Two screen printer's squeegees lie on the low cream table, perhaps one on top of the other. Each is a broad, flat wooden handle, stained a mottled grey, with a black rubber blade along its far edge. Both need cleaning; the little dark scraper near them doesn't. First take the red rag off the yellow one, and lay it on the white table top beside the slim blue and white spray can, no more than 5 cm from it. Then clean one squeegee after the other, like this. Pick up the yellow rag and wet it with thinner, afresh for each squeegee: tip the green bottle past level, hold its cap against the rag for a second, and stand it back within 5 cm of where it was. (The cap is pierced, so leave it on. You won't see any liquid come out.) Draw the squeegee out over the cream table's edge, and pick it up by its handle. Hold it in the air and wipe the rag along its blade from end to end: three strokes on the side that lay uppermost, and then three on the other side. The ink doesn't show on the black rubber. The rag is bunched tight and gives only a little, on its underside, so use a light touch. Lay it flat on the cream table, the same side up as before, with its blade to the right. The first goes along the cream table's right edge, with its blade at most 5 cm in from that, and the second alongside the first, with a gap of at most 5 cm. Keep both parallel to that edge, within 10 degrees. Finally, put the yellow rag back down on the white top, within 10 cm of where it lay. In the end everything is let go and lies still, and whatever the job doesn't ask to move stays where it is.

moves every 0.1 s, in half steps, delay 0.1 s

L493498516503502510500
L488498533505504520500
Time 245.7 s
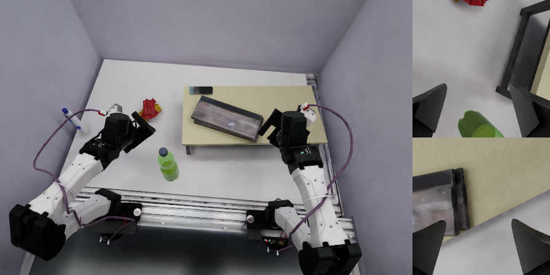C562 R567689358514564576585532458089 L445705363515568572578448534088

L481498573507506540500
L473486610513508553500
L472472652518510563500
L469468672518510569500
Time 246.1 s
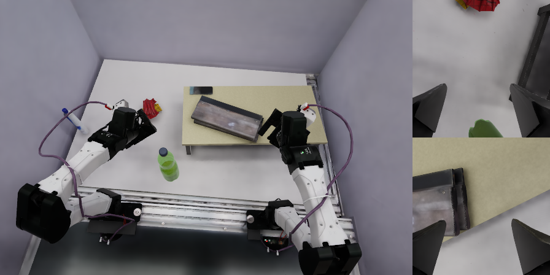C562 R567689358514564576585532458089 L443710371506574567587463533088

L471470676518510567500
L473474670516508563500
L477476636515506549500
L479476610514502535500
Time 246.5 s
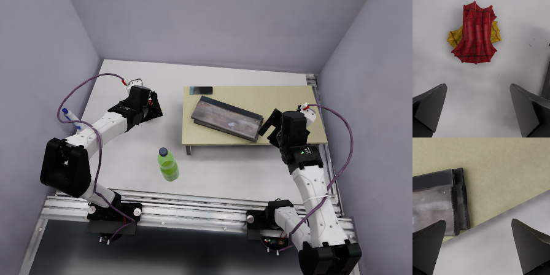C562 R567689358514564576585532458089 L443711394489571569596489526088

L480474567514500523500
L481472543511496513500
L482472527511496509500
L483472523510496505500
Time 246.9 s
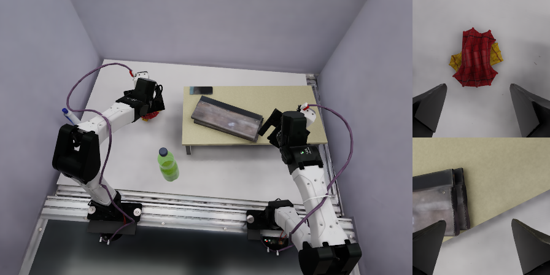C562 R567689358514564576585532458089 L442711403484569571597499523088

L483476521508496505500
L485478521508496505500
L487478521508496503500
L493484514506498502500
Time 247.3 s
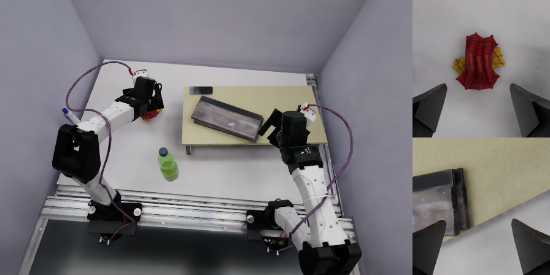C562 R567689358514564576585532458089 L441709404482567572597500524088

L496494506
hold
hold
L502504500
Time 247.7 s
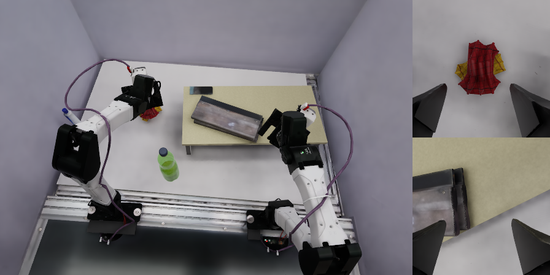C562 R567689358514564576585532458089 L440708406481565573597500525088

L502504498
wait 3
L507504508502506500500
L509506517504510498500
L508522530504516498500
L504540538504520498500
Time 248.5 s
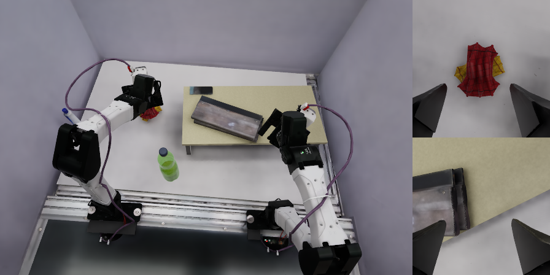C562 R567689358514564576585532458089 L440708407482564575597500523088

L500560536502518498500
L500576528500516498500
L503584512496512498500
L506582500496510498500
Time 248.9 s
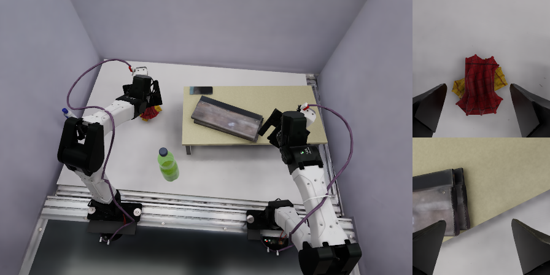C562 R567689358514564576585532458089 L439715413485563576598500519088

L508566493496508498500
L507554490498506498500
L507538492498506496500
L505530490496506496500
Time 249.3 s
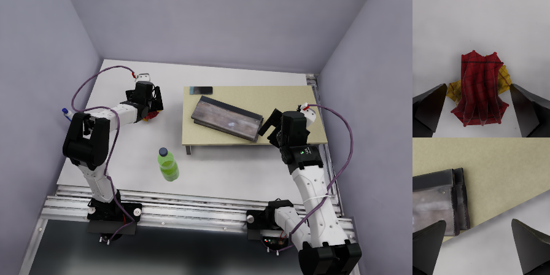C562 R567689358514564576585532458089 L438724413486564575598501518088

L505524490496506498500
L505522488496504498500
L505522488496504498500
L505522486494504498500
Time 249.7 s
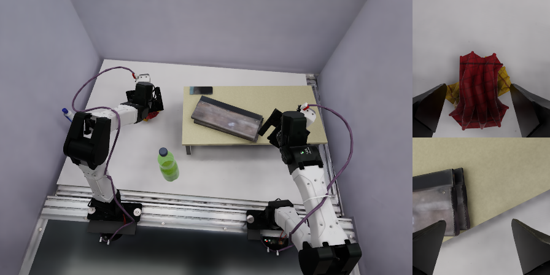C562 R567689358514564576585532458089 L439725414487563576599500517088

L505524484494504498500
L505522484494504498500
L505520484494504498500
L505512490
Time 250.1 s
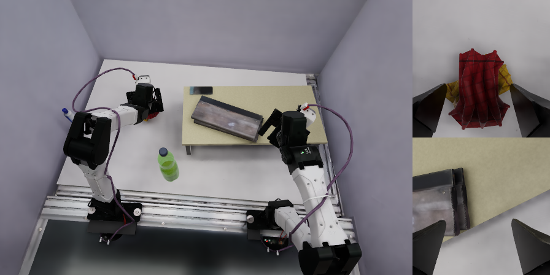C562 R567689358514564576585532458089 L439726413487564575599501517088

L504504498
hold
hold
hold
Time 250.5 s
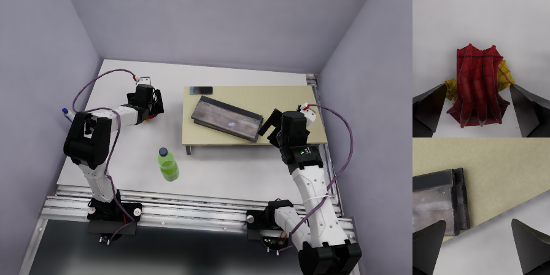C562 R567689358514564576585532458089 L439727412488565575599500515088

hold
L500500500500500500460
L500500500500500500460
L500500500500500500460
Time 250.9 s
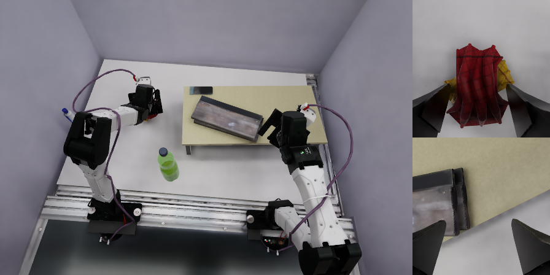C562 R567689358514564576585532458089 L439727412489565575599500515065

L500500500500500500460
L500500500500500502460
L498500500500500502460
L498500500500500500460
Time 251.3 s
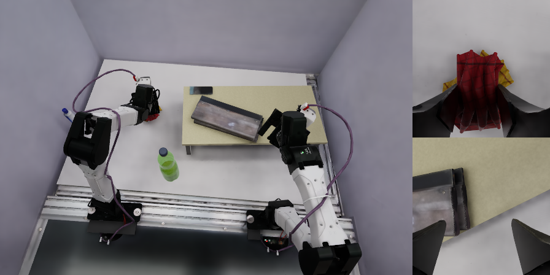C562 R567689358514564576585532458089 L439727412489565575599500515051

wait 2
L498500498
L500498498
L498488494498500502490
L495478490
L487454489498494502490
L479430487502488502490
L452414477508474499490
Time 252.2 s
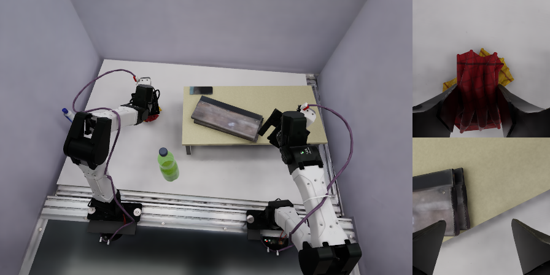C562 R567689358514564576585532458089 L439728411488567573599501515051

L426402475516460499490
L391422455520444499490
L365456427516436501490
L351494403510430501490
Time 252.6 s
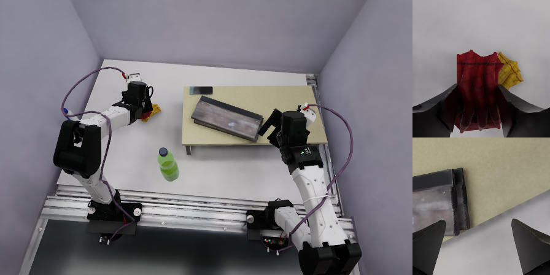C562 R567689358514564576585532458089 L430718406478563574596500529051

L349504402510430501490
L356496411514430501490
L358490417516434503490
L376492440518444503490
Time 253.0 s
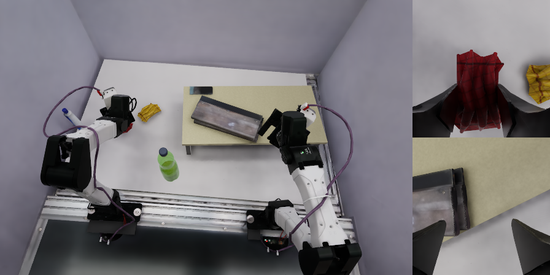C562 R567689358514564576585532458089 L407723390455564562582503557051

L391502455516452503490
L419514481514466503490
L442520502514478503490
L461528515512486503490
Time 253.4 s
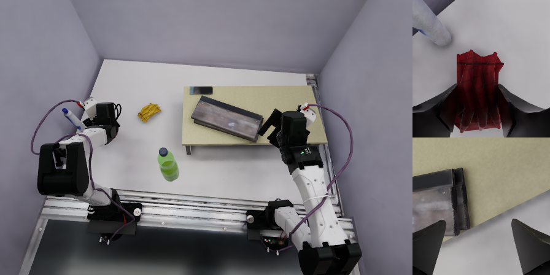C562 R567689358514564576585532458089 L392726383442562554569501573051

L469534516508490503490
L477530514506492502490
L481524511506494502490
L486514507504496502490
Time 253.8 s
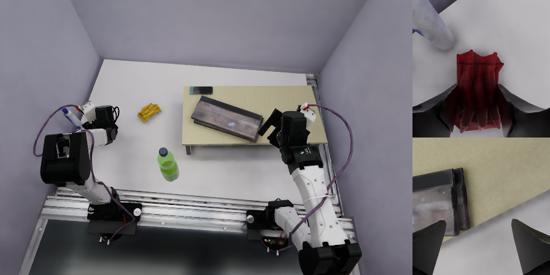C562 R567689358514564576585532458089 L388733384440561551565501576051

L490512503
L494512496
L495512492
L495512490494498500490
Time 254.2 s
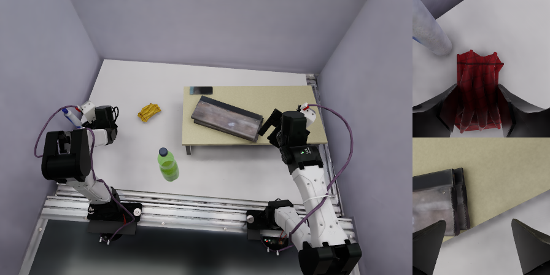C562 R567689358514564576585532458089 L387733386439559553565498576051

L497512488494498500490
L497510488494498500490
L497510488494498500490
L497510488494498500490
L497510488494498500490
R490494495506496500500 L497510488494498500523
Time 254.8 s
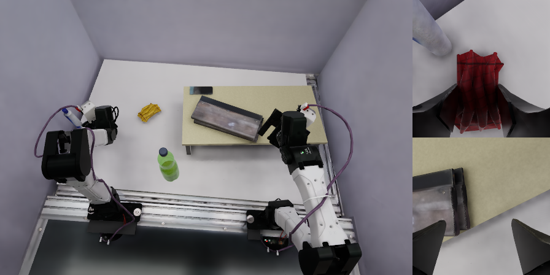C562 R567689358514564576585532458089 L386733386439558553565498576051

R481488487510492499500 L497510488494498500523
R454486473520482499500 L497508488494498500522
R431484462528474496500 L498492498
R401490454538462496500 L502476498502498502500
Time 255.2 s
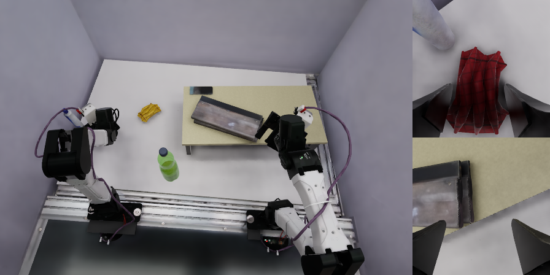C562 R562689355508561579588533465089 L386736383439561551564501577073

R385492455544456497500 L505470490500498500500
R371504458546450497500 L515448487498502500500
R363512465546448499500 L527428488498508500500
R358514469548446499500 L547408513504528500500
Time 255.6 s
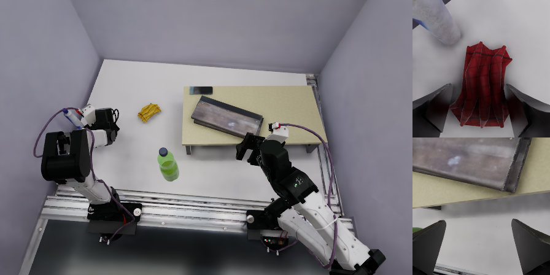C562 R541692344479547586594534504089 L386735380439563548564504577073

R356512471552444501500 L565396538510546499500
R354504469556444502500 L584412563508568497500
R349496466559442506500 L597430574506584494500
R349490460559442508500 L605446577504596494515
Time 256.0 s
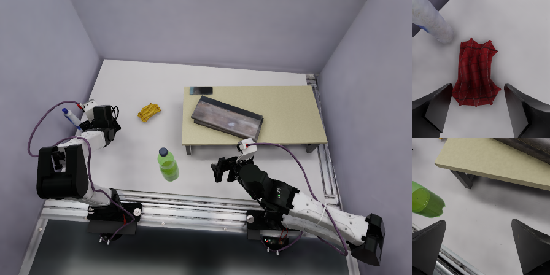C562 R517701334449534579586526545089 L393726380448565556576506564073

R349486456559442512500 L609450575503602492515
R363496455551446509500 L613444579507604492511
R375508452544448505500 L615436581511606491500
R407500464533460508500 L615438579513606491500
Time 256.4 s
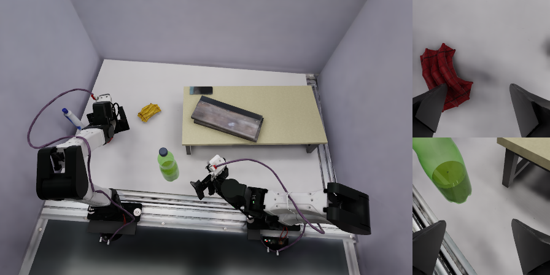C562 R497713326428527564568507573089 L404725386477570568596505528087

R432496472523472509500 L617448573511606491500
R461478488515484513500 L614454565511606491500
R476468496511492513500 L614452561513606491500
R484470501509496511500 L610450559513602489500
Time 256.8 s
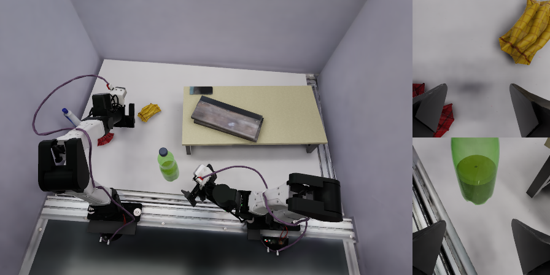C562 R488718322421524556557499582089 L416723394510571569599501484087

R488476499507498510500 L608448557515598489500
R490480501505498508500 L594450554515582489500
R492484501505498508500 L581452547515568489500
R494488502 L566456536513548491500
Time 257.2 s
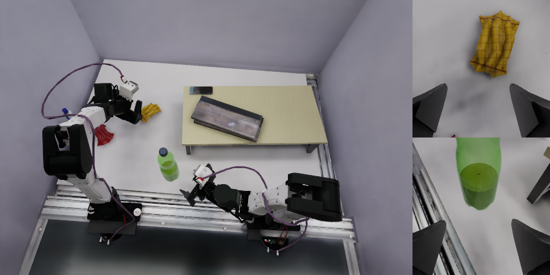C562 R487715322419520556557499582089 L426722402537571560586499449087

R496492500 L556456528513536491500
R498496498 L545458521513524491500
L539456520513520491500
L535458520513516491500
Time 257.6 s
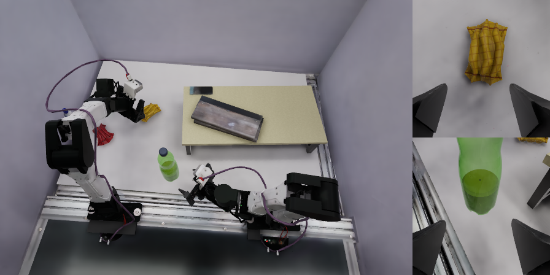C562 R486714322419517556556499583089 L429721403544571555579499439087

L535456520513514491500
L535456522513514491500
L535456522513514489500
L531460520513512491500
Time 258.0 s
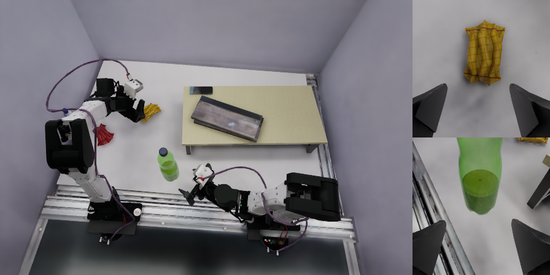C562 R486714322419517556556499583089 L430720404545570555578499438087

L523474513510508493500
L510488505506504496500
L502490506
L498492506
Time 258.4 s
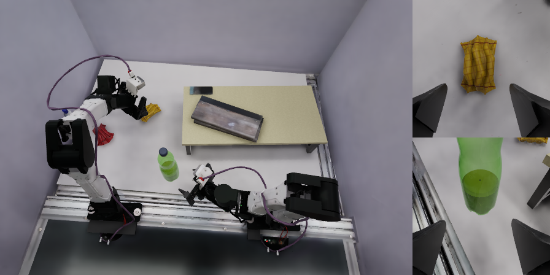C562 R486714322419517556556499583089 L433717405550566555575498434087

L496494504
L496496502
L496496502
L496498500
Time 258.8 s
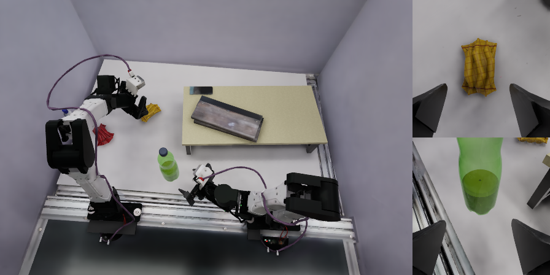C562 R486714322419517556556499583089 L434716406551565556575499433087

L496500498
L496500498
hold
R496500502 L504500502
R490498505500498502500 L510498507498500500500
R479496513 L523496521498504500500
R465496520500496504500 L536492536498506502500
R448494537502498506500 L541496543500506502500
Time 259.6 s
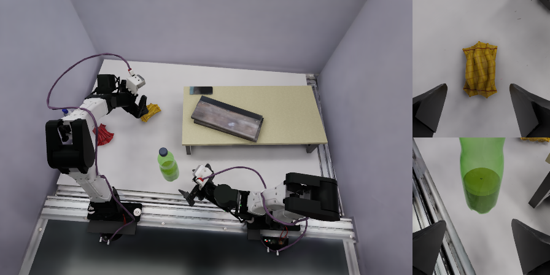C562 R486716322418519554555499583089 L435714408552564557574500433087

R429482551505500512500 L539514540498506502500
R415478556507502516500 L519544521494502500500
R411478556507500516500 L505562516
R417478553507500514500 L499576510496496500500
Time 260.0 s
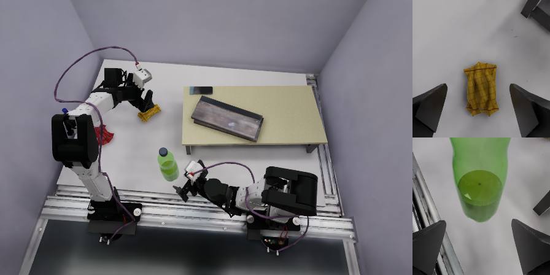C562 R479720327419521554555498583089 L441713413554562556570502429087

R425474553507502514500 L498590502494496500500
R439470546507502514500 L497598492490496501500
R450470537507502512500 L497600488488496501500
R468472530505502510500 L497582488488496501500
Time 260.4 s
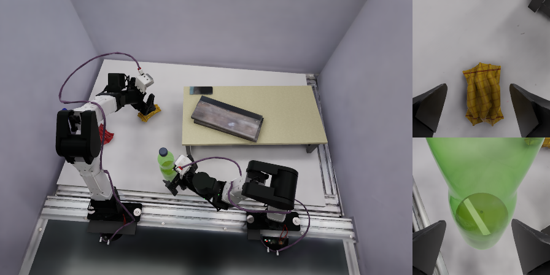C562 R469720333419519555556499583089 L441722415554562556570502429087

R475474524505502510500 L497566488490496501500
R483478519505502508500 L497548490492496501500
R485482519505502508500 L497542488492496501500
R485482517505502508500 L497540488490496501500
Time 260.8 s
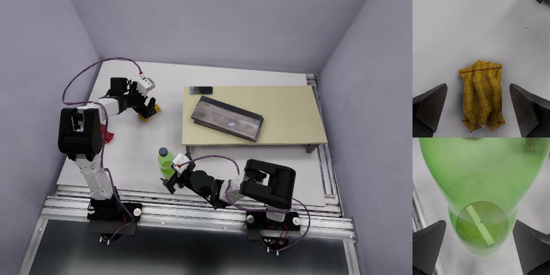C562 R468719334418518555556499583089 L441727415554563556570502429087

R485482517505502508500 L497540486488496501500
R487482515502502506500 L497540484488496501500
R491482511502500506500 L497540484488496501500
R494488504 L497536484488496501500
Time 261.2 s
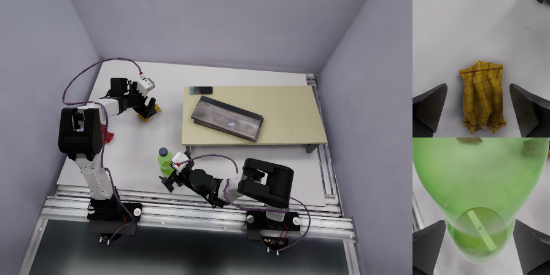C562 R466718336419516556557499582089 L441728415554563556570502429087

R498496502 L497526488492496501500
L498510496
hold
L500496504
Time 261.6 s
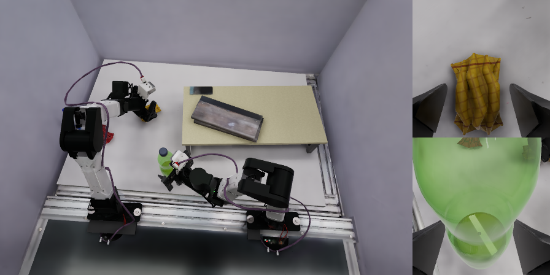C562 R466716336418514556556500583089 L441732412554565553571498430087

L500496502
L500496502
L500496502
L502496502
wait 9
R500500500500500500460 L500498500500500500460
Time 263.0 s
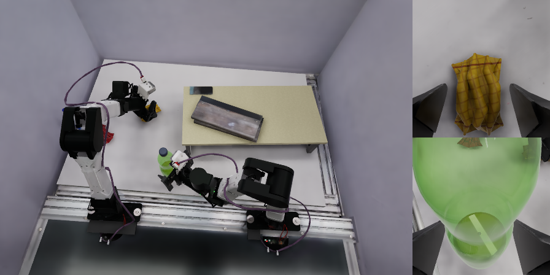C562 R466717336418514556556500583089 L441732413553565554572499430087

R500500498500500500460 L500496500500500500460
R500500500500500500460 L500498500500500500460
R500500498500500500460 L500498500500500500460
R500500500500500500460 L500498500500500500460
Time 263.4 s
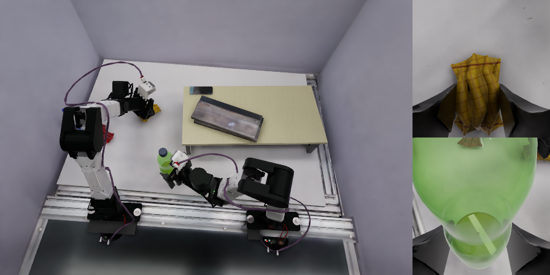C562 R466717336418514556556500583067 L441732413553565554572499430055

R500500500500500500460 L500498500500500500460
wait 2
R500496500 L500496500
R500494500 L500492498
R500478500504500506490 L502474496498500498490
R500462500507502510490 L506456494496498494490
R500436500511502515490 L511420491494490476490
R500412500515500521490 L518384493495482458490
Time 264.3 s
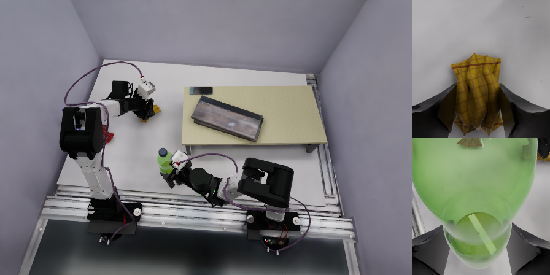C562 R466717336418514556556499583067 L441732412553566553572497431055

R500386498518500529490 L517358487494468432490
R500368498520500533490 L519348477492460412490
R502378496518500533490 L503364460485452399490
R502396496516500529490 L493382448479450391490
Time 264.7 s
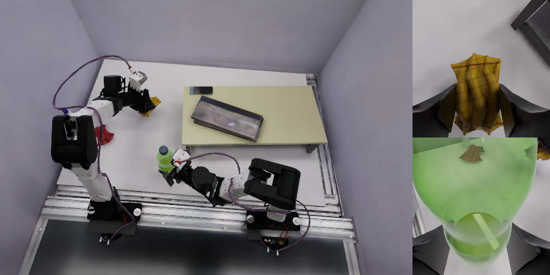C562 R465708337417506556556498583067 L443714409560552560578475443055

R502426496511500521490 L491388446479450387490
R502446494509500515490 L491382448483450385490
R502452494507500514490 L487374449487450385490
R502452494507500514490 L483370451491448384490
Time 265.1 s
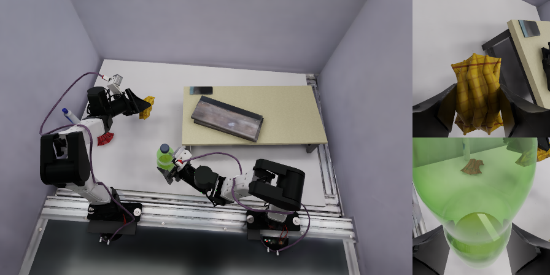C562 R465703337417500556556498583067 L441703399561531573568432472055

R502452494507500514490 L475372452493448384490
R502452494507500514490 L465378452493446384490
R502452494507500514490 L461392454495448390490
R502456494505500514490 L459404455495450396490
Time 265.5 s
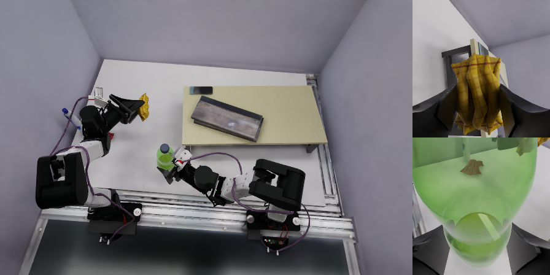C562 R465702337417499556556498583067 L440690389552508585528404492055

R502466498503500512490 L469422460501460418490
R502486500 L480436463504472436490
L489460479503482458490
R500510498 L487482491500488474490
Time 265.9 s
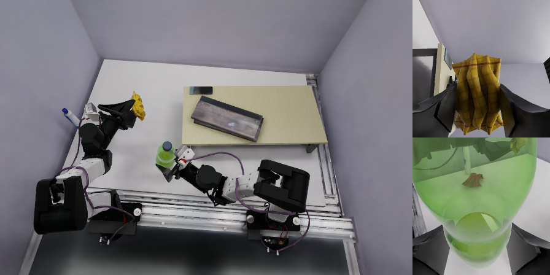C562 R466695337418492556556500583067 L438680382537493593492400496055

R500512500 L486496501499490486490
R500512498 L488500503501492492490
R500510498 L492500501502494496490
R500510498 L494500500
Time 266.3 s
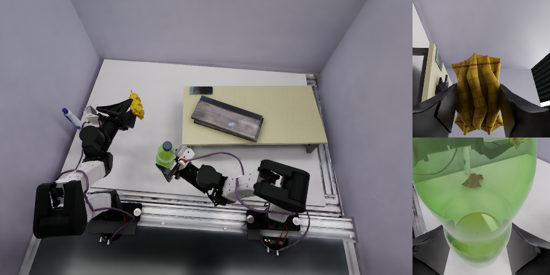C562 R466695337418492556556500583067 L437678381534491594484401496055

R500510500 L494502500
R500510500 L494502500
R500510500 L494502500
R500510500 L496502500
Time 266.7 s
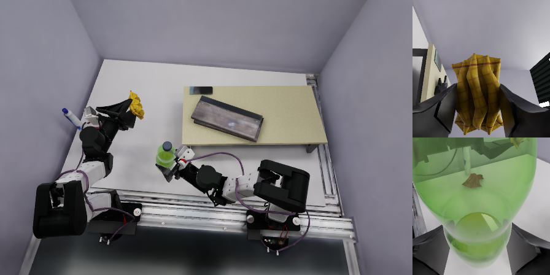C562 R465695337418492556556500583067 L437678381533490594484401496055

R500510500
R500510500
R500510498
R500510498
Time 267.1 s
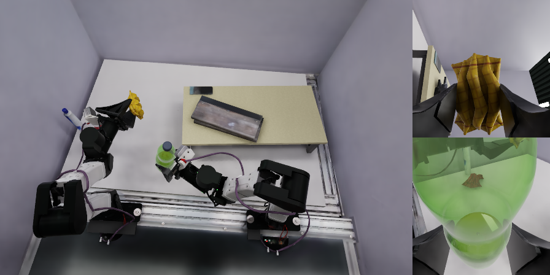C562 R465695337418492556556500583067 L437678381532490594483402495055

R500510500
R500510500
R500510500
R500508498
R502506500
R502504500
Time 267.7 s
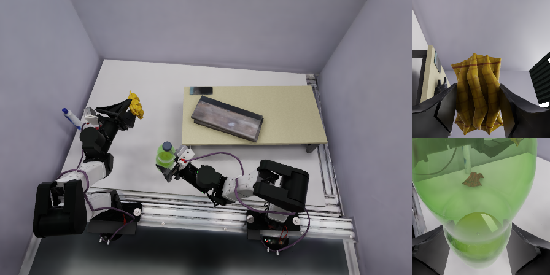C562 R465696337418493556556500583067 L437678381532490594483402495055

hold
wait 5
R498494506509506487490
R499488512519510477490
R488456525534514462490
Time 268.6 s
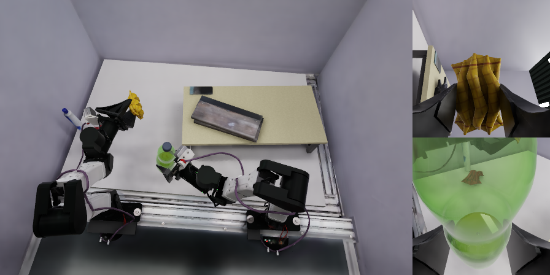C562 R466698337418496557557498582067 L437678381532490594483402495055

R476410538549516457490
R470356556563516456490
R474330566571516453490
R501346584571516445490
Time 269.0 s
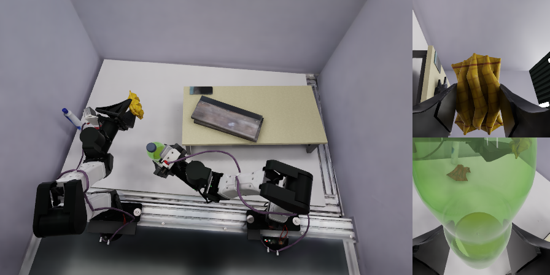C562 R461690341420501560557471577067 L437678381532490594483402495055

R524366599570516437490
R558392623568518431490
R577402637566518430490
R583406637564514430490
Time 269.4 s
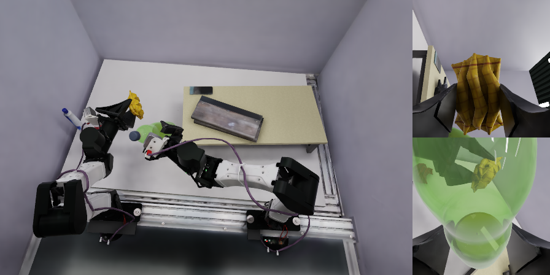C562 R463675356426504567549436559067 L437678381532490594483402495055

R585402633564512430490
R580398627566512432490
R576394625568514431490
R562404620570518433490
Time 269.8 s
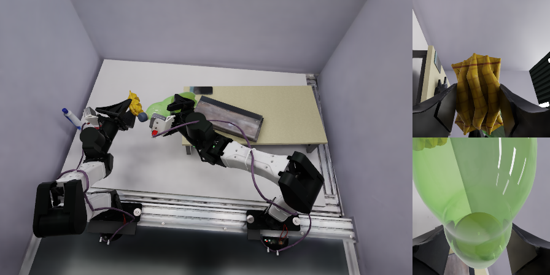C562 R477667378435509575527410535067 L437678381532490594483402495055

R546420619570522431490
R523452615566526430490
R511464612564528432490
R498466598559528444490
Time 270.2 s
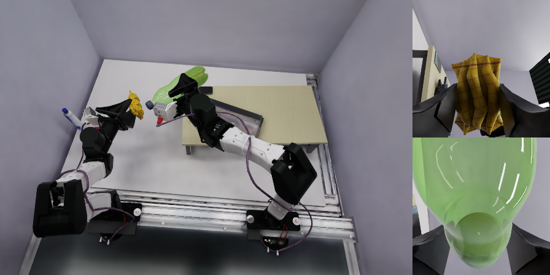C562 R482663395444509583496400508067 L437679381532490594483402495055

R491462585553528456490
R486454555542522475490
R480452531535518488490
R474448504528512498490
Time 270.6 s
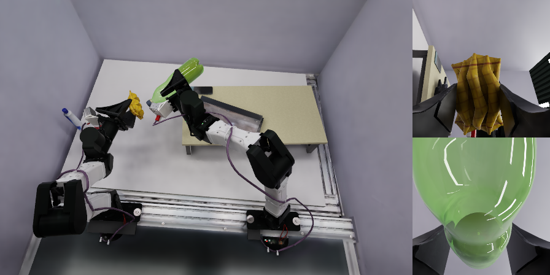C562 R479670407453509588470405494067 L437679381532490594483402495055

R467444488522508505490
R458448477519504509490
R456452475517502509490
R467454484515504509490
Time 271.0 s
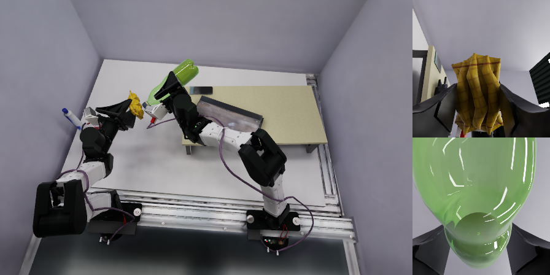C562 R473671405455506589467406490067 L437679381532490594483402495055

R475456492515504509490
R482454495513502509490
R484454493513498509490 L502496500
R484454493510498507490 L504496498
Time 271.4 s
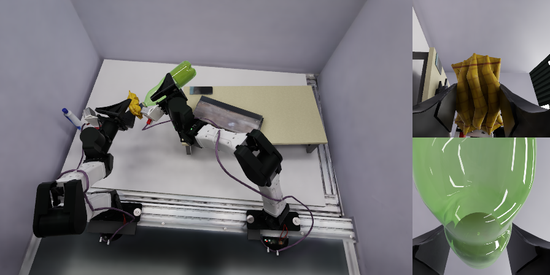C562 R472672404458505591467406490067 L436679382530491595483402495055

R484454493510496507490 L504496498
R484454495510496507490 L504496498
R482454495510496507490 L502496498
R484456495510496507490 L502496498
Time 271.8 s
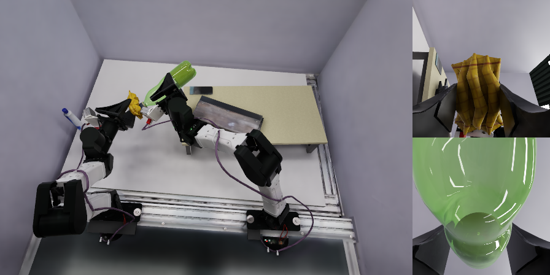C562 R471671404459504591466406489067 L436679382530491595483402496055

R486466493508496507490 L502496498
R490476493507496508490 L504498500
R492478495505496510490 L504500500
R492480495505496510490 L504500500
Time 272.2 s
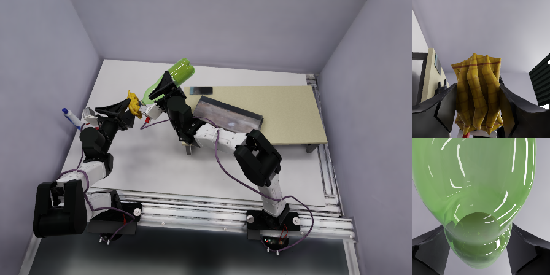C562 R471669404458502591466407487067 L436678382530490595483402495055

R494480494503496508490 L504500500
R494482494503496508490 L504502500
R494484494503496508490 L506502500
R494484494503496508490 L506504500
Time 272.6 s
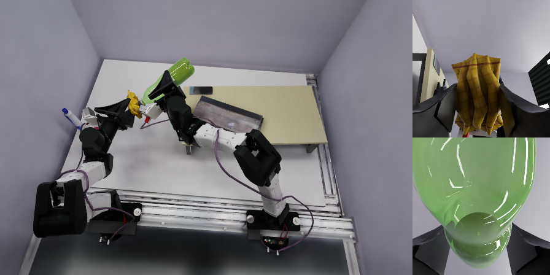C562 R470668404458501591467407486067 L436678382530489595483402494055

R494486494503496508490 L504504500
R496486496502496506490 L504504500
R496488496500496506490 L504506500
R496490496500498506490 L504508500
R496490496 L504508502
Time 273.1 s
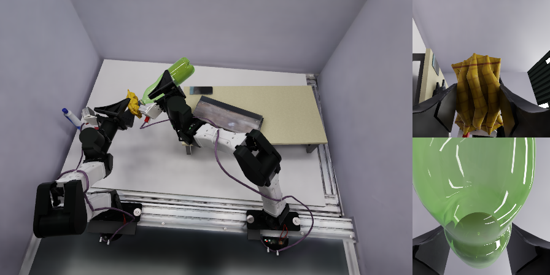C562 R470667404458501591467407486067 L436677382530488595483402493055

R496490496 L504508502
R496492496 L504510502
R496494496 L504512502
R496494496 L504512502
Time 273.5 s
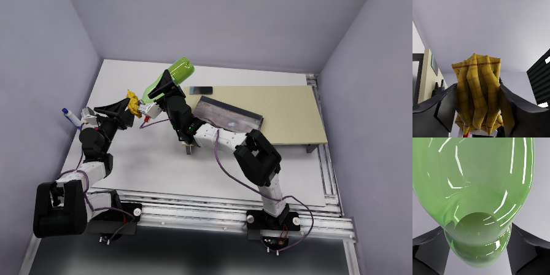C562 R470667404458500591468406485067 L436677381530487595483402492055

R496494496 L504512502494502502490
R496496496 L504512502494502502490
R496496496 L504512502494502502490
R496496496 L506514502494504502490
R496496496 L508514501494504502490
R500490498500496504490 L506516494494508502490
R506482498499494508490 L505516486496512504490
R512480493491492519490 L498532476493516516490
R521478489484490529490 L494548468488518527490
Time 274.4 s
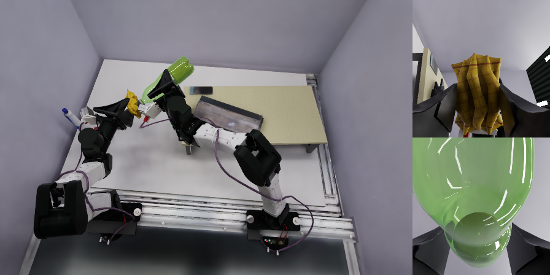C562 R470667404457500590470406485067 L435676381531486594483402491055

R526474466473486546490 L488558467483520547490
R535468446464486558490 L488572469478520564490
R541462421456486567490 L489558479479520576490
R534482408450484565490 L489522485489520583490
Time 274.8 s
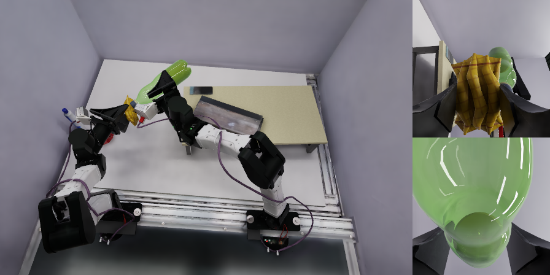C562 R467662398447496585496400493067 L433680376541497591503400495055

R531538414441486556490 L483494491498520588490
R525588428433490546490 L479492491500518592490
R516622433428490539490 L475500492496516592490
R510628433428492537490 L473506488492516595490
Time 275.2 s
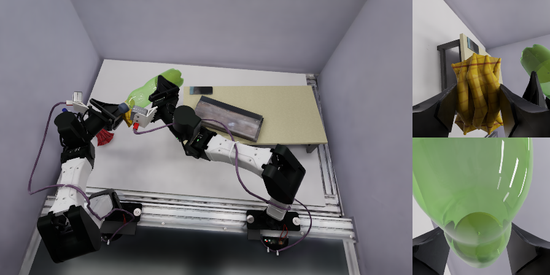C562 R463651378434486574537409516067 L433675375550514586541409491055

R503630430428492537490 L471504488492516595490
R497628428428494539490 L469504488492514597490
R495632428428494539490 L469506486492514597490
R498636432426494535490 L467504486492512599490
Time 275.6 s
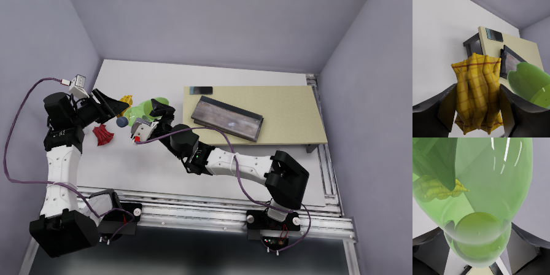C562 R455660361425489565554432550067 L432670374549533581573434482055

R510650439424496531490 L469496490494510589490
R518660445421496525490 L472488494497508580490
R539682455423498517490 L474490498498504560490
R552696465424500507490 L476490502501500544490
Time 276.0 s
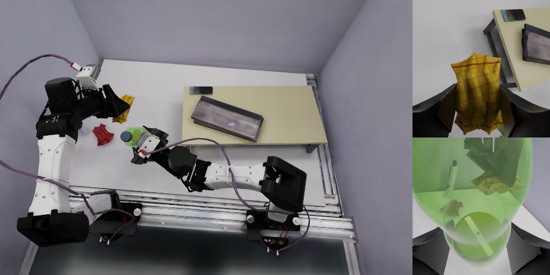C562 R448672343418490556556469577067 L433666372543549576589464472055

R567698484436504496490 L474498504500494530490
R572692495447508487490 L474500506499492520490
R567672512465514480490 L474498508501490514490
R562662524478516473490 L477494510503490512490
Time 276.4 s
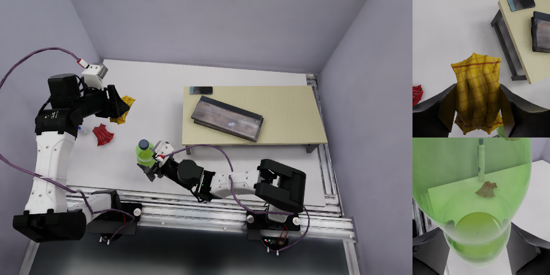C562 R451688334413496550550500587067 L433666371540555573592474469055

R554650533488518469490 L477492512505490512490
R555642539494520464490 L479490511505490510490
R555634539498520464490 L481490511505492508490
R557630540498520464490 L487494509502494506490
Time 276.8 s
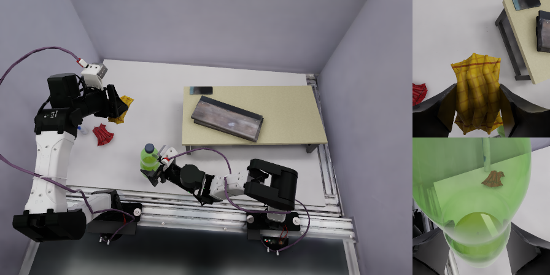C562 R452697332413498549549508587067 L431665372537556574593477471055

R559632542500520462490 L492498505
R559632540499520460490 L496500502
R559628538499520460490
R561624538499520460490
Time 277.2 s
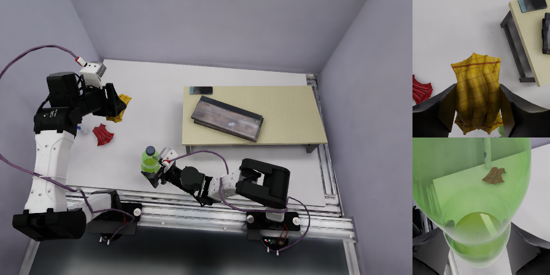C562 R451701332413497549548508587067 L430665372534556576594479473055

R563618540499520460490
R563614540499522458490
R561610540499522458490
R561608540499520458490
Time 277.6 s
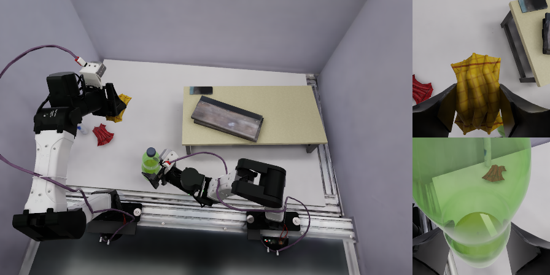C562 R452703332413497549548508587067 L430665372534556576594480473055

R563608544499522458490
R563608544499522458490
R561608540499522458490
R557602538499520460490
R548580537500518466490
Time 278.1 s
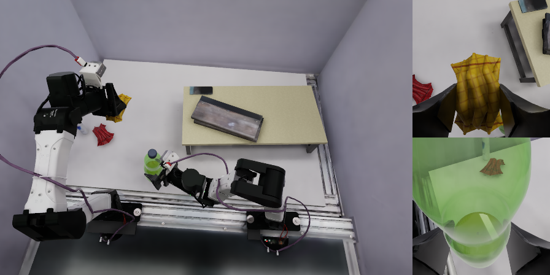C562 R454709332413502550550506587067 L430665372534556576594480473055

R534552530500514476490
R519528515499508486490
R506514504499502492490
R502508498
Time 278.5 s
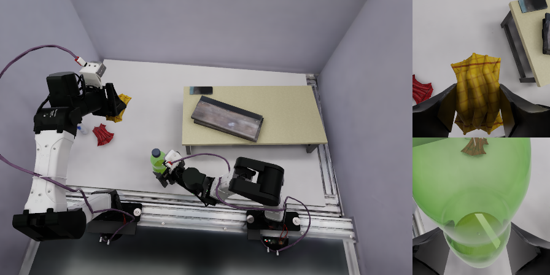C562 R459716337418511556556500583067 L430665372534556576594480473055

R502506496
R502506498
R502506498
R502506498
R502506498
R502506498
R502506498
R502506498
R500506498
R500506498
R500506498
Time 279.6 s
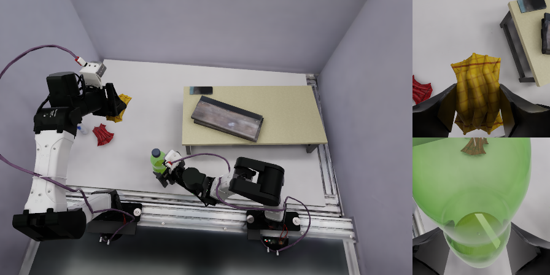C562 R459716337418511556556500583067 L430665372534556576594479473055

R500506498
R500506498
R500506498
R500506498
R500506498
R500504498
R500506498
R500504498500500498524
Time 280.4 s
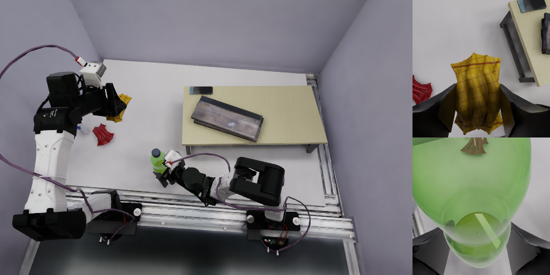C562 R459716337418512556556500583067 L430665372534556576594479473055

R500504498500500498524
R500504498500500500522
R494484500501500508500
R490470501503500516500
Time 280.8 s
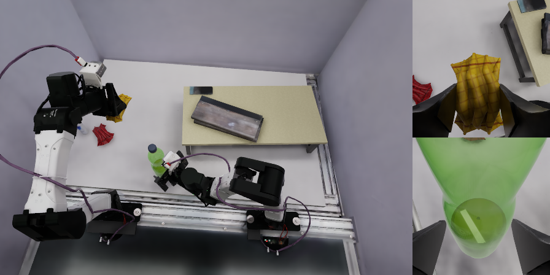C562 R460720337419519555556497583089 L430665372534556576594479473055

R490470501503500516500
R490470501503500516500
R492470501503500514500
R492474501503500512500
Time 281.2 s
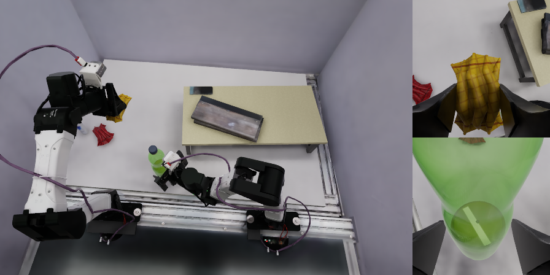C562 R460719337418517555556498583089 L430665372534556576594479473055

R502474498503502510500
R508474493503502508500
R533490480496502498500
R552498471491504489500
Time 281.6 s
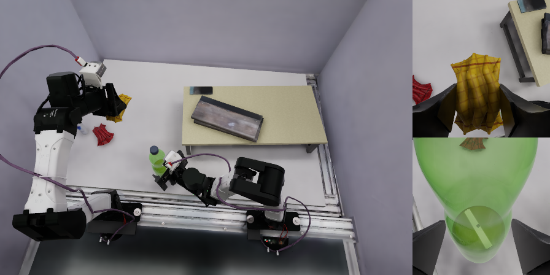C562 R461718337418514556556498583089 L430665372534556576594479473055

R580492459484506477500
R595488448478508465500
R610468459472514464500
R620458472465520462500
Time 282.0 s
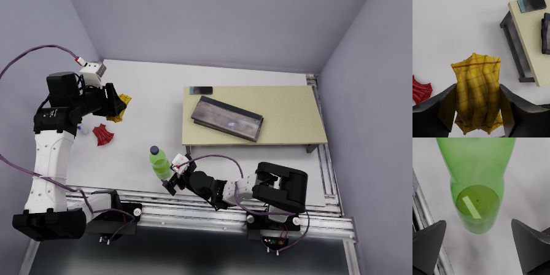C562 R470714330420523555556498583089 L430665372534556576594479473055

R633458505461532462500
R638460531460542465500
R635458567460554467500
R632458584460558467500
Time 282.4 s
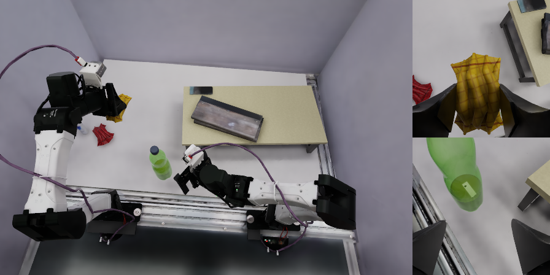C562 R485701330428537559565505576089 L430665372534556576594479473055

R625460598460562469500
R619454603460564471500
R611458609458564475500
R605466611456564475500
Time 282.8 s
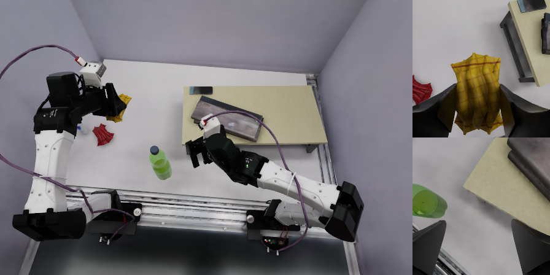C562 R501689348452551571586509551089 L430665372534556576594479473055

R605478611456564477500
R603484608455564481500
R605494603457562485500
R609502603457564487500
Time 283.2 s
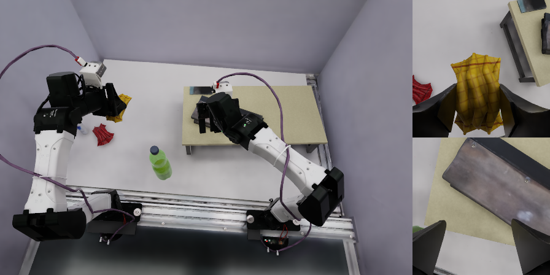C562 R514682371481566573598508519089 L430665372534556576594479473055

R609518599455562487500
R608530595455562489500
R596542586457554491500
R587550575459548493500
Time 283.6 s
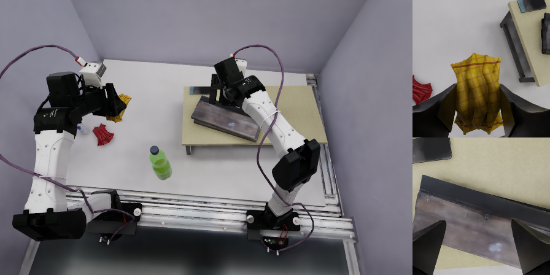C562 R527684393504578563599505487089 L430665372534556576594479473055

R565550552466534496500
R546548533472524500500
R530550500474514502500
R519546487476508504500
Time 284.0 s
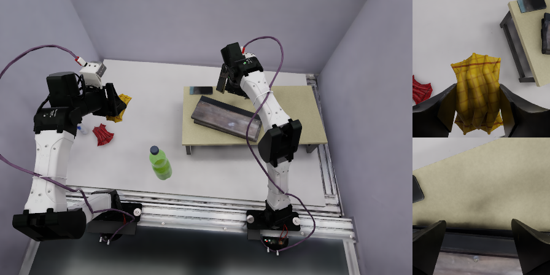C562 R535693406514585550595502470089 L430665372534556576594479473055

R515542483478506503500
R515544483478504503500
R515546483478504501500
R517544481480504501500
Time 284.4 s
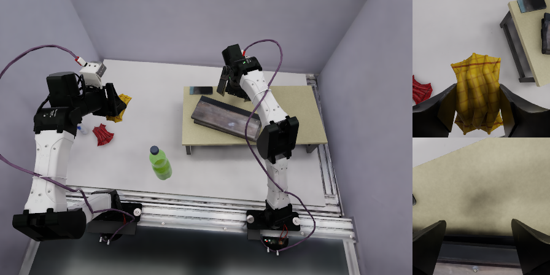C562 R535698406513588545595502469089 L430665372534556576594479473055

R515538479482504501500
R515536477482504499500
R515532479484506499500
R515528483486506499500
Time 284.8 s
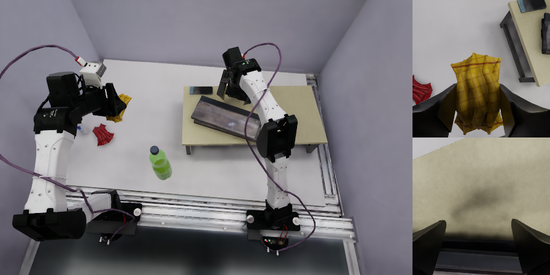C562 R535702406511591541595502470089 L430665372534556576594479473055

R517526483488506499500
R517522483488506499500
R517518485490506499500
R515510487492506499500
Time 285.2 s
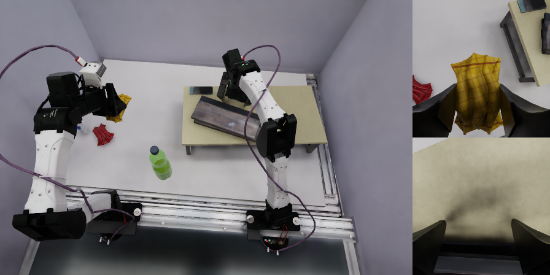C562 R536705405511592538595501469089 L430665372534556576594479473055

R515510489492506499500
R515510487492504499500
R513510487492504499500
R511508487492502499500
R505506488494502498500
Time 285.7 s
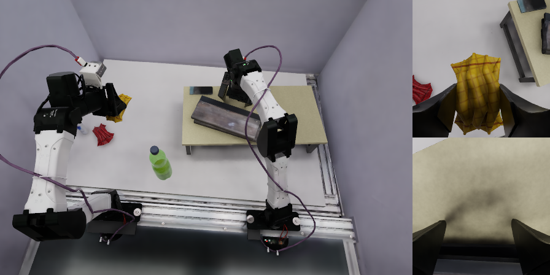C562 R537705405512592537595501468089 L430665372534556576594479473055

R501504490
R500504494
R500502496
hold
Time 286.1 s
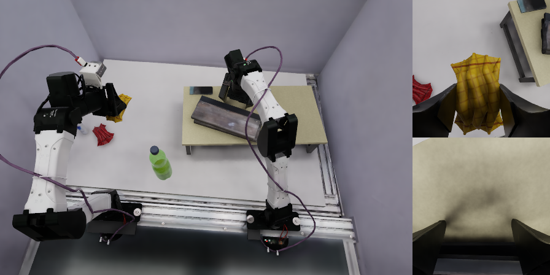C562 R538706403513593535594500467089 L430665372534556576594479473055

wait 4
R496500496498500500500
R495502488494500500500
R493502478488498503500
R488502469484498505500
R481502457478494507500
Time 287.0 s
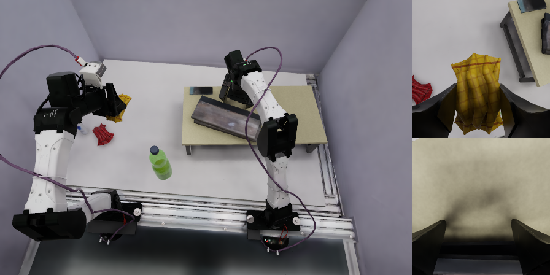C562 R537706402513593534594500466089 L430665372534556576594479473055

R477502447475492510500
R470500440473488510500
R465500428469482510500
R463500422470478508500
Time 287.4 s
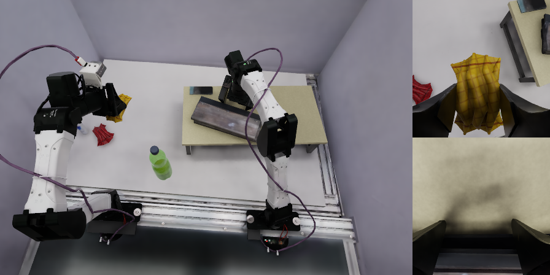C562 R536706399510595529594500466089 L430665372534556576594479473055

R461498418472476506500
R460498412472474504500
R458498403472472504500
R458498401472472504500
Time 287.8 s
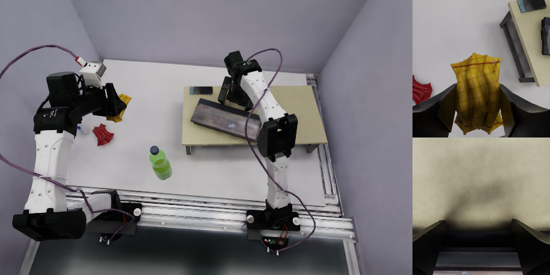C562 R535706398509596527595501468089 L430665372534556576594479473055

R464498404472476504500
R471498416472480506500
R477498425474484506500
R479496429474484506500
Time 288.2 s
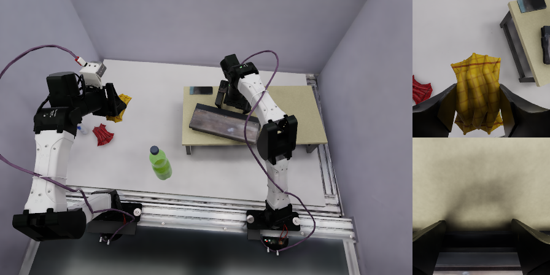C562 R533706394508596526596500473089 L430665372534556576594479473055

R480496431476484504500
R480498431474486504500
R480498431474484504500
R480496431474486504500
R480496431474486504500
R477498429476482506500
R475496427476480506500
R473498420476476504500
R470498414476472504500
R468498404476470504500
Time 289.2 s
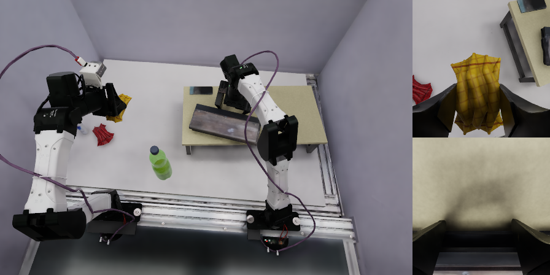C562 R532706393507596527597500474089 L430665372534556576594479473055

R465498396474468504500
R467498398474470502500
R472498404474472502500
R478498415474476502500
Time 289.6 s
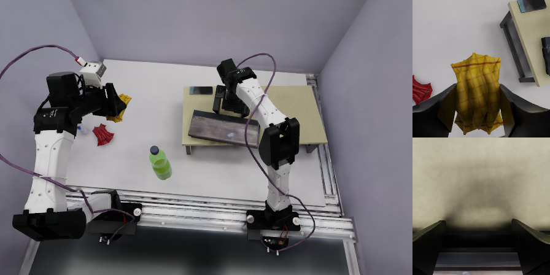C562 R530706388505596527598500482089 L430665372534556576594479473054

R483498421476480502500
R487498427476482502500
R487498429476484502500
R487498429476484502500
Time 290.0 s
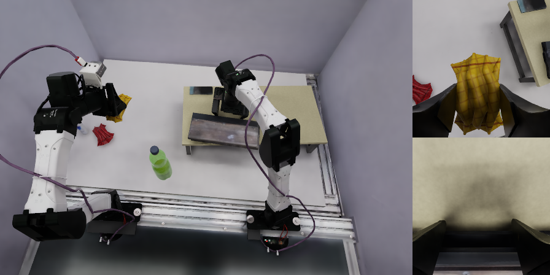C562 R529706386504596526599500485089 L430665372534556576594479473054

R488498431476486502500
R488498431476486502500
R488498431476486502500
R488498431476486502500
R488498431476486502500
R490498439478486501500
R491498446482488501500
R494498462488492501500
R496498476492496501500
R499494484494498498500
R501490490
R501482486490498501500
R501474482486498501500
R495472478484498503500
R493470480482498503500
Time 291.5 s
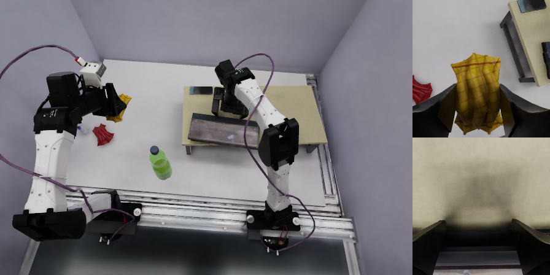C562 R529706386505597524599499485089 L430665372534556576594479473054

R493476478484498505500
R490480477486496505500
R492484470490494503500
R490482463490490503500
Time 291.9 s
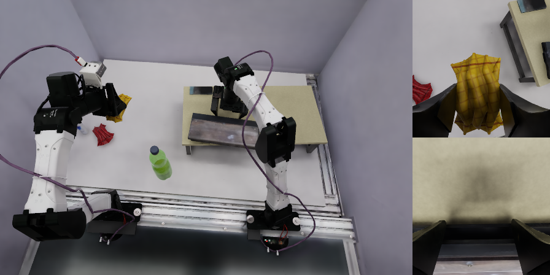C562 R528704386504598520599499485089 L430665372534556576594479473054

R487480455490488503500
R487478449490486503500
R489478447490486503500
R488478443490486503500
R488476445490486503500
R488476445488486503500
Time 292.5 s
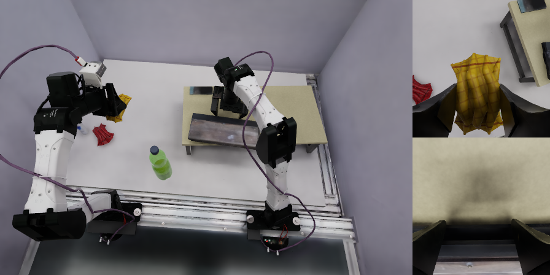C562 R528704386504598521599499485089 L430665372534556576594479473054

R488476445488486501500
R491476446488488501500
R491476446488488501500
R491476446488488501500
R491476446488488501500
R491478448488488501500
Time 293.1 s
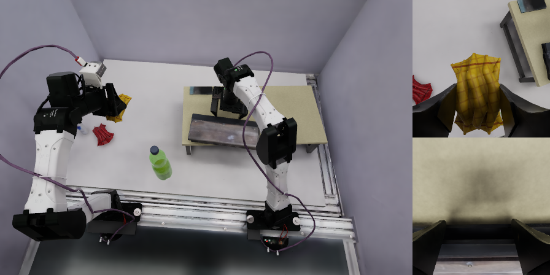C562 R527704385504598521599499487089 L430665372534556576594479473054

R497480456488492503500
R504488472490496503500
R510494493
R511500511
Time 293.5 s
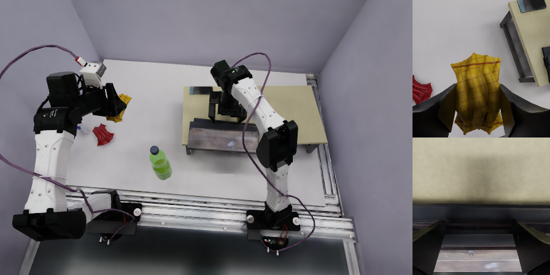C562 R525701377501599514600500493089 L430665372534556576594479473054

R507500516506502498500
R507500518506502498500
R505500518506502498500
R505500516506502500500
R505500516506502500500
R505500516506502500500
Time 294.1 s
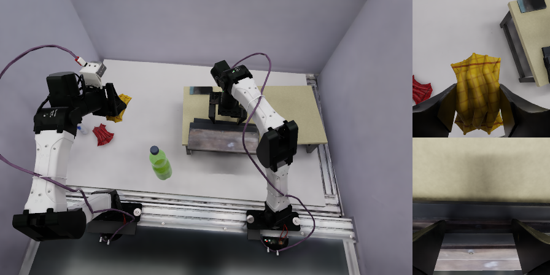C562 R525701376501599513600500493089 L430665372534556576594479473054

R503500516506502500500
R501500514506502500500
R499500512506502500500
R499500510
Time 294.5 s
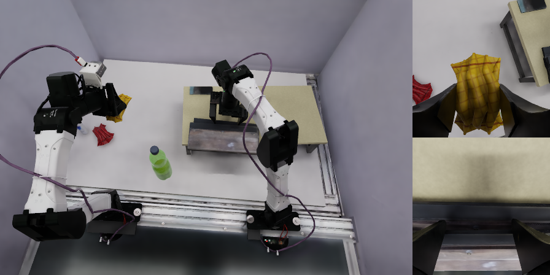C562 R526701377501599513600500493089 L430665372534556576594479473054

R499500510
R497500508
R497500508
R496500504
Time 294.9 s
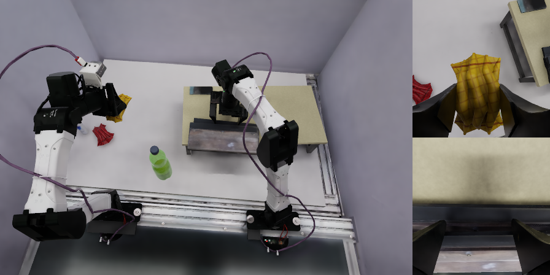C562 R526701377502599515600499493089 L430665372534556576594479473054

hold
hold
hold
hold
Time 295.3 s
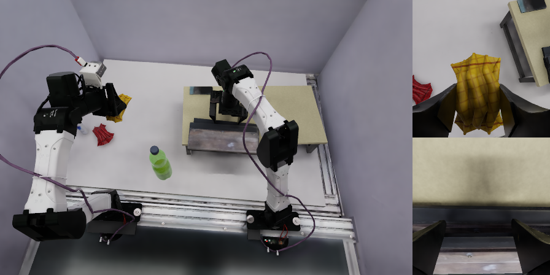C562 R526701378502599516600499493089 L430665372534556576594479473054

R496498504502500502500
R495496510506500504500
R489490521512500505500
R486484527517500509500
R486472529521500511500
R488462527523500511500
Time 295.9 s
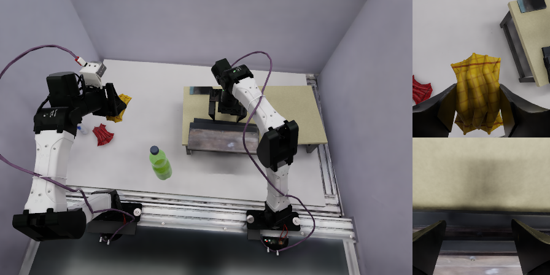C562 R525701381500598520600502493089 L430665372534556576594479473054

R495448520528496506500
R501438514530492500500
R508430495537480488500
R509422479542470475500
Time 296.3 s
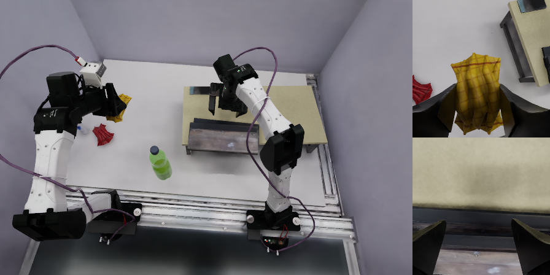C562 R525694384497595532600506493089 L430665372534556576594479473054

R505422452548456463500
R496418434549448457500
R495428426551444451500
R497438426551444449500
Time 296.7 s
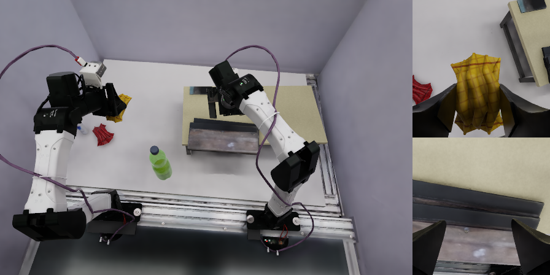C562 R525682374501586551599491513089 L430665372534556576594479473054

R499458426551444447500
R497470426549446445500
R497484426551446445500
R495492426551448445500
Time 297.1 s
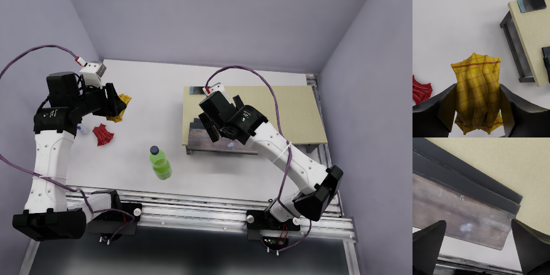C562 R524676358501572569586464537089 L430665372534556576594479473054

R493504430553450444500
R492508436555452444500
R487518449557454444500
R483522457559458444500
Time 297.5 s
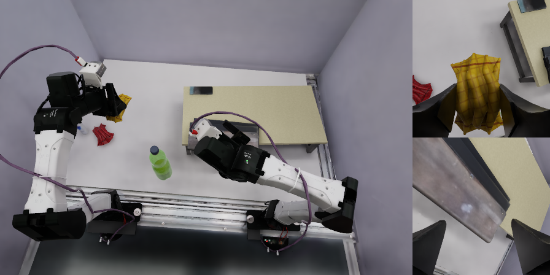C562 R523679343493556583559435549089 L430665372534556576594479473054

R480528475560462442500
R477528485562464442500
R484538499557472444500
R488544505551476451500
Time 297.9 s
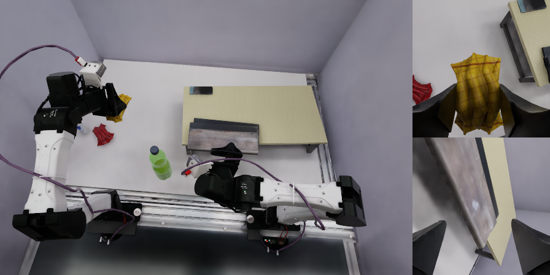C562 R521689337484537592524411540089 L430665372534556576594479473054

R497538508540486463500
R502534506528492474500
R496508504519496489500
R492498503512498495500
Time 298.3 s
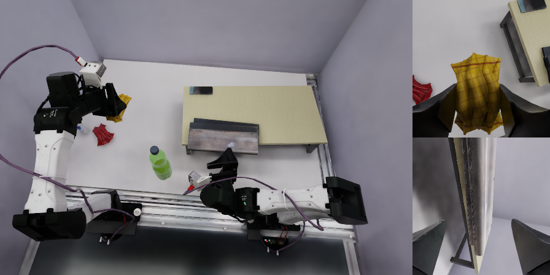C562 R523697338482525595501403526089 L430665372534556576594479473054

R492496501508500495500
R494500498506500496500
R496504498504500494500
R496506498502500494500
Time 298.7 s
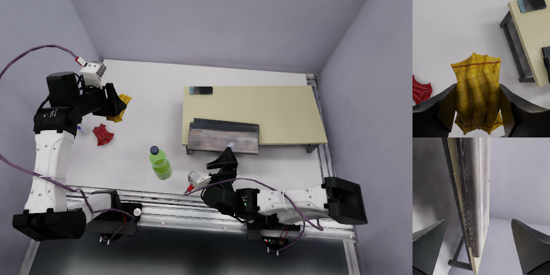C562 R522696338481521596502403522089 L430665372534556576594479473054

R498508498502500494500
R500508498
R500504498
hold
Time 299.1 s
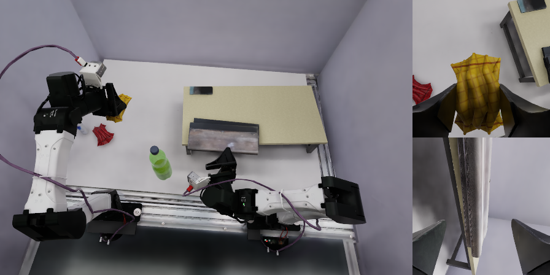C562 R522697338482521596500402521089 L430665372534556576594479473054

hold
hold
R490498507500496500500
R481494511500494500500
R474494528500492502500
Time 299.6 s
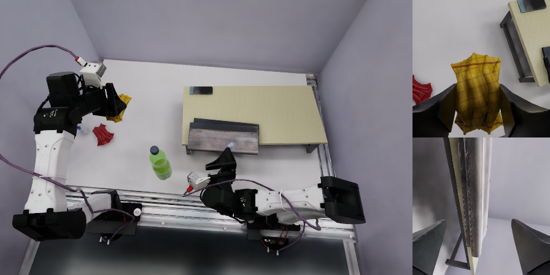C562 R522697338482520596499402521089 L430665372534556576594479473054

R469496542498490502500
R474498558496494502500
R476500564496496502500
R477500554498496502500
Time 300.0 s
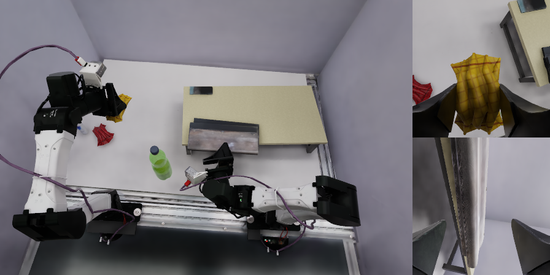C562 R520697344483521596498402520089 L430665372534556576594479473054

R477496544498496504500
R476488528499494508500
R477484518499494510500
R477482514501492510500
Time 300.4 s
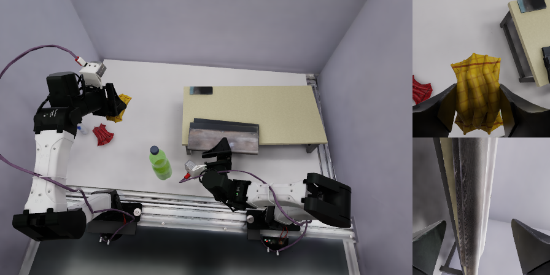C562 R520699349486522597495402522089 L430665372534556576594479473054

R479482511501494510500
R479482511501494510500
R483484509499494510500
R485486509499496508460
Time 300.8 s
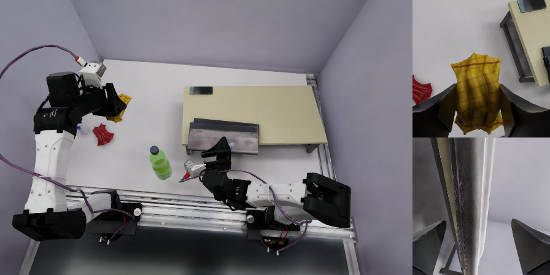C562 R519698350484522596496402521089 L430665372534556576594479473054

R486488505501496508460
R492492503500498504460
R498498500500500502460
R500498500500500502460
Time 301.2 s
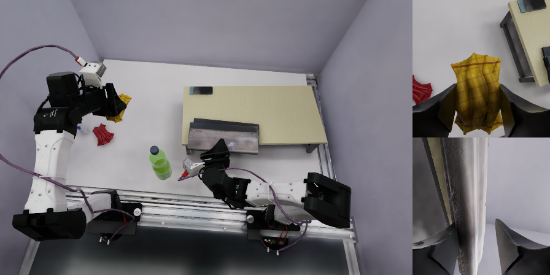C562 R517697350482522596499402522039 L430665372534556576594479473054

R502498500500502502469
R502498500500502500481
R502498500500502500481
R502498500500502500481
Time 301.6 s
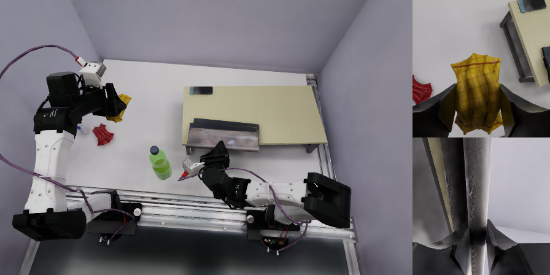C562 R517697350481522596499402522021 L430665372534556576594479473054

hold
hold
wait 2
R502496500
R502496500502500498490
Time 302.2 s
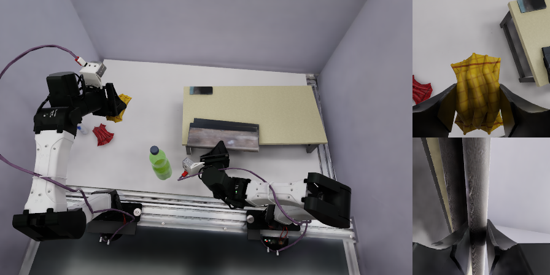C562 R517697351482522596500402522021 L430665372534556576594479473054

R502482502506500498490
R502470504508498497490
R503448508514498499490
R503428512520498501490
R503416514522498505490
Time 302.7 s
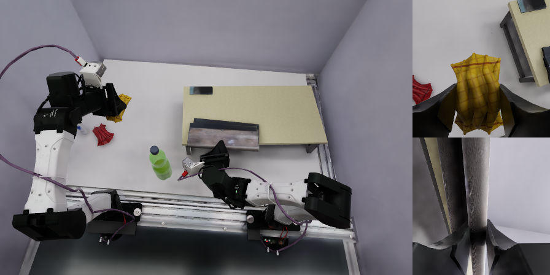C562 R517696351482521596497402521020 L430665372534556576594479473054

R501406516523500511490
R499412514521500515490
R497422512519502517490
R497434508515500517490
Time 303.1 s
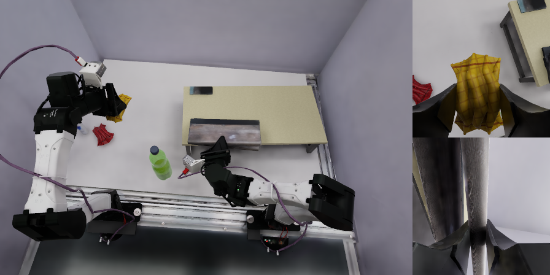C562 R518690353482517597494402516020 L430665372534556576594479473054

R498446504513500517490
R498450504513500515490
R498452504511500517490
R498452502511500517490
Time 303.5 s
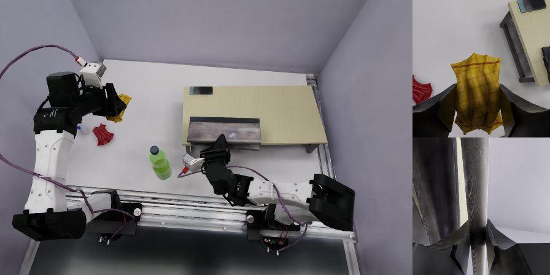C562 R518689353482516597494401515020 L430665372534556576594479473054

R498456502511500517490
R498462502509500515490
R498476502507500510490
R498490500
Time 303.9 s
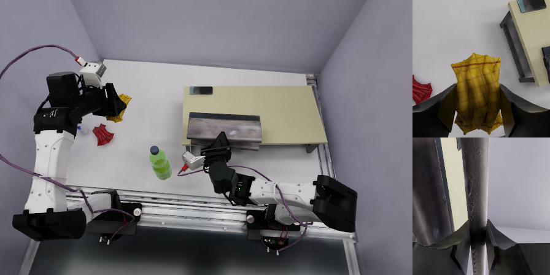C562 R517684354481511598500401511020 L430665372534556576594479473054

hold
hold
R500506500
R500506500
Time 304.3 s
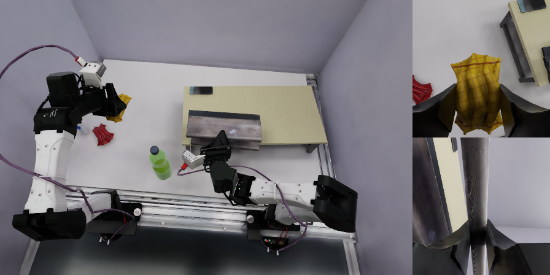C562 R517682354481509598502400509020 L430665372534556576594479473054

R474504506498482496490
R449500511498464494490
R415494526499436492490
R390486533501416490490
R381476546505404492490
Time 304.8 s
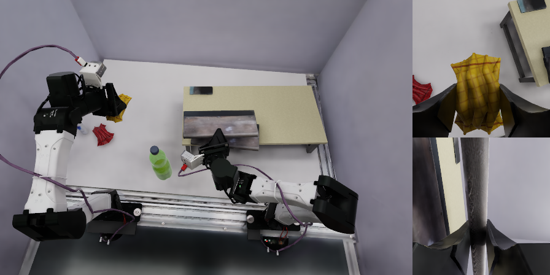C562 R513683357469511594498401511020 L430665372534556576594479473054

R375466552508396493490
R373466552510392493490
R373472548509390491490
R372478534511388491490
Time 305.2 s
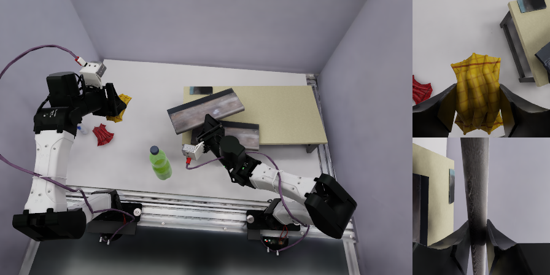C562 R503680370438513578490401508020 L430665372534556576594479473054

R373478524512388493490
R377478514514388497490
R382476508514390501490
R394474507514402503490
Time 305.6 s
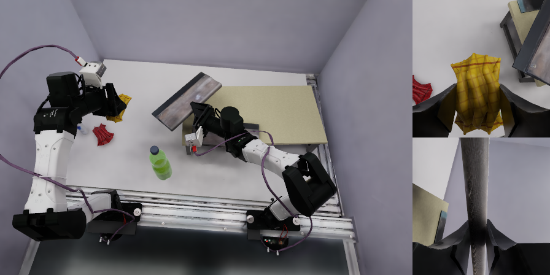C562 R489680382413516546483401503020 L430665372534556576594479473054

R406476506514414503490
R430478499512436505490
R449480493508452505490
R473490482504468504490
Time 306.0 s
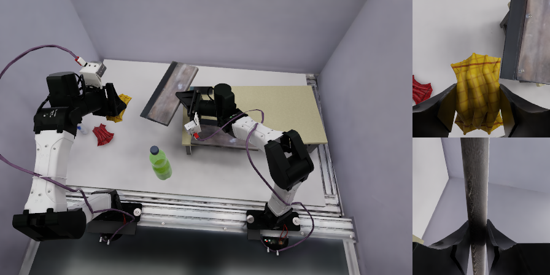C562 R477677389402513517485401492020 L430665372534556576594479473054

R482494477500476502490
R491496479500480502490
R493498480500484502490
R493496482500484502490
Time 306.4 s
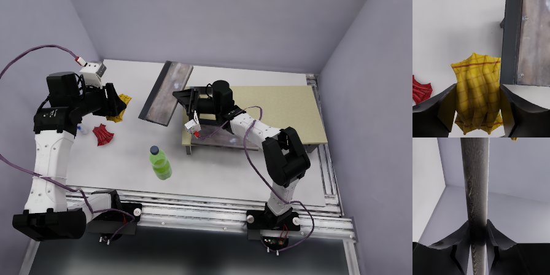C562 R475677388401513511486402490020 L430665372534556576594479473054

R493496484500486502490
R493496484500488502490
R493498488498490502490
R495502490498494500490
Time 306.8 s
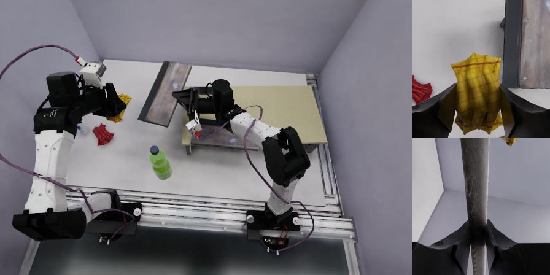C562 R474676387401512507487401489020 L430665372534556576594479473054

R498502496
hold
hold
hold
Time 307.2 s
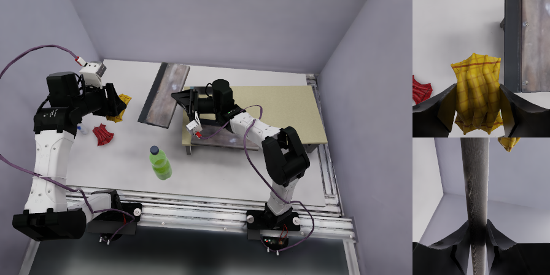C562 R474676386401512504488401489020 L430665372534556576594479473054

hold
L504500498502496500490
L508498497502492498490
L528502494500490498490
L546508493500490496490
L562520492500494496490
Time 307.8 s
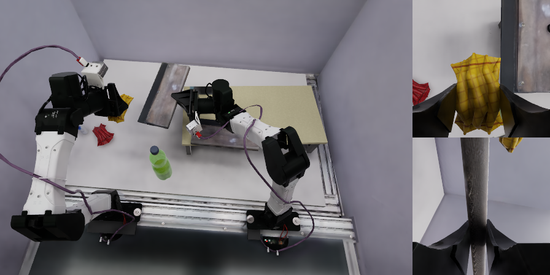C562 R474676386401512504487401489020 L433665372534556576594479473054

L564528494502496496490
L548540501502496496490
L534544506502496498490
L515544511502494498490
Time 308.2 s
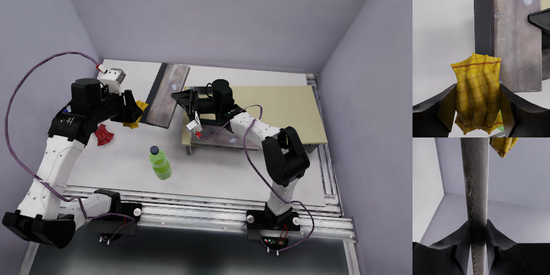C562 R474676386401512504487401489020 L444670369538557573592477470054

L505538512502494500490
L503518520504494500490
R500496500 L504504528506496500490
R498492496 L511494551504496500490
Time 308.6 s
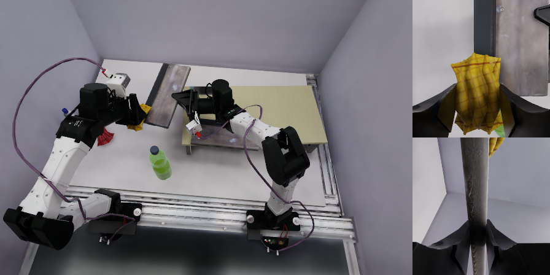C562 R474677387401513506486401491020 L445675370537557573593476471054

R498492496 L519490577504496498490
R496492494 L529480602506496498490
R495492492504496504490 L534468618510498497490
R491490487504492504490 L538466624512498497490
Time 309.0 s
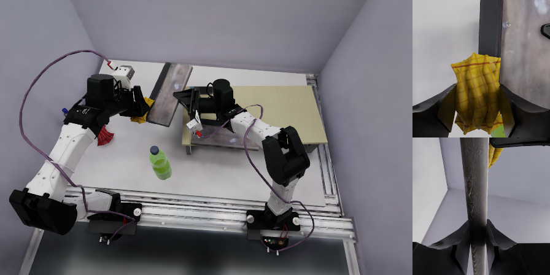C562 R475678388401514508485401491020 L448676380536559572593476473054

R493490488504494504490 L536466626512498497490
R495490488502494504490 L536470624510498497490
R495492490502494504490 L534474622508498497490
R495494490502496502490 L534478620508498497490
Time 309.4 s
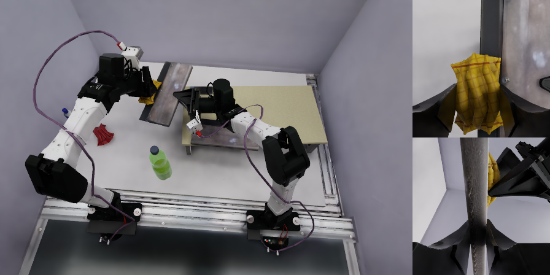C562 R475677388401513508486401490020 L453673399537557574593476472054

R495496492 L536482618506498498490
R498498494 L533486608506498498490
R498498494 L533488600
R498498496 L525494571504498500490
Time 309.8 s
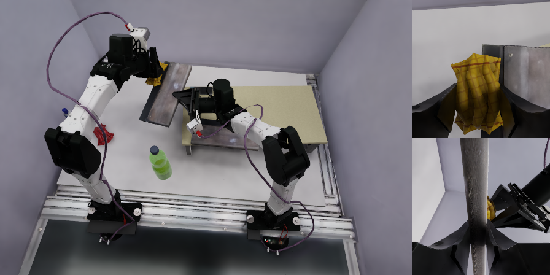C562 R475676388401512506487401490020 L458669418537554576593476471054

L519496549
L509494509502498500490
L501482488
L491488456
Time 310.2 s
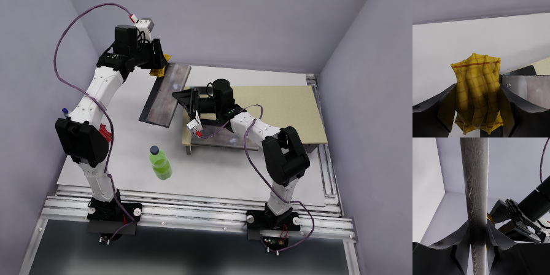C562 R474676387401512506487401490020 L460668425538551577593476471054

L483490429
L475496395498500500490
R507500510 L472498378
R509500513502506500490 L472512372496502500490
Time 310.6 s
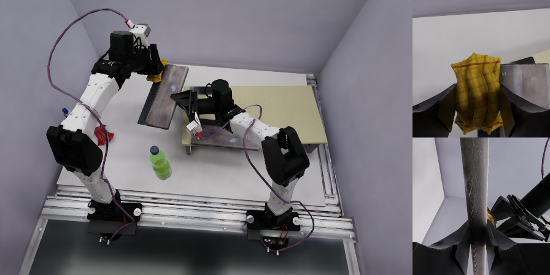C562 R473676385401512502488401490020 L457667416537552577593477472054

R509500513502506500490 L472524372
R509504513500506500490 L472532374494502502490
R509504513498506498490 L472538374492502503490
R509504511498506498490 L472540374490504503490
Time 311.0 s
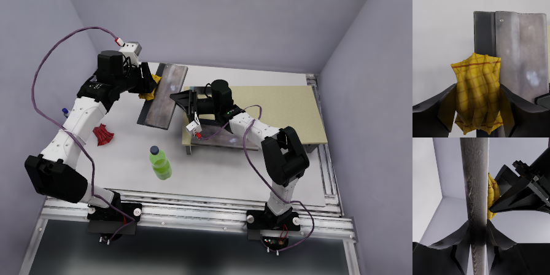C562 R473676385401511502489401488020 L452669397536552577593477472054

R507506512498506498490 L472546370486504503490
R507506510498506498490 L472542380486504503490
R505506508 L473540390488504503490
R502506504 L481538419488502503490
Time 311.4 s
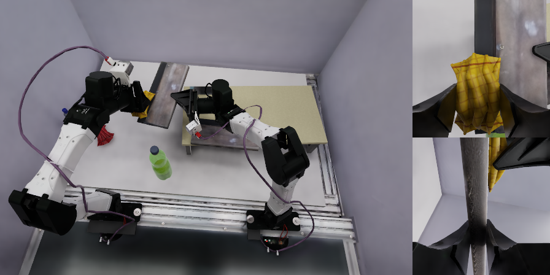C562 R473675386401511504488401488020 L448671379536553577593477472054

R502506498 L488540445488502503490
R500506496 L497530480490502503490
R500506496 L502524504492502503490
R500506496 L510514535494502502490
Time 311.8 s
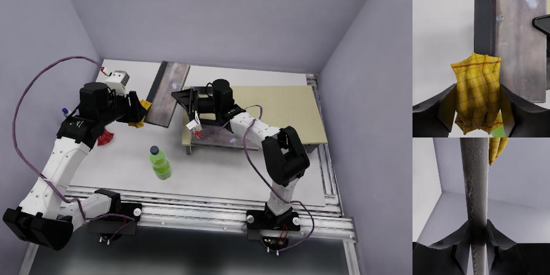C562 R474675387401511505488402487020 L446673372536554576593477472054

R500506496 L518504561
R498506494 L528490592500502500490
R493502484496492500490 L533476610
R486500475496488502490 L534474620508500497490
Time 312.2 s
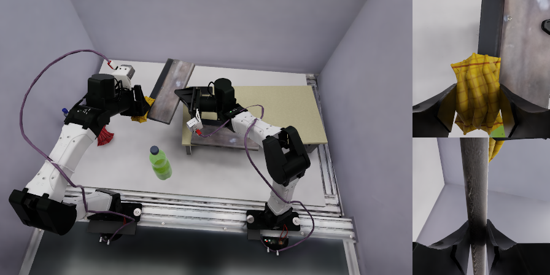C562 R477676391402513512486402489020 L448675380536559573593476473054

R480498467498484502490 L536468626512500497490
R482498471498486502490 L536468624512500495490
R489498481498490502490 L536472622510500497490
R497496492 L536478620508500497490
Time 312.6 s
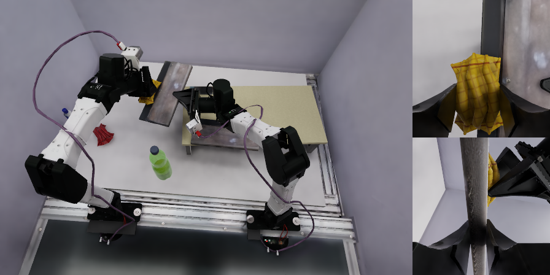C562 R475677388401513507487401490020 L453672399536557574593477473055

R502496502 L538482618
R504498506 L535486608
R505496508 L534488598504500498490
R505496508504504500490 L527494570
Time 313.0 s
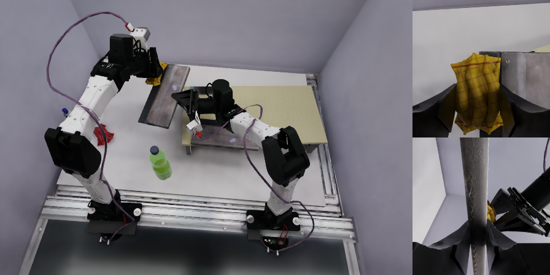C562 R474677386401512504487401491020 L458669418536553577593477472055

R505496508506504500490 L521500547500500498490
R505496508506504500490 L513504519
R505496508 L508504505
R502496506 L508504499
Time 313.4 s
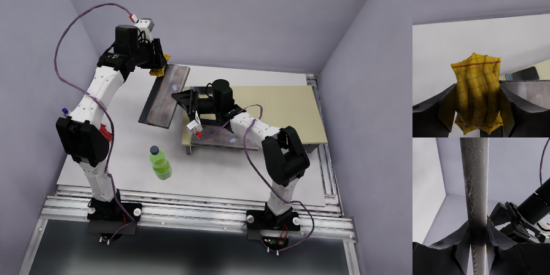C562 R474677386401512504487401491020 L460668426536552578593477472055

R502496506 L508504499
R500498504 L508504499
R502498506 L508506499
R500498504 L506506500
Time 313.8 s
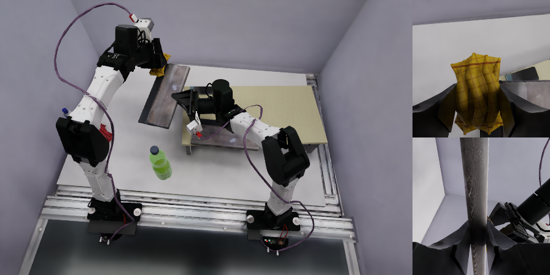C562 R474677386401512504487401490020 L460668426536552578593477472055

R502498504 L506508500
L506508498
R502498504 L504506496
R500496502 L502506496
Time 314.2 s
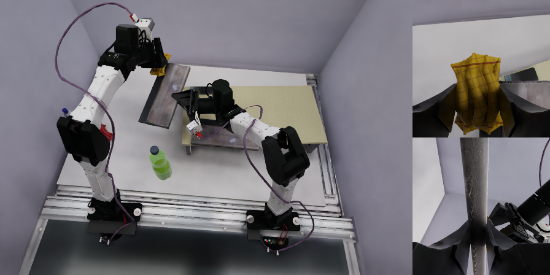C562 R474677387401513505487401489020 L460668426536552577593477472055

R500496502 L502504496
R500496500 L502504496
R500496502 L502504496
R500496502 L502504496
R500496502 L502504496
R500496502 L502504496
L502504496
L502504496
L500504496
R500496500 L500504498
R500496500 L500504498
L500504498
R500496500 L498504498
R500496502 L500504498
R500496500 L495490490500504500490
R500496502 L491476483502506500490
R502494500496502500490 L470462470504508500490
R504492502492504501490 L451446459508510497490
R518492505468514498490 L416442441510510497490
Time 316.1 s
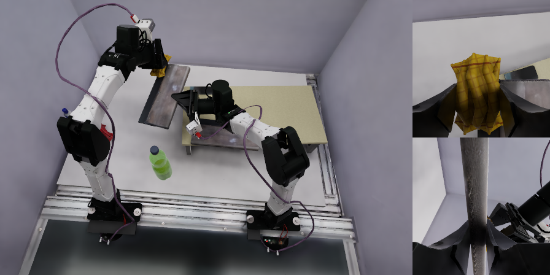C562 R474677386401513505487401490020 L460668425537553576593476471054

R533494508443524494490 L385446429512508499490
R557482506405542490490 L369460426512502501490
R574482501373552488490 L371464432516498503490
R579480507349562490490 L407468432518500503490
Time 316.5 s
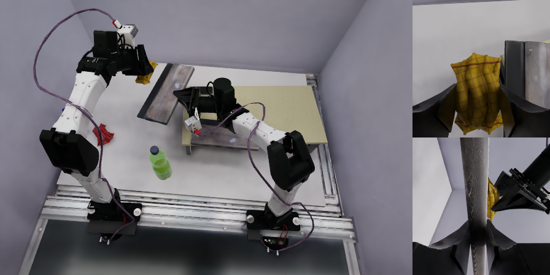C562 R477672386402514512487401508020 L446667413539556573592473472054

R579480511339570492490 L437470430518502503490
R565482512334574499490 L459468428518502503490
R550492503330574503490 L465468428518502503490
R526506498326572513490 L465468428518502505490
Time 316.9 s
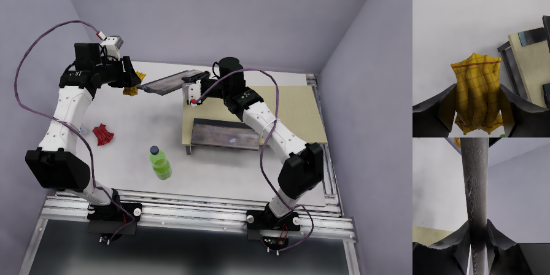C562 R485655389407523529500421561020 L438669401539558572592472473054

R500524504327570521490 L463472430516500505490
R473560514326564533490 L463476430516500505490
R453582519326560541490 L465482430514500505490
R447590513333552557490 L465484428514500505490
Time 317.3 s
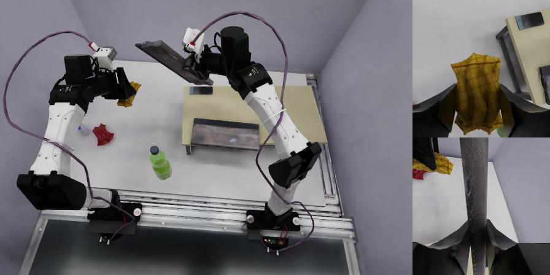C562 R485639392412525541533470589020 L435668388539558572592473472054

R442572506344546570490 L467484430512500505490
R450572499353538586490 L468484438514500505490
R454568503362536597490 L470486446514500505490
R470582500368530605490 L474492468512498503490
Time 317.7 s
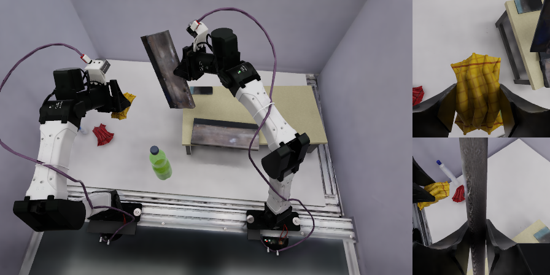C562 R478649394414526543550537578020 L432668375538558572592473473054

R482578495375528614490 L477494485510498503490
R495572492391524607490 L480494501512500503490
R508572493404520600490 L481492509512500503490
R514556495425516577490 L483488511514500505490
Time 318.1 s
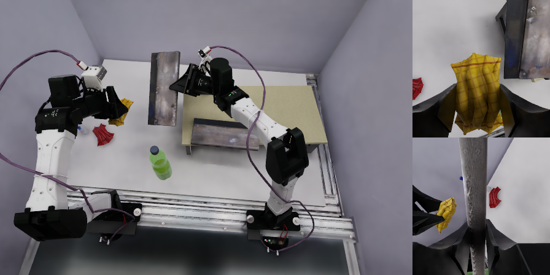C562 R474669393413516546536584540020 L431669371538559572593472474054

R514536499445510554490 L485482513514500505490
R508502507468506534490 L485482513516500505490
R507498512477504524490 L485482515516500505490
R507518512477502514490 L487482515516500503490
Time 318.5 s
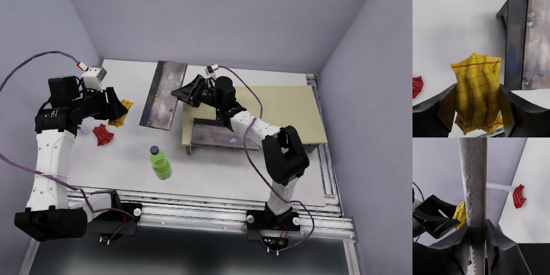C562 R475672391412503548516596522020 L430670370537559571593473474054

R507536512472502506490 L491482513514500503490
R509546511470502502490 L497484512510500501490
R509550511470502502490 L499490508506500502490
R507550510472502500490 L500496504
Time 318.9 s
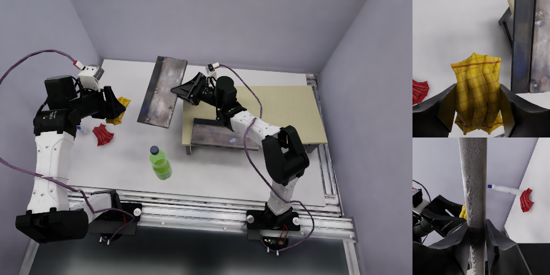C562 R475669392413499548512597523020 L429668372537556575593476473054

R505546508476500500490
R498538504482500499490
R496530502486498499490
R496518498492498499490
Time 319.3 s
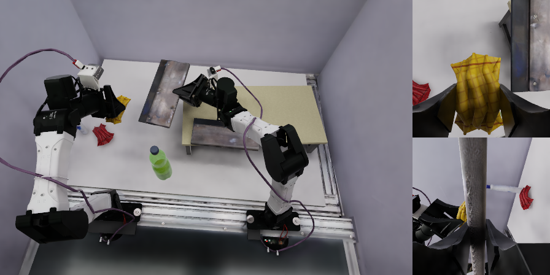C562 R476673393413503549511598514020 L429667372537555575593476472054

R498506496
R498498496
R498496496
R500494496
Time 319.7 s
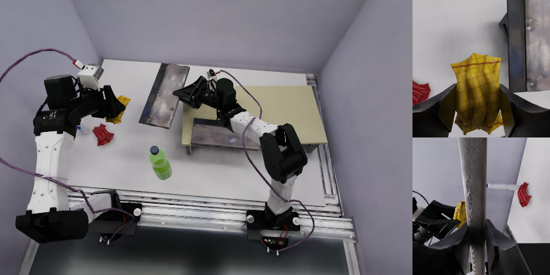C562 R476676393413505549512599510020 L429667372537555575593476472054

R500496498
R500496498
R500496498
R500496498
R500496498
R500496500
R500496500
R500496500
R500496500
R500496498
R500496500
R500496500
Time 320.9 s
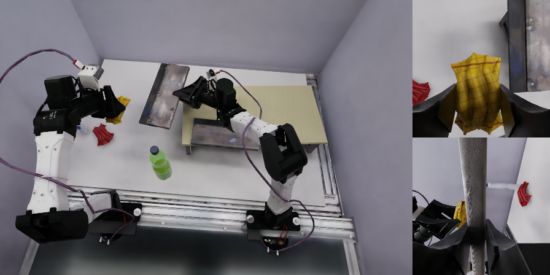C562 R476676393413505549512599510020 L428667372536555575593476473054

R500496500 L500496500502494500490
R500496500 L504494498502488500490
R500496500 L522496495502484500490
R500496500 L542498491502484502490
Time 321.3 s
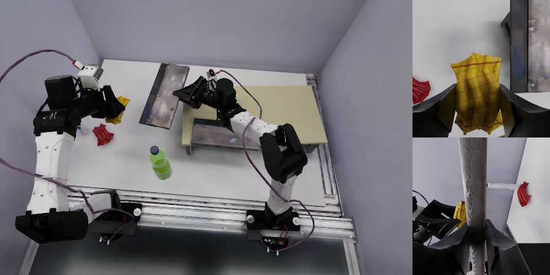C562 R476676393413505549512599511020 L429667372534556576594476475054

R500496500 L563506490502488500490
R500496500 L574510493504492500490
R500496500 L566522500504496500490
R500496500 L554530505506498500490
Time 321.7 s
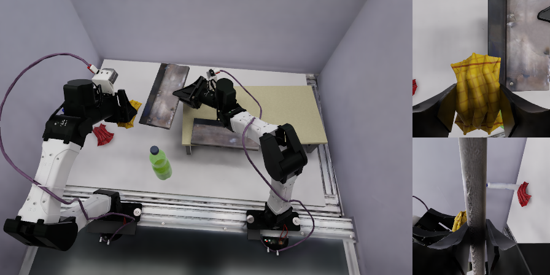C562 R476676393413505549512599511020 L441668368534557575594477474054

R500496500 L529536512504496500490
R500496500 L513540513504494498490
R500496500 L503526516504494498490
R500496500 L505516512506496498490
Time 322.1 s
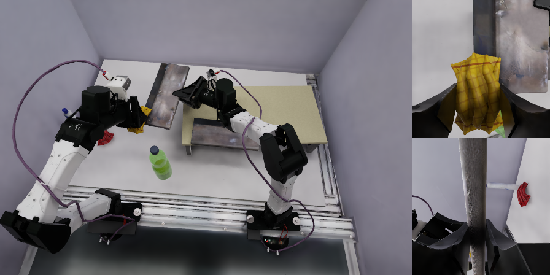C562 R476676393413505549512599511020 L446675367535559573594477474054

R500494500 L507502522506498500490
R500494500 L510496529506500500490
R500494498 L516488557506500498490
R500494500 L523480581508500497490
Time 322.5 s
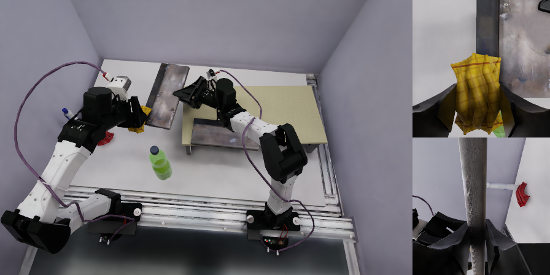C562 R476676393413506549513598512020 L446676369533558575594477476054

R498492496 L529470608510500497490
R496492494 L536462624512502495490
R491490489 L539464634514502495490
R491490489 L537462632514502495490
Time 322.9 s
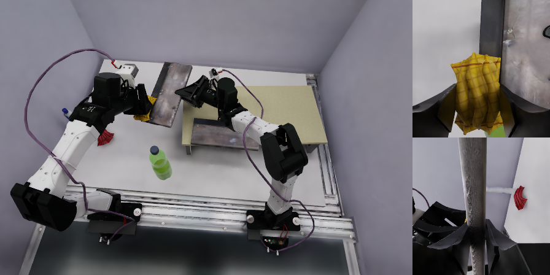C562 R478677395414506551514599511020 L450676382532559574595478477055

R491492489 L534464630514502495490
R491492489 L534466630512502495490
R493492490 L532472628510502495490
R493492490 L530474626510502495490
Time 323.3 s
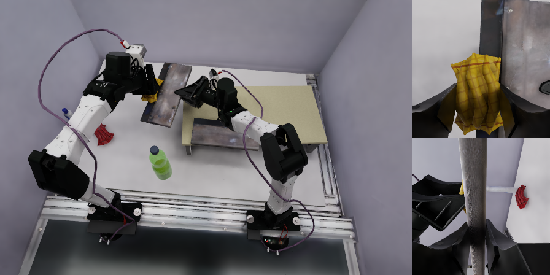C562 R478676394414506551513599509020 L455673401532557576595478477055

R496492494 L528478616508504495490
R498494496 L527482606508504495490
R500494500 L519486579506504496490
R502494502 L516492555504504496490
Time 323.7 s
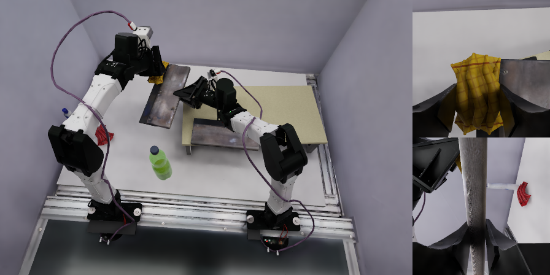C562 R477676393413506549512599509020 L459669419532554578595478476055

R504494504 L505488518504504498490
R504494504 L500480494506504496490
R504496504 L491484460
R504496504 L484486433502504498490
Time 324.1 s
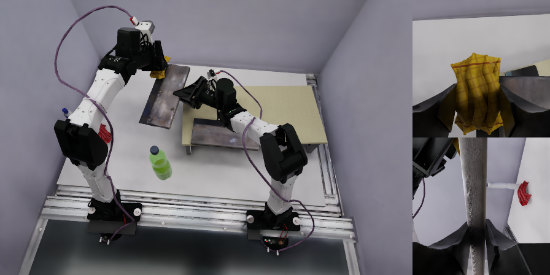C562 R476676393413506548512599509020 L460668423533552579594478475055

R504496506 L478492401
R507496512504508498490 L476498383
R509498515502510498490 L476514375496504498490
R507500514500508498490 L476522375
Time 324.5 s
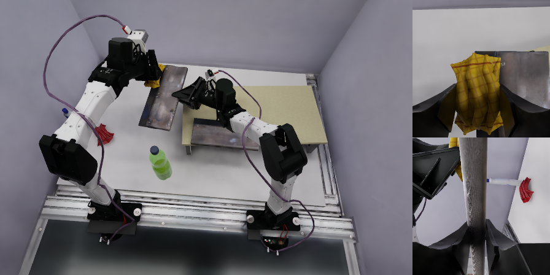C562 R475675391411505545511599511020 L455668409532552579595478476055

R507500514498508498490 L476528379496504500490
R507500512498506500490 L476536377494504500490
R507500510 L478532379494504500490
R504500506 L478536375492504501490
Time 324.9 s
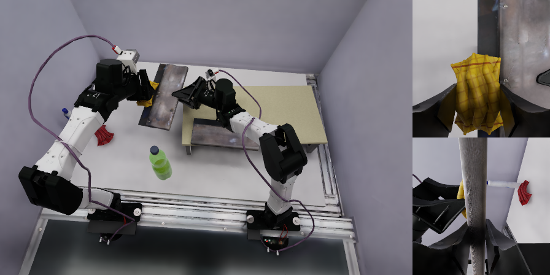C562 R475675392412505547512599513020 L450671390532553578594478476055

R504500504 L481534385492504501490
R504500504 L481532395490502503490
L489530427490502503490
L495530452490502503490
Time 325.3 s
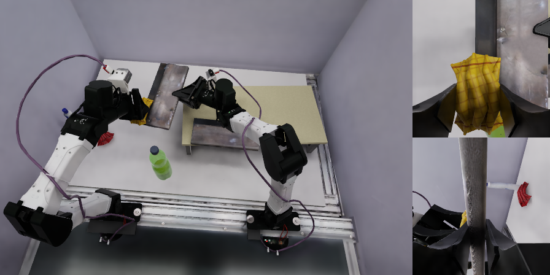C562 R476676392413505548512598512020 L447673373534554577594477475055

L499524488494500502490
L505516510
L513504541498500500490
L518496569
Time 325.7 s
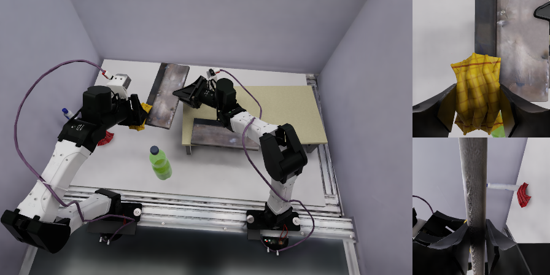C562 R476676393413505549512599512020 L446675370534555576594477475055

L527480600504500498490
R491498491 L532468620510500497490
R485498481498492500490 L534468630512500495490
R480496477498490500490 L532462630514502495490
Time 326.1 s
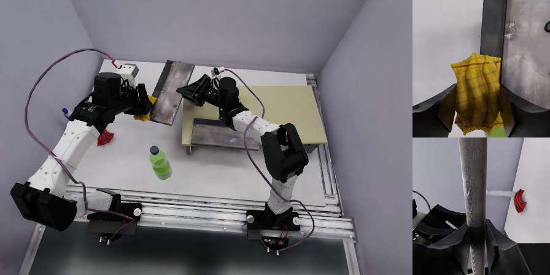C562 R480676396416506553513599511020 L450676382532559574595478476055

R480494477500490502490 L532462630514502495490
R485494481500492502490 L532466630512502495490
R493492490 L532472628510502495490
R500492496 L534476626510502495490
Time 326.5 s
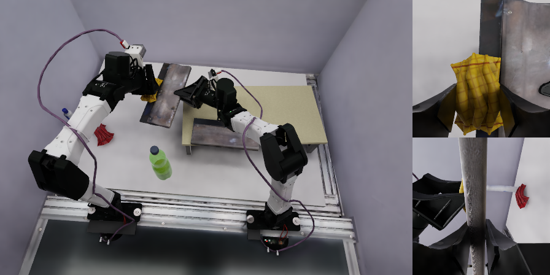C562 R477676394414506550513599509020 L454673401532557576595478477055

R500494498 L532478616510504495490
R502494500 L527480606508504495490
R502494500 L521482581508504495490
R502494502 L514488559506502496490
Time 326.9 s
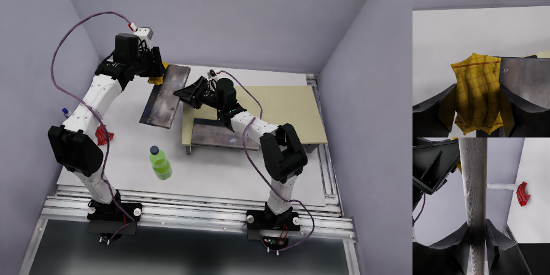C562 R477676393413506549512599509020 L459670419532554578595478476055

R502494504 L506496530
R502494504 L503496518
R502494504 L501498512
R502494504 L501500510
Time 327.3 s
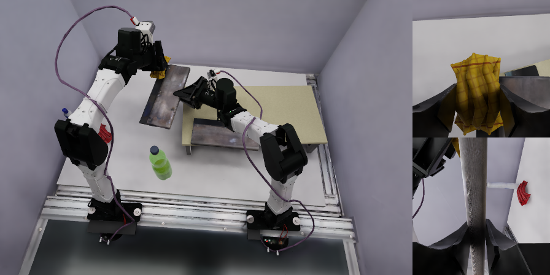C562 R477676393413506549512599509020 L460669423533552579594478475055

R502494504 L501502510
R502496504 L501502510
R502496504 L501504508
R502496504 L500502506
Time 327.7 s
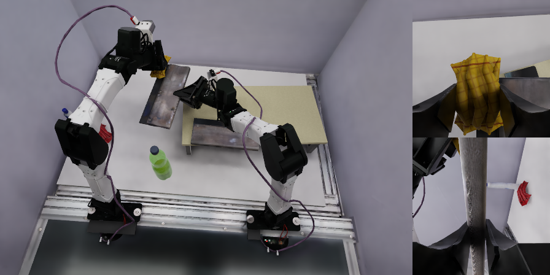C562 R477676393413506549512599509020 L461668424533552579594478475055

R502496504
R502496504
R502498504
R502498504
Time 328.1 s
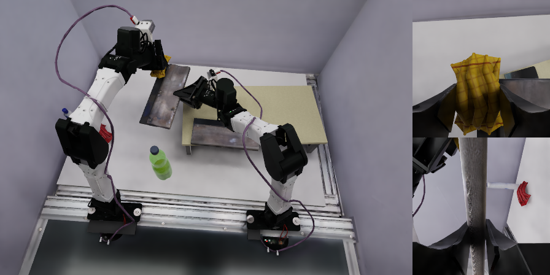C562 R477676393413506549512599510020 L461669424534552578594477474055

R502498504
R502496504 L497488492502504500490
R502496504 L497474484502508498490
R502498504 L478460471504512498490
R502498504 L459448459506514498490
R506504500498502494490 L422454437506512502490
R512510497495502488490 L389458419506508504490
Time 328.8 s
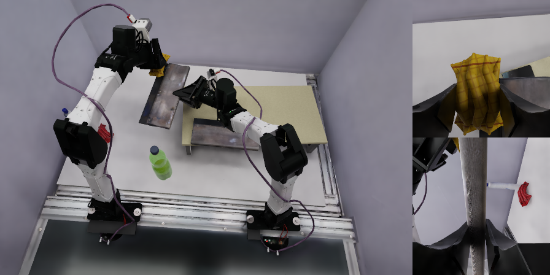C562 R476675392413505548512599511020 L458666424539550577592474471055

R539526483488504469490 L383478397502502506490
R565552476475506452490 L399492388502502506490
R610566459463510428490 L440504378500506506490
R647574450456514413490 L470510372498508504490
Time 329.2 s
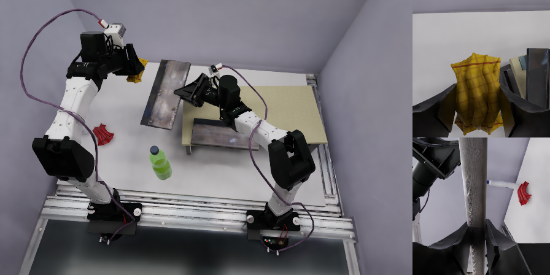C562 R480668388413508549519597518020 L439665412535551578593475475055

R673570441456516401490 L486510369498510504490
R686566428455514395490 L491512368498508504490
R693574415451510389490 L489514366498508504490
R704582403446508383490 L488518369498506504490
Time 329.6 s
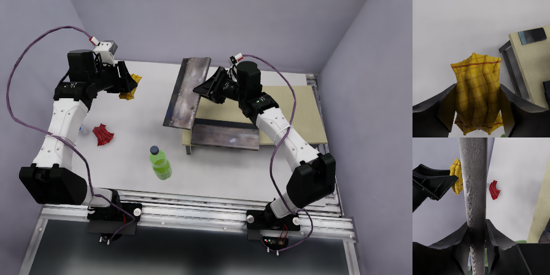C562 R499660385424532557548586515020 L435667394536553577593475474055

R718582396444508379490 L488520379498506504490
R731576387444506375490 L489522390498506504490
R741568388444506373490 L493524420496504504490
R746566392444504371490 L494528444494504504490
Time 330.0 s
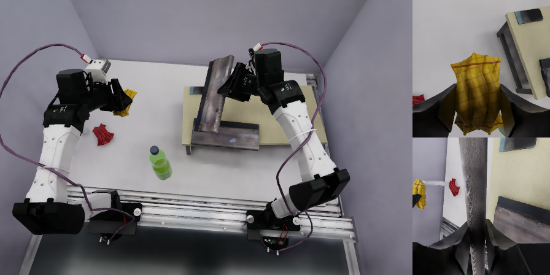C562 R521655379447558562578562508020 L433667378536552577593475473055

R741578414441506370490 L498526468494504502490
R731600443436508372490 L499524478494504502490
R713628480428512374490 L501518482496504502490
R703634505426516377490 L501514484498506502490
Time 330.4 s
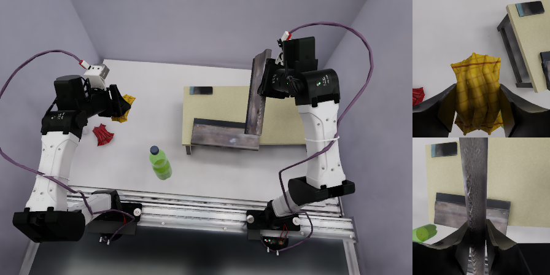C562 R551647374488572569599517500020 L432669374536554576593475474055

R692630528430518378490 L503514484498506502490
R685620540434520380490 L503512484498506502490
R676620549434522382490 L503510486
R668628559432526382490 L501504488
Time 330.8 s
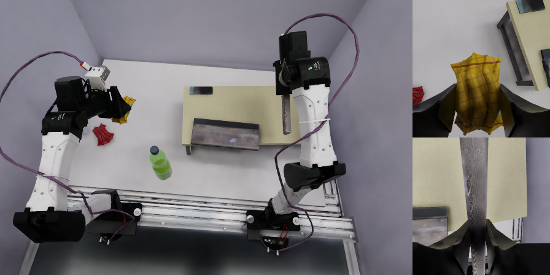C562 R573655382529575560595470491020 L432670374537555575593475473055

R650646560427526392490 L502500494
R634652555424528403490
R608644533427524423490
R589632510432520438490
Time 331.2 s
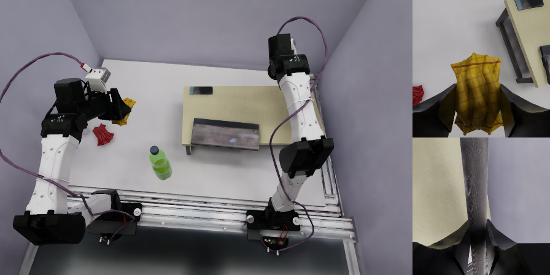C562 R589668397561564547576437487020 L433670372537554575593476472055

R569606478437516452490
R557586456439512460490
R551576445442512464490
R546574443440512466490
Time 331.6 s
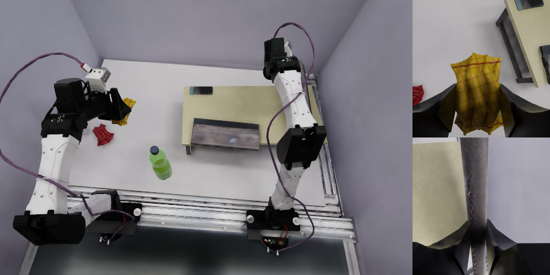C562 R593676403568559543570430486020 L433670372537554575593476472055

R544570439440512468490
R544564439440512468490
R544564439440512468490
R544564437440510468490
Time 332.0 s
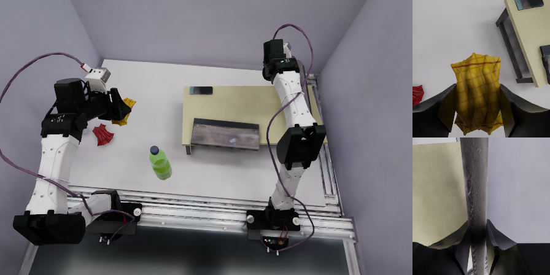C562 R593677403569558543569429486020 L433670372537554575593476472055

R542564437440510470490
R540562439440510472490
R535546448448510475490
R527528450457508479490
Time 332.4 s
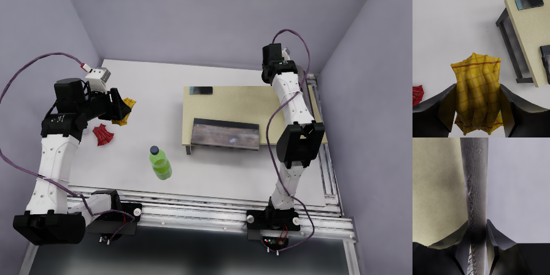C562 R596682402573558536565424492020 L433671372537555575593476472055

R517508451467506484490
R511490455477504487490
R510486461481502489490
R504490468486502495490
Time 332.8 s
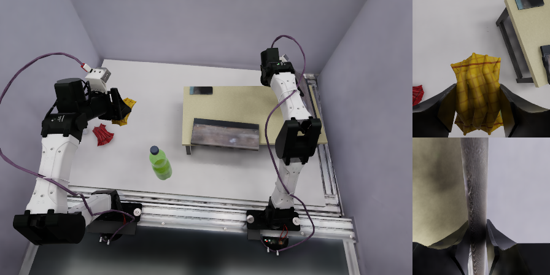C562 R598685399577557528560420499020 L433671372537555575593476472055

R500494474488500497490
R499496480492500501490
R497494488
R498494494
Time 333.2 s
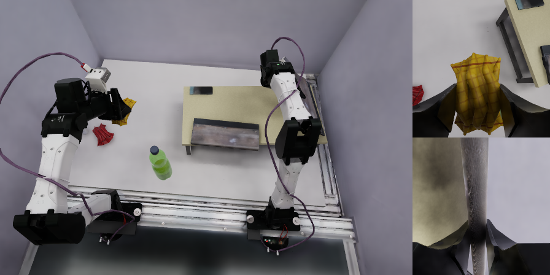C562 R599685396579557524558418503020 L433671372537555575593476472055

R496494498
R496494500
R496494502
R496494502
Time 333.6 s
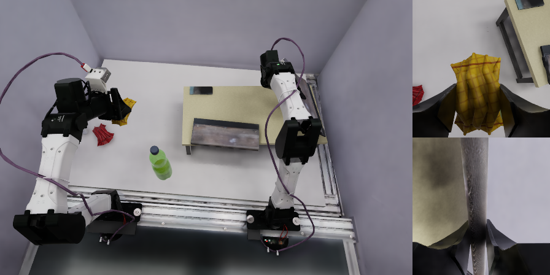C562 R599685395579557523557418505020 L433671372537555575593476472055

R496498504506500502490
R496504506508498501490
R496516506508498501490
R497526508508498501490
R497534512508500501490
R497540514506500502490
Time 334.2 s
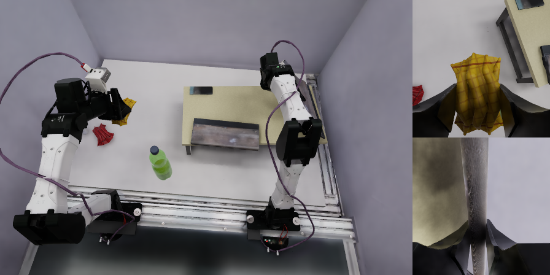C562 R599688394579557523557418504020 L433671372537555575593476472055

R497538512
R497536510
R497530510504498502490
R497524510
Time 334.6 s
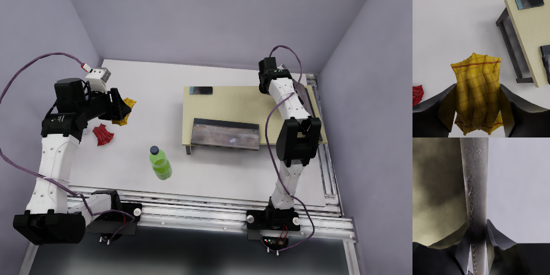C562 R599692394579556523557418504020 L433671372537555575593476472055

R495522510
R495522508
R491526509502498504529
R488530507502500504529
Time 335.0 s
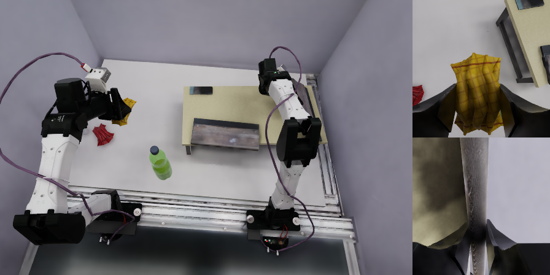C562 R599693394580555524557418502021 L433671372537555575593476472055

R480540503500500504527
R474550500
R466554494500500506500
R459554489498502506500
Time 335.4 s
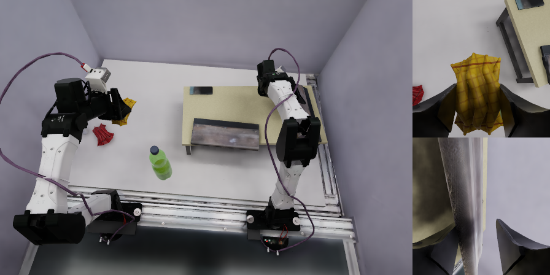C562 R599695394581554524555417502049 L433671372537555575593476472055

R453542485498502506500
R449532479496502506500
R446514475495500508500
R446494475493500510500
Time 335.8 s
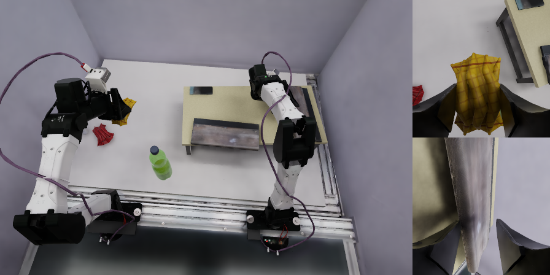C562 R592696392581553525555416501049 L433671372537555575593476472055

R434476476499494522500
R418462479508488534500
R392466465515476549500
R365474453520464563500
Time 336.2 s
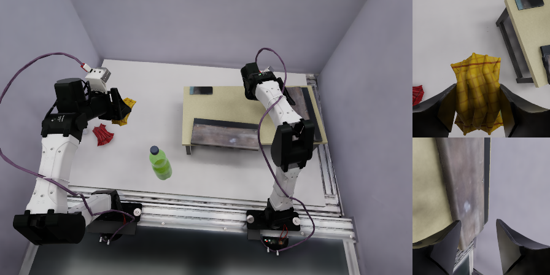C562 R585687388580553530555417500049 L433671372537555575593476472055

R344496436521454571500
R333520429517448575500
R325542431515444575500
R318554438515442575500
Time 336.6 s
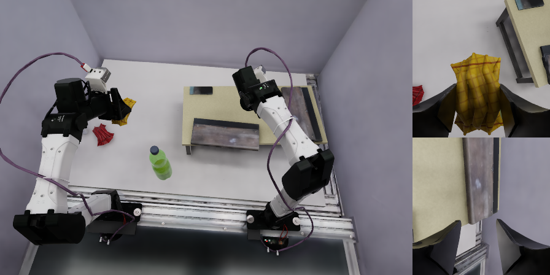C562 R568675375558561555572431501049 L433671372537555575593476472055

R313566436513438573540
R309566434513436571540
R307568432510434569529
R305566430510434567500
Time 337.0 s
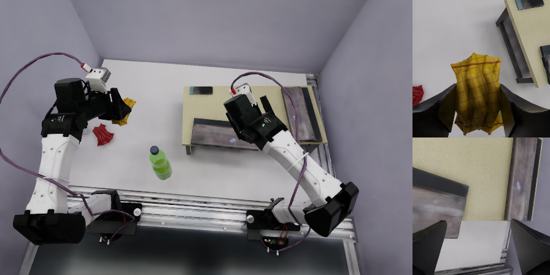C562 R548677361523562575584449516088 L433671372537555575593476472055

R301566427508432568500
R295564423508428566500
R288560419506424568500
R284556418507422570500
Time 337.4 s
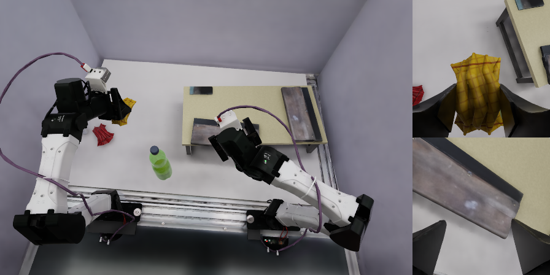C562 R527684348485554583586466538089 L433671372537555575593476472055

R280554416509418574500
R278550412509414578500
R290550415513412579500
R302544417515412581500
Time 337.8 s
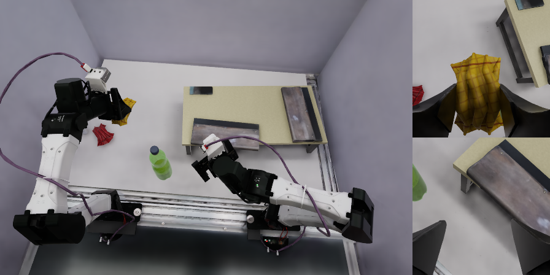C562 R505695337447539575577484562089 L433671372537555575593476472055

R331566427512420563500
R353592427509424550500
R387594433506436534500
R416584441501446522500
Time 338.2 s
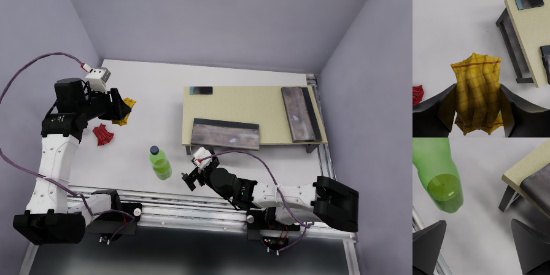C562 R489708333428525564565495575089 L433671372537555575593476472055

R439540448501454520500
R449490455501462522500
R455478459501466520500
R465498458501468510500
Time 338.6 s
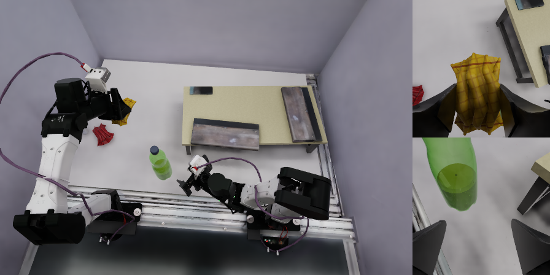C562 R484715331421521558559497581089 L433671372537555575593476472055

R469508460498470506500
R471512458498470504500
R475518462496472500500
R482520465496474498500
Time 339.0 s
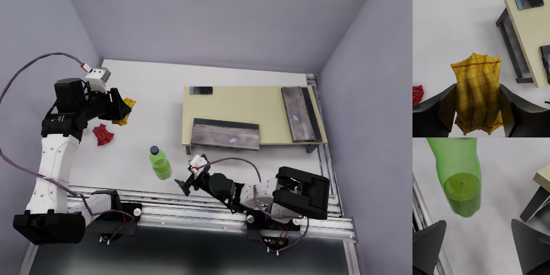C562 R482714330419517556557498582089 L433671372537555575593476472055

R484512471498478500500
R486504475498482500500
R489502481498488500500
R493500488498492500500
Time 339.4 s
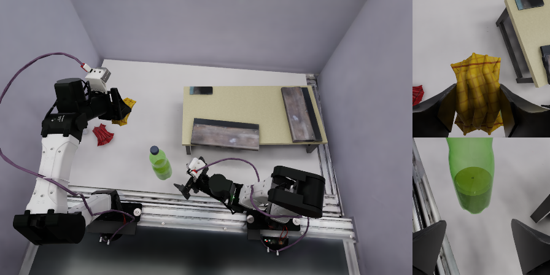C562 R480716327415518549550499587089 L433671372537555575593476472055

R498498496
hold
hold
hold
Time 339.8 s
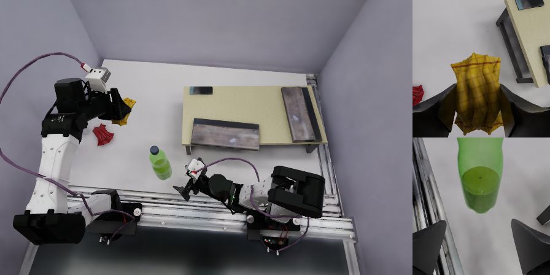C562 R480716325413518546547500588089 L433671372537555575593476472055

hold
R494496506500502502500 L510486503503496484490
R487494509 L520474507508494467490
R467496520502502504500 L525468514510486439490
R448498531502502506500 L529460518513480417490
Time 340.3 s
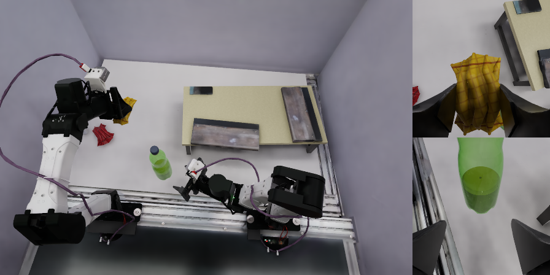C562 R479716326413518546547500588089 L433671373538552576592469475055

R425502545502502506500 L525462522514476399490
R415498554505502510500 L526460524515474389490
R416490558505502510500 L522464527516474383490
R421490555507502510500 L516462527516474379490
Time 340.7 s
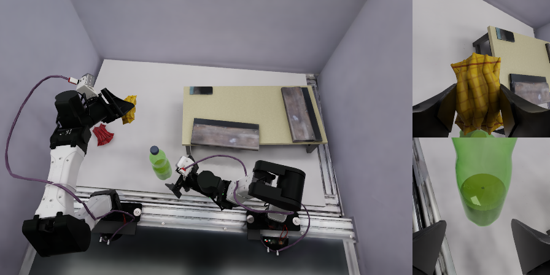C562 R470720330413520546547500588089 L435674376543533584573433490055

R435486546505502510500 L510452523522474378490
R447488542505502508500 L503442518526474378490
R464488532504504506500 L501448512525476388490
R474488528504504506500 L501460508523478398490
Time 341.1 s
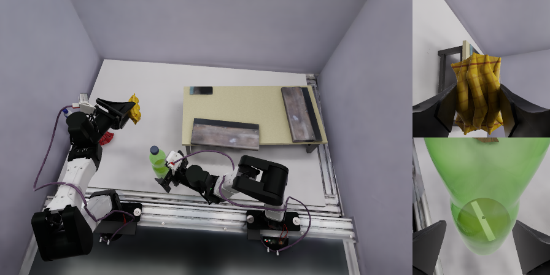C562 R460719335413517546546500589089 L436679379540510591526404499055

R485490523 L508476505515486423490
R489496521 L512486501510490443490
R493496520 L504472500512494465490
R493494520 L500468500515494481490
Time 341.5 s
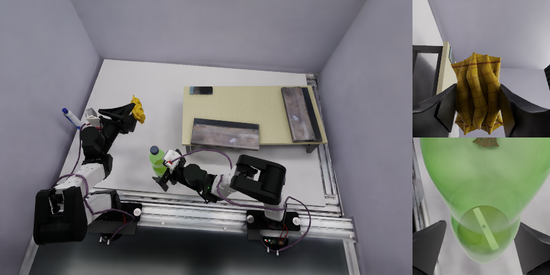C562 R459719335413516546546500589089 L438683380534498594490401501054

R493494520 L498470500511496489490
R491492521 L500478500510498495490
R493492516502502502460 L502486500506500498490
R495492512502502502460 L504490500
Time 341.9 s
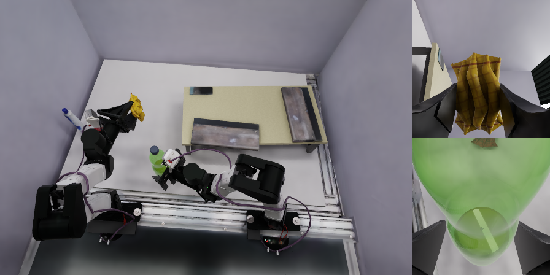C562 R458719337413516547547500588083 L438680380532492594484401497054

R498494504500500502460 L504494500
R498496500500500502460 L504496500
R498496500500500502460
R498496500500500502460
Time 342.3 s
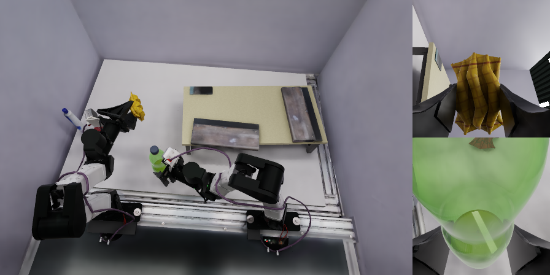C562 R458718338413515547548499588067 L438679380532490594483402495054

R498494500
R498494500
R498482500502500506490
R498470500505500508490
R498448500507500514490
R498426500511500519490
R500400500514500527490
R500376500516500533490
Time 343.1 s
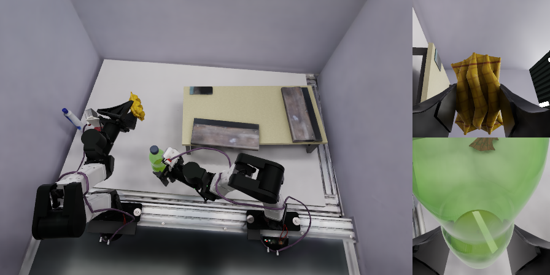C562 R458717338413513547548499588067 L438679380532490594483402495054

R502372498516500533490
R504384498516500531490
R506418496511500521490
R506444496509500513490
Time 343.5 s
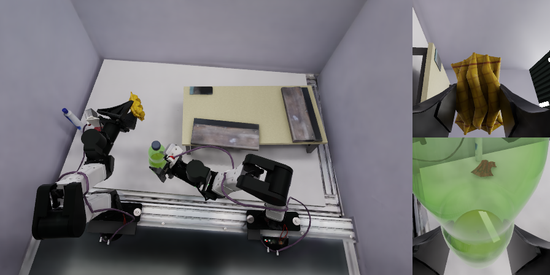C562 R457704338412500548548500588067 L438679380532490594483402495054

R506462496507500510490
R506464496505500508490
R506464496505500510490
R506464496505500508490
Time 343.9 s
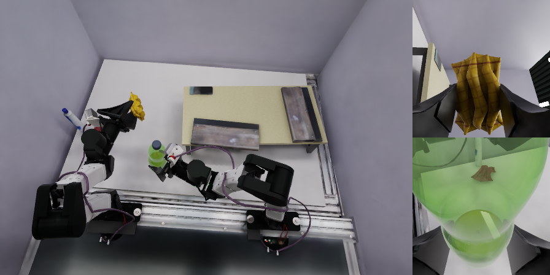C562 R457702338412498548548500588067 L438679380532490594483402495054

R506468496505500508490
R504478496
R504494496
R502510496
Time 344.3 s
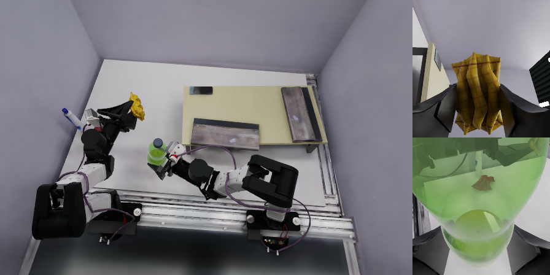C562 R457696338412492548548500588067 L438679380532490594483402495054

R502516496
R502516496
R502516496
R502514496
R500510498
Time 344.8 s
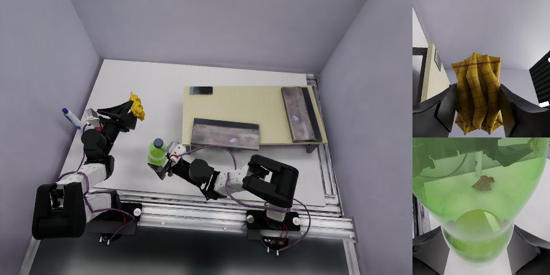C562 R457697338412492548548500588067 L438679380532490594483402495054

R500508498
R500506500
R500506500
R500506500
R500506500
R498506500
R500506500
R500506500
R498506500
R500506500
R498506500
R500506500
R505500510507504488490
R507496518516508475490
R512468533531514460490
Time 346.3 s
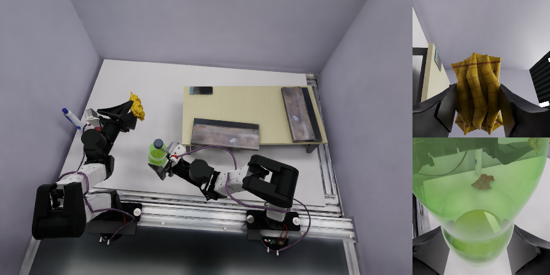C562 R458698338412495548548497588067 L438679380532490594483402495054

R513426547547518453490
R514366567561520456490
R519336581569520455490
R538354598571520449490
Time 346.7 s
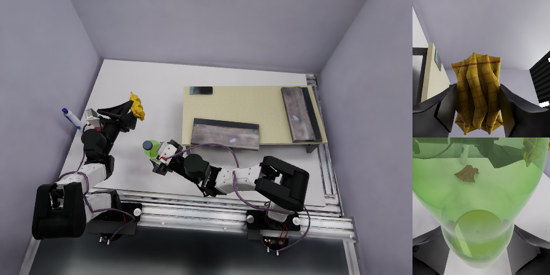C562 R458691343414503552549470582067 L438679380532490594483402495054

R558384615568522441490
R576418627566522434490
R583434631564520430490
R589428633564518432490
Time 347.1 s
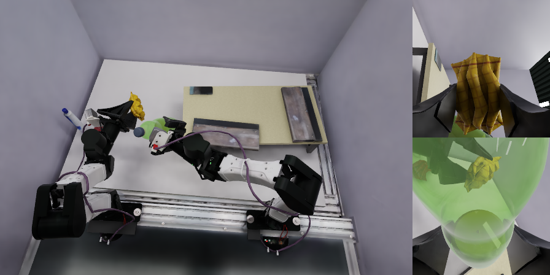C562 R465676360422506562544435562067 L438679380532490594483402495054

R591414630564516434490
R585402631566518438490
R576400629568520437490
R558412623566524438490
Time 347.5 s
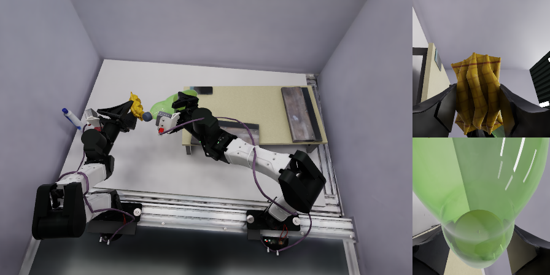C562 R479668381432510573524409535067 L438679380532490594483402495054

R544434619564528436490
R525460611560532434490
R517466603560538436490
R504466588555536448490
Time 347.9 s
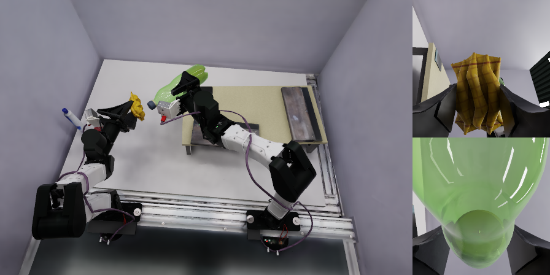C562 R484664398443509582495400507067 L438679380532490594483402495054

R493462575551534459490
R485460547540526475490
R475460524531520490490
R470460498522512501490
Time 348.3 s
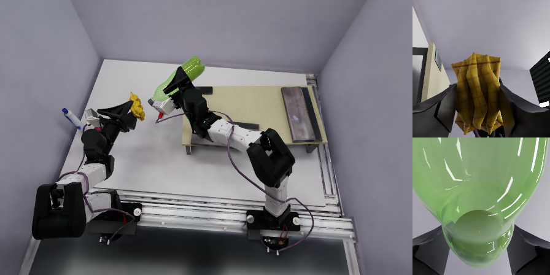C562 R481669409455507589470405492067 L438679380532490594483402495054

R463458482516508507490
R456460475513504509490
R458464477511504511490
R467468484511504511490
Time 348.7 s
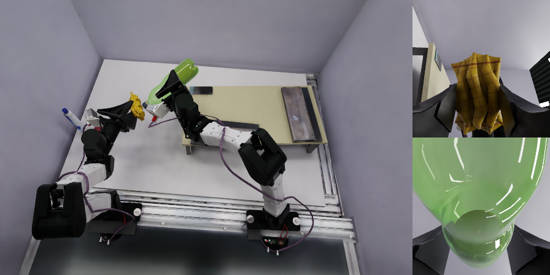C562 R475670406456504590466407488067 L438679380532490594483402495054

R473472490509504509490
R477470491509502509490
R477468491507498508490 L502496498
R477468491507496508490 L504494498
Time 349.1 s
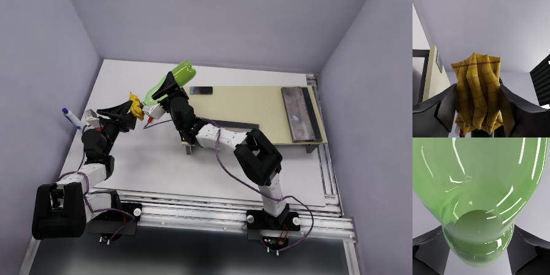C562 R473671405460502592467407488067 L437680380530491595483402496054

R478468493507494508490 L504494496
R478468493507494508490 L504494496
R478468493507494508490 L504496498
R478470493505494508490 L504496498
R480470493505494510490 L504496498
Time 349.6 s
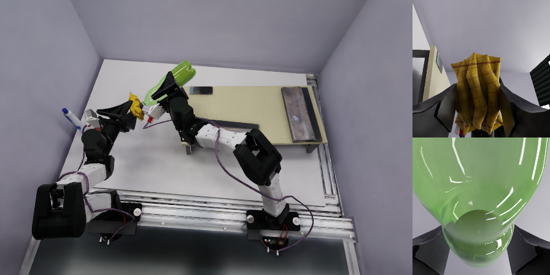C562 R473670405460502592466407487067 L437680381530491595483402495054

R481474491503494510490 L504496498
R483480491503496508490 L504500498
R487486491500496506490 L504502498
R487490491500496506490 L506504498
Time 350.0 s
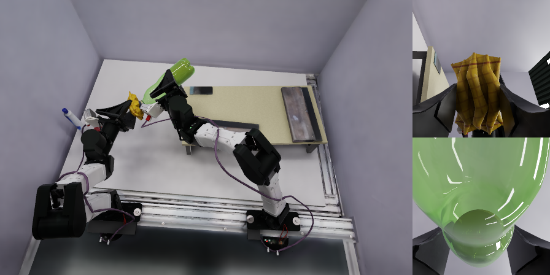C562 R472668406460500592467407486067 L437678380529489595483402493054

R489492491500494506490 L508506497
R490492493500494506490 L508506497
R490492493500494506490 L508506497
R490492493500494506490 L508506497
R490492493500494506490 L508506497
R489492491500494506490 L508506497
R490492493500494506490 L508506497
R490492493500494506490 L508506497
R490492493500494506490 L508506497
R490492493500494506490 L508506499
R490492493500494504490 L506508500
R492492493500494504490 L506508500
R490492493500494504490 L508506499
R492490493500494506490 L510504495498506500490
R491486491500494506490 L511502491498508500490
R499482492497492512490 L507514482496512506490
R508478493491490519490 L502524472495516512490
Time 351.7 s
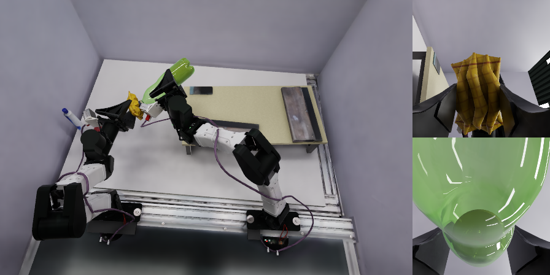C562 R472668405460500592468406486067 L436678380529488595483402493054

R517480481480488531490 L494540464490520529490
R528480470469486544490 L488558465485522543490
R534474442458486559490 L490552469484524561490
R541458419451486573490 L491544479481522573490
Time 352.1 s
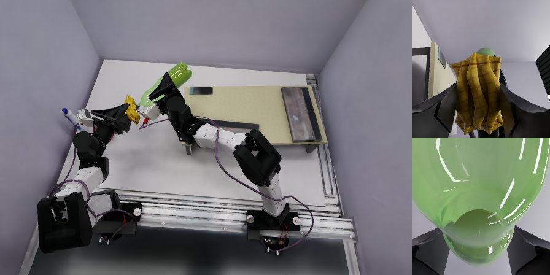C562 R469673403454507589476403495067 L435678375538490592496401491054

R534442402449488583490 L488532493481518581490
R519462391445484582490 L486514495486520587490
R513518395436486568490 L480504495490518589490
R510572407430488557490 L472506494490514591490
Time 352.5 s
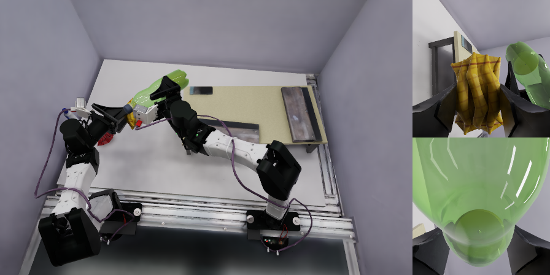C562 R466658385440500580519403514067 L435677373550509586532406491054

R500602410425490549490 L471506492490512591490
R492604408425490547490 L469510490488512593490
R486596405427490549490 L467508490486512595490
R480586401427488551490 L465504490488512597490
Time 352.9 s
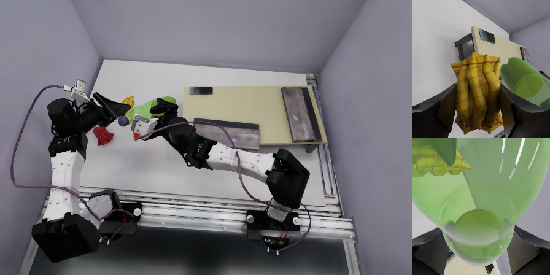C562 R459667367428506569540422548067 L434671373551528581566426483054

R488582407429488555490 L463500488488510597490
R496576414430488557490 L461496488490508595490
R519586429429490555490 L467492490493506583490
R538590439431490553490 L470488496495504570490
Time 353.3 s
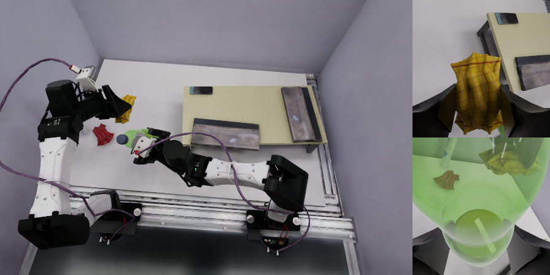C562 R450681345417510555545455577067 L435666372546547576587458473054

R564602462439496544490 L472494498495498550490
R579608475446498536490 L472496502496494536490
R580598493460504525490 L470502504498490524490
R577588511473510516490 L470502504499488518490
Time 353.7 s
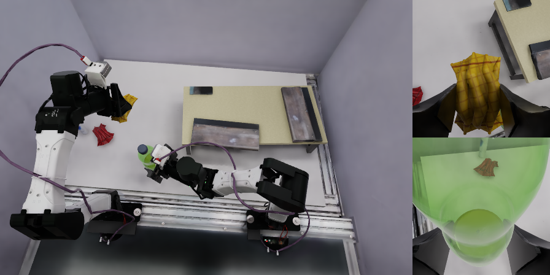C562 R455699333411512544543489590067 L435664371541556572591477467054

R560570530485514509490 L472498508501488514490
R551568541492516501490 L474496508501488510490
R545568543498516494490 L477494510501488510490
R545566543499518492490 L477494510501488510490
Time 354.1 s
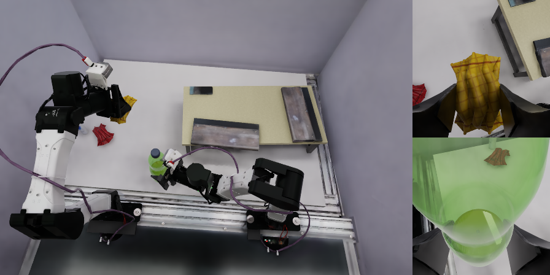C562 R458707331409509541541501591067 L435664370539557572592479467054

R545564543501518492490 L479494509501488508490
R547566543501518490490 L484498507500492506490
R547564543501518488490 L490500503500494504490
R549562543499518488490 L494500500
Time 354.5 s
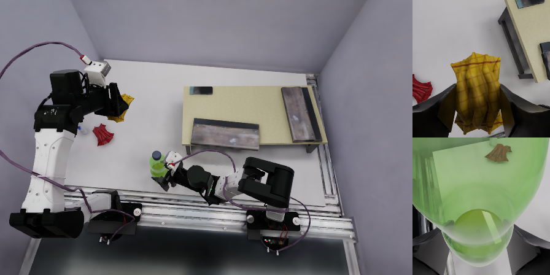C562 R458711330409509540541502591067 L432664371534558574594482471054

R549558543499518486490
R549556543499518486490
R551550543501518486490
R551546543501518486490
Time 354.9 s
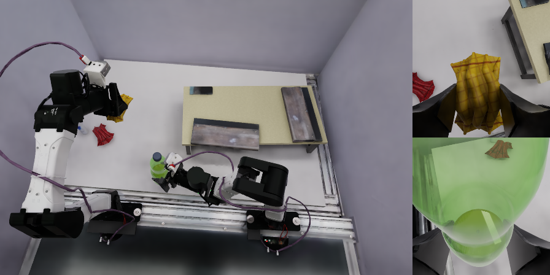C562 R458714331409509540541502591067 L431664371532559574595483472054

R551544543501518486490
R551544543501518486490
R551544543499518484490
R551546543499518484490
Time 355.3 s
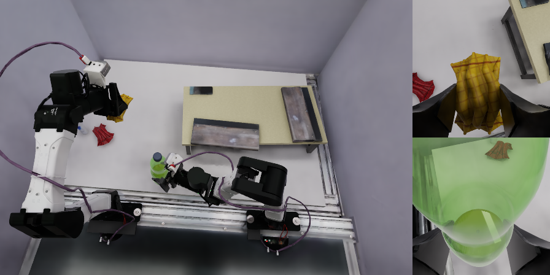C562 R458714331409508541541503591067 L431664371532559574595483472054

R545540539499516486490
R528528524501512490490
R513516511501508492490
R508516505501504492490
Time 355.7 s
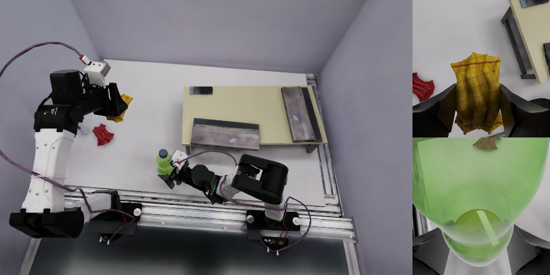C562 R463718335412511545546502589067 L431664371532559574595483472054

R508514503501502492490
R506514500500502494490
R506514500500502494490
R506514500500500494490
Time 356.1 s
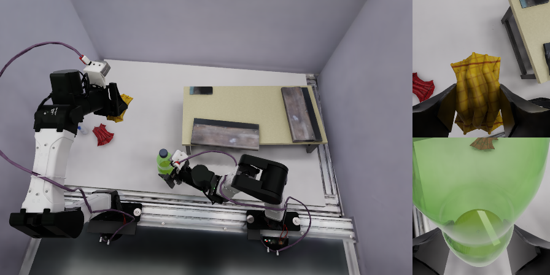C562 R463718336412511547547501588067 L431664371532559574595483472054

R504514498
R504514498
R504514498
R504514498
R504514498
R504512498
R504512498
R504512498
R504512498
R504512498
R504512498498500496524
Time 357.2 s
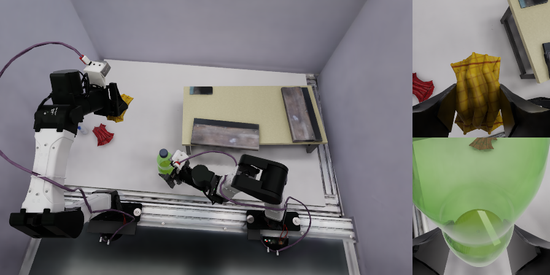C562 R464718336412511547547500588067 L432664371533559574594483472054

R502512498498500496524
R502512498498500496522
R490482503501500508500
R480452505503500518500
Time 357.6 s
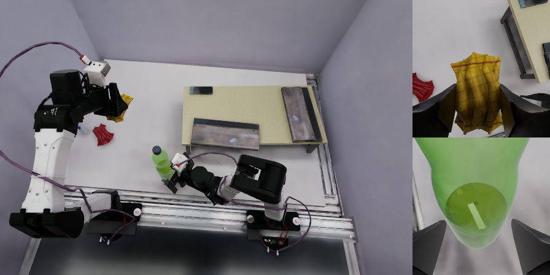C562 R467726335414522546547498588089 L432664371533559574594483472054

R478446507505500520500
R478446507505500520500
R478446507505500520500
R480448507505500520500
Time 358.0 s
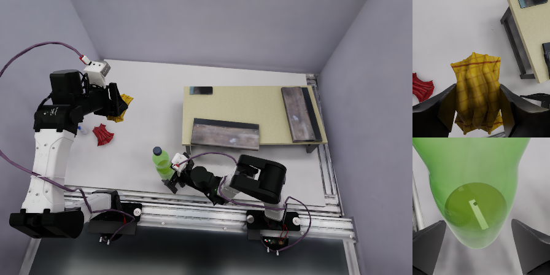C562 R466725335414521546547498588089 L432664371533559574594483472054

R492452501503500516500
R506460496503500512500
R531480482496502500500
R556504470491502487500
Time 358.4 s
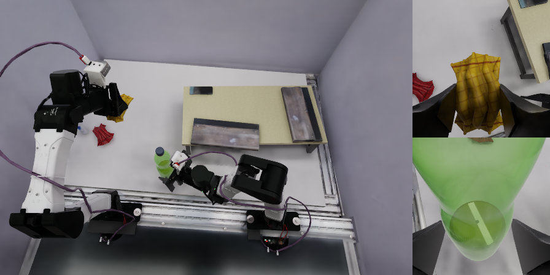C562 R465719336413514547547498588089 L432664371533559574594483472054

R595528454480504465500
R620548440470504446500
R633524445462512440500
R639504453456520439500
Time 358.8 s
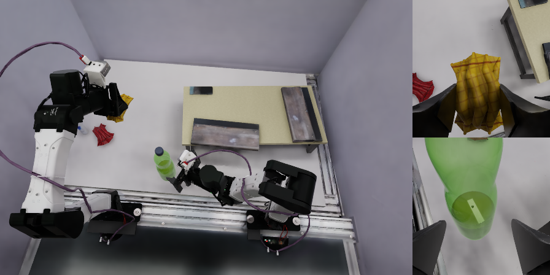C562 R475712332415520549550499587089 L432664371533559574594483472054

R639492477448532437500
R632478497442542438500
R626470526436552438500
R632468554432560438500
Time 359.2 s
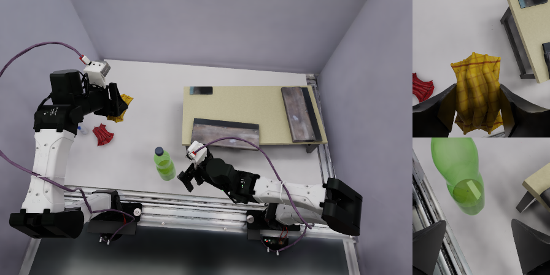C562 R487699331424538553559506581089 L432664371533559574594483472054

R635482577428566441500
R632504584426566443500
R625542580420564445500
R619558574417560449500
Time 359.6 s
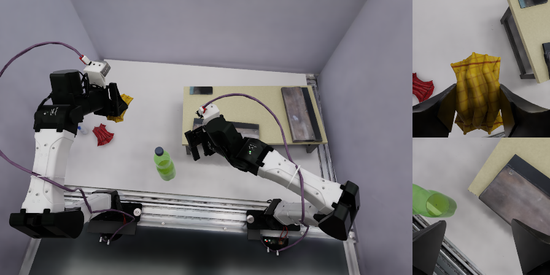C562 R501683350451560563584512553089 L432664371533559574594483472054

R613556577419560457500
R609552577421560463500
R601560576426558469500
R595568572428554473500
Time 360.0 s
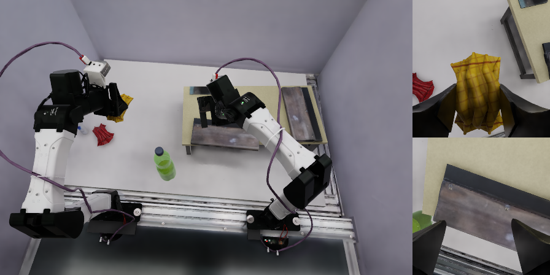C562 R515684372482583553598509519089 L432664371533559574594483472054

R576576555436542478500
R557578542445532486500
R537578508451520489500
R521572487457510493500
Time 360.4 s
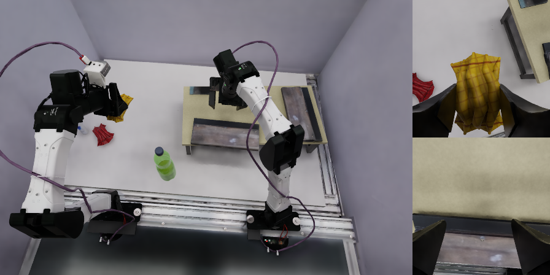C562 R525692390498593537600504495089 L432664371533559574594483472054

R514566467462504494500
R510560463466502496500
R510554463470502498500
R512554463470502496500
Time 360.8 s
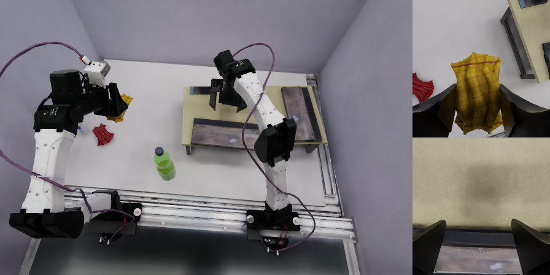C562 R526699391500596529600503492089 L432664371533559574594483472054

R512554463470502496500
R514556463470502494500
R514552461472502494500
R514546461474502494500
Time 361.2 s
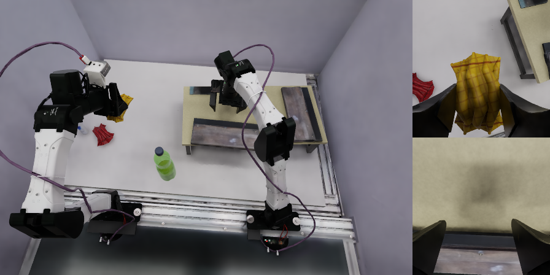C562 R526701391499596526600503492089 L432664371533559574594483472054

R514542461474502494500
R512538465476502494500
R512536465476502494500
R512534467478502493500
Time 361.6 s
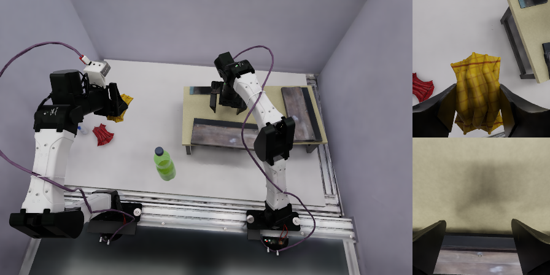C562 R526702390500597524600503491089 L432664371533559574594483472054

R510526471482502495500
R507512480490502497500
R503500492
R500496498
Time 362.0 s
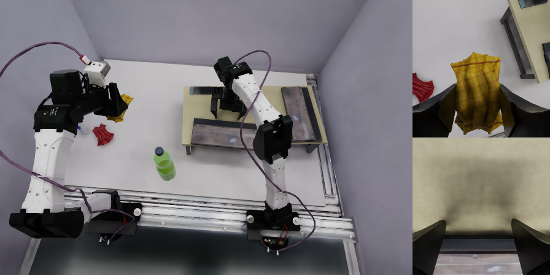C562 R527707386502599515600499490089 L432664371533559574594483472054

R500496502
R498496502
R498496502
R498496502
R500496502
R500496500
R500496500
R500496500
R500496500
hold
R500496500
hold
R500496500
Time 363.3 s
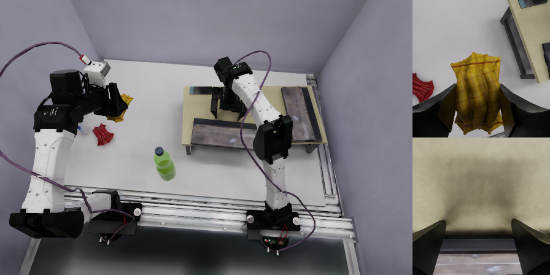C562 R527707386502599515599499490089 L432664371533559574594483472054

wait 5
R498496498
R497498490502500502500
R497498482502502502500
R496498474502504502500
R494498474502506500500
R493496480502508502500
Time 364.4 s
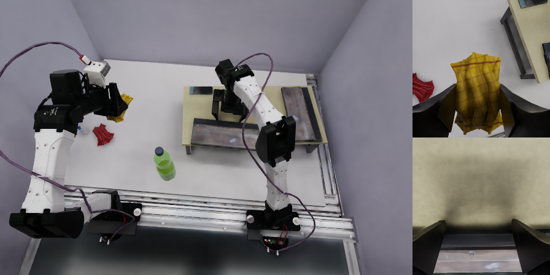C562 R529707383502599515599499489089 L432664371533559574594483472054

R494496476500510500500
R494496472498510500500
R494496470496508500500
R492496474496506502500
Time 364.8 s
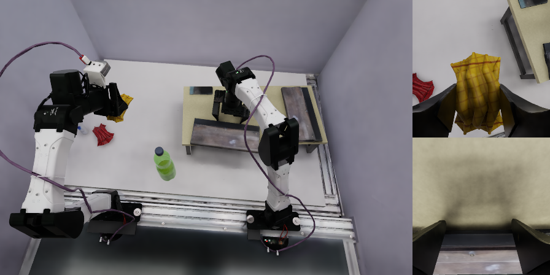C562 R529706382503598517599499485089 L432664371533559574594483472054

R493496480
R493498482
R491498485
R491498485
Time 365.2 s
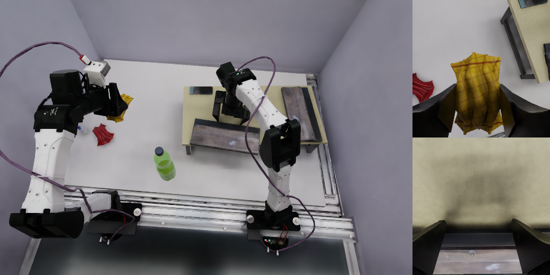C562 R529706381504598518599499483089 L432664371533559574594483472054

R491498485
R491498485
R493500484
R495498486
R495500488
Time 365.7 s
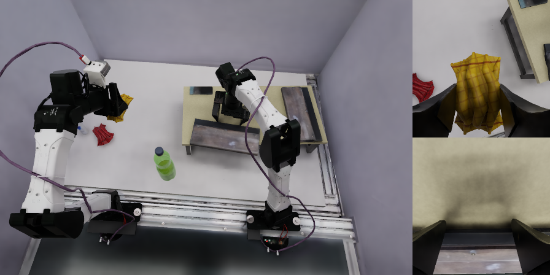C562 R529706380504598518598499482089 L432664371533559574594483472054

R497500492
R498500494
R500500496
R500500496
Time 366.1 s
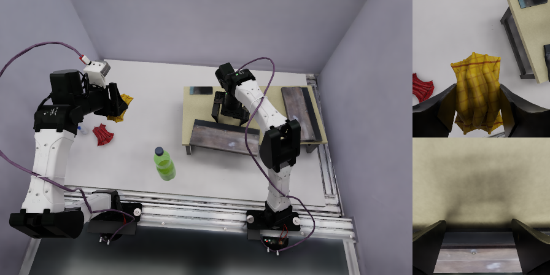C562 R529706380504598517598499482089 L432664371533559574594483472054

hold
hold
hold
hold
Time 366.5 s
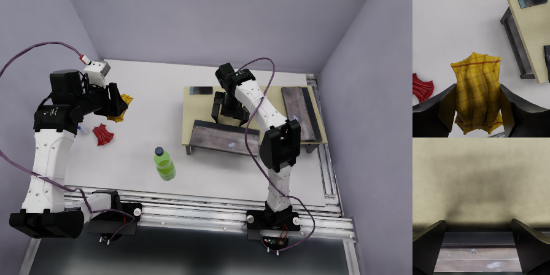C562 R528706379503599516598500482089 L432664371533559574594483472054

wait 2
R499498508504500500500
R497496514508500501500
R492490527514500503500
R486484537520500507500
R483472543527502510500
R481460549533502512500
R485444551541496509500
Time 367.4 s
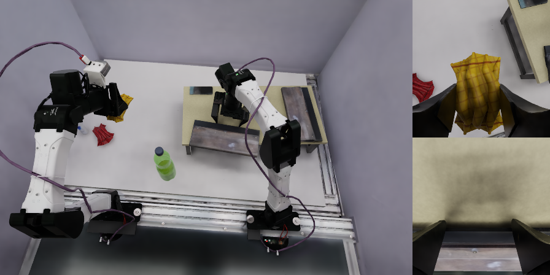C562 R528705379502599516598501482089 L432664371533559574594483472054

R493432551546492505500
R500424536554480493500
R506420524559470482500
R506418500566460470500
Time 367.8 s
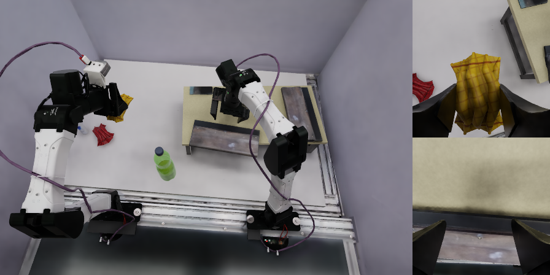C562 R526697378497596528599506489089 L432664371533559574594483472054

R503414488570452463500
R501420480573450457500
R499422480575450457500
R497440480575452455500
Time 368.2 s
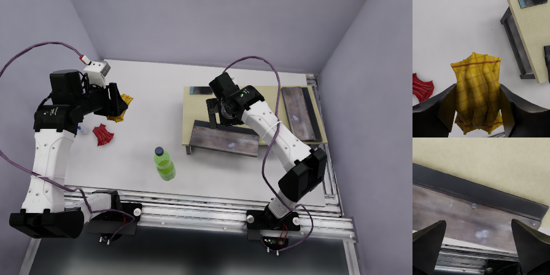C562 R525687366499587549598491519089 L432664371533559574594483472054

R495450480573454455500
R493460478573456455500
R488466477573456457500
R486474477574458459500
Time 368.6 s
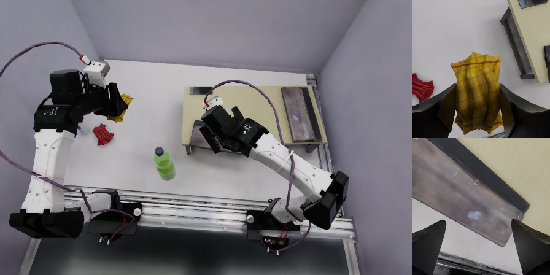C562 R524685352496574568582463545089 L432664371533559574594483472054

R484480477574460459500
R481484481576462461500
R477488483576464461500
R476490494576466461500
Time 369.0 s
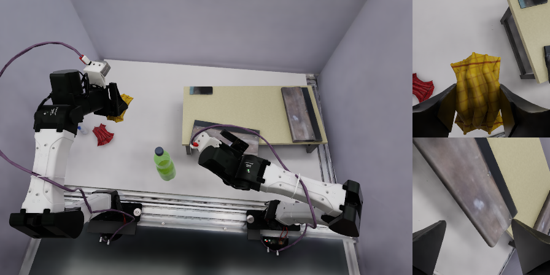C562 R523690341486557581551434555089 L432664371533559574594483472054

R476490502576468463500
R483498511574472465500
R489506515570476469500
R497506518559486478500
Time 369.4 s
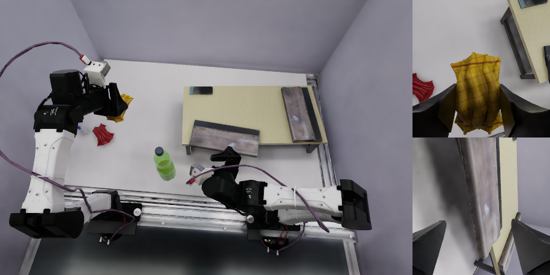C562 R521699337475539588514411543089 L432664371533559574594483472054

R505504520549492487500
R505490518536502500500
R505482516524508506500
R499466514517512515500
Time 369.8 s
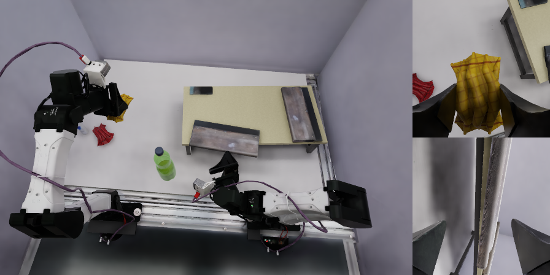C562 R523706338469529591493404528089 L432664371533559574594483472054

R503468514513514517500
R507476512511514515500
R509478511511514515500
R509480511509514515500
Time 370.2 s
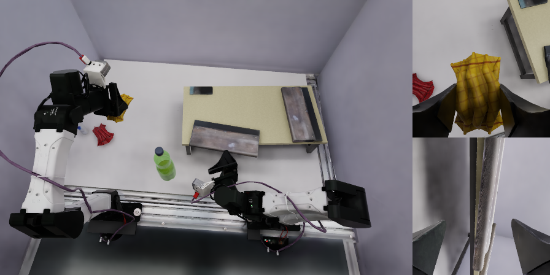C562 R522705338468526591494403525089 L432664371533559574594483472054

R511482511509514515500
R509482509509514513500
R507484510507512514500
R505486508505508512500
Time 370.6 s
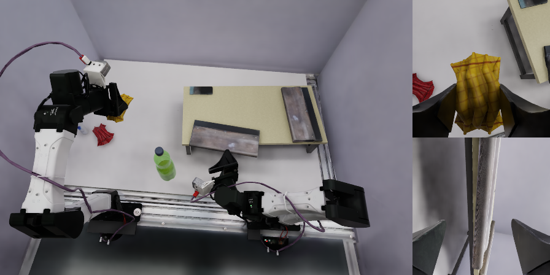C562 R523704339470523593496403523089 L432664371533559574594483472054

R500488504503504512500
R498492502501500508500
R496496500
hold
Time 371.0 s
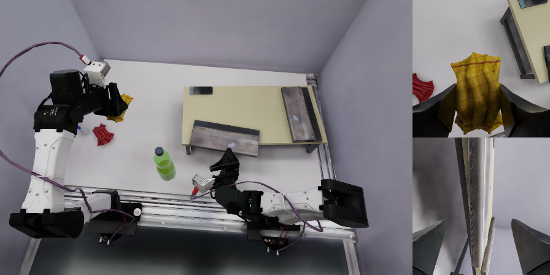C562 R523702340473520594501402521089 L432664371533559574594483472054

hold
hold
R488498505500494502500
R481496509500490502500
R474496526500488502500
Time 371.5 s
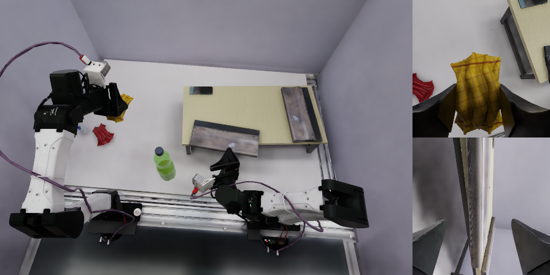C562 R523702340473519594502402520089 L432664371533559574594483472054

R471498540500486500500
R473504554500490498500
R476504562500492498500
R475500554500494500500
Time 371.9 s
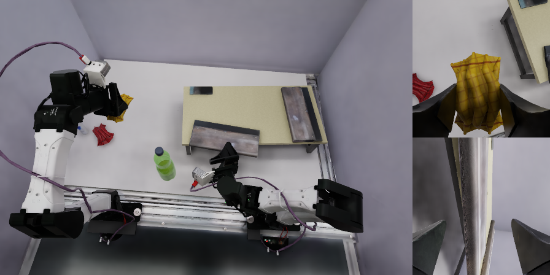C562 R523702347473520594502402521089 L432664371533559574594483472054

R475494548500496502500
R470484530500494506500
R469478520503494508500
R471478512503492508500
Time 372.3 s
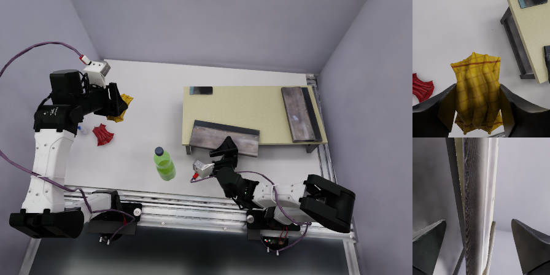C562 R524705353476522595499403522089 L432664371533559574594483472054

R472482508502492506500
R474484508502494506500
R476484506502494506500
R476484506502496506460
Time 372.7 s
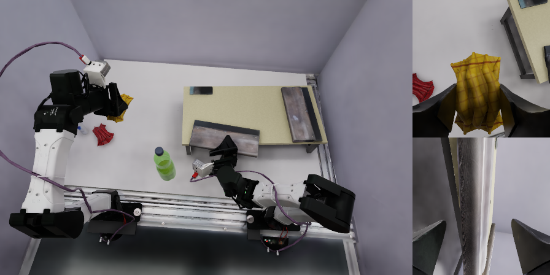C562 R523704354475521594500402522089 L432664371533559574594483472054

R480486505500496504460
R484488503500496504460
R492496501500498502460
R498500500500498500460
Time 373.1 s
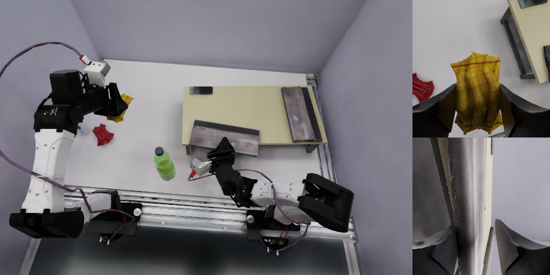C562 R521702355472520594502402521039 L432664371533559574594483472054

R500500500500500500470
R500498500500500500481
R500498500500500500481
R500498500500500500481
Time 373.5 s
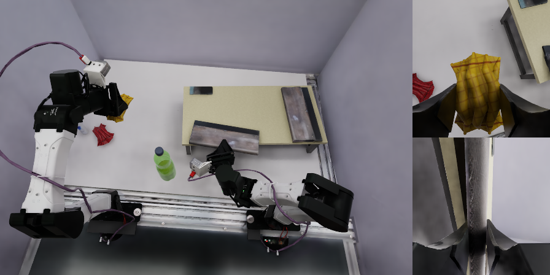C562 R520702355472520594501402522021 L432664371533559574594483472054

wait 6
R500488502504500500490
R502480502
R500460506510498501490
R501442510514498503490
R503424514520500505490
R503410516523500509490
R501410516523502513490
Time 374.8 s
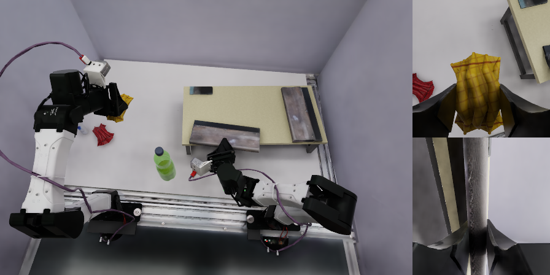C562 R521700355471520594499402520020 L432664371533559574594483472054

R501412516521504517490
R499428512519504515490
R501442510515504513490
R503450508515504513490
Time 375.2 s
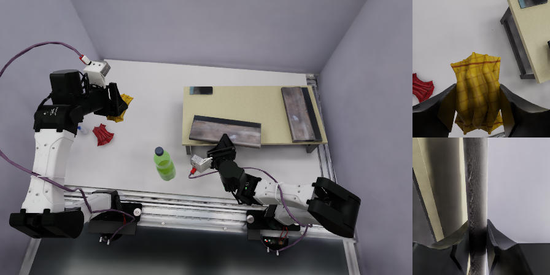C562 R521695357471516594499401516020 L432664371533559574594483472054

R500450506513504515490
R500450506513504515490
R500450506513504515490
R500452506513504515490
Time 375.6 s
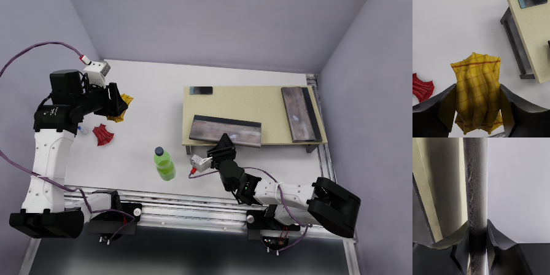C562 R521694357471516594498401516020 L432664371533559574594483472054

R502458504511504515490
R504468502509504513490
R504478502507504510490
R504490502504502506490
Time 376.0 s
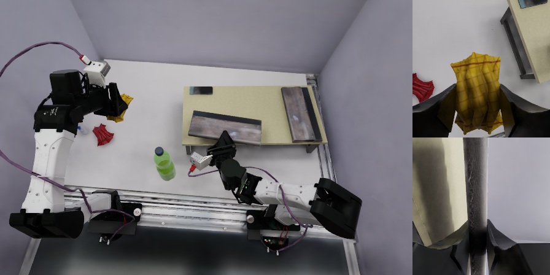C562 R520689358471510595503401512020 L432664371533559574594483472054

hold
hold
R500508498
R498510498
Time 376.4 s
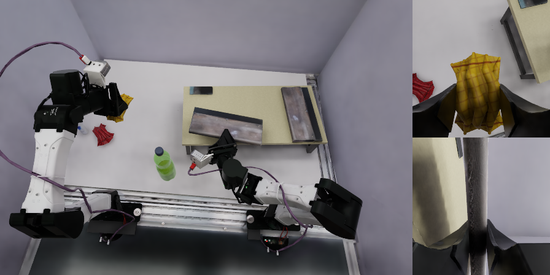C562 R521687358472507596506401509020 L432664371533559574594483472054

R498510498
R472506502498480494490
R446504503499462492490
R413496516501436490490
R387488521503416488490
R374480536505404486490
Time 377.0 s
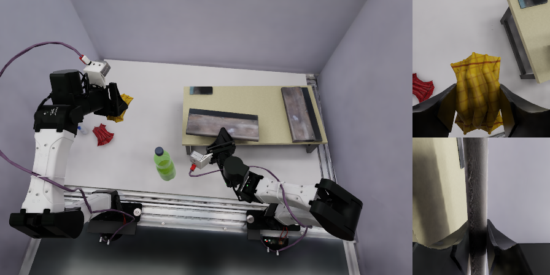C562 R517687360460508591503401510020 L432664371533559574594483472054

R366474541507398486490
R366476541507394486490
R370478534507390486490
R373478526507390490490
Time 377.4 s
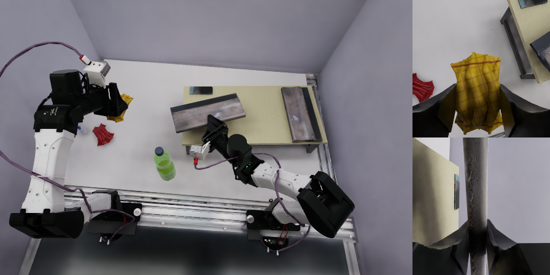C562 R504685372431511571493401508020 L432664371533558574594483472054

R379474520507388492490
R384472509508390495490
R392474503508390497490
R402478498508396501490
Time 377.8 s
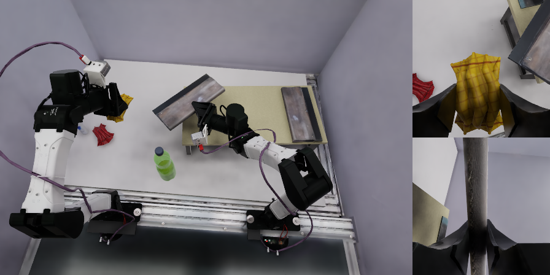C562 R490681383408513536487401502020 L432664371533558574594483472054

R410484498506402502490
R428492495502420502490
R441496492498436500490
R465502480494454500490
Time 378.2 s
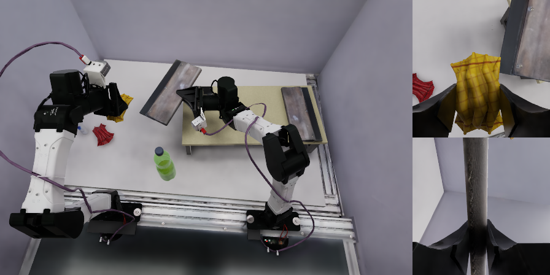C562 R477676391400510501490401490020 L432664371533558574594483472054

R480508475492468499490
R492514470490476499490
R494516472488480499490
R496514476488484499490
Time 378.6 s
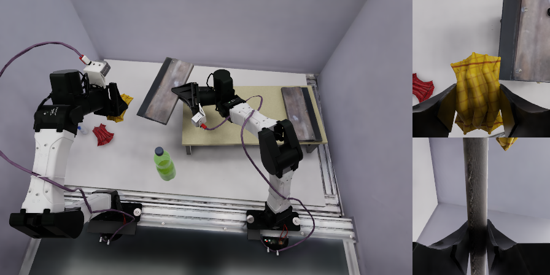C562 R474675391401509492492401487020 L432664371533558574594483472054

R497514480490484499490
R497512480490486499490
R497512480490486499490
R497512482490486499490
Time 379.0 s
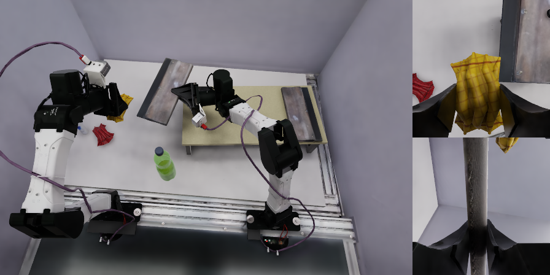C562 R474675390401509490492401487020 L432664371533558574594483472054

R497510484492490499490
R499506490494492498490
R500502494
hold
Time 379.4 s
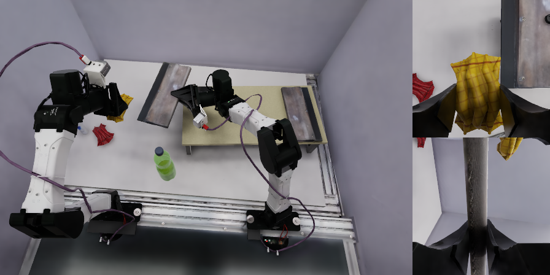C562 R473676388402509484492401491020 L432664371533558574594483472054

hold
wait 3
L504500502500496498490
L508500501500490498490
L528504500500490496490
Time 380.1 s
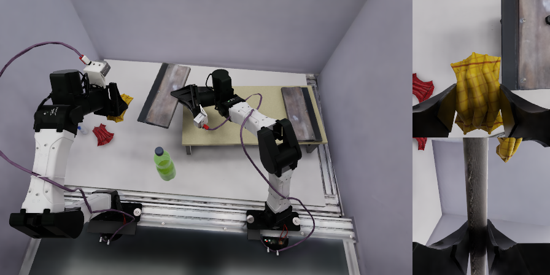C562 R473676388402509483492401491020 L432664371533559574594483472054

L546510499500490496490
L558524496500494494490
L560538498498496494490
L542552501498496496490
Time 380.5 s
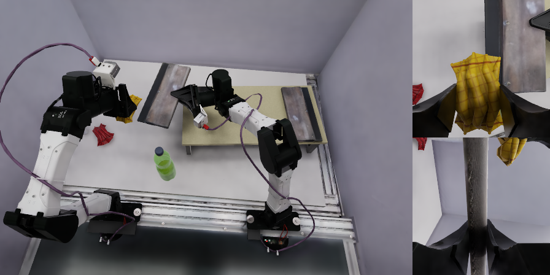C562 R473676388402509483492401491020 L441665370535558574594481470054

L528558504498496498490
L510554505498494500490
L502544506498494500490
L501520516
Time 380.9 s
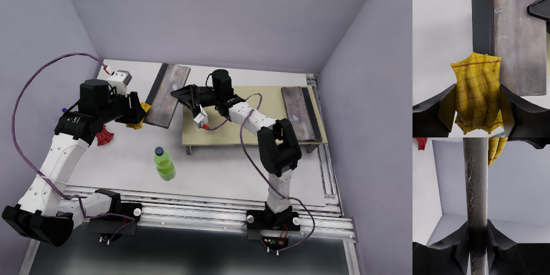C562 R473677388402509484492401491020 L446673370536559572593479470054

L504512526
R498492496 L511504551500496500490
R498492496 L519498575
R498492496 L527486600504496500490
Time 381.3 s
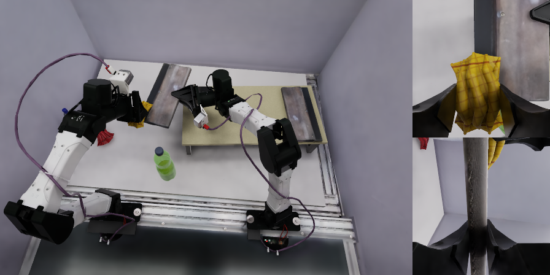C562 R474677389402510485491401492020 L446675373535560572594480471054

R495492490 L534478616508496497490
R495492488 L536480622508498497490
R497492490 L536484622506498498490
R497492492 L536484620
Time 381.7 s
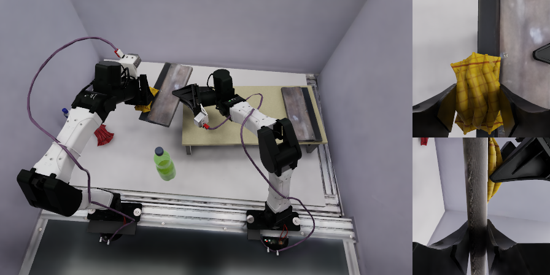C562 R474678390402510486491401492020 L451673390535559573594480472054

R497492492 L536486618
R497492492 L536490616
R497492492 L535494614
R497492492 L533498604502498500490
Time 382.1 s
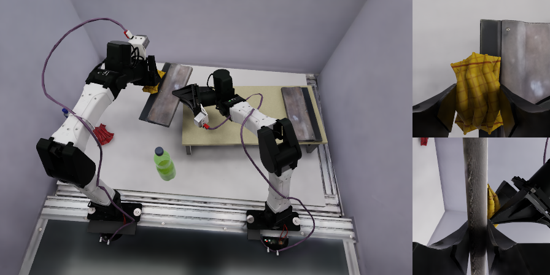C562 R474678390402510486491401492020 L456670409535557574594480471054

R498492494 L530502592
R500494496 L522506565498498500490
R502494498 L517504545
R502494500 L507502508498500500490
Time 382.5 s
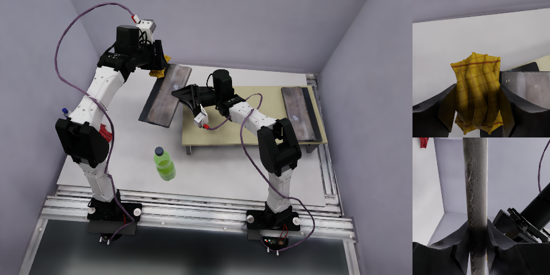C562 R474677389402510485491401492020 L460668425535553577593480471054

R502494500 L501492482
R502496500 L491496448
L483496423
R502498502 L475500389
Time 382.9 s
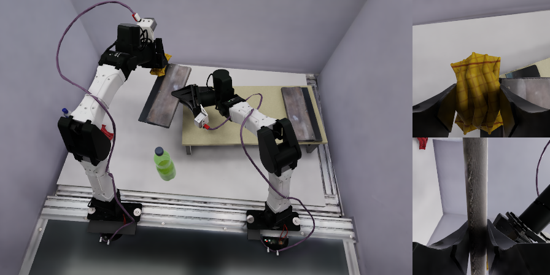C562 R474677388402509483492401492020 L460668424535554577593480471054

R505498510502506500490 L470500374496500500490
R507498512502508500490 L468512370494500502490
R507500512502508500490 L470522374494500502490
R507502510500506498490 L470532378492500503490
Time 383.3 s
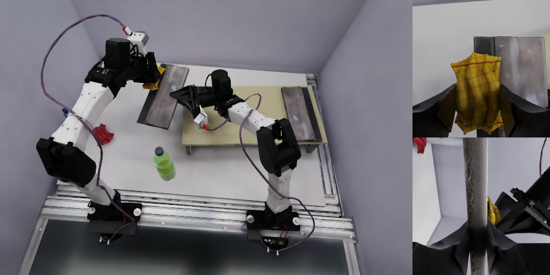C562 R473676387402508481493401490020 L455668406535555576594480471054

R507506508498506498490 L468540376490500503490
R506506506496506498490 L468540374490500503490
R506506506 L466544372488500505490
R504504504 L468542380488500505490
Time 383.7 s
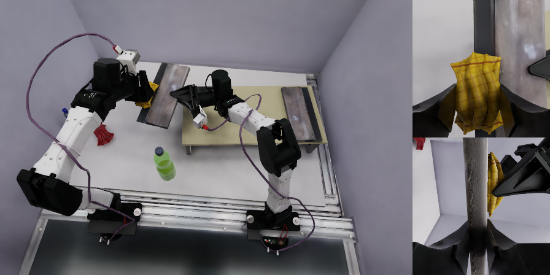C562 R473676388402509484493401490020 L450670388535555576594480471054

R504502502 L471536392488500505490
L479536423488500505490
R500506498 L485538449486500505490
R498508496 L495534484488500505490
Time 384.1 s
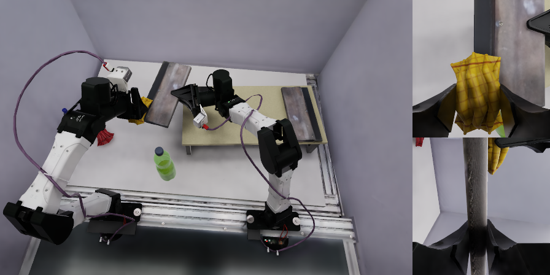C562 R473676388401509485493401490020 L446671373536555576593479471054

R498508496 L500530506490498505490
R498506498 L508520536492498503490
R498504498 L516510563494498502490
R498502496 L526498595
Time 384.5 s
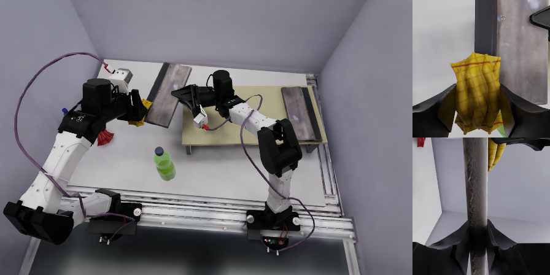C562 R474676389401509486492401491020 L447673374535558573594479472054

R493500490500494500490 L531484614
R489498485500492500490 L536484622
R487498483500490500490 L536486620506500500490
R489498485500492500490 L536488616
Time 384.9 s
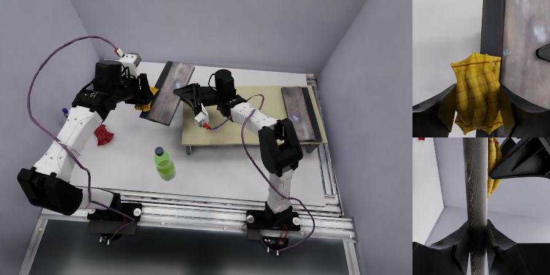C562 R475677390401510489491401492020 L451673390534559573594480472054

R493494490502492502490 L535488614
R498492496504496502490 L536490616
R500492502506498502490 L538492616
R500492506 L535496606502500498490
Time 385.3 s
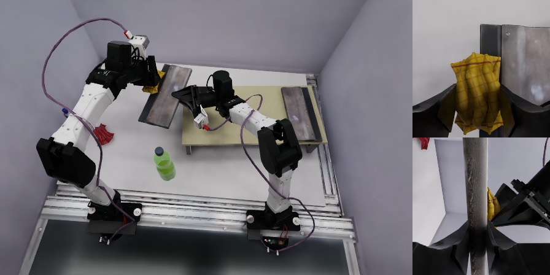C562 R474678388402510485491401493020 L456670409534557575594480472054

R501492508 L532500594
R501492508 L524504565498500500490
R500496506 L519506543498500500490
R500498504 L509514515
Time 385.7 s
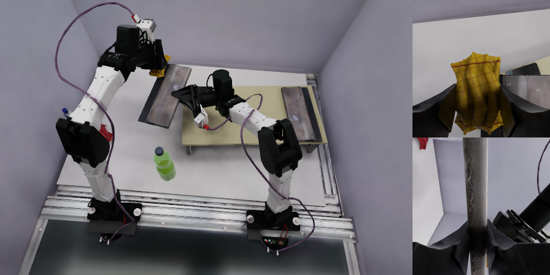C562 R474677388402510484492401492020 L461668425535553577594480471054

R500500504 L506518502492500501490
R500500504 L506518498492500501490
R500500504 L506518498492500501490
L506520498492500501490
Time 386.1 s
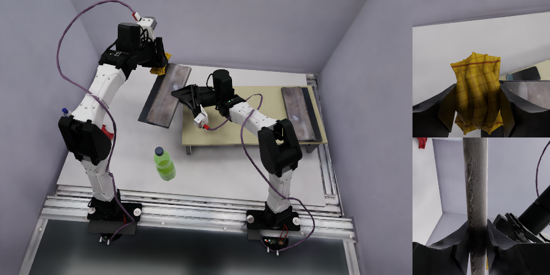C562 R474676388402510484492401491020 L461667426535553577594480471054

R500502504 L504520498492500501490
L504518498492500501490
L504514498
L504510496
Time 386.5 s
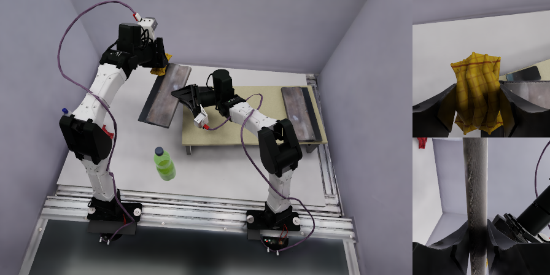C562 R474676388402510484492401491020 L461668426535554576594480472054

L504508496
L502506496
L502506496
L502506496
L502506496
L502506496
L502506496
L502506496
L502506498
L502506498
L502506498
L502506498
L502506498
L502506498
L502506498
L502506498
L497492490500504500490
L493478482502506500490
R500498500496502500490 L474462470504508500490
R502494500492502499490 L455448457506512500490
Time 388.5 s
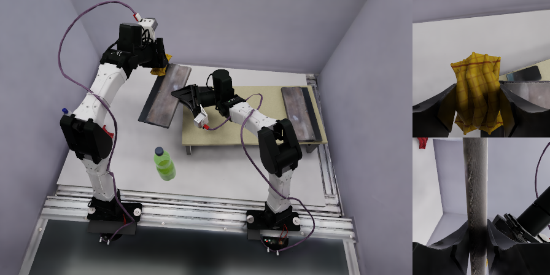C562 R474677388402510484491401492020 L461669426534555576594480472055

R510492495466508494490 L418442439508512497490
R518488493443514490490 L387440425510510499490
R533476484407522482490 L365448423512502499490
R546462469376530476490 L365450429516498501490
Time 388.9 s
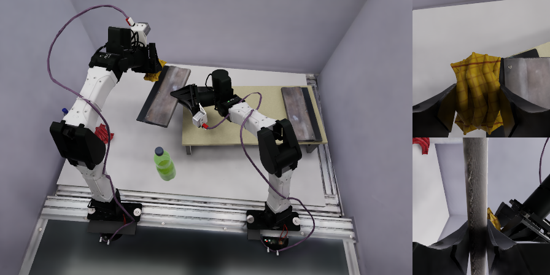C562 R473677388402509485490401504020 L453669417538559571592477470055

R557436454354534475490 L401450430520498501490
R565418448342538478490 L431450430522500501490
R561416454337542484490 L455452429522502501490
R558430460331546487490 L463452428522502501490
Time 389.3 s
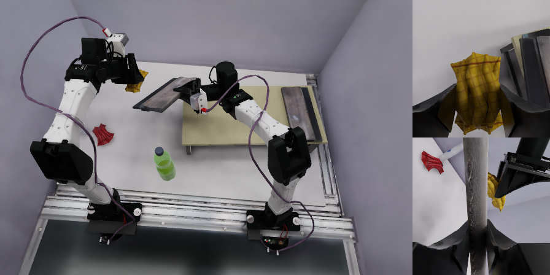C562 R477665384401510492487417554020 L439670405537561570593475473055

R546456475325550495490 L461454430522502501490
R537474486322552501490 L459456428522500503490
R526494498324556513490 L459462428520500503490
R519498509327558523490 L461464428520500503490
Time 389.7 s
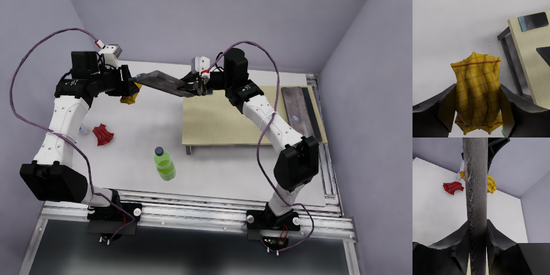C562 R481652382400507504502466594020 L437670392538560570593474473055

R511510521334562537490 L463468428518500501490
R504518530341566550490 L465470430518500501490
R496544534346568564490 L466472436518500503490
R492564539346568574490 L466472442518500503490
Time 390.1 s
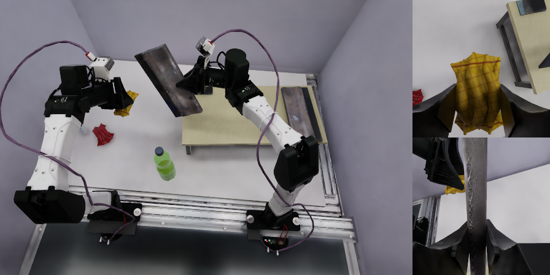C562 R481652386403503525525531592020 L433670379538560571592473473055

R490576539355568582490 L469476462516500503490
R486576537365566589490 L473480480514498503490
R486576531389558579490 L478482495514500505490
R488582529408550566490 L482480505516500505490
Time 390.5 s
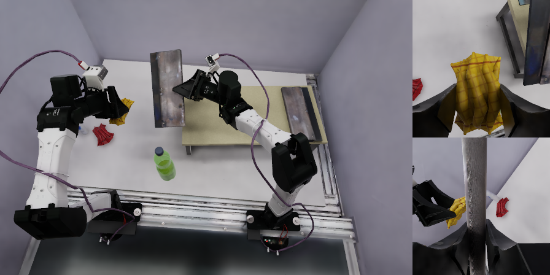C562 R477664389414500550528583548020 L431670371538559571593472474055

R498576526433536544490 L482476507518500505490
R505568520452526529490 L483470509518500505490
R513548513467518518490 L483468511520500505490
R517534509477514514490 L483466511520500505490
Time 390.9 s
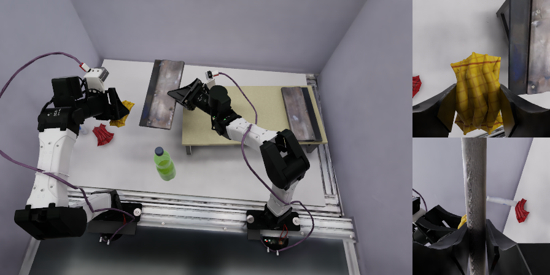C562 R473672390421499561516596522020 L431672371538561570592472474055

R516530507479512509490 L485468511520500505490
R514534503480510507490 L491472511516500503490
R514538503478510505490 L497482510510502501490
R514540503480510505490 L499492510
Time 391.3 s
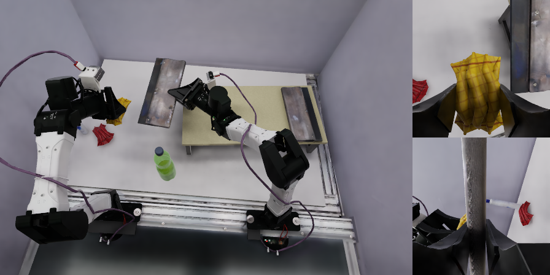C562 R473671391422498563513597520020 L429668371537556574593475473055

R512538501480508503490 L498498506
R508526501486506503490 L500500504
R504508500492502503490
hold
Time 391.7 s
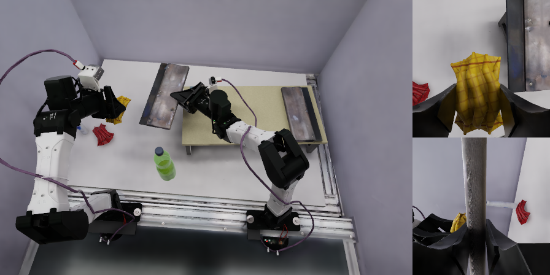C562 R475676392425502566513598512020 L429667372537555575593476472055

hold
hold
hold
hold
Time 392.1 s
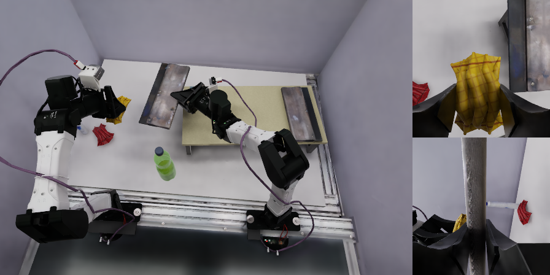C562 R475676392425502566512599511020 L429668372537555575593476472055

hold
hold
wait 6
L502498498500492500490
L504496496500488500490
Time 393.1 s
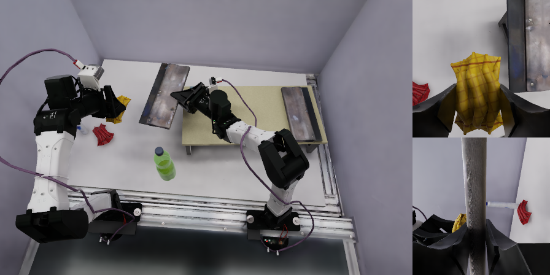C562 R475676392425502566512599511020 L429667372537555575593476472055

L522498493500484502490
L539500489500482502490
R500496500 L563508486502488502490
R500496500 L571518489502490500490
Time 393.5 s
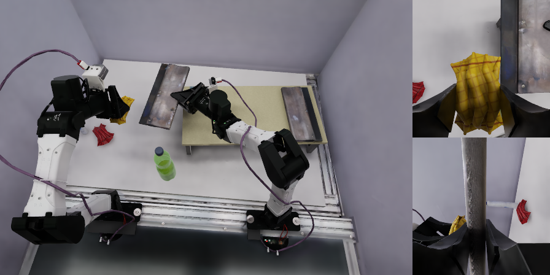C562 R475676392425502566513599511020 L434666371535555576594476474055

R500496500 L562540494500494500490
R500496500 L550552501500496500490
R500496500 L522560507498492502490
R500496500 L508558507498492502490
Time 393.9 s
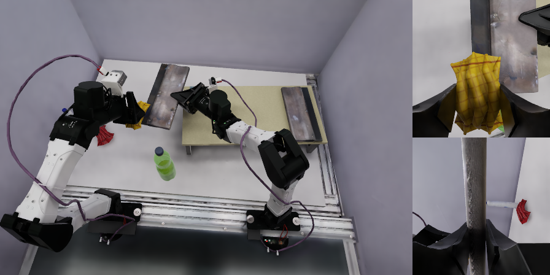C562 R475676392425502566513599511020 L446671368538556574593475471055

R500496500 L499542508500492502490
R500496500 L499530508502494502490
R500494500 L501514516
R500492500 L506508524504498502490
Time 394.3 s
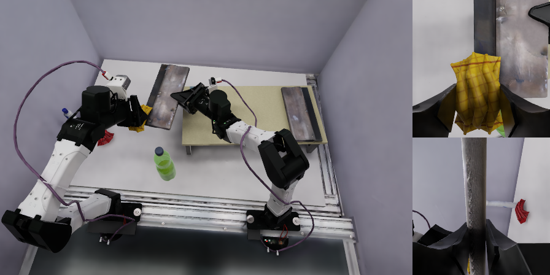C562 R475677392425503566514599511020 L446675369536557574593475474055

R500492500 L511502551504498502490
R500492500 L519494575506498502490
R500492500 L525484603508498499490
R500492498 L528474618510498499490
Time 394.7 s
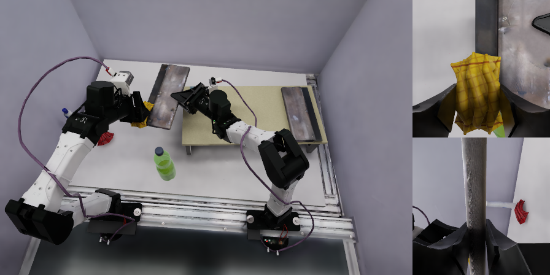C562 R475677392425504566514598511020 L448676375535558574594475475055

R500490498 L530474622510498499490
R498490498 L532478624510500499490
R498490498 L532482620508500499490
R500490498 L532484618508500499490
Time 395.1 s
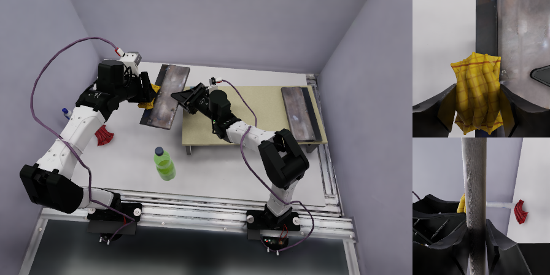C562 R475677392426504567514598510020 L453673393535557575594476475055

R498490498 L530486618506500498490
R498490498 L530488618506500498490
R498490498 L527492610
R498492498 L524494599504500500490
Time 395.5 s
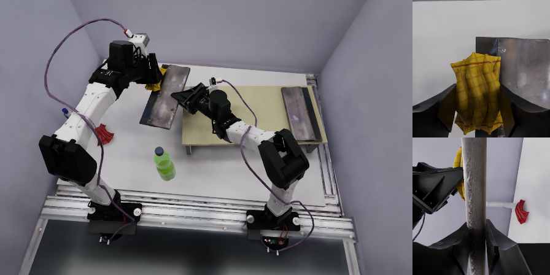C562 R475677392426504567513599509020 L458670412535554577594476474055

R500492498 L517498571
R500492498 L509502548502500500490
R500494498 L501500510
R500494498 L493494484502500500490
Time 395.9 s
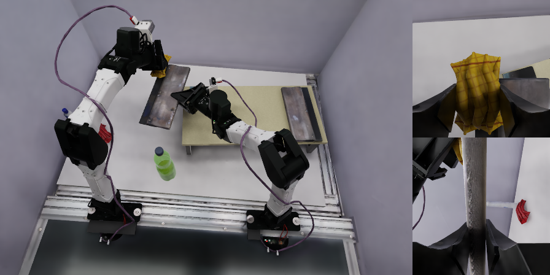C562 R475677392425503566513599510020 L461668424535551578593476474055

R500496498 L487496455
R500496498 L479496427500500500490
L473502394498502500490
R505496508 L472508374494502500490
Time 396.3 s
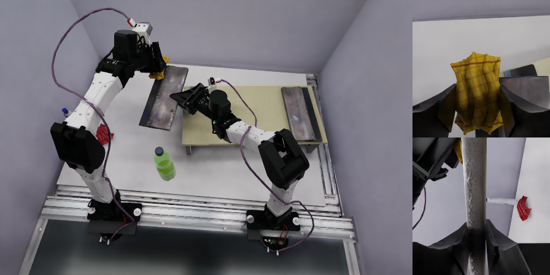C562 R474677390423503564512599510020 L459668420534550580594476474055

R509498511502508500490 L471526366492502503490
R509504511500508498490 L471536368492502503490
R507506512498508498490 L473546367490502503490
R507506510498506498490 L474548369490502503490
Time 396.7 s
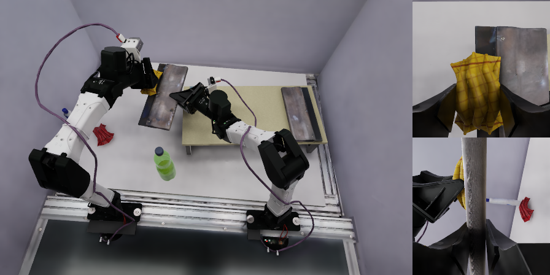C562 R474675391423501564511599512020 L453669401534551579594476475055

R504506506 L474548369490502503490
R502508504 L473552367488502505490
R502506500 L476548377488502505490
R500506500 L479546389488502505490
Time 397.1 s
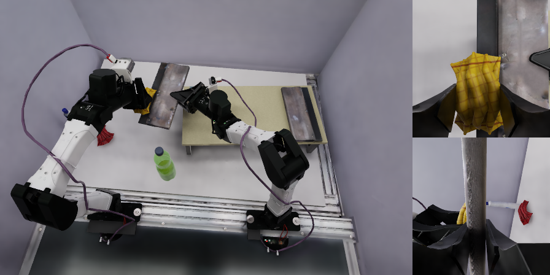C562 R474675392425501566512599512020 L449672382535552578593476474055

R500506498 L485542423488500505490
R500506498 L489544449488500505490
R500506498 L497538484490500505490
R500506498 L500534506492498505490
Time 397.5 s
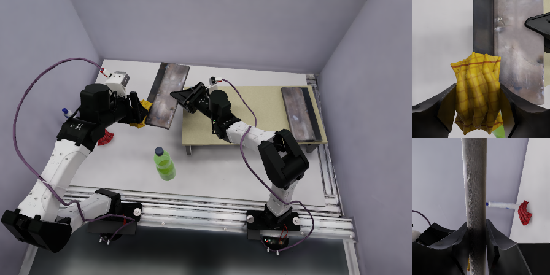C562 R475675392425501566512599512020 L447673371536553577593475473055

R500506498 L508520538494498502490
R500506498 L516510565
R500504498 L522496595500498502490
R495500492 L529480612508498499490
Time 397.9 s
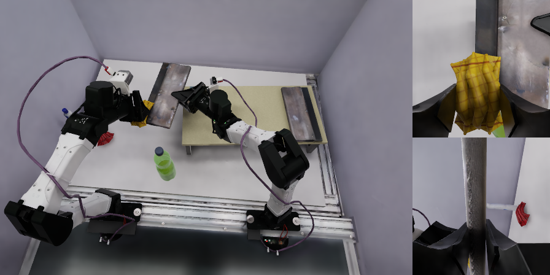C562 R476676393426502568513599511020 L448675375535557574594476475055

R491498491 L530480618508500499490
R491496491 L532476620510500497490
R493494492 L532480622508500497490
R496494494 L530486620506500500490
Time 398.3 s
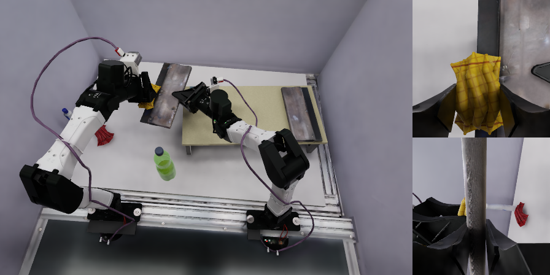C562 R476677393427503568514599510020 L453673393535556575594476475055

R498494494 L528488618
R498494496 L528490618506500500490
R498496496 L523494607
R498496498 L520498597504500500490
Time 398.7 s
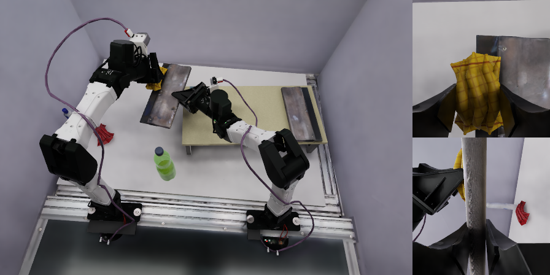C562 R476677393426503567513599510020 L458670412535554577594476474055

R498496498 L513500571
R498496498 L507504550500500500490
L499512522
L497512508
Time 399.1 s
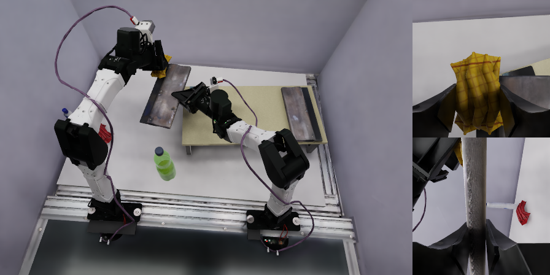C562 R476676392426503567512599510020 L461668424535551578593476473055

L496516500
L496516500
L496516500
L496516500
L496516500
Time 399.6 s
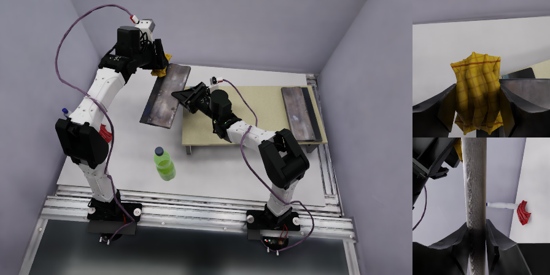C562 R475676392425502567512599510020 L461668425536551578593476473055

L496516500
L498514500
L498510500
L498510500
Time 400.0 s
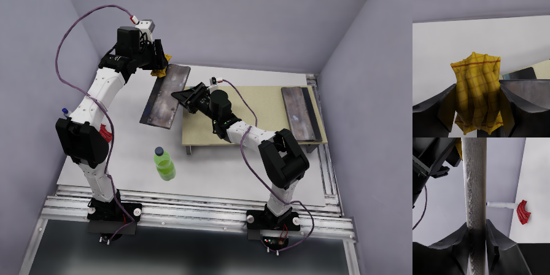C562 R475676392425502567512599510020 L461668425536551578593476473055

L498508498
L498508498
R502498502 L498506498
R502498502 L498506498
L498506498
L498506498
L498506498
L498506498
L498506498
L498506498
L498506498
L500506498
L498506498
L500506498
L495492490500502500490
L493480482500506500490
L476464471504508500490
L461446458506512500490
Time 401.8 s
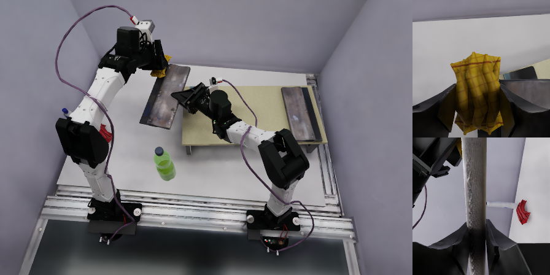C562 R475677392425502566512599510020 L460669425536552577593476473055

R504504498499500492490 L430440444510512501490
R510512497497500484490 L405436432514512501490
R540530491487502461490 L402468434514516507490
R565550484478500437490 L414494445517520511490
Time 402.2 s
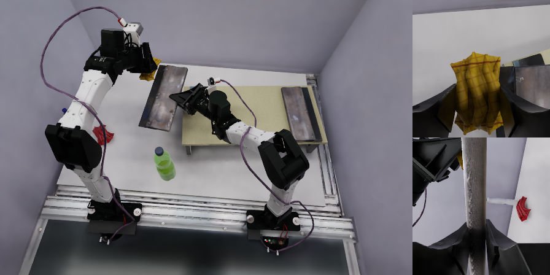C562 R474676390423502564514598513020 L448669418537555575593477472055

R609554475468502410490 L458528471519532515490
R639552473465502392490 L491552491519542517490
R658550468460502378490 L515560509523550519490
R672554457457500368490 L523558521527552518490
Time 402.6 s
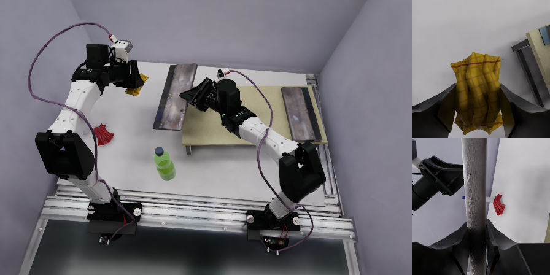C562 R486671388429524567541590512020 L437683411539562568591482464055

R687560448453500359490 L524568529527552518490
R706560439448500349490 L522578529525550518490
R724558437448502339490 L520578527523546517490
R737558441445502333490 L520572527521542515490
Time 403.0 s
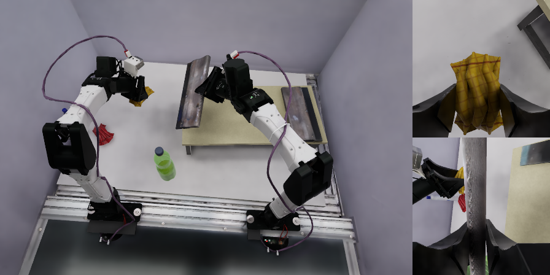C562 R501664388446549569573568509020 L439701410547567558582490444055

R739572452443506327490 L518548527521534509490
R744588460438508322490 L518530527518526505490
R741602470440514319490 L520500525520518499490
R737600481442516321490 L518478525520512497490
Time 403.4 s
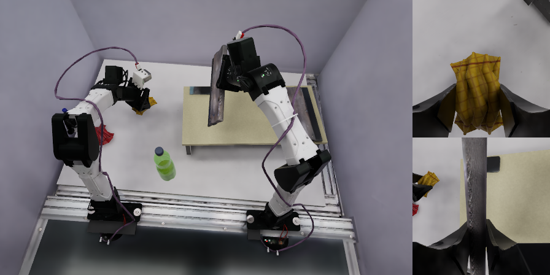C562 R520657390479568571597526504020 L439715410549571550575495434055

R726604485447520329490 L518466525520510495490
R703600485448522341490 L518464525518508493490
R679604486449522355490 L520464523518506493490
R662610492447524365490 L518464523516506493490
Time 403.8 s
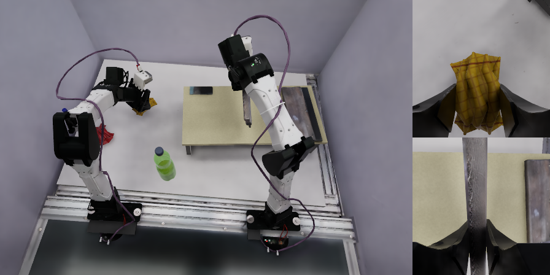C562 R542665394530569566594466494020 L439716410550571550573497432055

R634614493447520387490 L515468521516504493490
R612610489448518405490 L513472515512504495490
R589586478453512425490 L511476511508502497490
R574562467456510437490 L506482506
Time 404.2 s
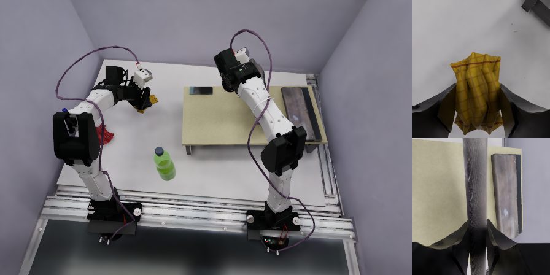C562 R554678398556560557577437491020 L440714412553567553572498430055

R566544460458508443490 L502486502
R563536456458508447490 L500486502
R563536452454508447490 L500486502
R563534450453508449490 L500486502
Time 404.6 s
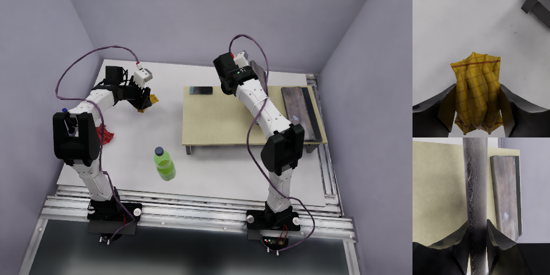C562 R555681399559558557574434490020 L440714413553566553572498430055

R561530450455508449490 L500486502
R561530450455508449490 L500488502
R561530450455508449490 L500492500
R559530450455506451490
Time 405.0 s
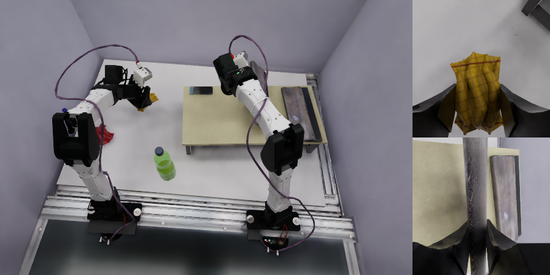C562 R555682399560557556573433490020 L440712413553566554572499430055

R557524448457506455490
R549510447461504462490 L500504496
R541492449470504468490 L500504496
R531482454476502475490 L500504496
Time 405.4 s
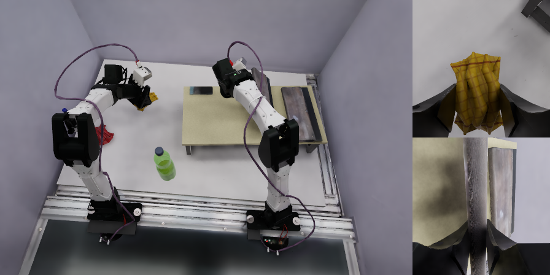C562 R559687398567555550565424496020 L440712413553565554572500430055

R525484458479502481490 L500504498
R518490465481500487490
R512492469483500491490
R508494475486500495490
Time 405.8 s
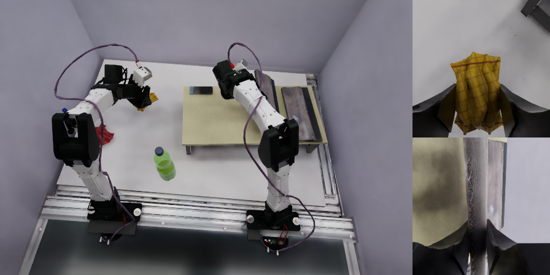C562 R562686396572552547559420499020 L440712413553566554572499430055

R507494482490500497490
R503494488494500498490
R500494494
R498494498
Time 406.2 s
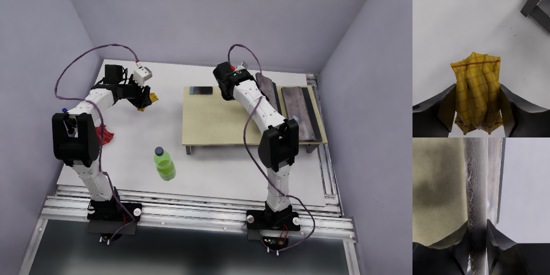C562 R563686393573552544557418503020 L441712413553566554572499430055

R496494502
R496496502
R496496504
R496498502
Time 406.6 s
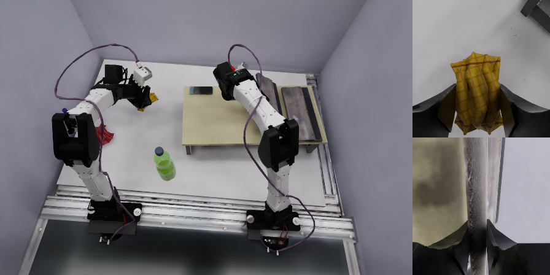C562 R563685393573553543557418504020 L441712413553566554572499430055

R496498502
R496504506
R495510508506500504490 L498504500
R497520508506500504490 L500506502
R497532510506500504490 L500510502502500500490
R500544506 L500514502
R504550502498500500490 L500520502
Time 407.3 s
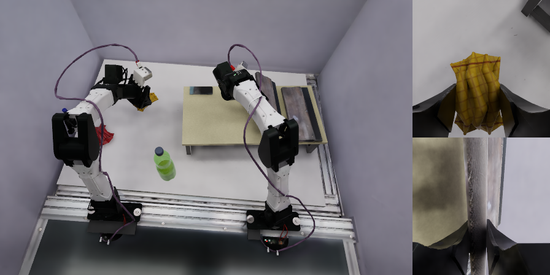C562 R562687394573552545558418502020 L440712413553566554572499430055

R504546500 L500526500
R504538500 L500532498
R506534498 L500538496
R506530496 L500538496
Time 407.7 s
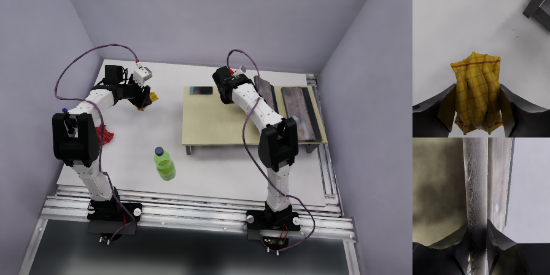C562 R562692394573552545558418502020 L440712414553565555572501430055

R506524496 L500542496
R506518496 L500544496
R503522492498500500529 L500546496
R499526490498500502529 L500548496
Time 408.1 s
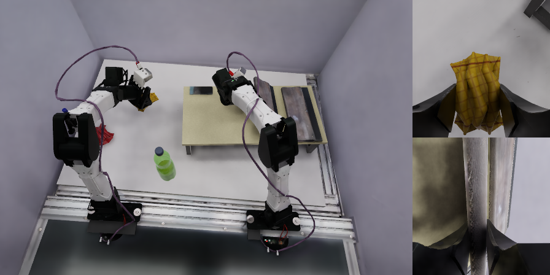C562 R562694395573552545557418501021 L440713414553564556572501430055

R491536487498502502527 L500552496
R483548483 L500556494494500500490
R475550478496502504500 L500558494492500501490
R470556472492502505500 L500560494492500501490
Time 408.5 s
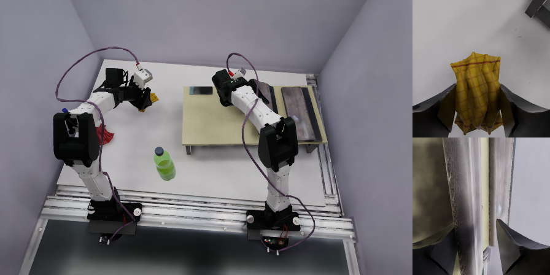C562 R562694394574550545556417499049 L440715414553563556572502430055

R458550467490502503500 L500560494492500501490
R454548463484502501500 L500560494494500500490
R452532465482500503500 L500560494494500500490
R450514471482500505500 L500560494494500500490
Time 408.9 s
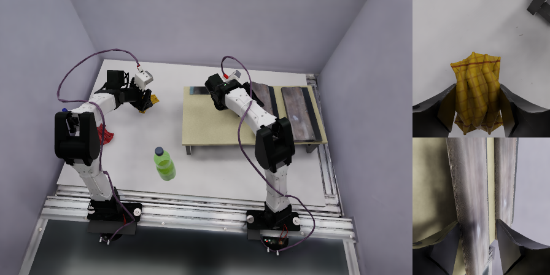C562 R556695392574549547556417498049 L440717414553564556572502430055

R446492471489494517500 L500560494494500500490
R436484472494488530500 L500560494494500498490
R425496455497476548500 L500566494494500498490
R416488441502466568500 L500568494494500500490
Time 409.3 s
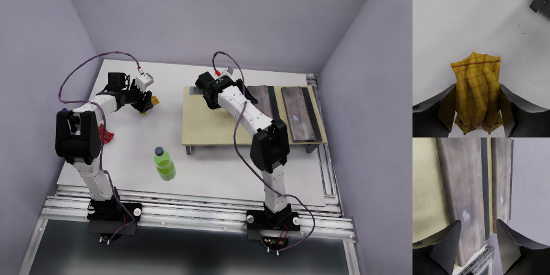C562 R549688390570549551558419497049 L440720414553563557572502430055

R409482422509456582500 L499572492492500501490
R399484418512448587500 L499570492492500501490
R391500423512442587500 L499566490492500501490
R383516431509436584500 L499564488492500499490
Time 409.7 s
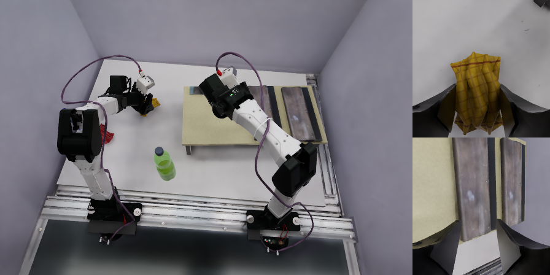C562 R543675377545558568580439499049 L441725415553564556572502430055

R388526437507436574540 L499556486492500499490
R392524441506438568540 L499550488492500499490
R405532456501448552529 L499544488492500499490
R414544467496456538500 L499542488494500500490
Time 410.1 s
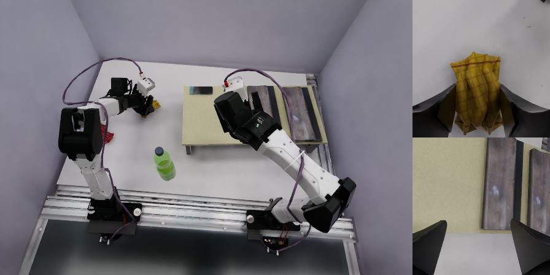C562 R536671365512556582593465511088 L441727414553564556572502431055

R425552485492466525500 L499542488492500501490
R431558494487470515500 L499542488492500499490
R438554500485474511500 L499538488492500501490
R442548500485476511500 L499526490
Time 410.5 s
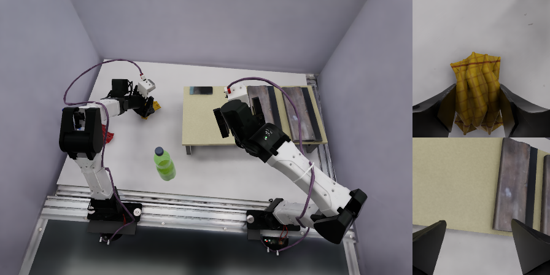C562 R533671362501554584595472516089 L441731414553565555572501431055

R444550500485476511500 L500508496
R444550498485476511500
R448548497485478509500
R456538497486480507500
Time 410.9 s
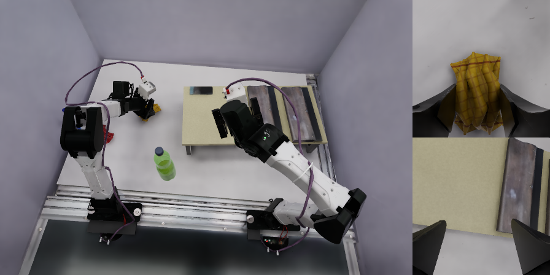C562 R531673363498555584595474519089 L440733413553565554572500431055

R464524496490484507500
R476512496492488507500
R486504495496492506500
R492502497496494504500
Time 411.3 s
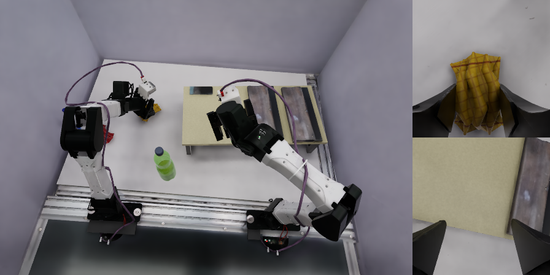C562 R527677363492558581594477526089 L440733413553565554572500431055

R498500496
hold
hold
R504498500
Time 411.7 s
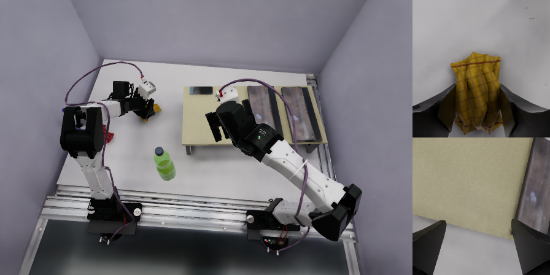C562 R525677362488559580593479529089 L440733413553565554572500431055

R504498500
R504498500
R504498500
R504498500
R504498500
R504498498
R504498498
R504498498
R504498500
R504498500 L500500498500500500535
R504498500 L500500498500500500535
R502498500 L500500498500500500533
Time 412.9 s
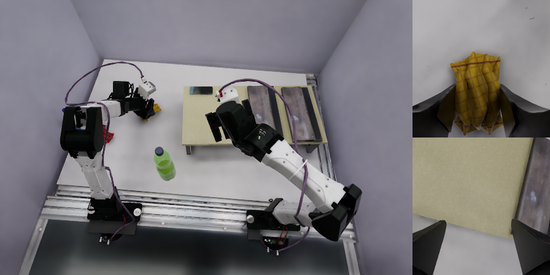C562 R526677362488559580593479529089 L440733413553566554572499431070

L500496502
L500492506
L500492506
L500492506
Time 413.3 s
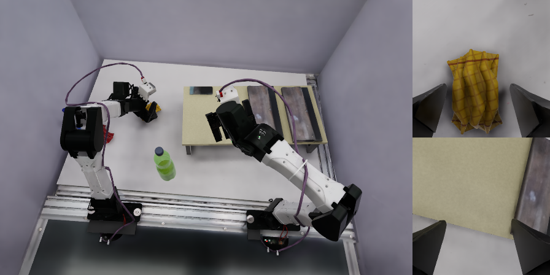C562 R526677362489559580593478529089 L440734412553566553572499431088

L500492506
L500490506
L498480500502502500500
L498470496
L491450487500502500500
L487428483500502498500
L483406483
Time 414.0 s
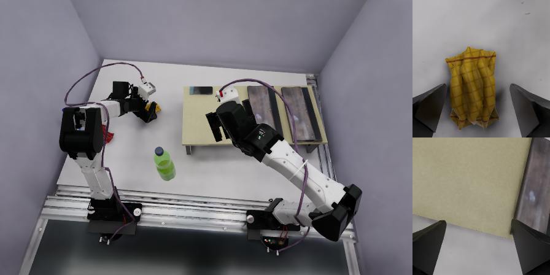C562 R526677362489559580593478529089 L440732410553567552572498431088

L481394485
L478400493506502498500
L478414497506502498500
L486446497
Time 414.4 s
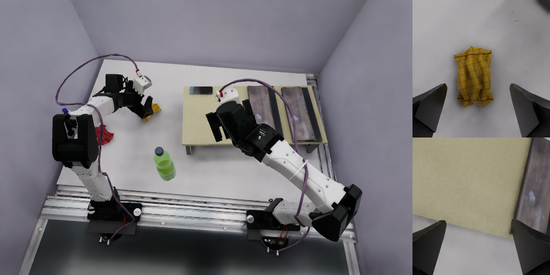C562 R526677362489559580593478529089 L438718409552567554572499431088

L492472499
L496484500
L496484502
L496482506504504496500
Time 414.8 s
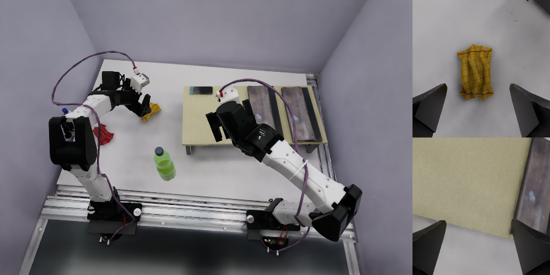C562 R526677362489559580593478529089 L437716408551567553573499431088

L497480508504504496500
L497482508504504498500
L500486506
L502496502
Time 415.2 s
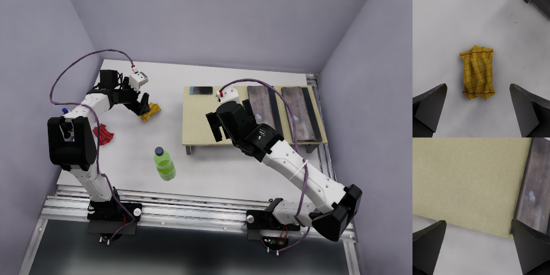C562 R526677362489559580593478529089 L436713409553566554572499430088

L502502498
hold
hold
hold
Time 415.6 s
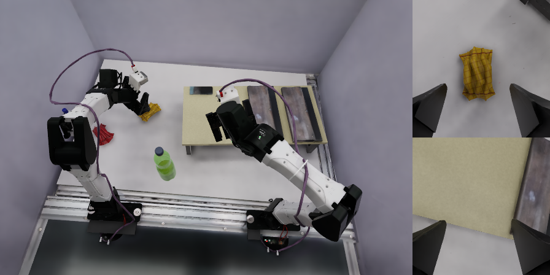C562 R526677362489559580593478529089 L437713408553566553571499430088

hold
hold
hold
hold
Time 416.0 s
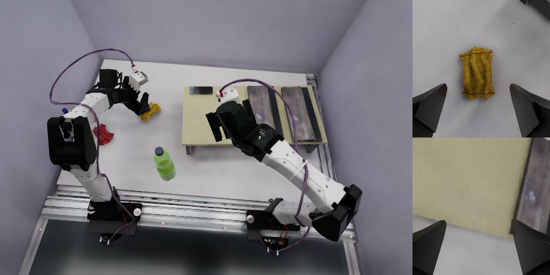C562 R526677362489559580593478529089 L437713408553566553571499430088

hold
hold
hold
hold
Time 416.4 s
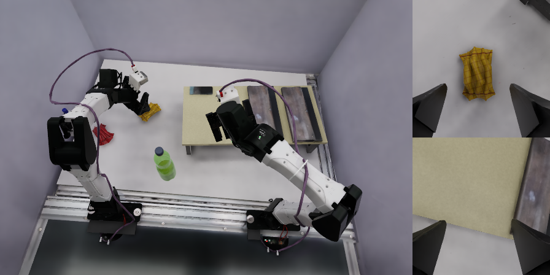C562 R526677362489559580593478529089 L437713408553566553571499430088

hold
hold
hold
hold
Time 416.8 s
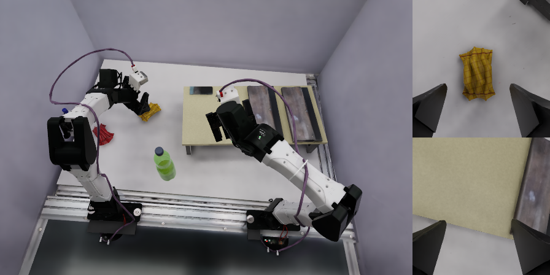C562 R526677362489559580593478529089 L437713408553566553571499430088

done
